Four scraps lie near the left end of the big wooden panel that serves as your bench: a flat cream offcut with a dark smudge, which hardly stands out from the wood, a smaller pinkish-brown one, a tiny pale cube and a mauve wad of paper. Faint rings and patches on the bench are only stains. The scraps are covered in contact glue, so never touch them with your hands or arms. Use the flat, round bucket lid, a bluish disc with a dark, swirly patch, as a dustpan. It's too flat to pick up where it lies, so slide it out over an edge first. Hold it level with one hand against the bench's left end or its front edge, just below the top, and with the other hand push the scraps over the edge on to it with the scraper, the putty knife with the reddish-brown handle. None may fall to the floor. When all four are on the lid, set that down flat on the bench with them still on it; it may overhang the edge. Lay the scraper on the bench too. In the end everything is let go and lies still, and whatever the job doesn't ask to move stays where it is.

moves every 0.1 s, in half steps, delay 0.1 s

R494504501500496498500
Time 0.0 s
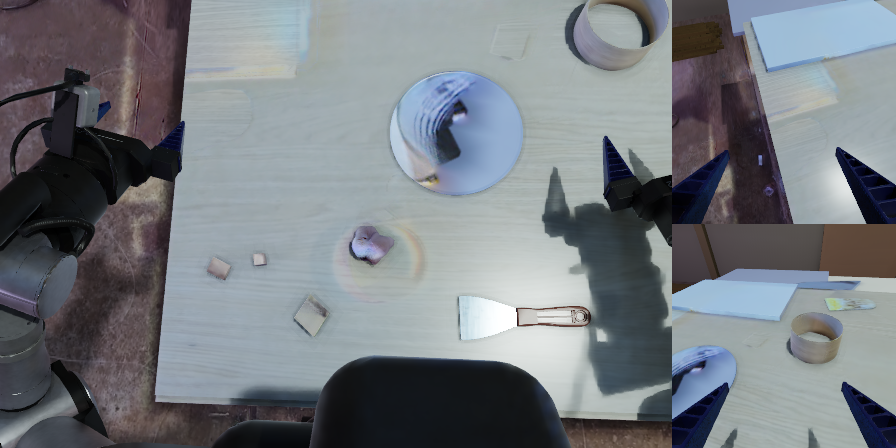C576 R583683320478529593597502523104e599690198 L425677328523555581596502471103e394682230

R488508503498490498500
R477518505493480495500
R471522506492472493500
R465526508492468493500
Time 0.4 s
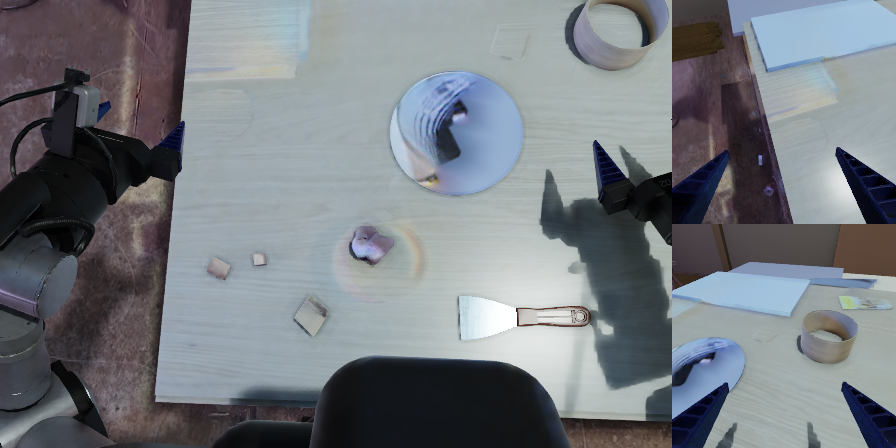C576 R579685320468533589594500533104e602688200 L425677328523555581596502471103e394682230

R465528508490470492500
R463530508490468492500
R463528508492466491500
R465530508490468492500
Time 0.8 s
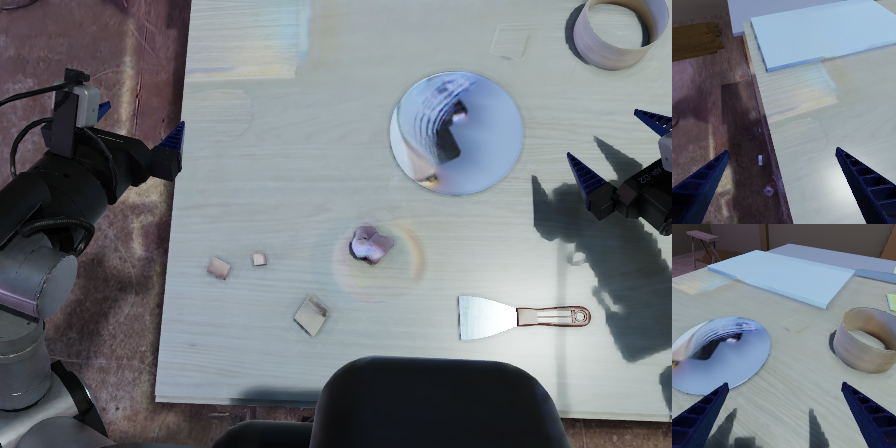C576 R571691321450540577583497555104e608683207 L425677328523555581596502471103e394682230

R463528508490468494500
R463528508490468494500
R463528508490468492500
R461530508492468491500
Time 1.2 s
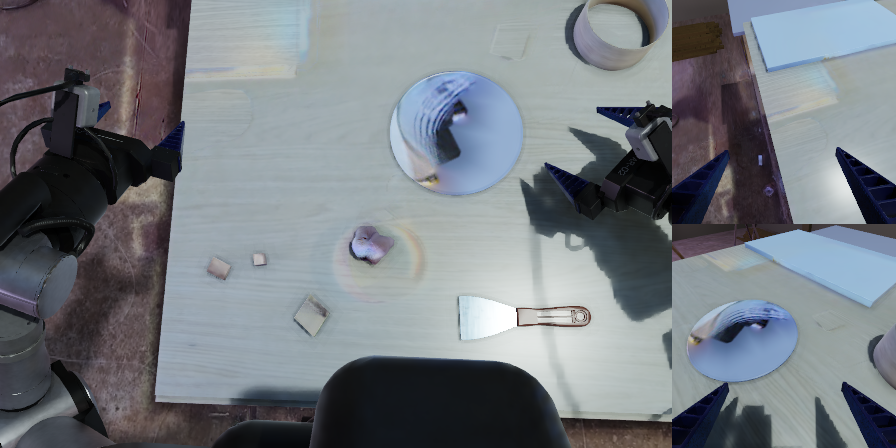C576 R563697322436548560568497574104e610679218 L425677328523555581596502471103e394682230

R465530508492470493500
R477522505493482495500
R482518504495488497500
R482520502497486497500
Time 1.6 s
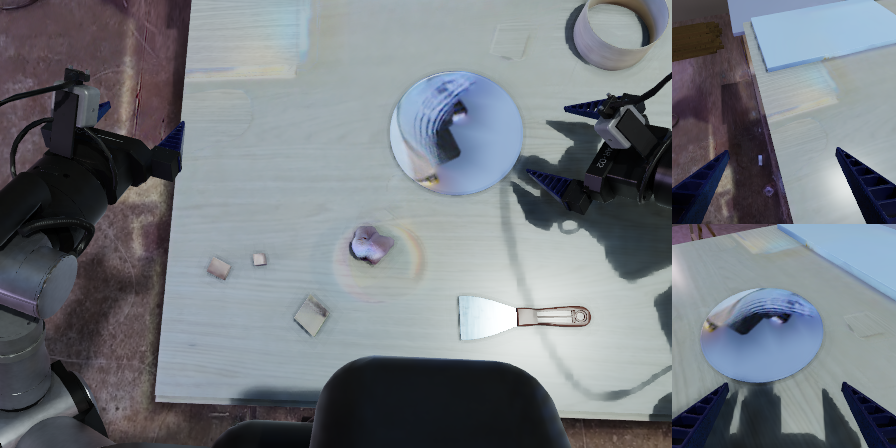C576 R557702323429554546553498585104e609677228 L425677328523555581596502471103e394682230

R482518504496488499500
R486514503496490499500
R488512503498492498500
R490508502498494498500
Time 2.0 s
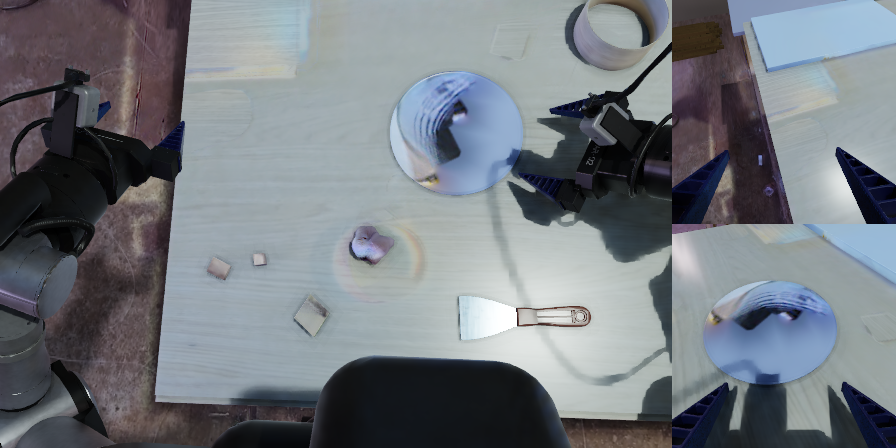C576 R554705324427556539546499589104e608677233 L425677328523555581596502471103e394682230

R492508502498494498500
R490510502500494498500
R490512500498494500500
R492508500498494500500
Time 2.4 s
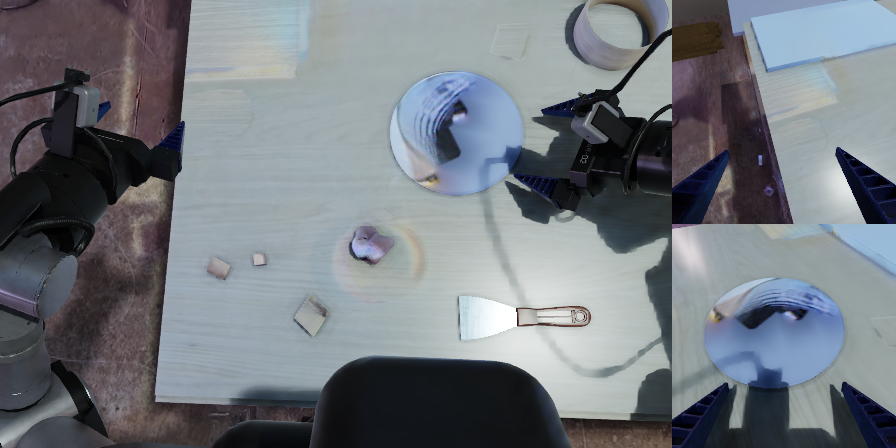C576 R552707324426557535543500591104e607677236 L425677328523555581596502471103e394682230

R496502501
hold
hold
hold
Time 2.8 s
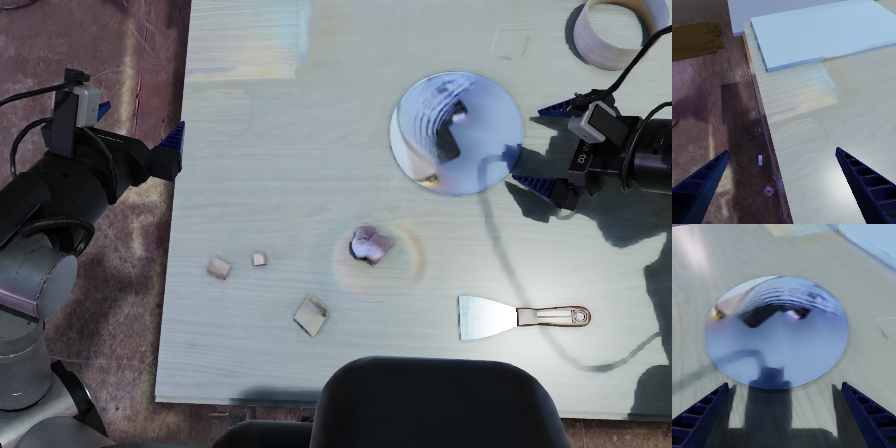C576 R552708324425557533541500591104e606677237 L425677328523555581596502471103e394682230

R498504498
R497506497
R498510492
R498512490
R499510494
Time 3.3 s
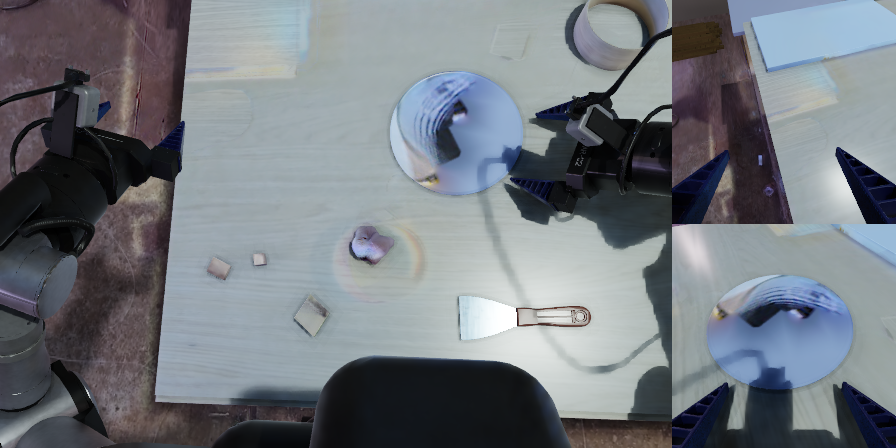C576 R551709323425557533541501591104e606677236 L425677328523555581596502471103e394682230

R502510498
R502512498
R502510498
R502510500
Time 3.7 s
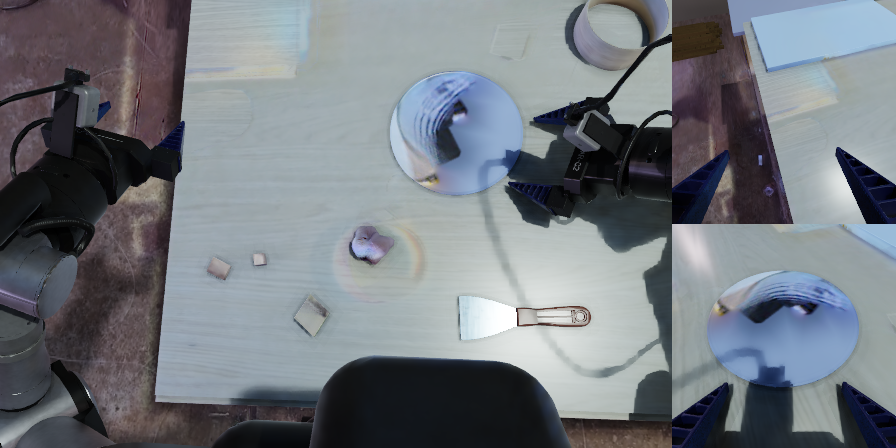C576 R551711322425557533540500591104e606678235 L425677328523555581596502471103e394682230

R502514500
R502512500
R502514500
R502514500
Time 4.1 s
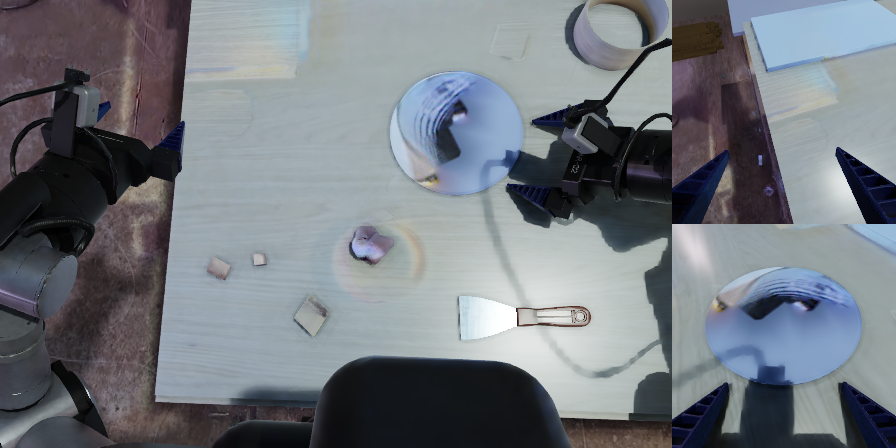C576 R551713322425557533540500592104e605679235 L425677328523555581596502471103e394682230

R502512500
R502512500
R500500500
R500500500
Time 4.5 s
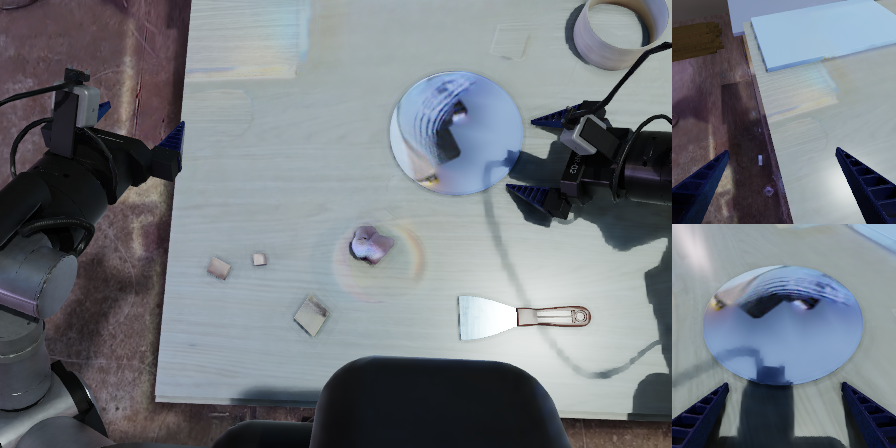C576 R550714322425557533541500591104e605679235 L425677328523555581596502471103e394682230

hold
hold
hold
R496500501 L498502498499498496460
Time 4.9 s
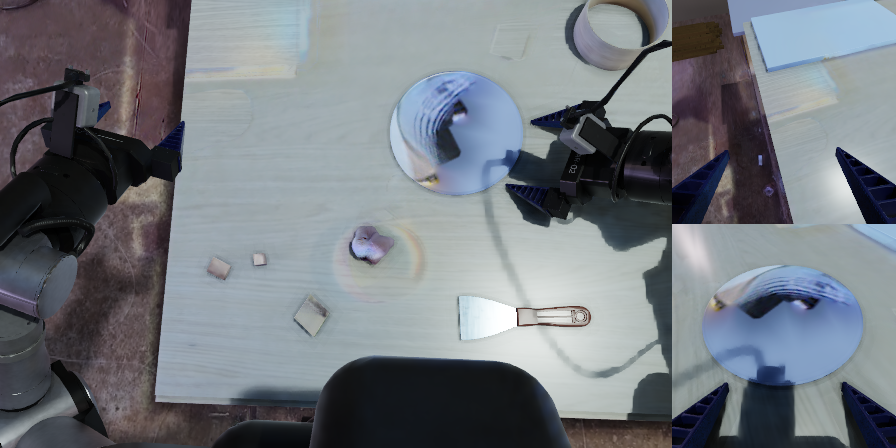C576 R550714322425557533541500591104e605679235 L425677328523555581596502471103e394682230

R492500502 L497506497498498490460
R478500503 L492514491494496481460
R466498505 L487518486491492475466
R444498506502496500500 L484520485490490472478
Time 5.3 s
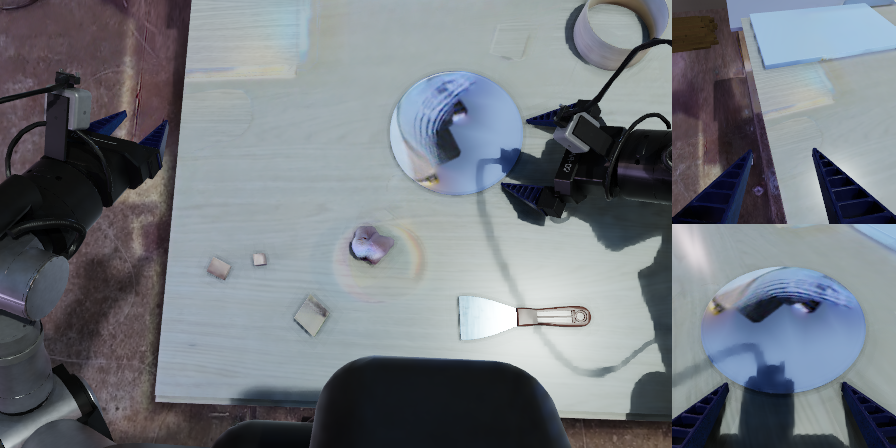C576 R548714323425557533541500591104e604680236 L424678327526554580596493473052e395684229

R430500509 L484522485489492470491
R424498506 L485522487492492471500
R425500504500496500500 L485520487492492473500
R445500502 L490514490494494481500
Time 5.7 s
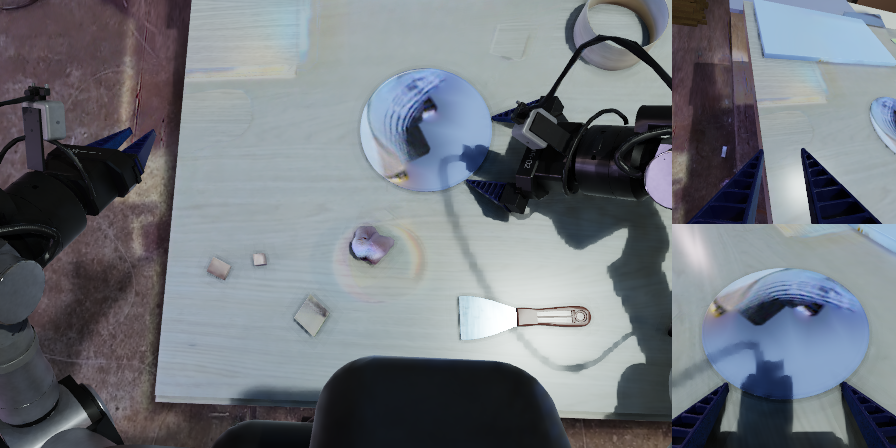C576 R534714325425558533540500592104e600682239 L421682324533553578594472480037e398687225

R446498504500496500500 L488514490494494481500
R436498506502496500500 L489518488491494475500
R443498502 L490516490491494479500
R445500502500496502500 L490514490494494481500
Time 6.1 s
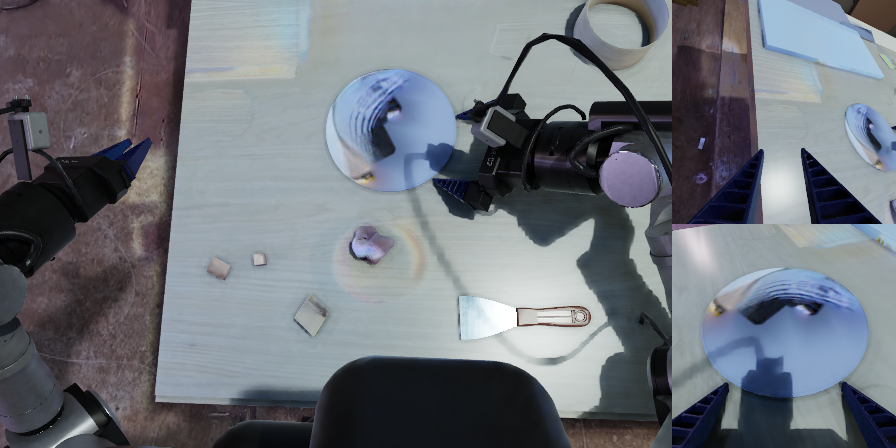C576 R523714325424558531537500593104e594684244 L420685322538552577589457485037e399690223

R436500506 L489518488493492477500
R445500502 L490516490494494481500
R445500502500496500500 L490514490494494481500
R435498504 L489516488491494475500
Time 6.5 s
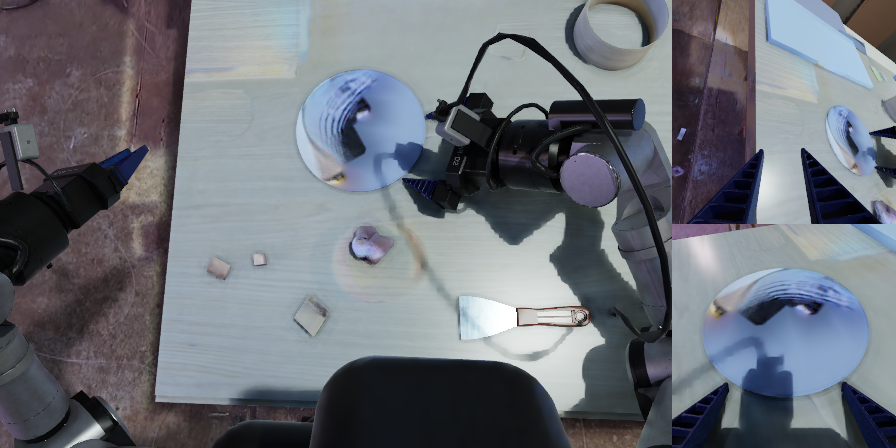C576 R511714326423557529536500593104e589685247 L418688320542549576583444490037e401692220

R445500502500496500500 L490516490491494479500
R445500502 L490516490494494481500
R435500504500498500500 L491518488493494477500
R445500500 L490516490494494481500
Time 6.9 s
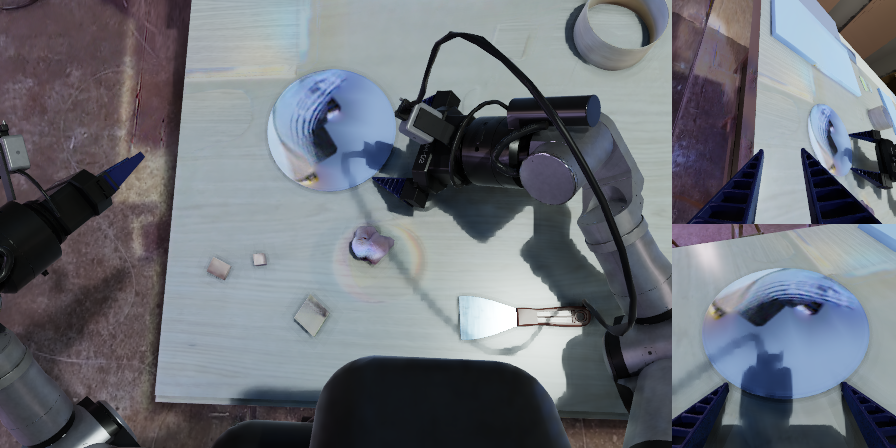C576 R499713326423557528534500594104e583685252 L416690318547546575573432496037e403693219

R447498503500496500500 L490514490493494479500
R437500503 L489516488491494475500
R445500500 L490516490492494481500
R447500499500498500500 L490514490494494481500
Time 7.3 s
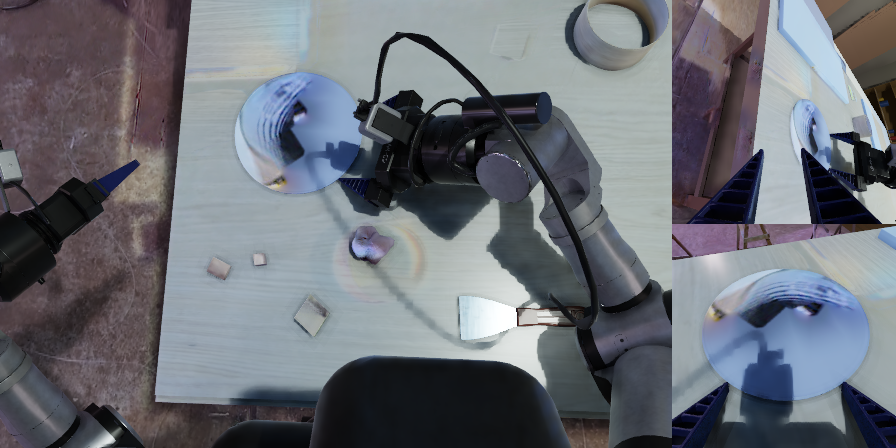C576 R487713327422557526532500595104e575685256 L414693316550543575562422503037e405695217

R437500501500496500500 L489516488493494475500
R444500498 L490516490494494481500e501500484
R447500501 L490516490494494481500e501500484
R437500501500498500500 L489518488491494475500
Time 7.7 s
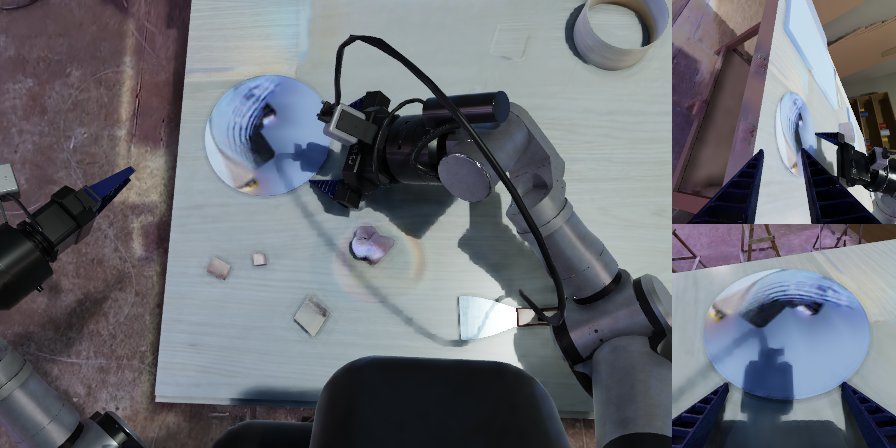C576 R476713327422558525530500595104e568685259 L412696314553538576550414508037e406696215

R444498498e476484520 L490516490492494481500
R449500499500498500500e478480521 L492516490494494481500
R438502499500496500500 L491516486493494475500
R446502495 L489516488493496479500
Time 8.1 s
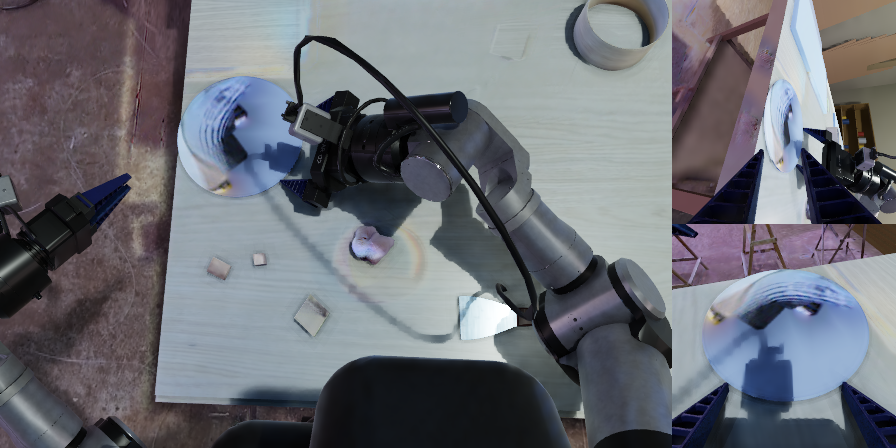C576 R464713326421557523528500596104e561682262 L411698312556534576536408514037e407696213

R454502498 L490516490493494479500
R449502501500498500500e473476518 L490520490495494475500
R460500496e486474519 L492518491496496482500
R480500502 L495524495507498484500
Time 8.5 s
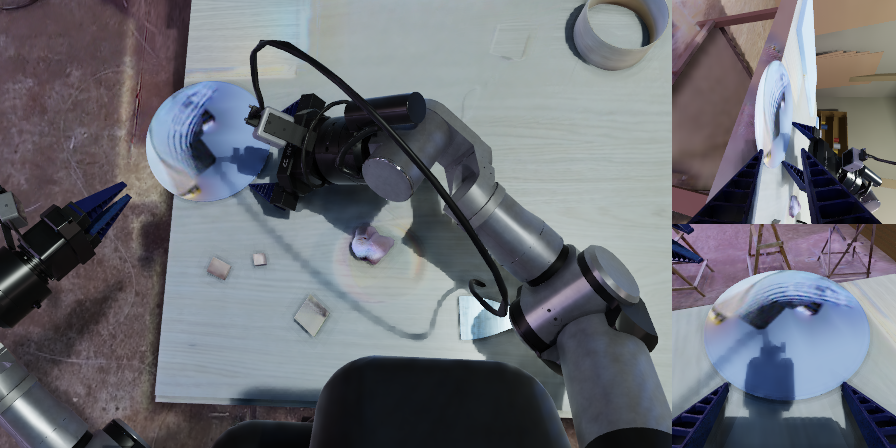C576 R453713325420557521526500597104e555679265 L409702310558528577521404519037e409697212

R484498503 L497530495514498481500e517510494
R484496501 L497528497506498482500e511506494
R498492500e511482512 L498526498506498489500
R506488501e521480514 L500522500512500489500
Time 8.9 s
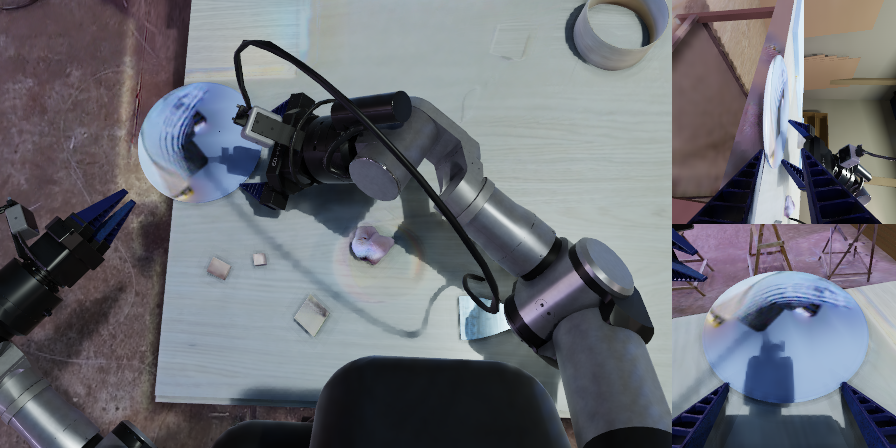C576 R451713326421557521526500597104e553676267 L408707309559516579511401513037e411699212

R509488502 L502522500512500487500
R502488498 L500516500509500492500
R502490500 L500514500507500492500
R502492500 L500508502505500495500
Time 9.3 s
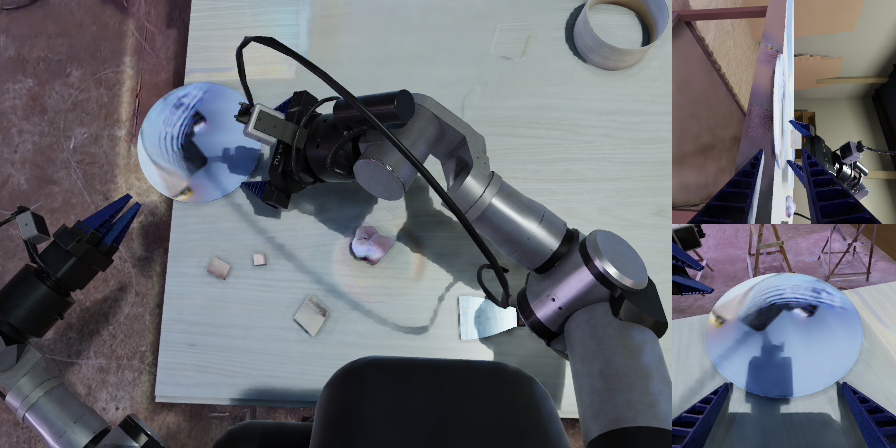C576 R452711326421557521526500597104e556674269 L408711309560507579505400505037e413700214

R504490501e514484509 L500508502505500495500
R506488501e517480511 L500506500505500495500e495498497
R506488501 L500510500505500495500e495496497
R503490497 L500512498503500497500
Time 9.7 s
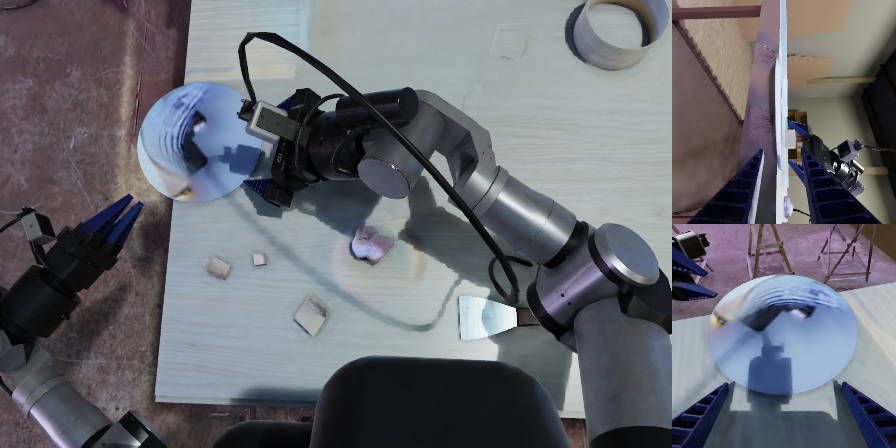C576 R453709326421557521526500597104e558672270 L408712309560501580501400501037e413700215

R502494500 L500506500
hold
hold
hold
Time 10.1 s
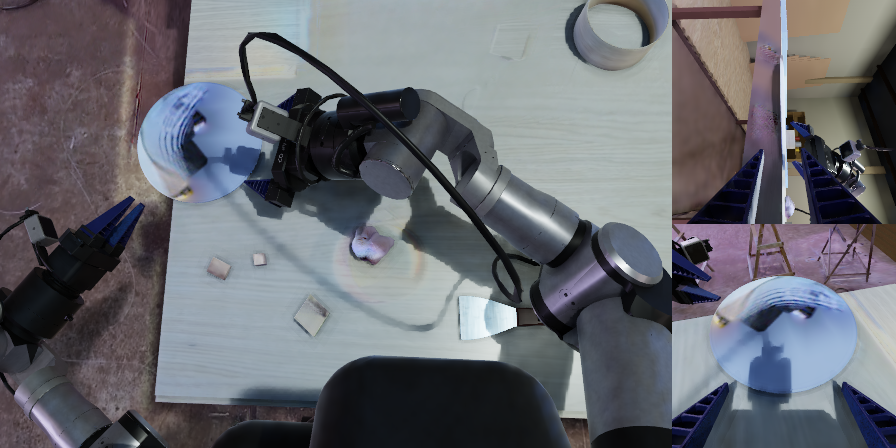C576 R453709325421557521526500597104e559671270 L408713309560500580500400500037e412699215

R511490494500500500460 L506498507
R522484487500500500460 L509498512
R536474478500498500464 L515500523
R549470471500496500483 L521500530
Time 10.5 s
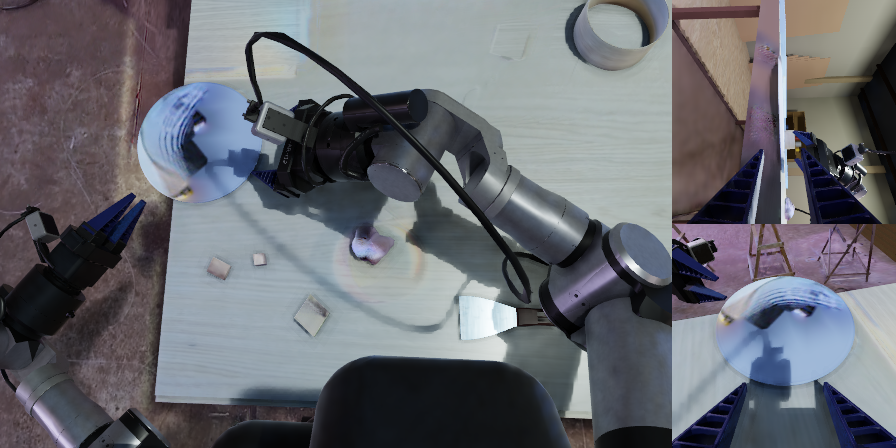C576 R457706324421558521526500597065e562671270 L409713311560500580500400500037e413700216

R544470474502498500494 L520498528
R545478470500498498500 L520498524
R552478464 L520500526
R554480468500498500500 L520500524
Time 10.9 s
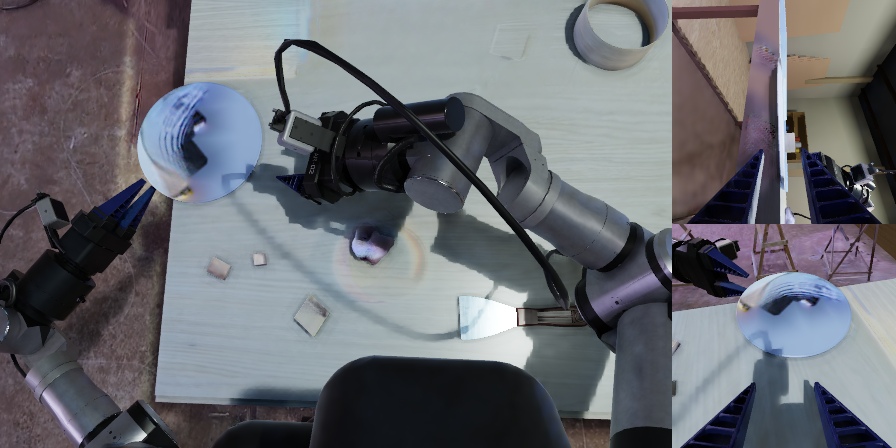C576 R467701318421559520524500597054e573670268 L413713316560500580500400500037e414700219

R554488464500496500500 L517500521
R557496461500496498500 L514500517
R561500460500496498500 L514500515
R535500474 L508500509
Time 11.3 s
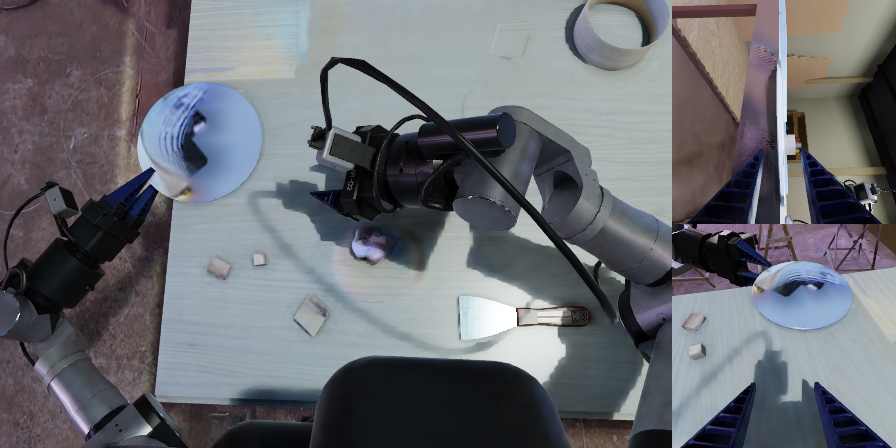C576 R478699311422559518522499598054e584670263 L416713320560500580500400500037e415701221

R538500476500498498500 L503500503
R552500466500496498500 L503500503
R564502464500496498500 L503500503
R538502476
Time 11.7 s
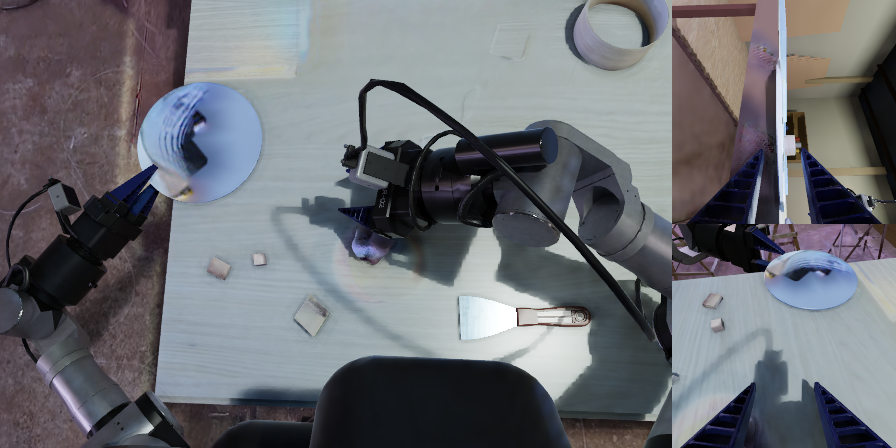C576 R488699305422560516519499598054e593669258 L417713321561500580500400500037e416701221

R538500476500498500500 L500502502500498500463
R552500466500496498500 L500502502500498500463
R562502464500496498500e545500451 L500500500500500500477e492498491
R538500476e524506468 Le492496491
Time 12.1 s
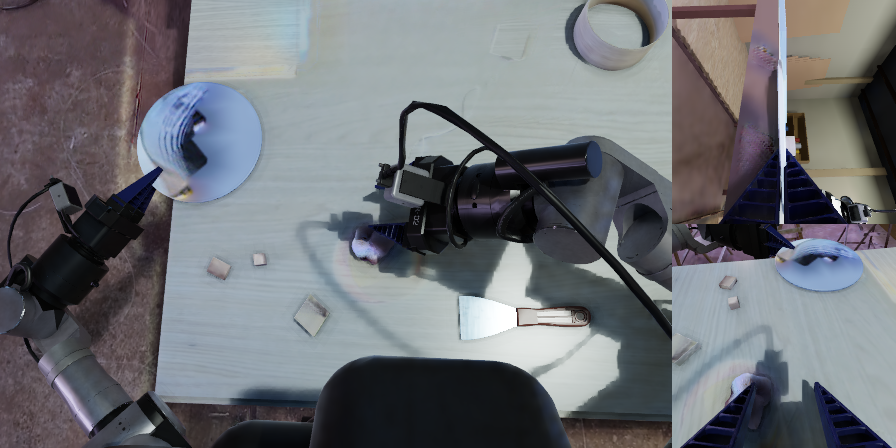C576 R498699299422561514517499599054e602668251 L417712321560499580500400500005e416701221

R538502476500498500500
R552500466500496498500
R564502464
R538500477
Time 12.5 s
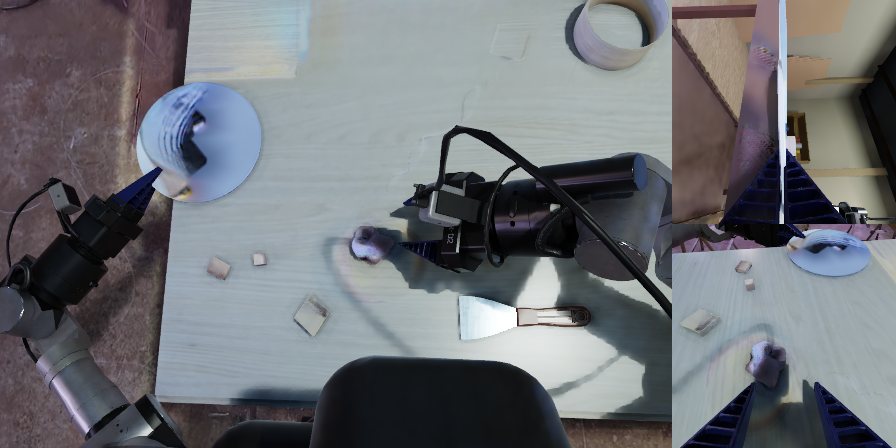C576 R508699293423562512514499599054e608667243 L417713321560500580500400500005e415701221

R538502477500498498500
R552500466
R564502464500496498500
R538502477
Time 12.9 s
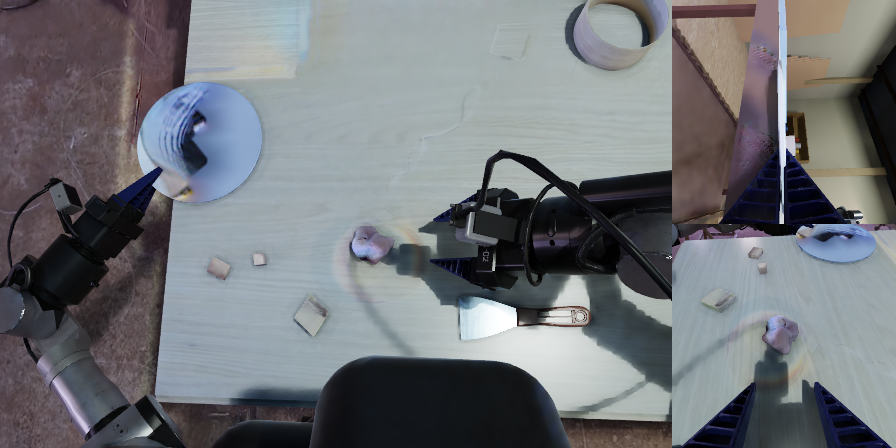C576 R518699287423563510512499599054e615663234 L417713321560500580500400500005e415701220

R540502477
R552500466500498498500
R564502464499498496500
R540502477e508496463
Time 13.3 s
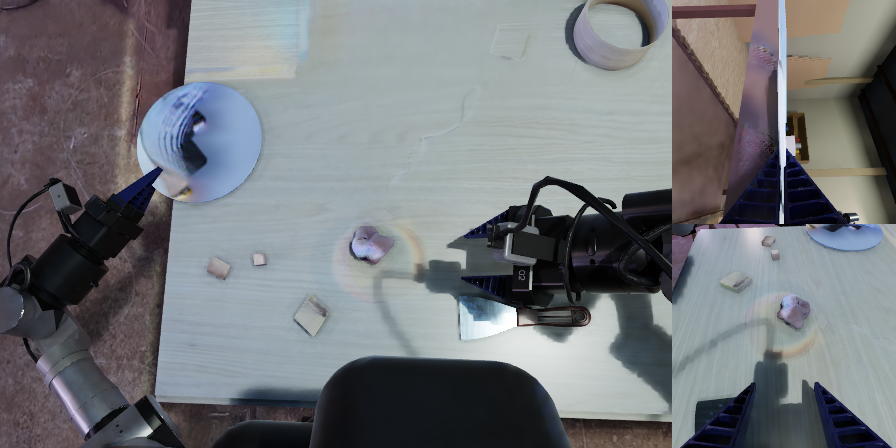C576 R528699281424564508510499600054e620659224 L417713321560500580500400500005e415701220

R540502475498498498500e504504462
R550500467500496498500
R564504464
R540504479
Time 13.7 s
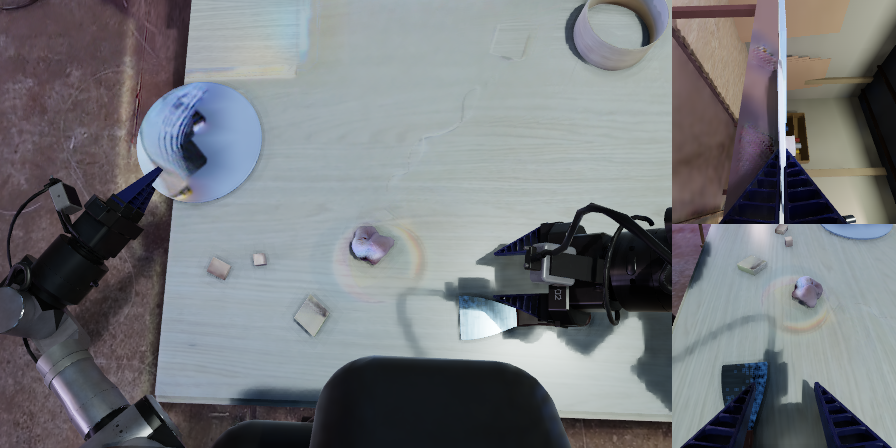C576 R538699275424565506507499600054e622658215 L417713321560500580500400500005e415701220

R538510477498498498500e491528467
R547514471e485542460
R548514475500500500500
R539518481
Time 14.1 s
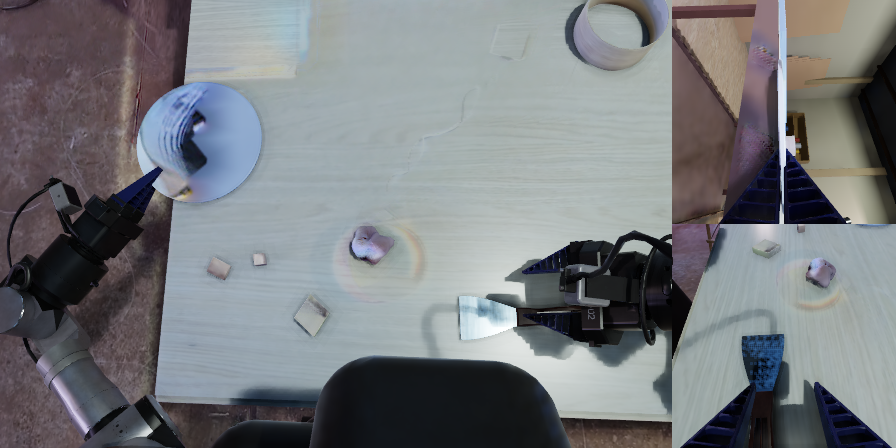C576 R547701269425566504505499600054e620662206 L417713321560500580500400500005e415701220

R530518485500500498500e483536479
R524518487e479546488
R515510495
R515510495
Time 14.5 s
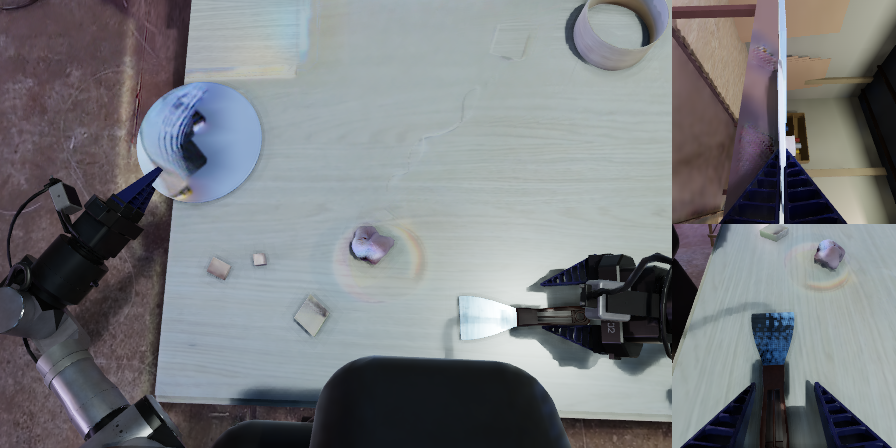C576 R552705266426567504504499600054e618668201 L417713321560500580500400500005e415701220

R513510495e487524497
R511510496498500500500e486528501
R508506498
R508506498
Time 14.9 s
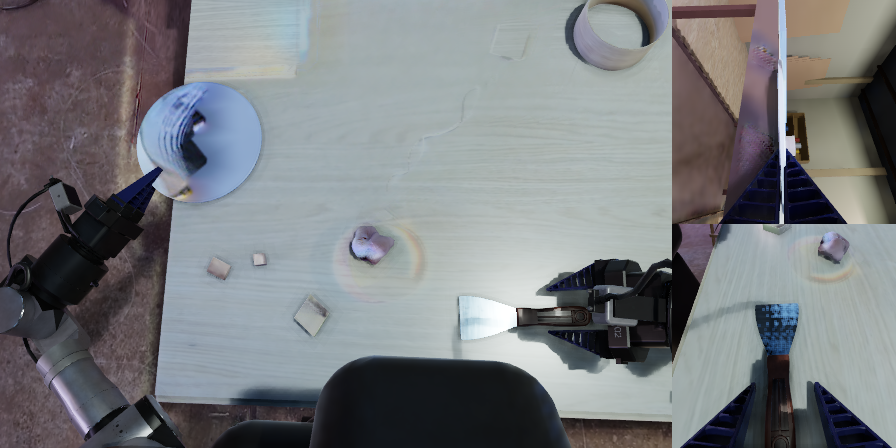C576 R555707264425567503504500600054e615672200 L417713321560500580500400500005e415701220

R508506498
R508504498
R504500501
Le494498493
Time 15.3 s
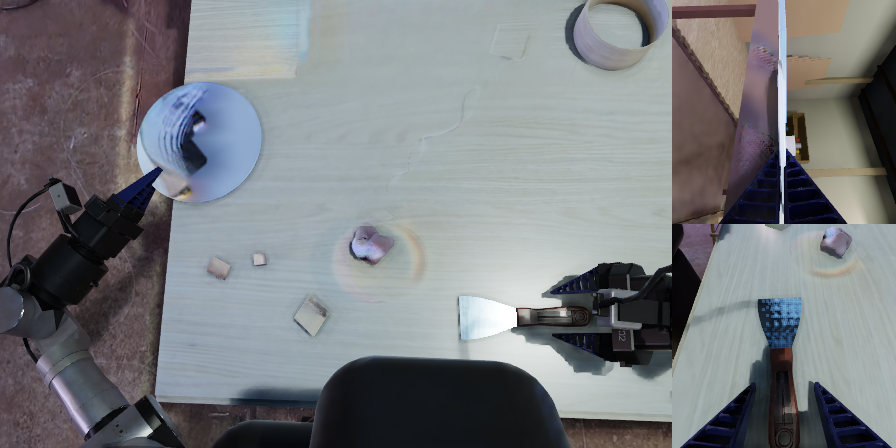C576 R556708263425566503504500600054e612677200 L417713321560500580500400500005e415701220

Le494498493
L502504498
hold
hold
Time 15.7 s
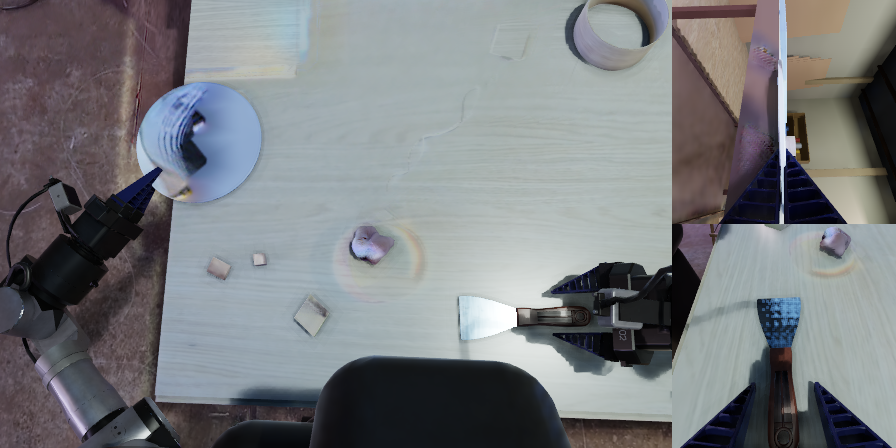C576 R556708264425567503504500600054e612677200 L417713321560500580500400500005e415700220

hold
R500504500500498498500 L500496498
R502510500 L496490499
R503518495e460554515 L476484485500496500496
R503520495500498500500 L457482472500494502496
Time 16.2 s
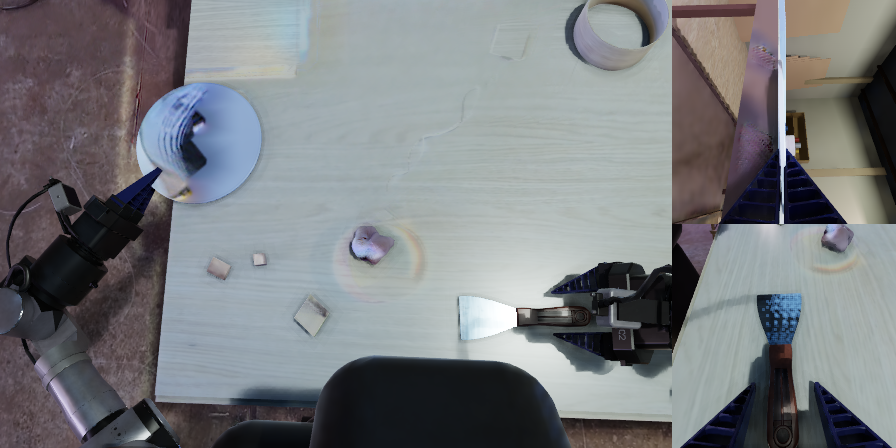C576 R557709263426568502503500600054e610679201 L416712320560500580500400500005e414700219

R500514500 L445490461500492502496
R498510502 L442494459500492500496
R502510498 L447498462500492500496
R499508496 L447498462500492500496
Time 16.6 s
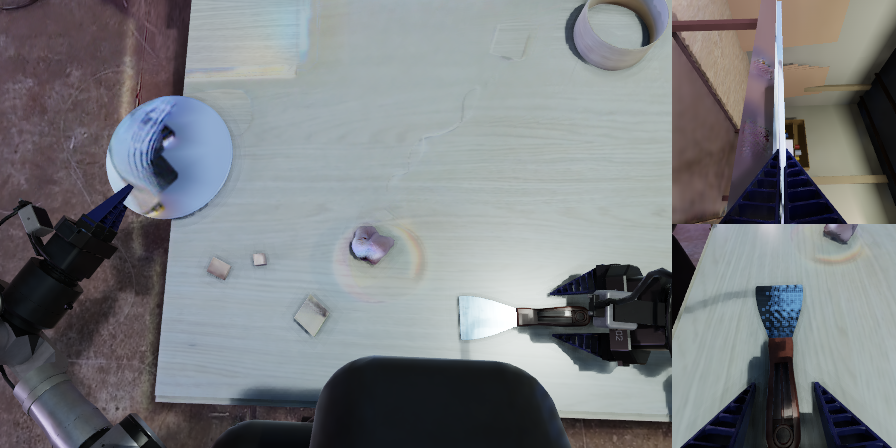C576 R557712263427568502503500600054e604687203 L406710313556500583500400500005e411699214

R499504496498500500500 L444498457500492500496
R499504496 L464500473
R499502496 L488500490
R499502496
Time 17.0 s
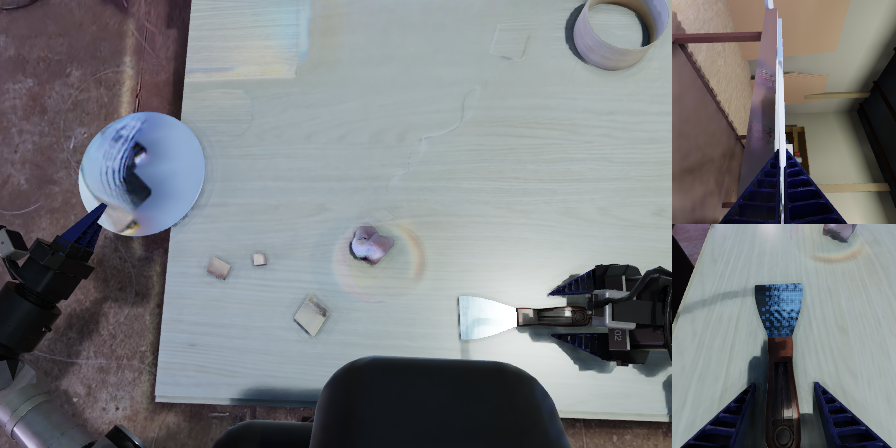C576 R557713263427568502504501600054e603687203 L397710307552500586500400500005e409698210

R499502496
hold
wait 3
R500502498502498498500 L494498489500498500496
L489500476
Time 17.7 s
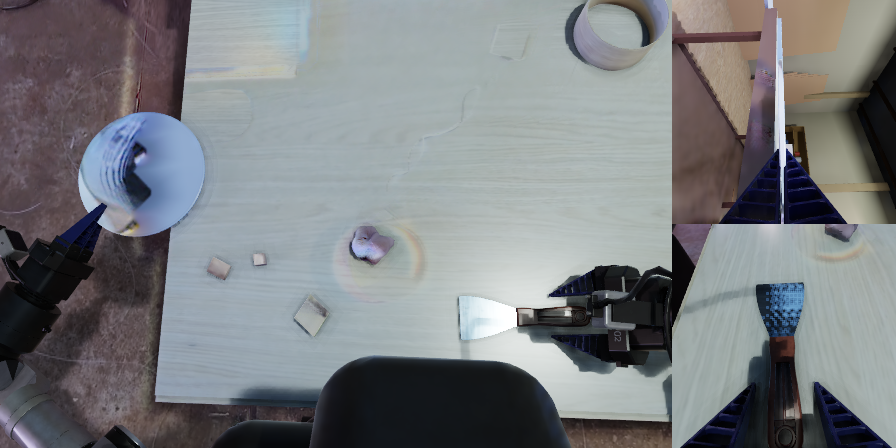C576 R557713263427568502503501600054e603687203 L397710306552500586500400500005e409697210

R500504498 L478502456498494500496
R500504498501498496500 L471502441498490500496
L475502448500490500496
R500502500502500498460 L479502449500492500496
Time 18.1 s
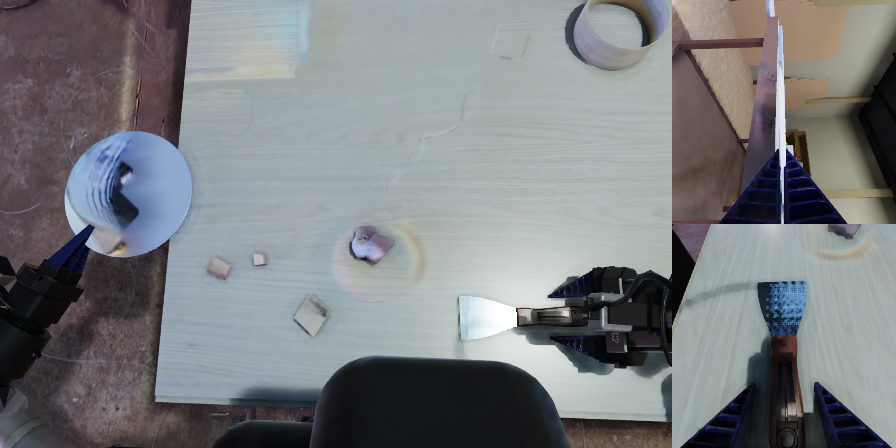C576 R556713262428569501502501600054e603688203 L392710297548500588501400500005e410697203

R500502500502500500460 L477502440500492500496
R500500500502500500460 L475504442500492500496
R502500500502500500474 L479506441500492498496
R502500500500500500474 L482508434500492498496
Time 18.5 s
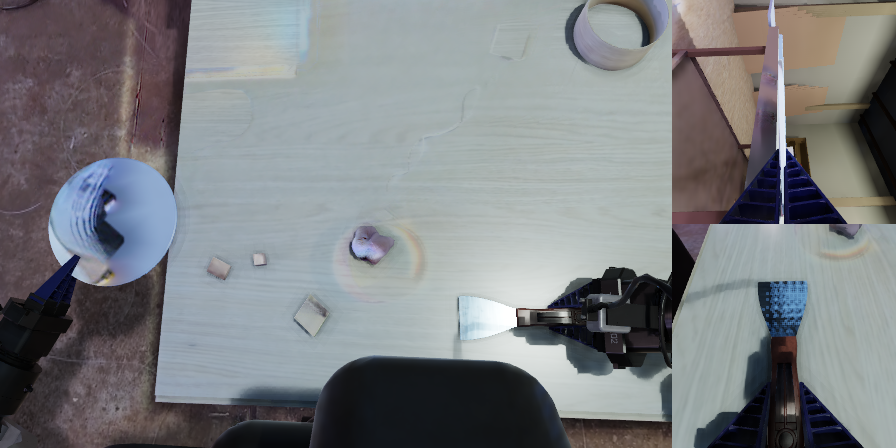C576 R556713262428570502502500600027e603688203 L388710286543500590501400500005e411696196

R500500500500500500474 L483510438498492500496
R500500500 L483510440500494500496
L485510438500494500496e499482459
L488510453498494498496e498482464
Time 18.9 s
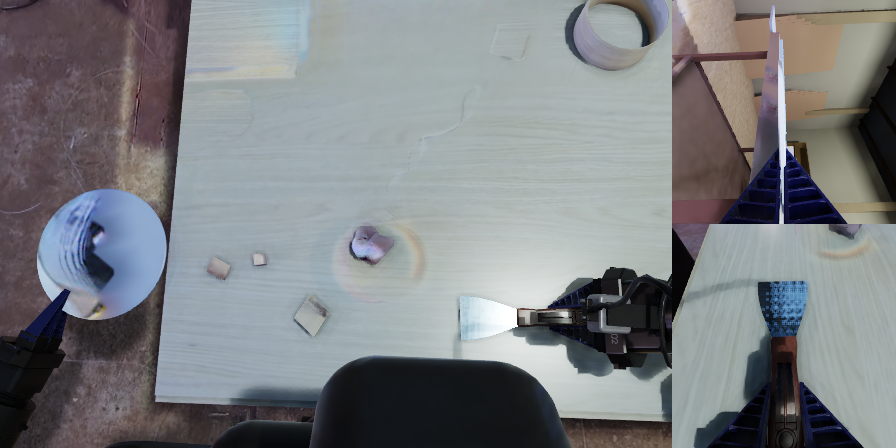C576 R556713262428570502502500600027e603688203 L385711273539500592501400499005e413695190

L494514462
L497512466
L495512468
L497510476
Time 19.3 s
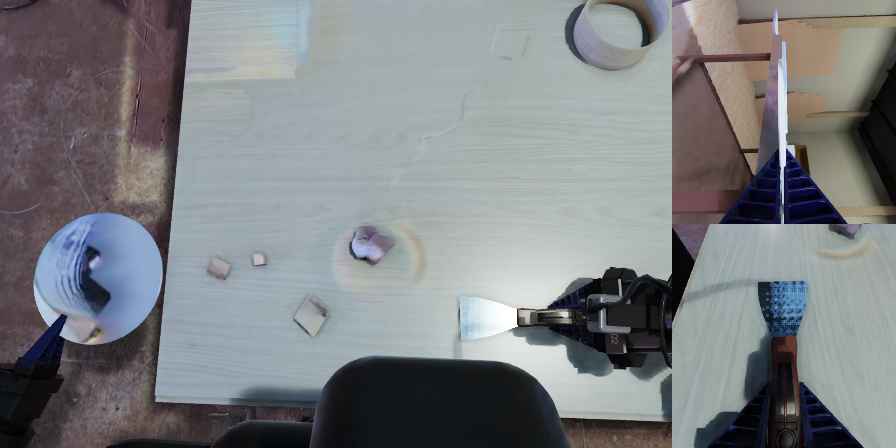C576 R556713262428570502502500600027e603688203 L384713265538501592501400500005e413692185

L498508480e492486483
L498506482e492484481
L501510485
L500508490
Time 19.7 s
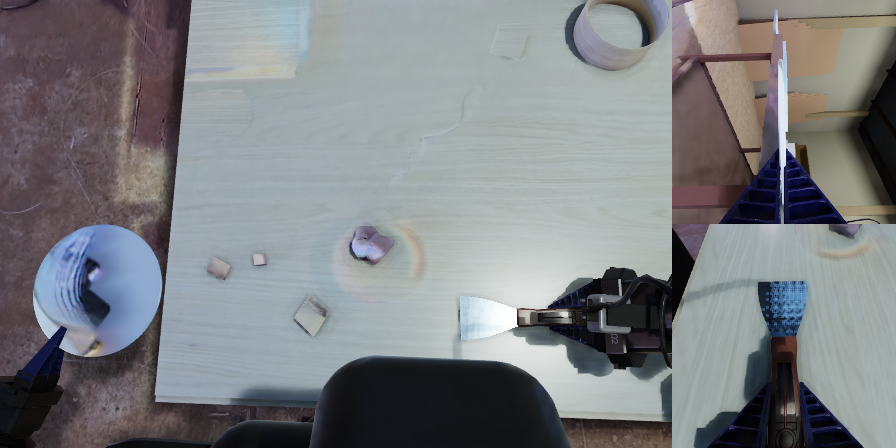C576 R556713262428570502502500600027e603688203 L384714261538500593501400500005e412691182

L504504491
L507504492
L507504494e501490485
L505502497e497488484
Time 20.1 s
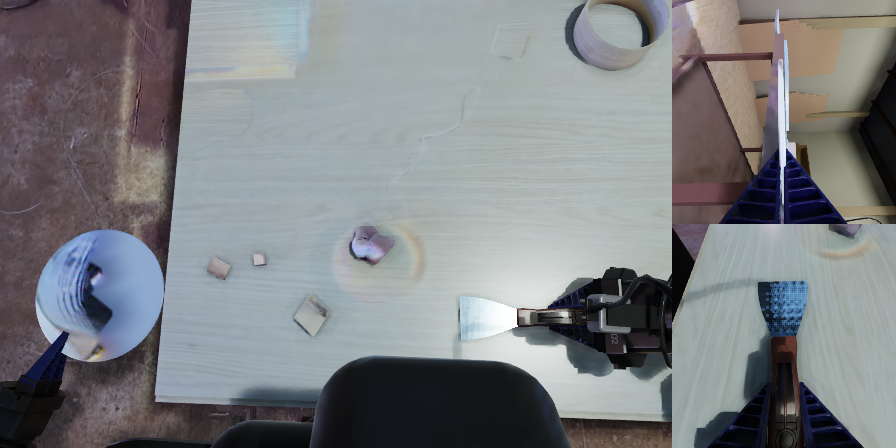C576 R556713262428570502502500600027e603688203 L384715260538500593501400500005e412690181

L506504499
L504502501
hold
hold
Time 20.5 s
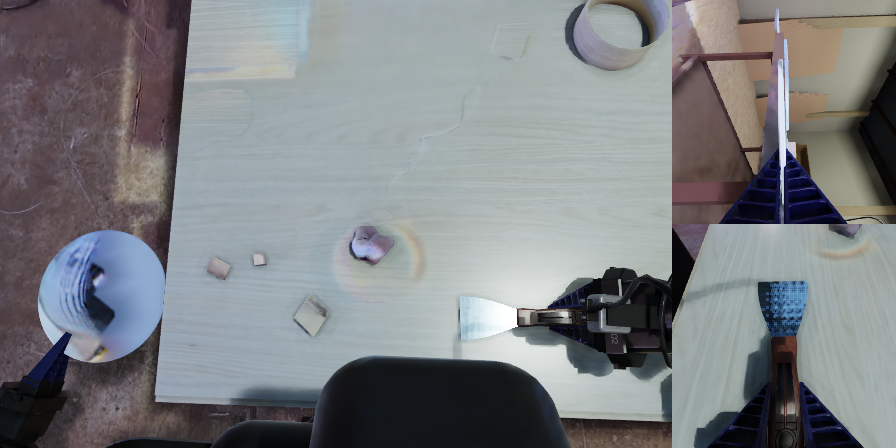C576 R556713262428570502502500600027e603688203 L385715259538501593501400500005e412689179

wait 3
R498494500
R494486501500500498490
R470468502501500487490e538462514
R447454503502500479490e552444534
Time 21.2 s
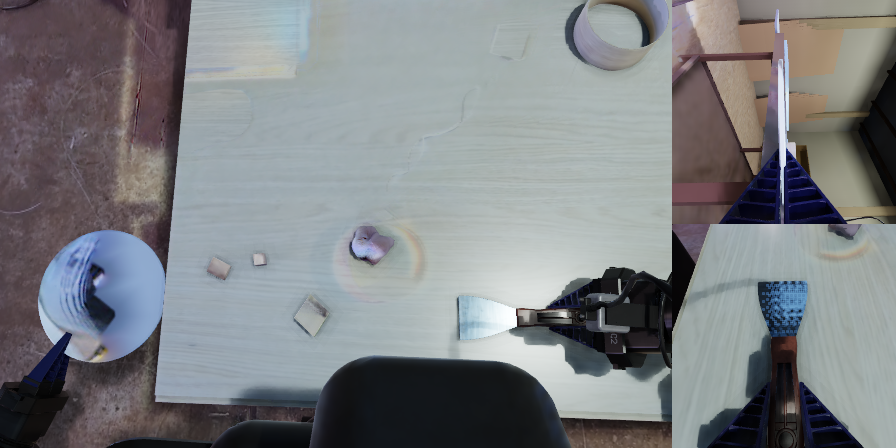C576 R555712263430571502504501600027e605686205 L385715259538501593500400501005e412689179

R434458498501496477490
R433466500501496477490
R433470502503498475490e536426599
R433470502503496475490e531406616
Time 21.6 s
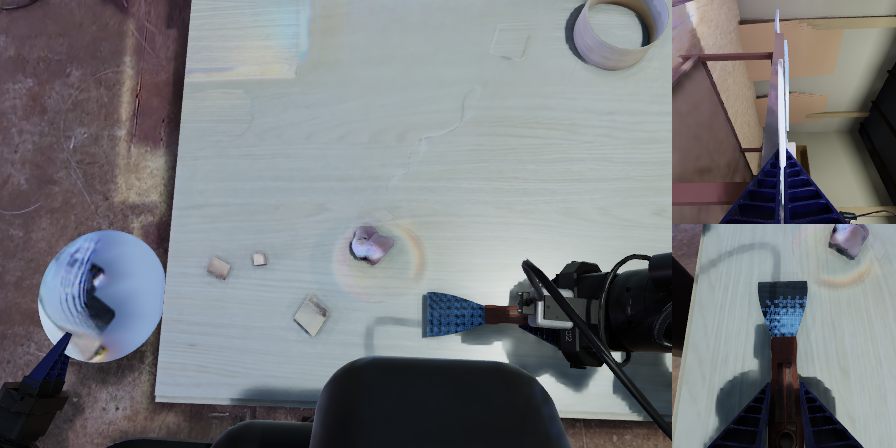C576 R543704263443582502506501600027e612676218 L385715259538501593500400501005e412689179

R436474497501496475490
R437474501503496477490
R461484500503496485490e480440586
R464490502502496489490e479442566
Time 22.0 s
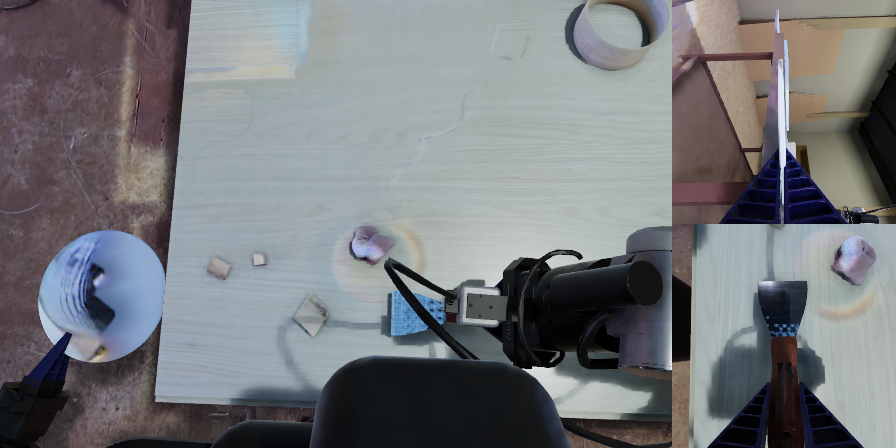C576 R530699263457590503506500600027e611662243 L385715259538501593500400501005e412689179

R464494502500500490490
R460492503500498492490
R467494501500498492490e466462550
R474494504501498494490e475454538
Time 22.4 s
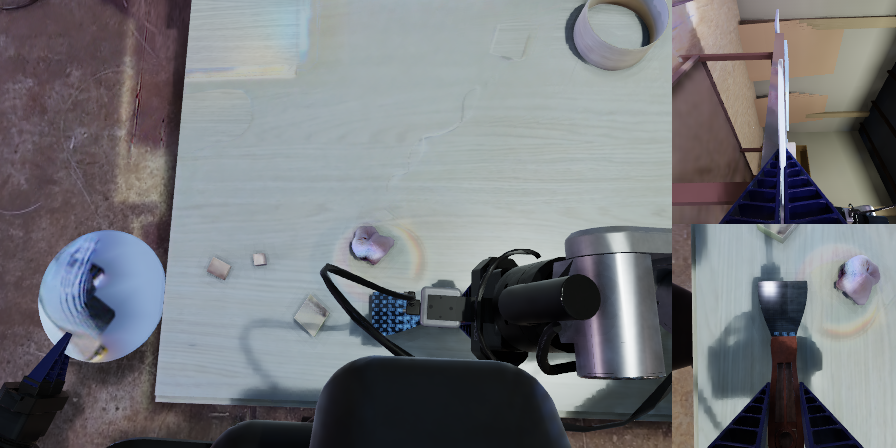C576 R523698263463593502505500600027e605655255 L385715259538501593500400501005e412689179

R484496503
R484498501500500498490
R484500501e487476517
R486500501e491472514
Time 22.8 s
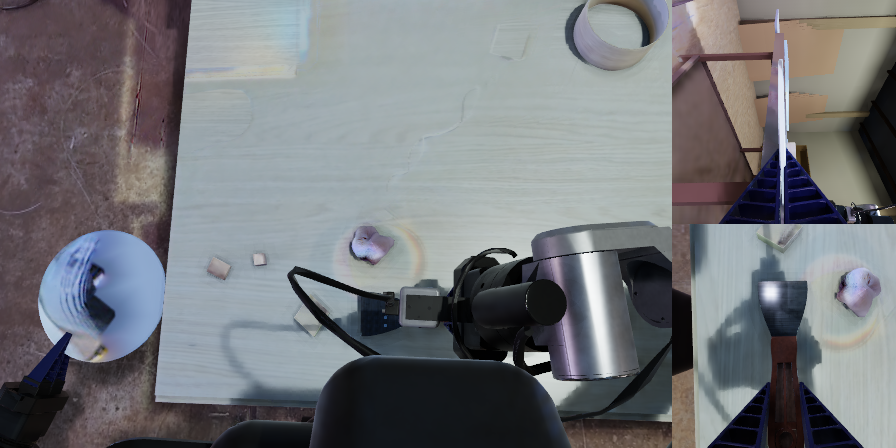C576 R519697263465594502504499600027e601649261 L385715259538501593500400501005e412689179

R488500503
R486500501500500498490
R488500503
R495500503e497484505
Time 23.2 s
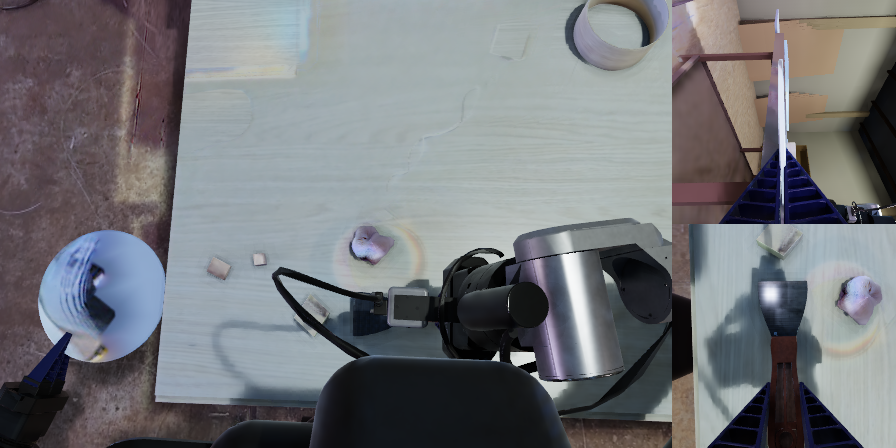C576 R517697263466594502504499600027e599647263 L385715259538501593500400501005e412689179

Re504484499
hold
hold
hold
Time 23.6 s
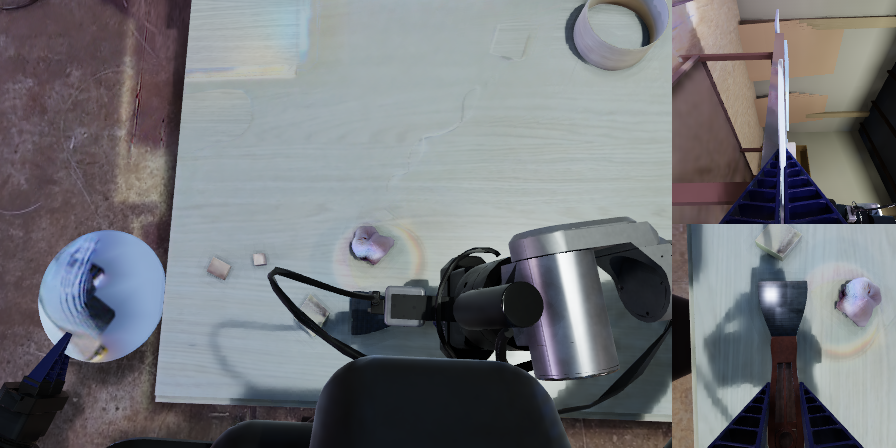C576 R516698264466594502504499600027e598645264 L385715259538501593500400501005e412689179

R496504499
R491508498 L500500498
R483516496 L498500498502500500496
R474520495500502500490 L498502498
R462516496
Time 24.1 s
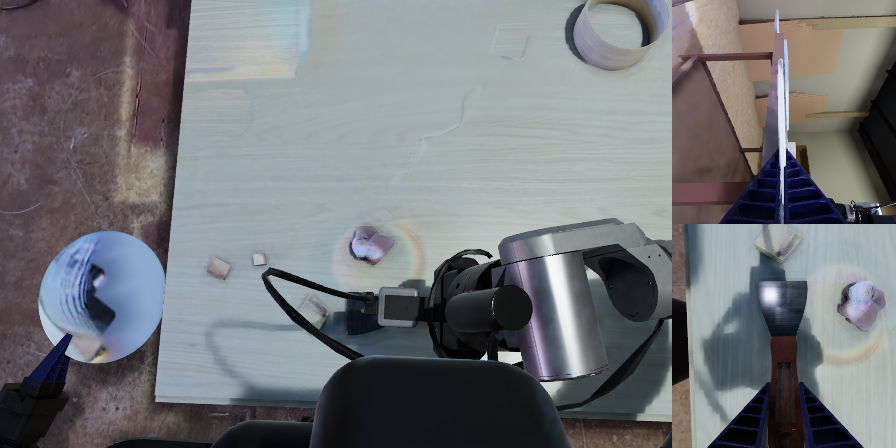C576 R514700263466594503505499600027e595646265 L385716259538500593500400500005e412689179

R453508498
R441504500e440490535 Le490488492
R433502504e432486535 Le490486490
R452500504
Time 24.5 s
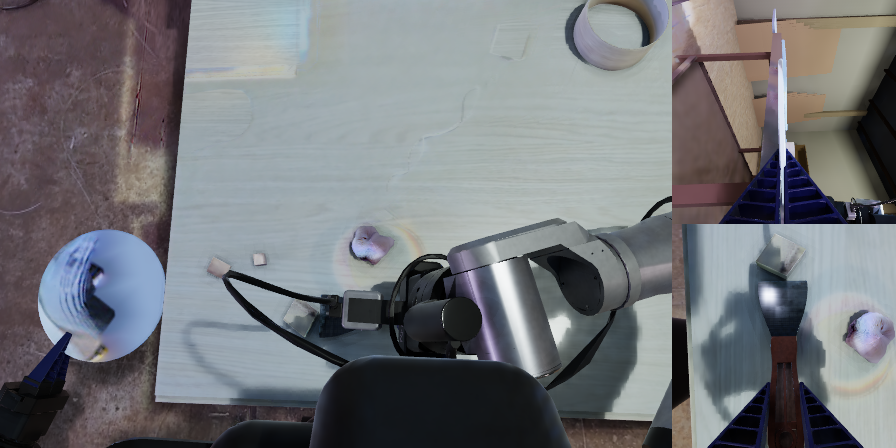C576 R503701263466594502505499600027e585647271 L385715259538499593500400499005e411688179

R451500502
R437500503
R446500504
R446500506
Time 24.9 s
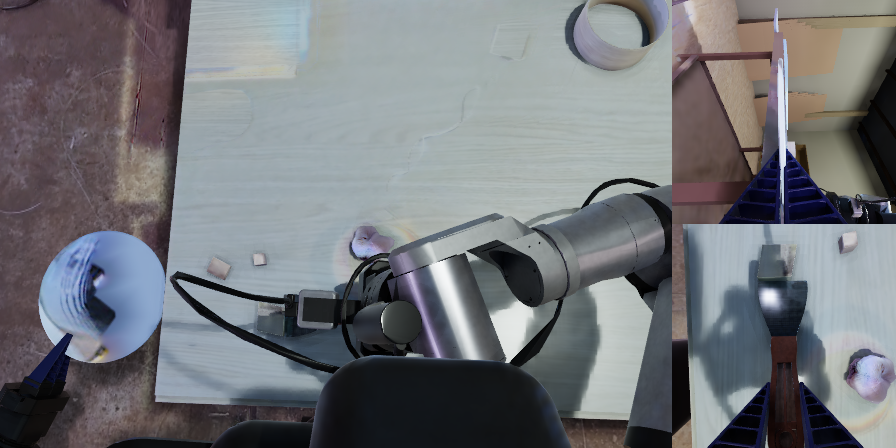C576 R492701263466594502505499600027e572646276 L385716259538500593500400500005e411688179

R436502506
R444500504
R444500504 Le492488491
R433500504 Le492488491
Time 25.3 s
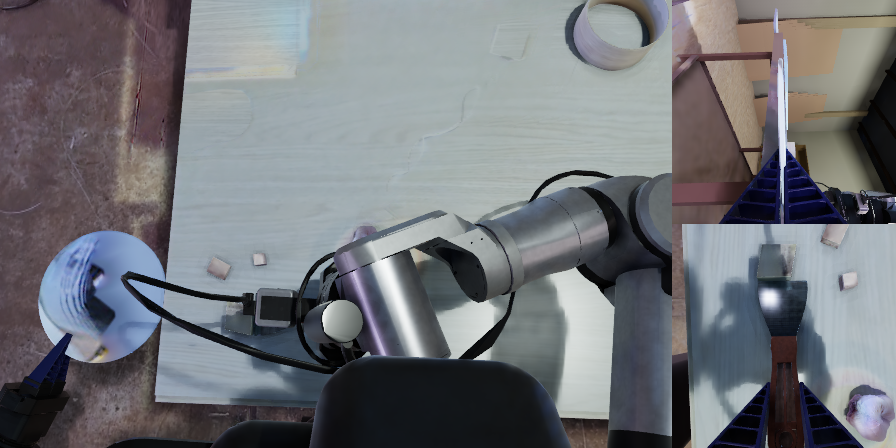C576 R480701264466594502505499600027e560646278 L385715259538499593500400499005e411687178

R444500504 L502504498
R444500506
R434500506e442480496
R444500504e452478496
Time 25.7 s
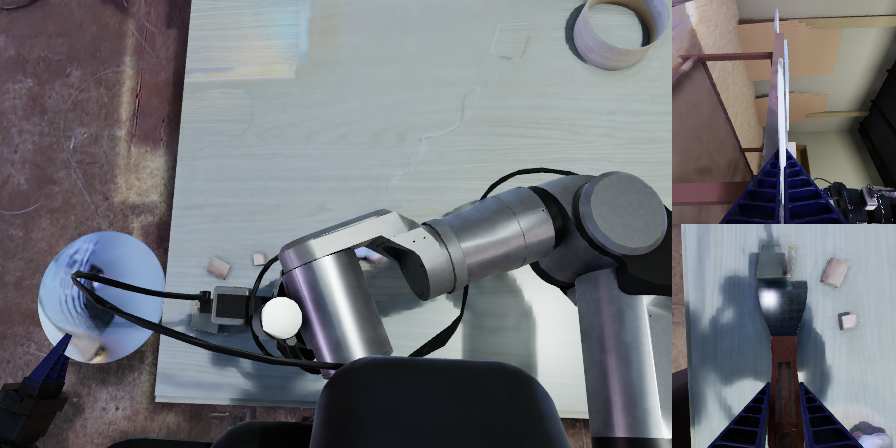C576 R467701264466594502505500600027e549644278 L385716259538500593500400500005e410686178

R446502506
R435502504
R446500504
R448500507
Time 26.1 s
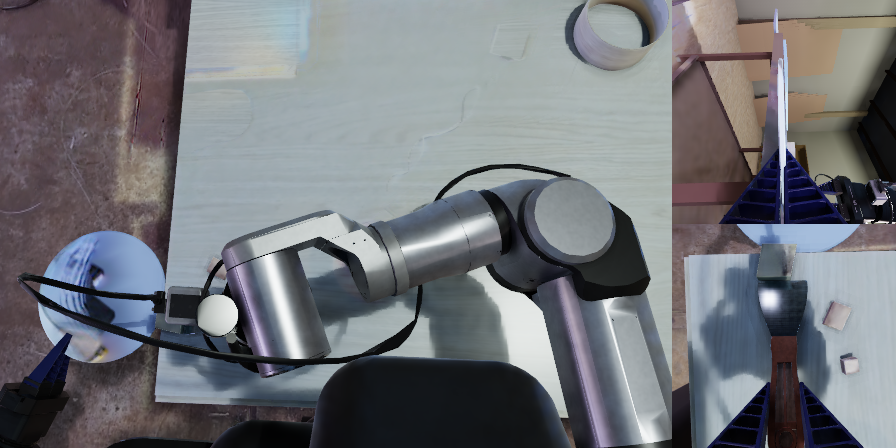C576 R455701265466594502505500600027e537641276 L385716259538500593500400500005e410686177

R440500507e452470484
R444502504e455464483 Le492490493
R457502509 Le492490493
R477500505
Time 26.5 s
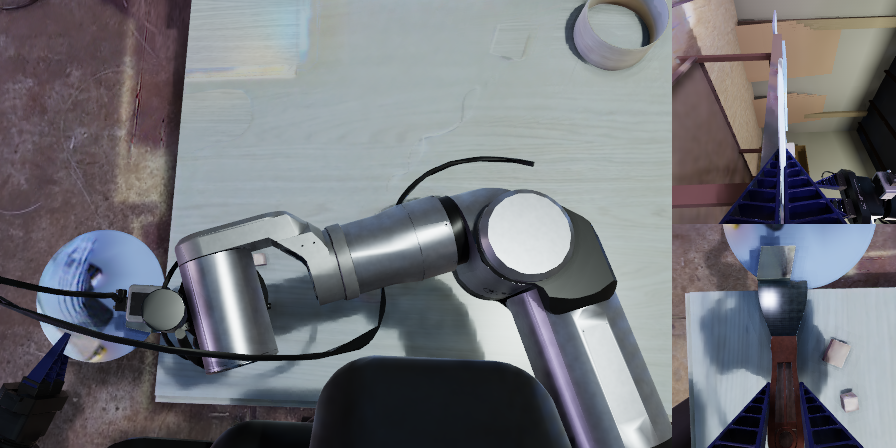C576 R444701265466594502505499600027e528637273 L385715259538500593500400499005e409685177

R488494503
R519482502e522466508 L497498507
R545470501e547456517 L496498509
R564474511 L496498519
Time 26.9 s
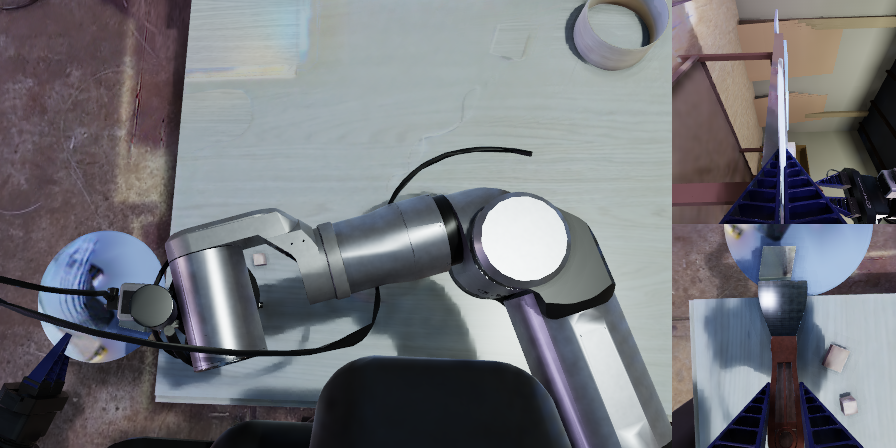C576 R445699266466594502506500600027e529634273 L385716260538500593500400500005e409685177

R568482510 L496500528
R566486510 L500498531
R565492515 L504498526
R566498521 L505498522
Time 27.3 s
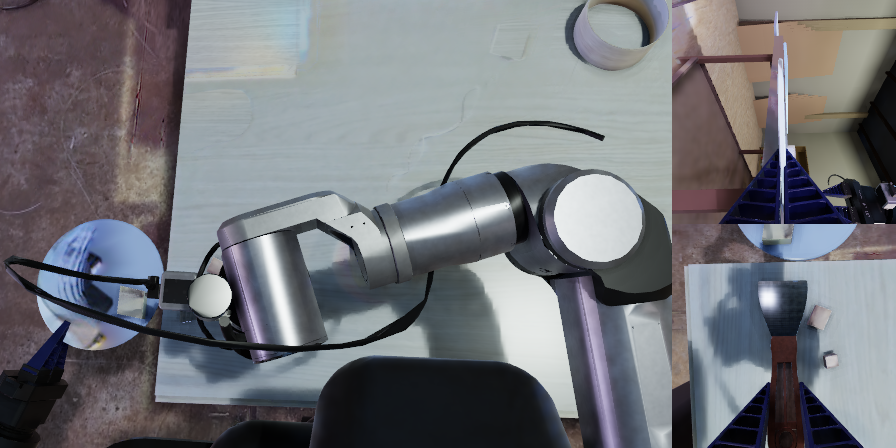C576 R458695269466594503506499600027e541630277 L384716264537500593500400500005e408686179

R569500524 L506498519
R544500513 L505498513
R544502513 L505500505
R557502518 L505502503
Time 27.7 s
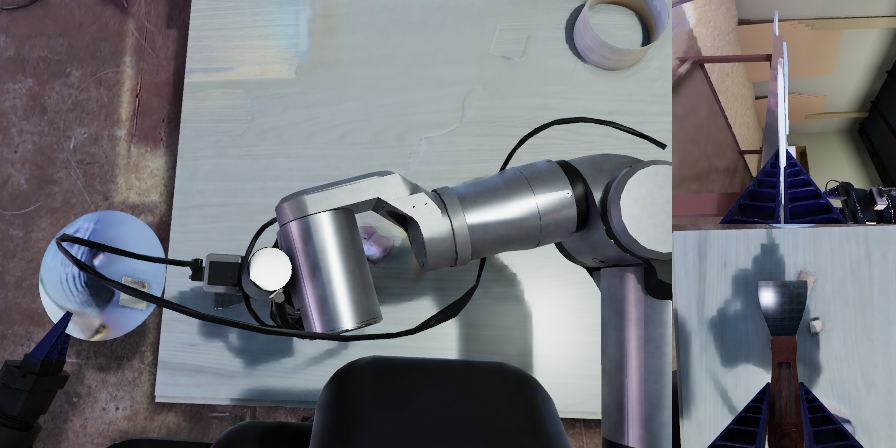C576 R470695273466594503505499600027e553631278 L385715267538500593500400500005e408686180

R567500526 L505500503
R542500514 L503500503
R537504512
R539506512
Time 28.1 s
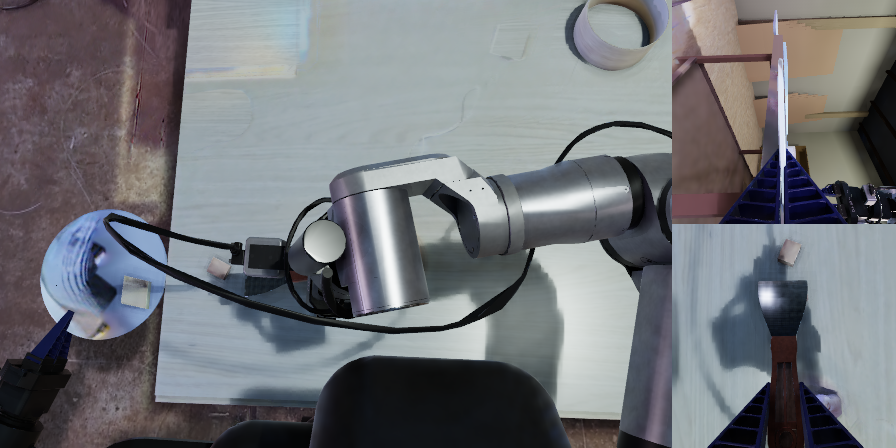C576 R480695277467594503505499600027e564631278 L385715268538500593500400500005e408686180

R540504514
R530504508
R526504509
R520502506
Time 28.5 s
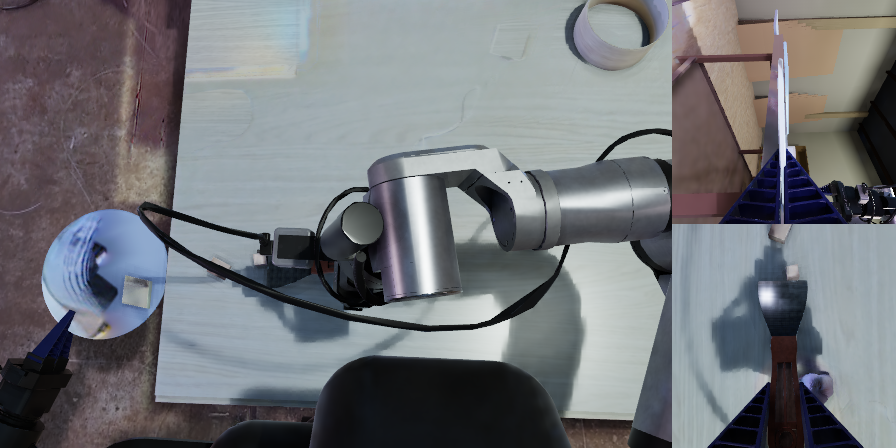C576 R488696280467594503505499600027e571632277 L385716268538500593500400500005e408686180

R515502503
R511504502e514514497
R511504502e512514497
R511502502
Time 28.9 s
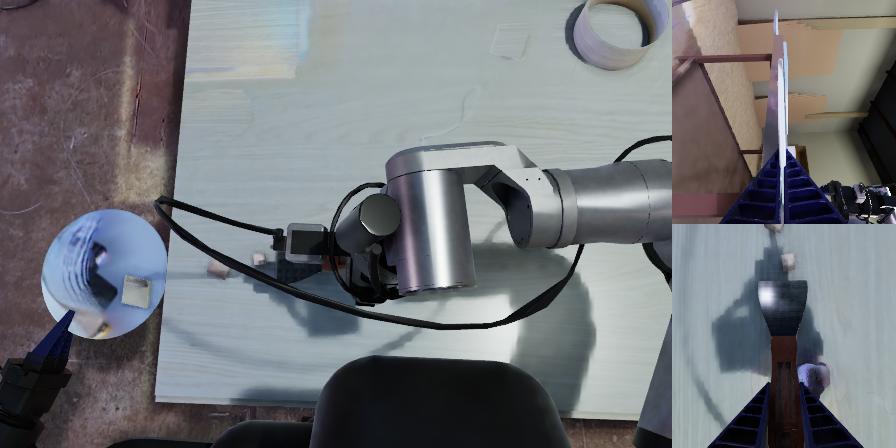C576 R491696281466594503505499600027e575634276 L385716268538500593500400500005e408686180

R511502504
R511504504
R509504502
hold
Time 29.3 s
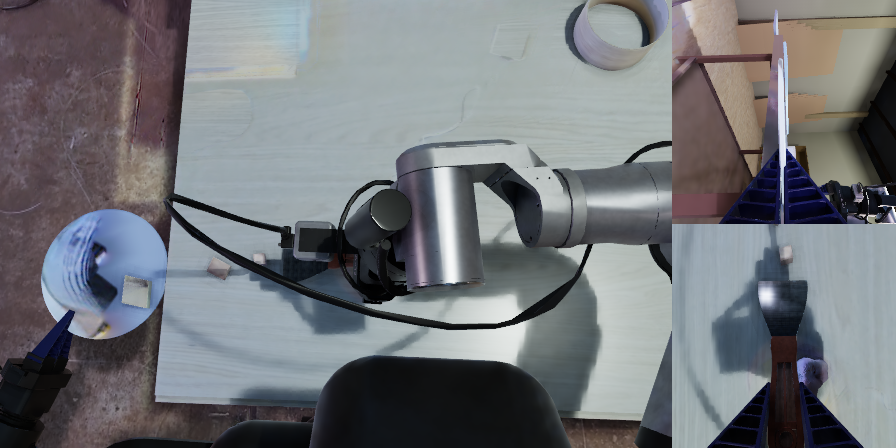C576 R493697282467594503505499600027e576635276 L385716268538500593500400500005e408686180

hold
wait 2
R496504499
R492508500
R483518498
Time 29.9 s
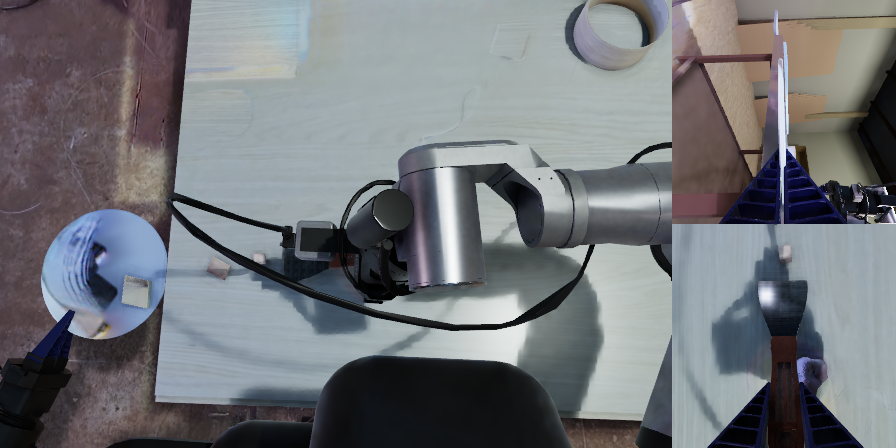C576 R492697282466594503505499600027e576635276 L385716268538500593500400500005e408686180

R475524499
R465520497
R457512499
R446504504
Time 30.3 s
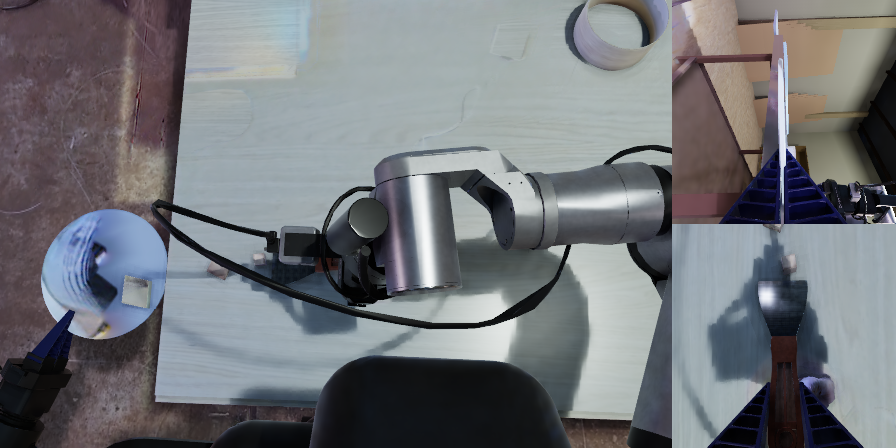C576 R486701281466594502505499600027e570637277 L385716268538500593500400500005e408686180

R438500505
R431500505
R428500505e429510503
R428500507e428510499
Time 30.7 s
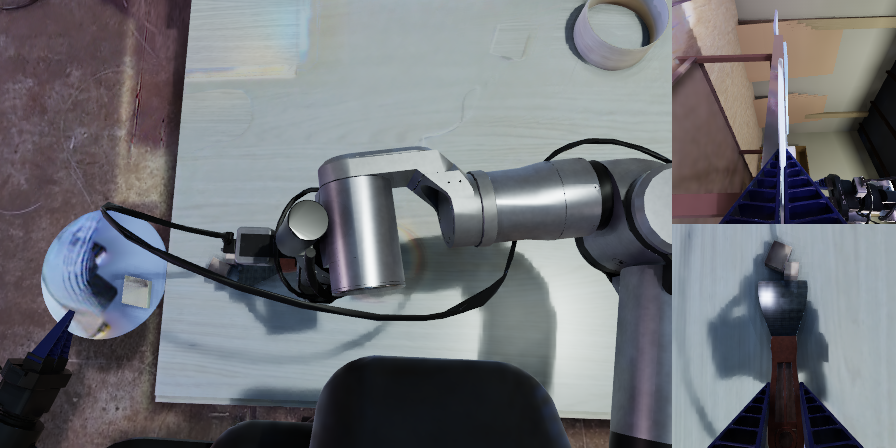C576 R473701281466594502505499600027e558637279 L385716268538500593500400500005e408686180

R429498505
R430498507
R430498507
R432500507
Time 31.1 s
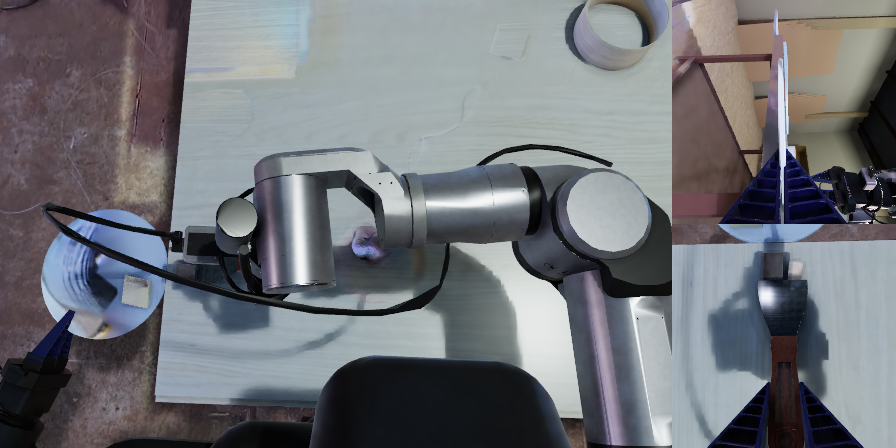C576 R458701282466594502505500600027e543638277 L385716268538500593500400500005e408686180

R436500506
R444500506
R452500506
R466498505e468478486
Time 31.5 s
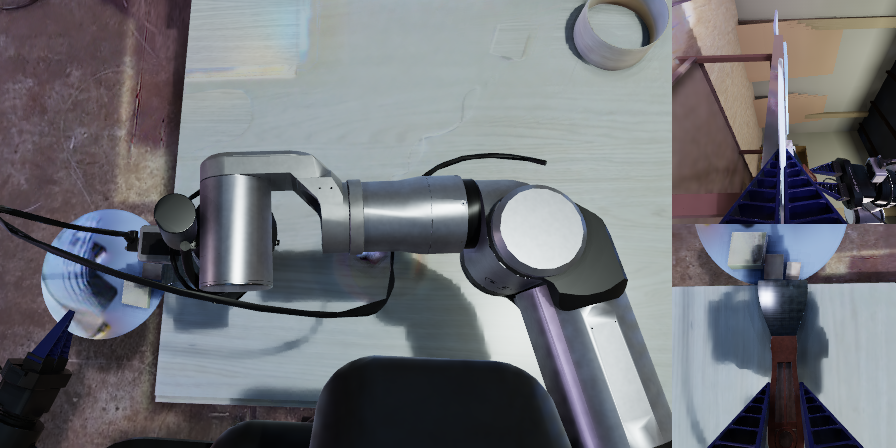C576 R446702282466594502505499600027e531637274 L385716268538500593500400500005e408686180

R476496503e481474490
R510486506
R535474501
R555470500 L498500502
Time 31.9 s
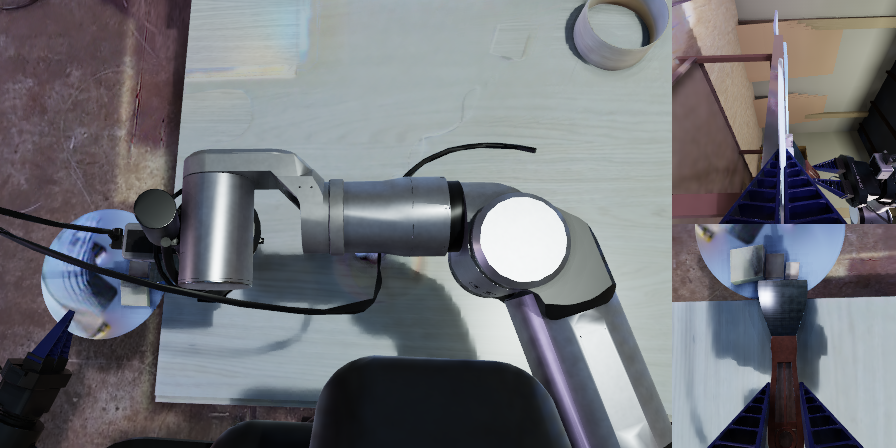C576 R444699283466594503506499600027e529633273 L385716268538500593500400500005e408686180

R563474497 L497500505
R563480497 L497500507
R565486496 L499500513
R569492497e572490511 L501500516
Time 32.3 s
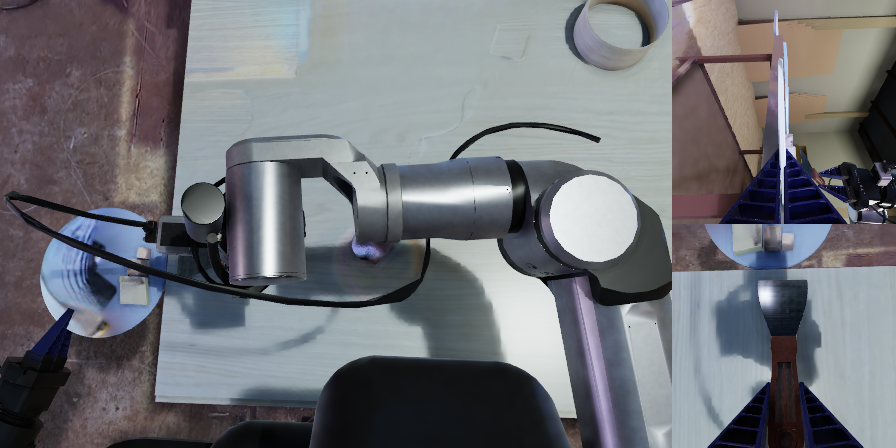C576 R457694283466594503506499600027e541630277 L385715269538500593500400500005e408686180

R574494500 L501500516
R547498500 L502500510
R547500498 L501500506
R561498499 L503500505
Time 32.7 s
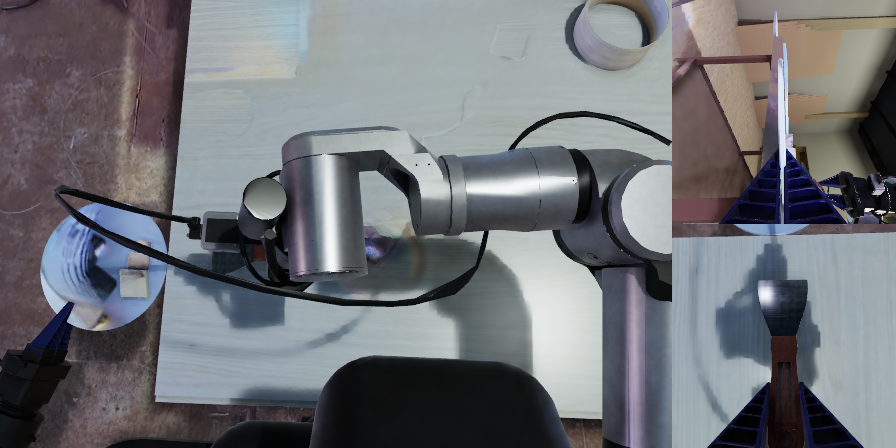C576 R469693284466594503505499600027e553629278 L385715271538500593501400500005e407687181

R574498502 L503502505
R549500498 L503502503
R547498498
R561496499
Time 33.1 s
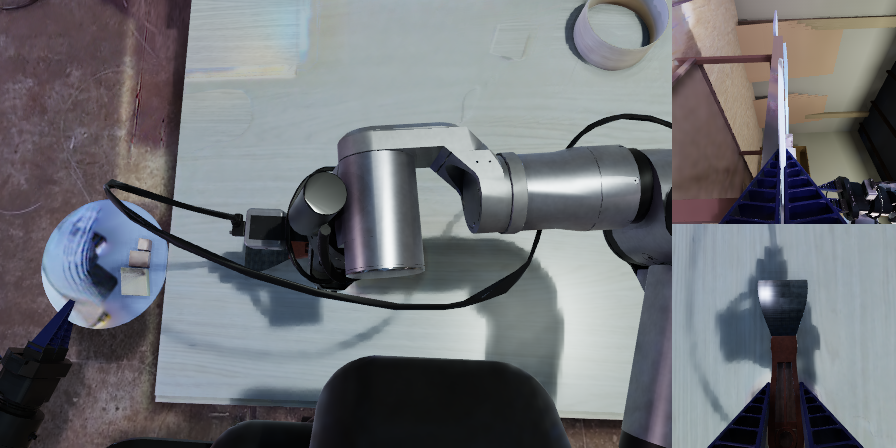C576 R481693284466594503505499600027e565630278 L385715271538500593501400500005e407687181

R574498502e571516487
R547500498e547518490
R545498501
R562496501
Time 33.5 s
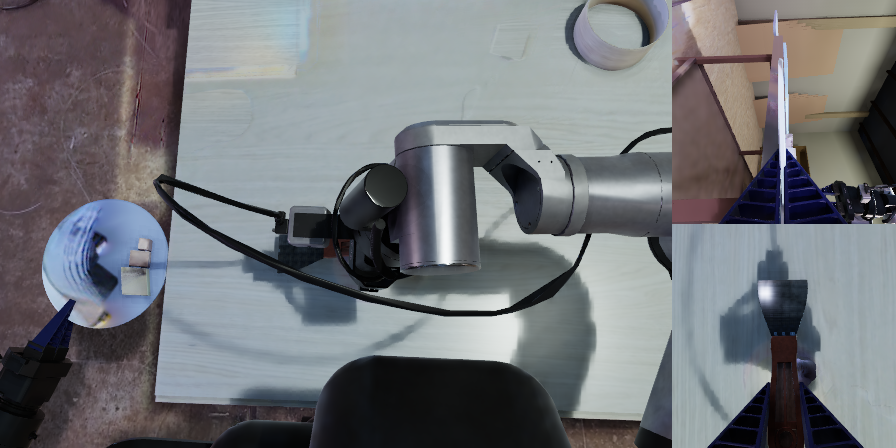C576 R493692285466594503505499600027e576631275 L385715272538500593501400500005e407687181

R574498502
R547500498
R547500500
R562498501
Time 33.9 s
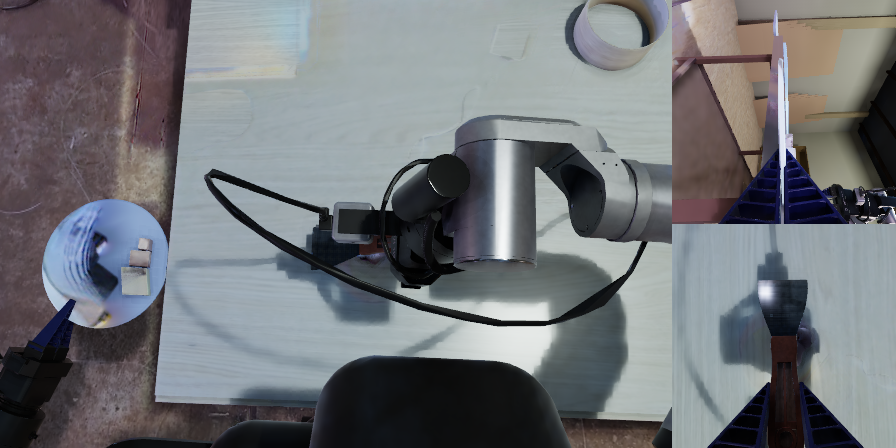C576 R504692285466594503505499600027e587631271 L385715272538500593500400500005e407687181

R574496502
R547498500
R547500500e537512474
R561500499e547512461
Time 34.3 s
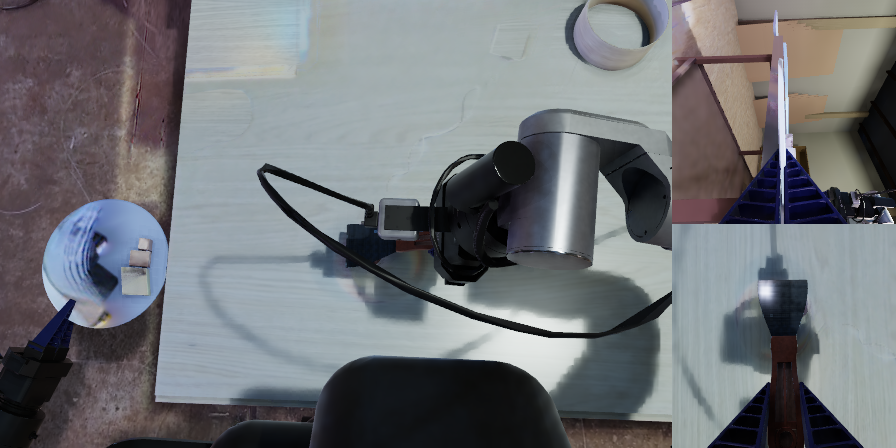C576 R516691286466594503505499600027e597631264 L385715272538500593500400500005e407687181

R572500501
R545500501
R537508500
R537514500
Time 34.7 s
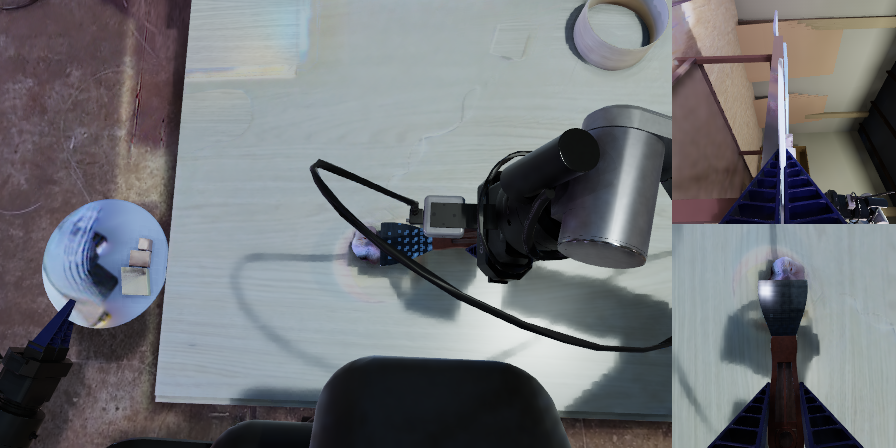C576 R528691286466594503505499600027e606632257 L385715272538500593500400500005e407687181

R539516500
R528512498
R524510499
R516506499
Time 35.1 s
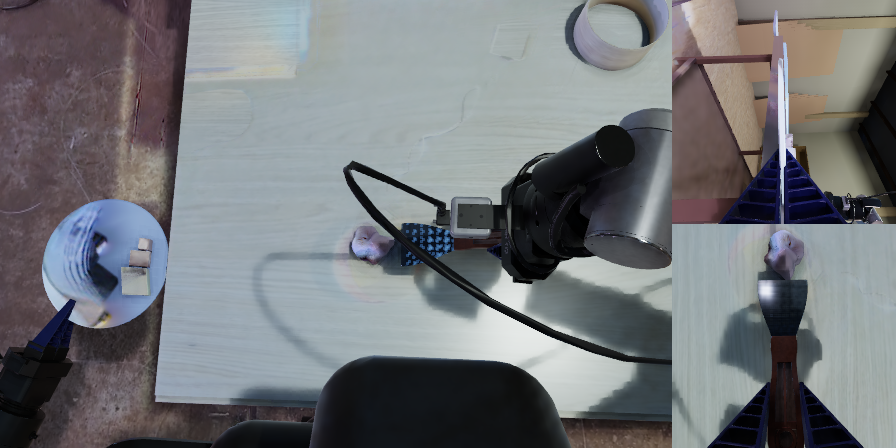C576 R535694286467594503505499600027e610632252 L385715272538500593500400500005e407687181

R512508499
R508510498
R508510498
R508510500
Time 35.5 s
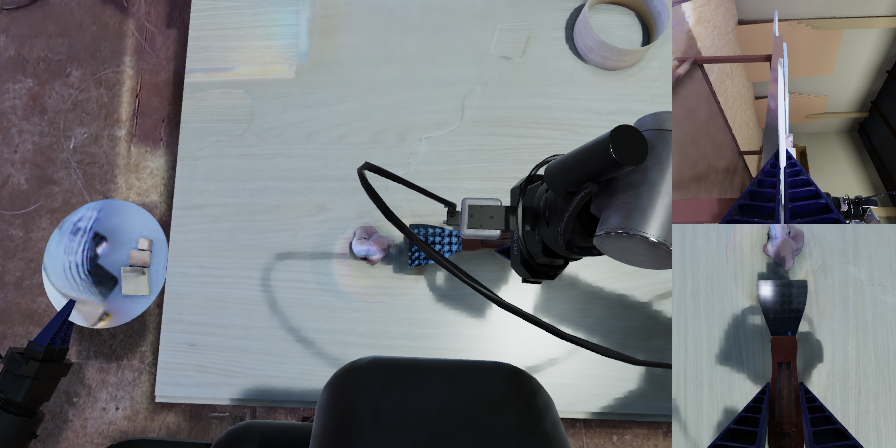C576 R537695286466594503505499600027e612632250 L385715272538500593500400500005e407687181

R510510500
R510510500
R506506499
R502504500
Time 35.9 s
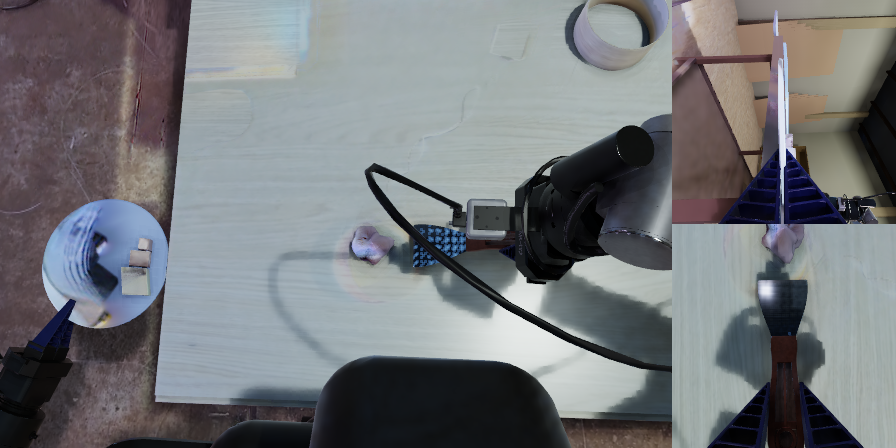C576 R539697287466594503505499600027e613633249 L385715272538500593500400500005e407687181

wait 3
R498506498
R494510499498500500490
R483518498
R475524499
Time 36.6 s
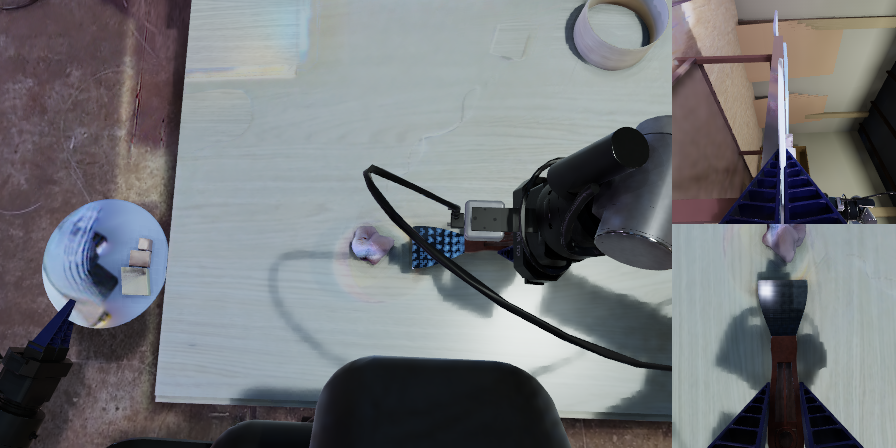C576 R538699286466594502505499600027e612634250 L385715272538500593500400500005e407687181

R465518497
R456510497
R443502500
R435500502
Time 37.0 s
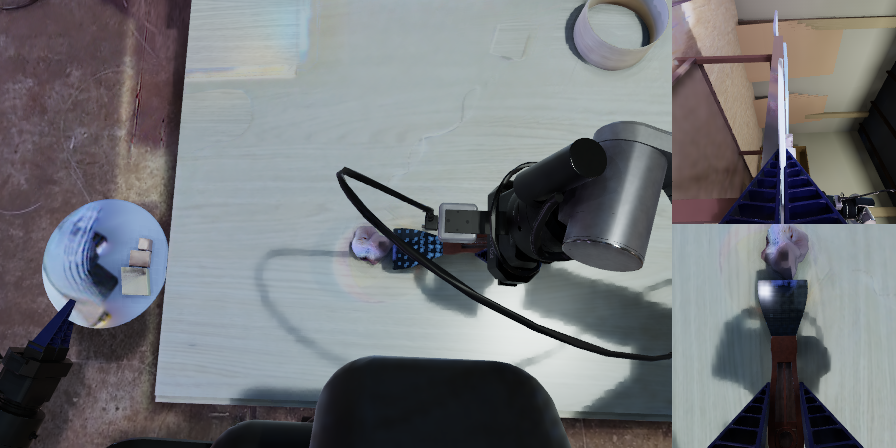C576 R530702286466594502506500600027e607637255 L385715272538500593500400500005e407687181

R431498503
R431498503
R445498502
R445498502e452518533
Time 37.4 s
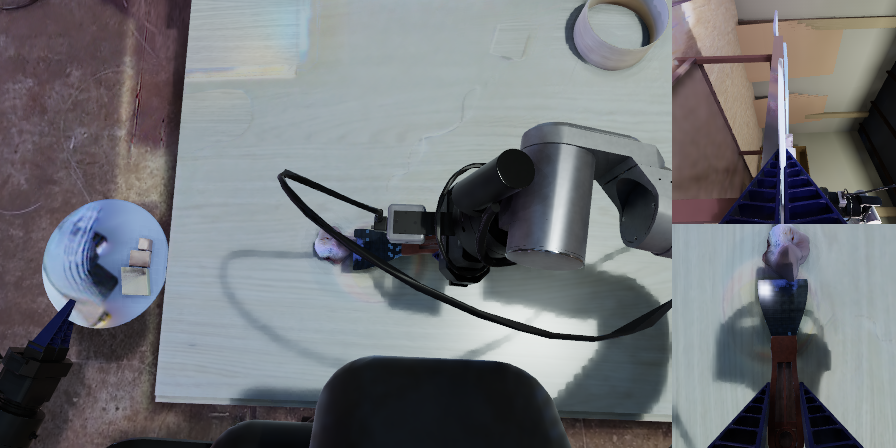C576 R516702286466594502505500600027e597639265 L385715272538500593500400500005e407687181

R435498504e442520537
R441496502
R446498504
R437500503
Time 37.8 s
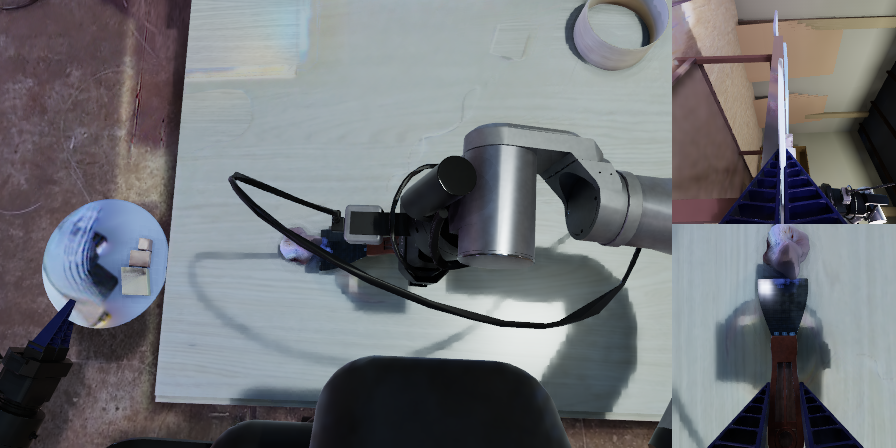C576 R504702287466594502505500600027e587642271 L385715272538500593500400500005e407687181

R443498502
R446498506
R436498506
R443498502
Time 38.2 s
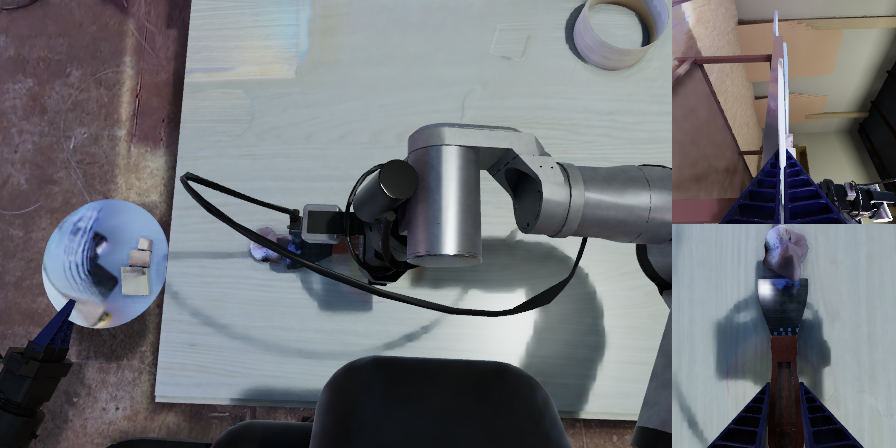C576 R492702287466594502505500600027e575642276 L385715272538500593500400500005e407687181

R446498504
R440500505
R443498502e444508506
R454498504e454508504
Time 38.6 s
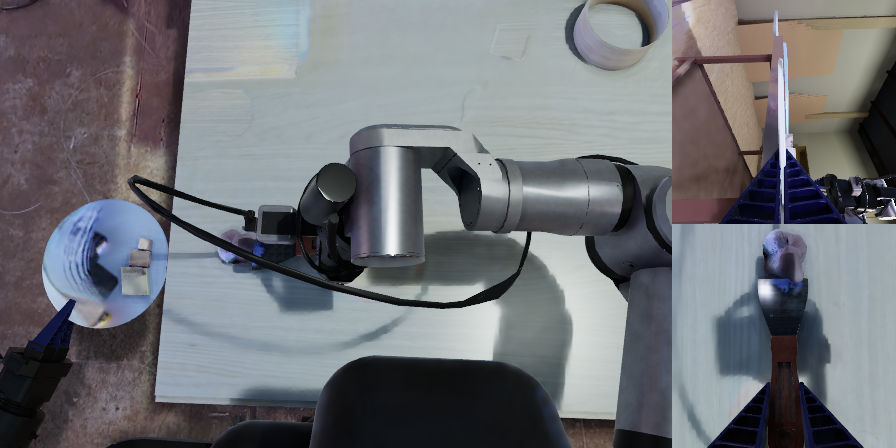C576 R480702287466594502505500600027e563642278 L385715272538500593500400500005e407687181

R460498503
R466498503
R472498502
R478498503
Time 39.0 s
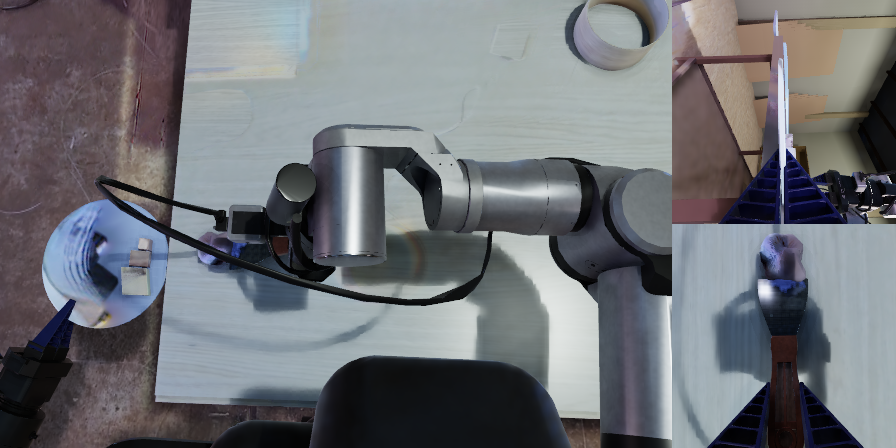C576 R472702287466594501505500600027e555643279 L385715272538500593500400500005e407687181

R484498503
R486498503
R484498501
R484500501
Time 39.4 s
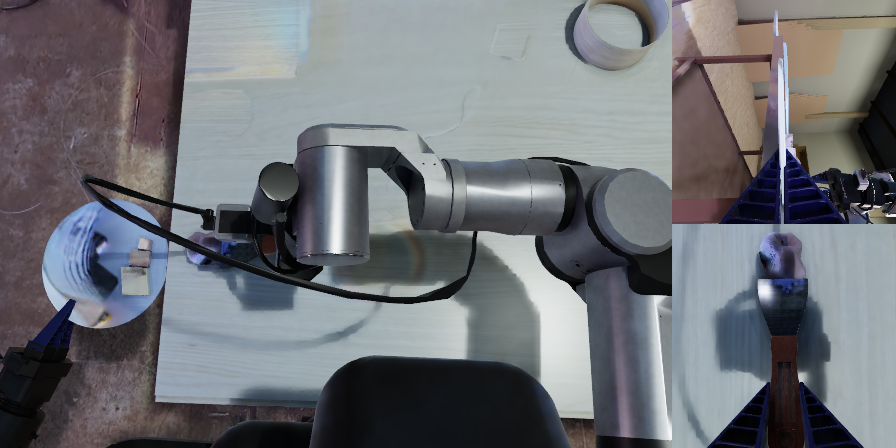C576 R468701288466594502505500600027e552643278 L385715272538500593500400500005e407687181

R486500501
R490498502
R494498501
hold
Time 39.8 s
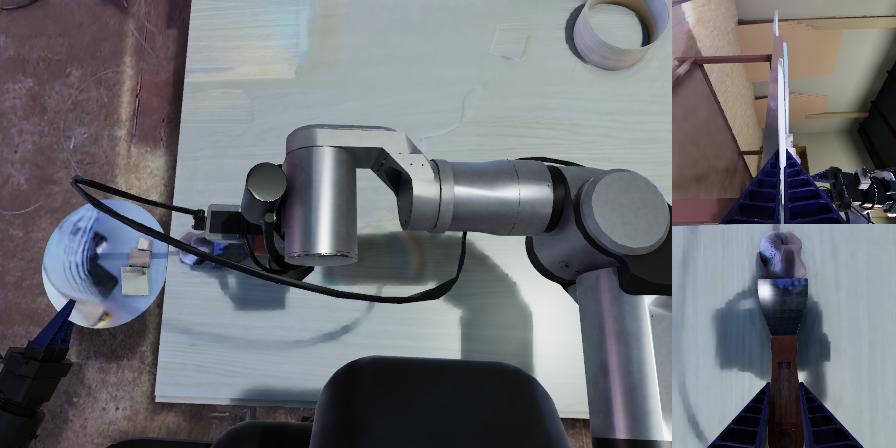C576 R466702288466594502505500600027e549642278 L385715272538500593500400500005e407687181

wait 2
R490498502
R482500502
R464500502
R450500505502498500490
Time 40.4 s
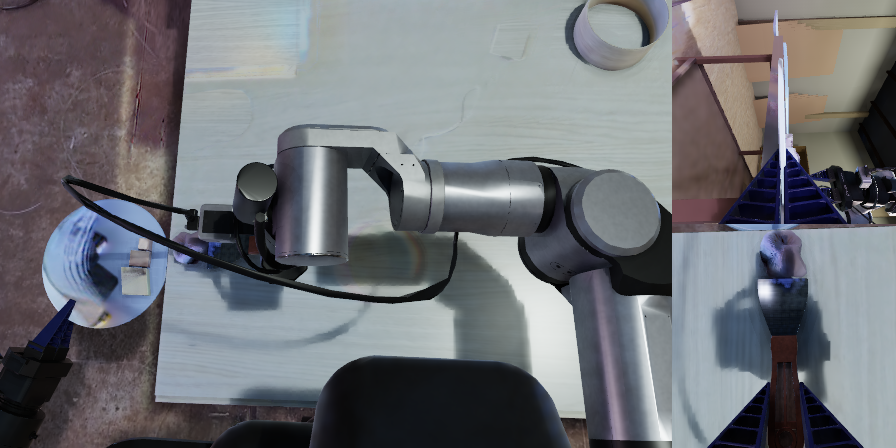C576 R463701288466594502505500600027e546642278 L385715272538500593500400500005e407687181

R444498504
R446500506
R452500504
R458500505e461476488
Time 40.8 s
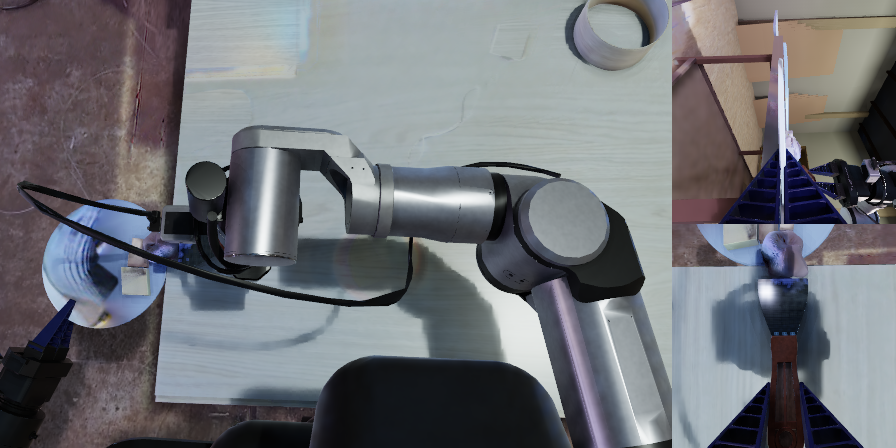C576 R452702288466594502504499600027e535640276 L385715272538500593500400500005e407687181

R462500504e465474487
R466500505
R468500503
R470500502
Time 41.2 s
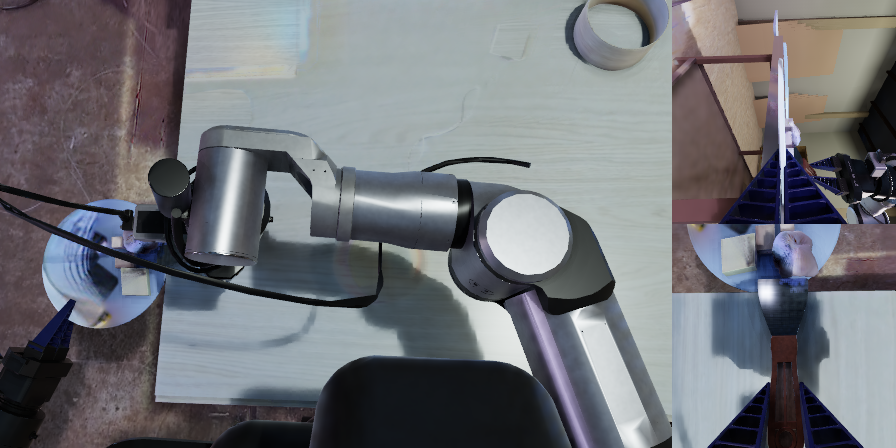C576 R444702289466594502504499600027e528637273 L385715272538500593500400500005e407687181

R484496499
R496490499e500478500
R514472499e523466509
R534458505
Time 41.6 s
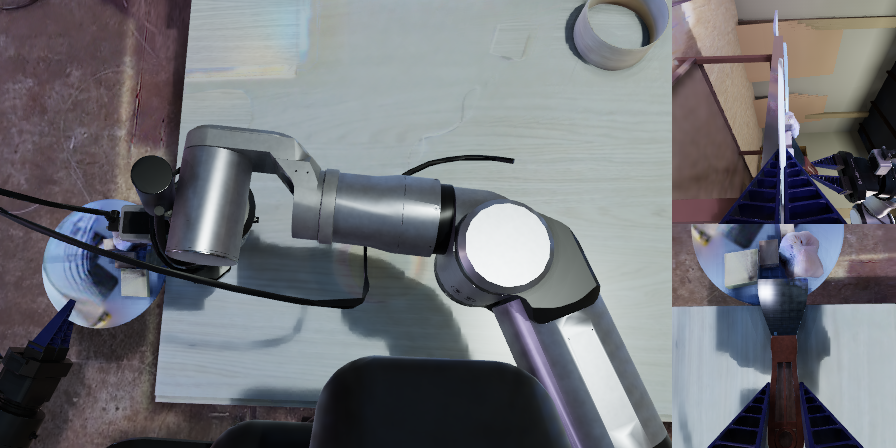C576 R442700289466594502504500600027e525635271 L385715272538500593500400500005e407687181

R531460500
R522466495
R509482496
R503492497
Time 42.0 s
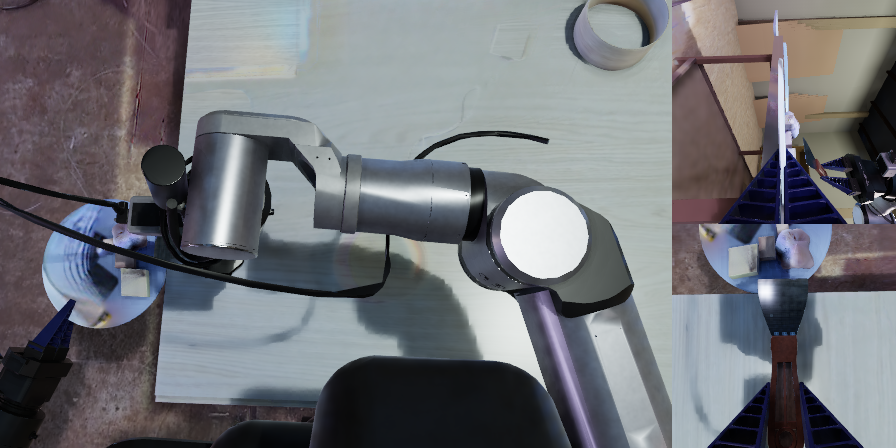C576 R447694289466594502505499600027e530630273 L385715272538500593500400500005e407687181

R499498496
hold
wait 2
R514504497499500504490 L498498500
R528510498500500508490 L498498500
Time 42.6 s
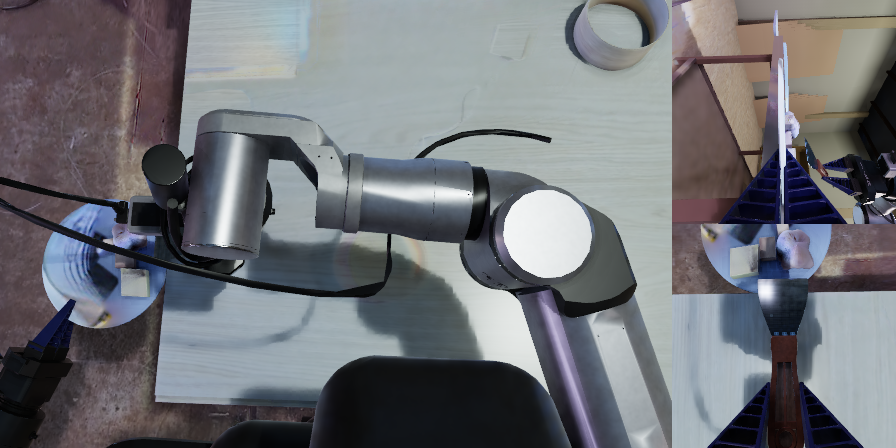C576 R447693289466594502504499600027e532630274 L385715272538500593500400500005e407687181

R551520497501502512490 L496492501
R564526492501502516490 L494486499
R564526492501500514490 L494484499500500500496
R561526489499498515490 L502486500
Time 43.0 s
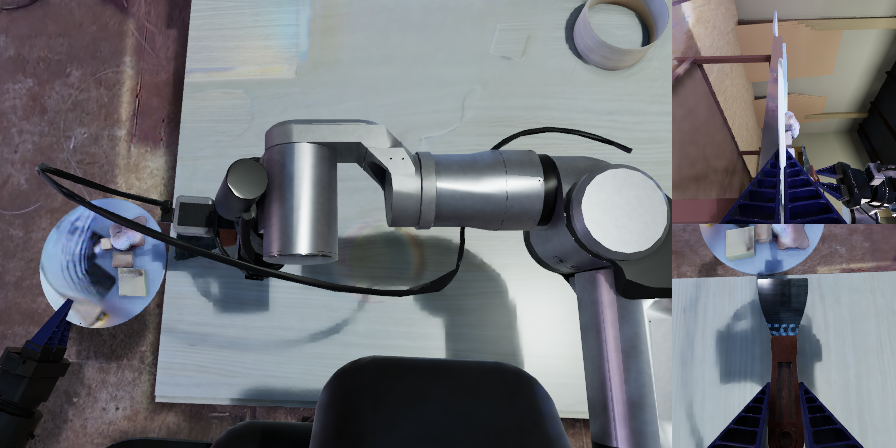C576 R457696289457590504507499600027e549634278 L385714272538500593500400500005e407686181

R563526490499500516490 L508484500
R570528491499502516490 L512482499500502500496
R567526490499500516490 L525486501500506500496
R567526490499500516490 L535492503500510500496
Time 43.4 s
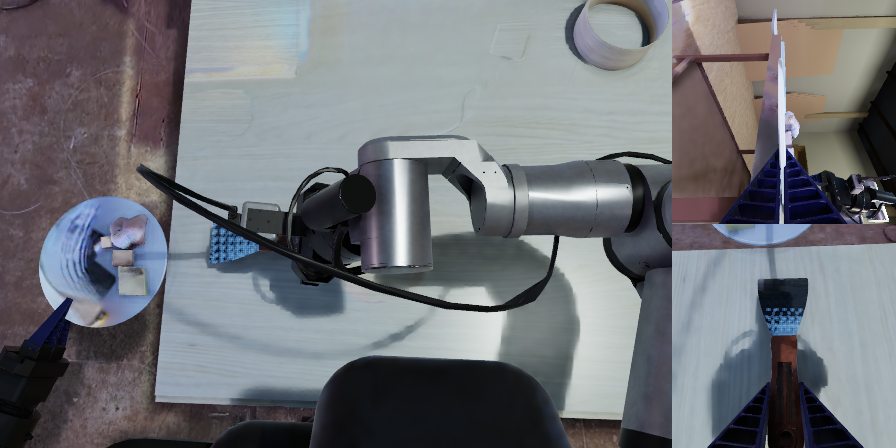C576 R471701288447584505507499600027e570641277 L387711272539500592500400500005e408686179

R567526490500502518490 L544496503500512500496
R567526490500502518490 L549498502500512500496
R567526490499500516490 L555500500500512500496
R558524492499502515490 L549500502500512500496
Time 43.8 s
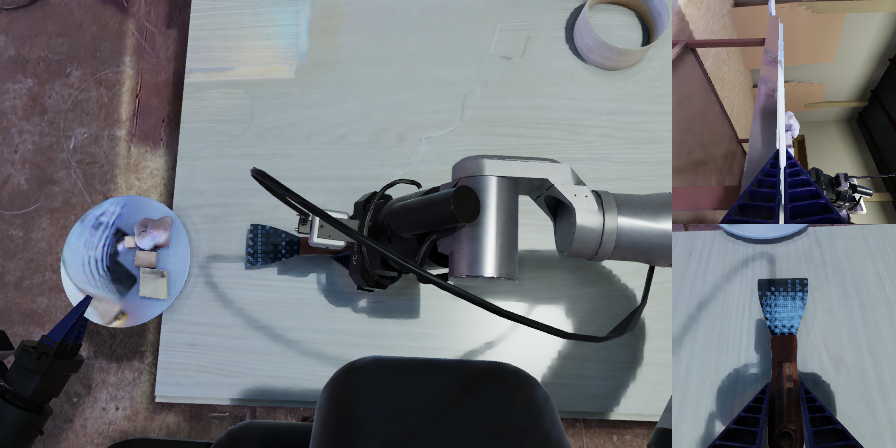C576 R485706287436577506508499600027e590647269 L396711273546500589500400500005e409686177

R543522493499502513490e555530451 L552498503500514500496
R531522493500500508490e539528461 L554500503500514500496
R523518495499502506490 L547500502500512500496
R514514497 L539500500500508500496
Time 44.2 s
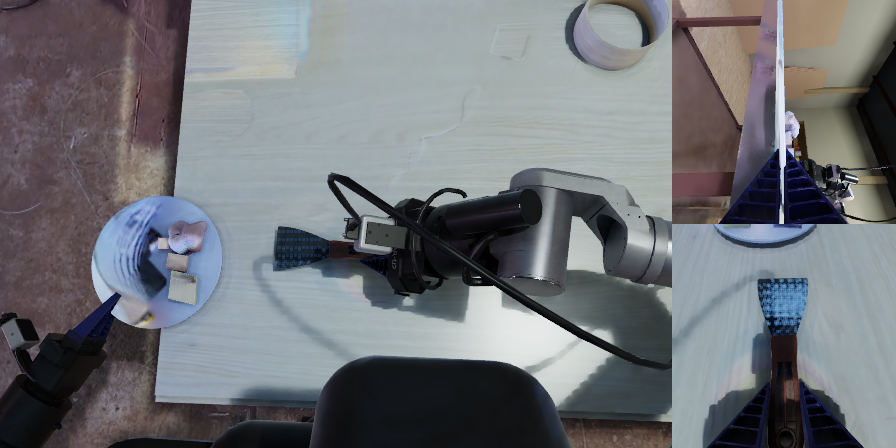C576 R493710286431572506508500600027e601652260 L406711273554500584500400500005e411686177

R508512498499500504490 L533500499500506500496
R504510499 L527502500500506500496
R506512501 L521502502500506500496
R504508499 L516500501
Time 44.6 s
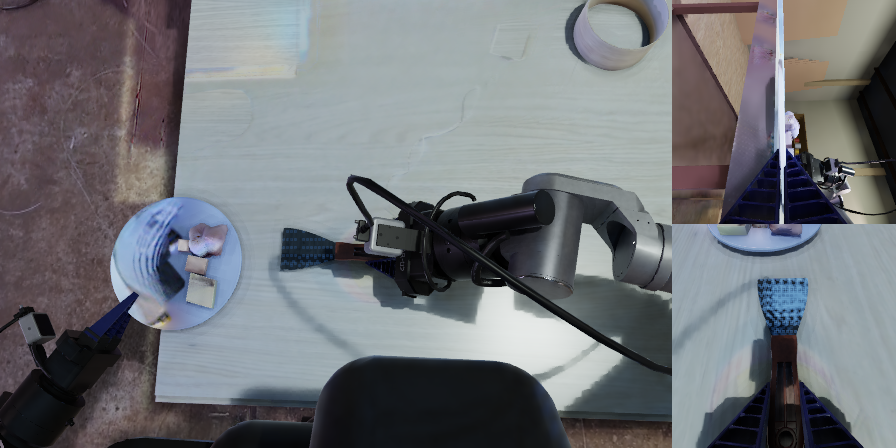C576 R494712286429570506508500600027e603653257 L412711273557500582500400500005e412687176

R504508499 L513498501
R504508499 L510502500500504500496
R506508501 L510508500
R506508501500500502490 L510508500e506510507
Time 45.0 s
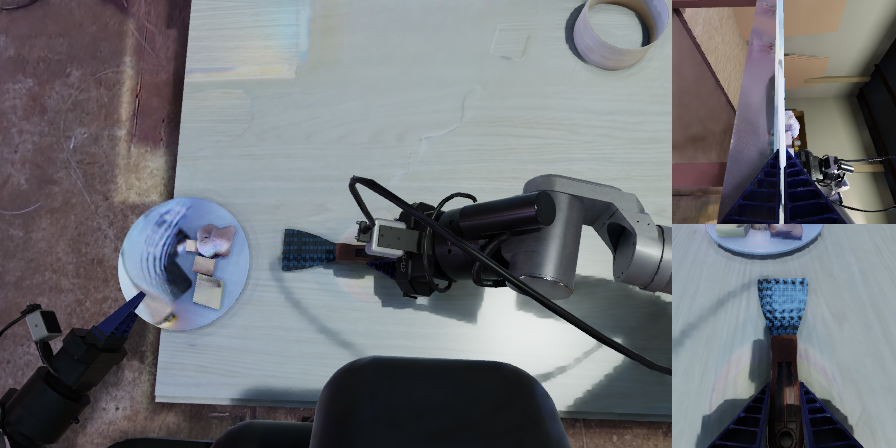C576 R495713286429570506508500600027e603654257 L414711274559500581500400500005e413687176

R504506499 L506504501
R502506498 L502502500
L502504500
hold
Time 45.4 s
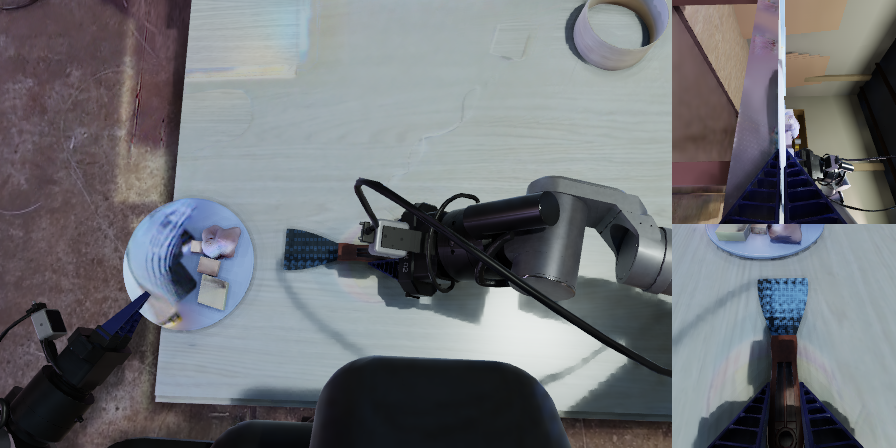C576 R495713286428569506508500600027e604654256 L415713274559500580500400500005e414688177

hold
hold
hold
R502502500500500500523 L500500500500502500522
R502502500500500500523 L500500500500502500522
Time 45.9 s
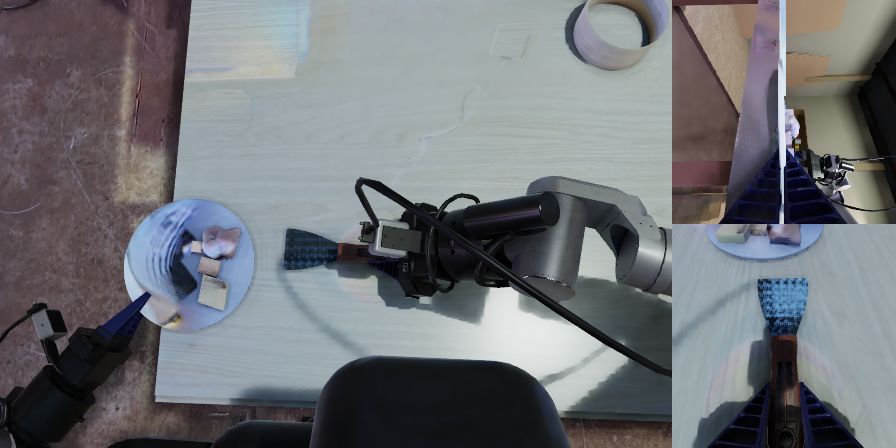C576 R495713286428569506508500600028e604654256 L415713274560500580500400500007e414688177

R502502500500500498519 L500500500500500500516
hold
hold
hold
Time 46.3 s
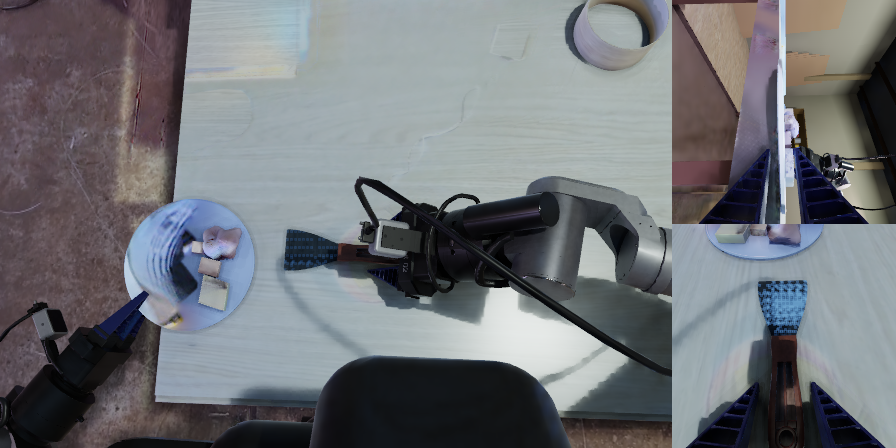C576 R495714286428569506508500600048e604654256 L415713274560500580500400500025e413688177

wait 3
R502488500 L492500490
R504474499 L486500481
R502458502 L478502474
R500452502 L478500476
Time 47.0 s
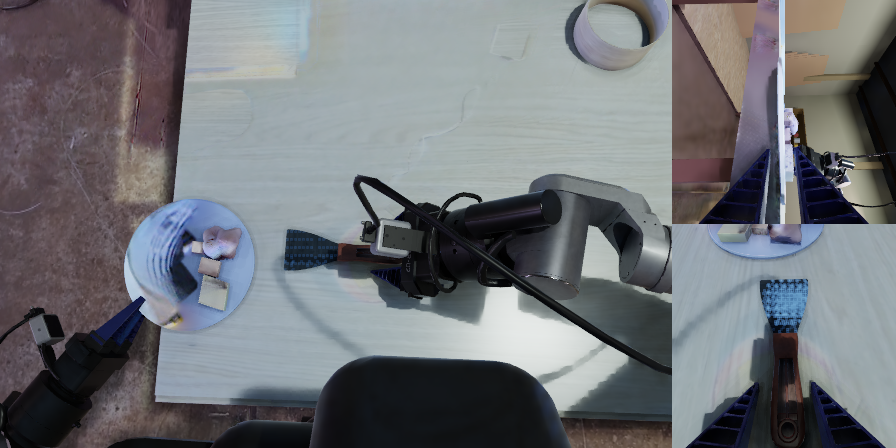C576 R496711285429570505508501600049e605652256 L414713271560499580499400500025e413688177

R500456502 L481500479
R498462502 L486500483
R498468502 L487500486
R497478503 L490500492
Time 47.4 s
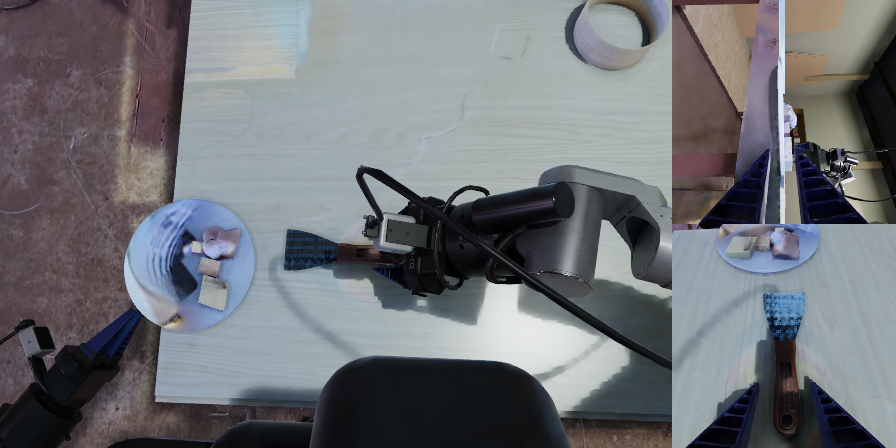C576 R497705285429570506508500600049e605649256 L411713267560500580499400500025e412687176

R497480503 L492500493
R498480500 L494500491
R498480502 L492500491
R496480501 L492500493
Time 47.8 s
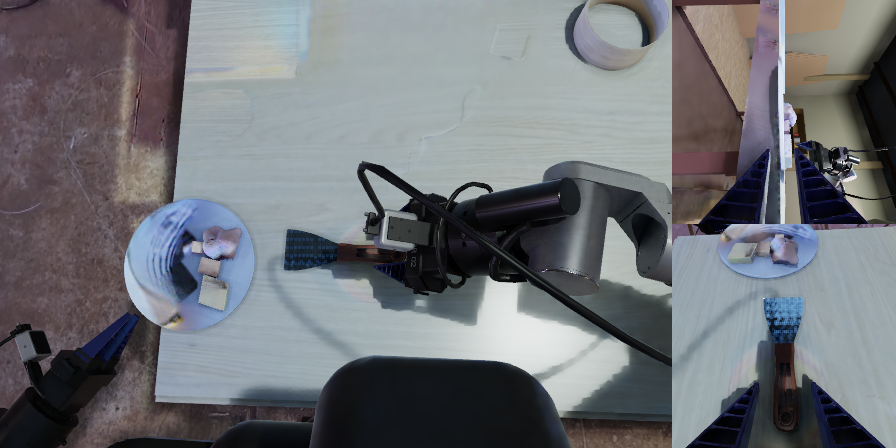C576 R498702286429570506508500600049e606647256 L410713266560500580499400500025e412686176

R496480501 L492500493
R498482500 L494500493
R498486500 L495500497
R496490501
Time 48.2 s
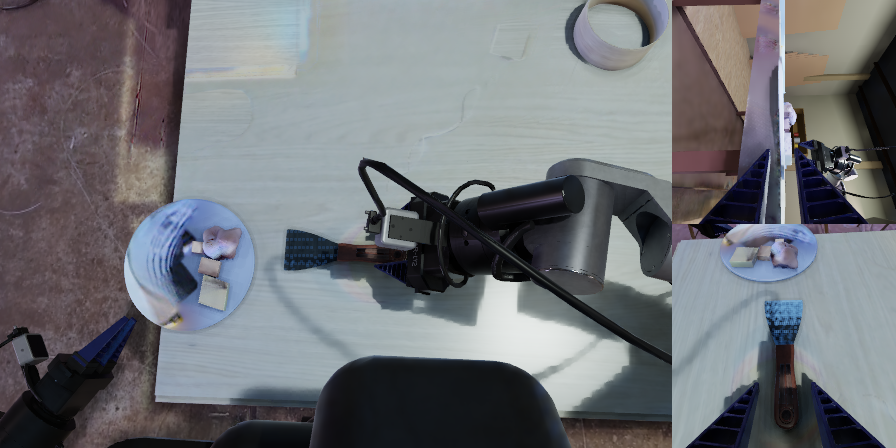C576 R498700286429570506508500600049e606646256 L409713265560500580499400500025e411686176

R494492501
R496492501
R496492501
R496492501
R496496501
R498496500
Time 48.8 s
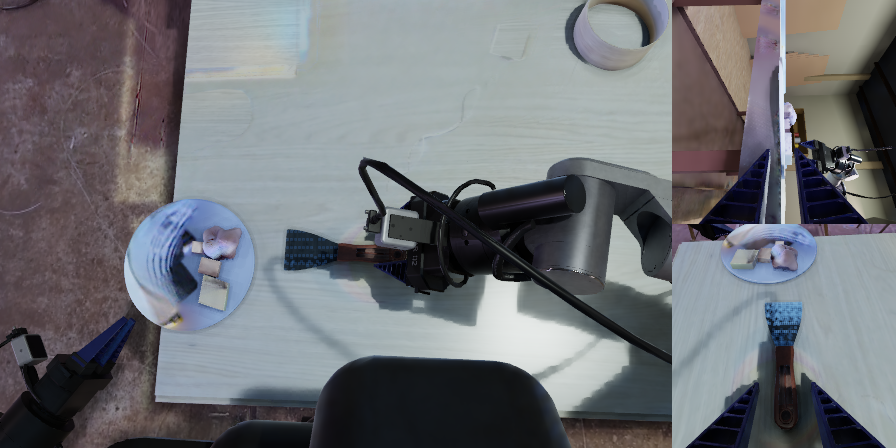C576 R498699286429570506508500600049e606646256 L408713264560500580500400500025e411686176

hold
hold
hold
hold
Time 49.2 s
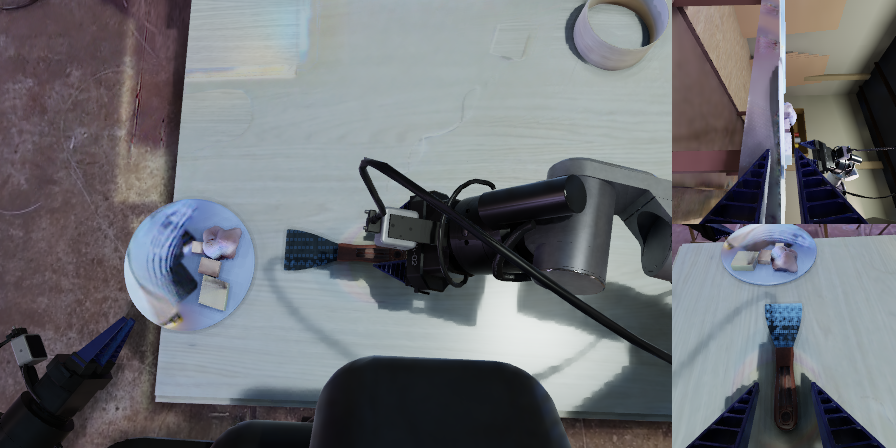C576 R497699286429570506508500600049e606646256 L408713264560500580500400500025e411686176

hold
hold
hold
hold
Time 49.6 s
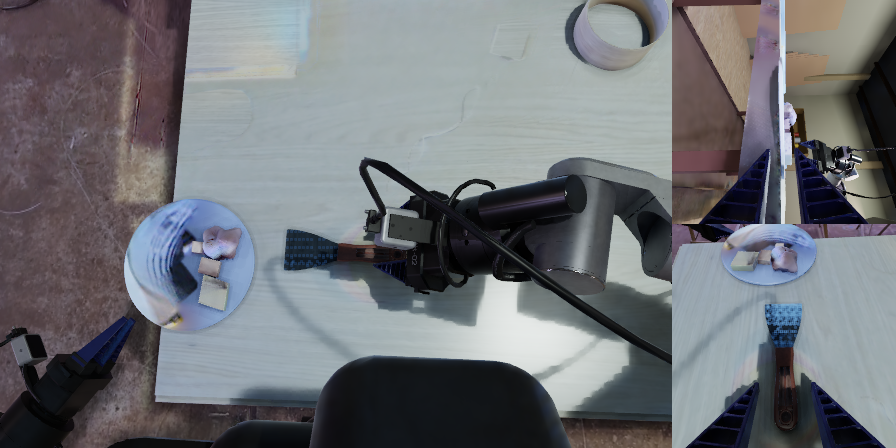C576 R497699286429570506508500600049e606646256 L408713264560500580500400500025e411686176

hold
hold
hold
hold
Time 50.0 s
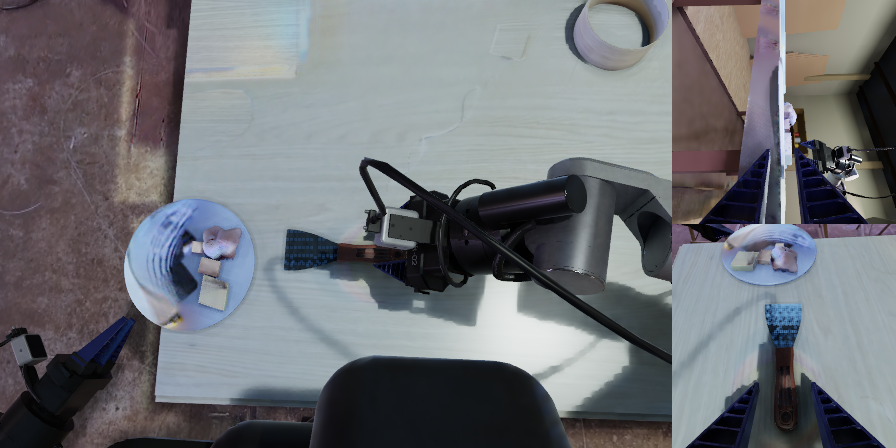C576 R497699286429570506508500600049e606646256 L408713264560500580500400500025e411686176

hold
hold
hold
hold
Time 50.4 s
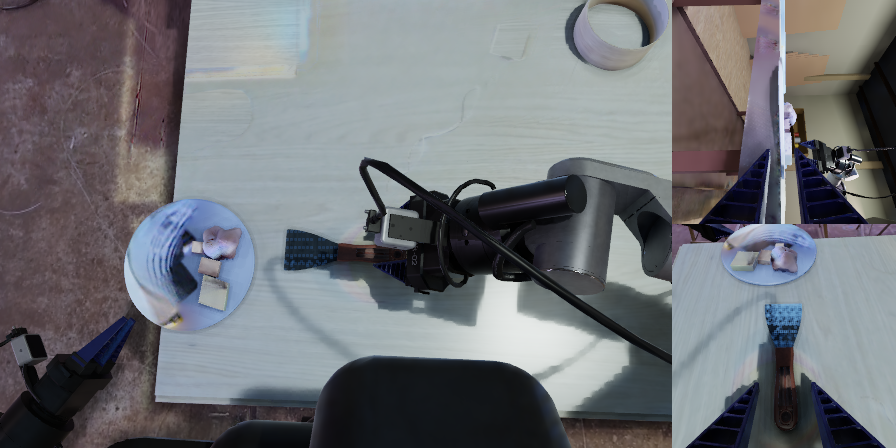C576 R497699286429570506508500600049e606646256 L408713264560500580500400500025e411686176

done
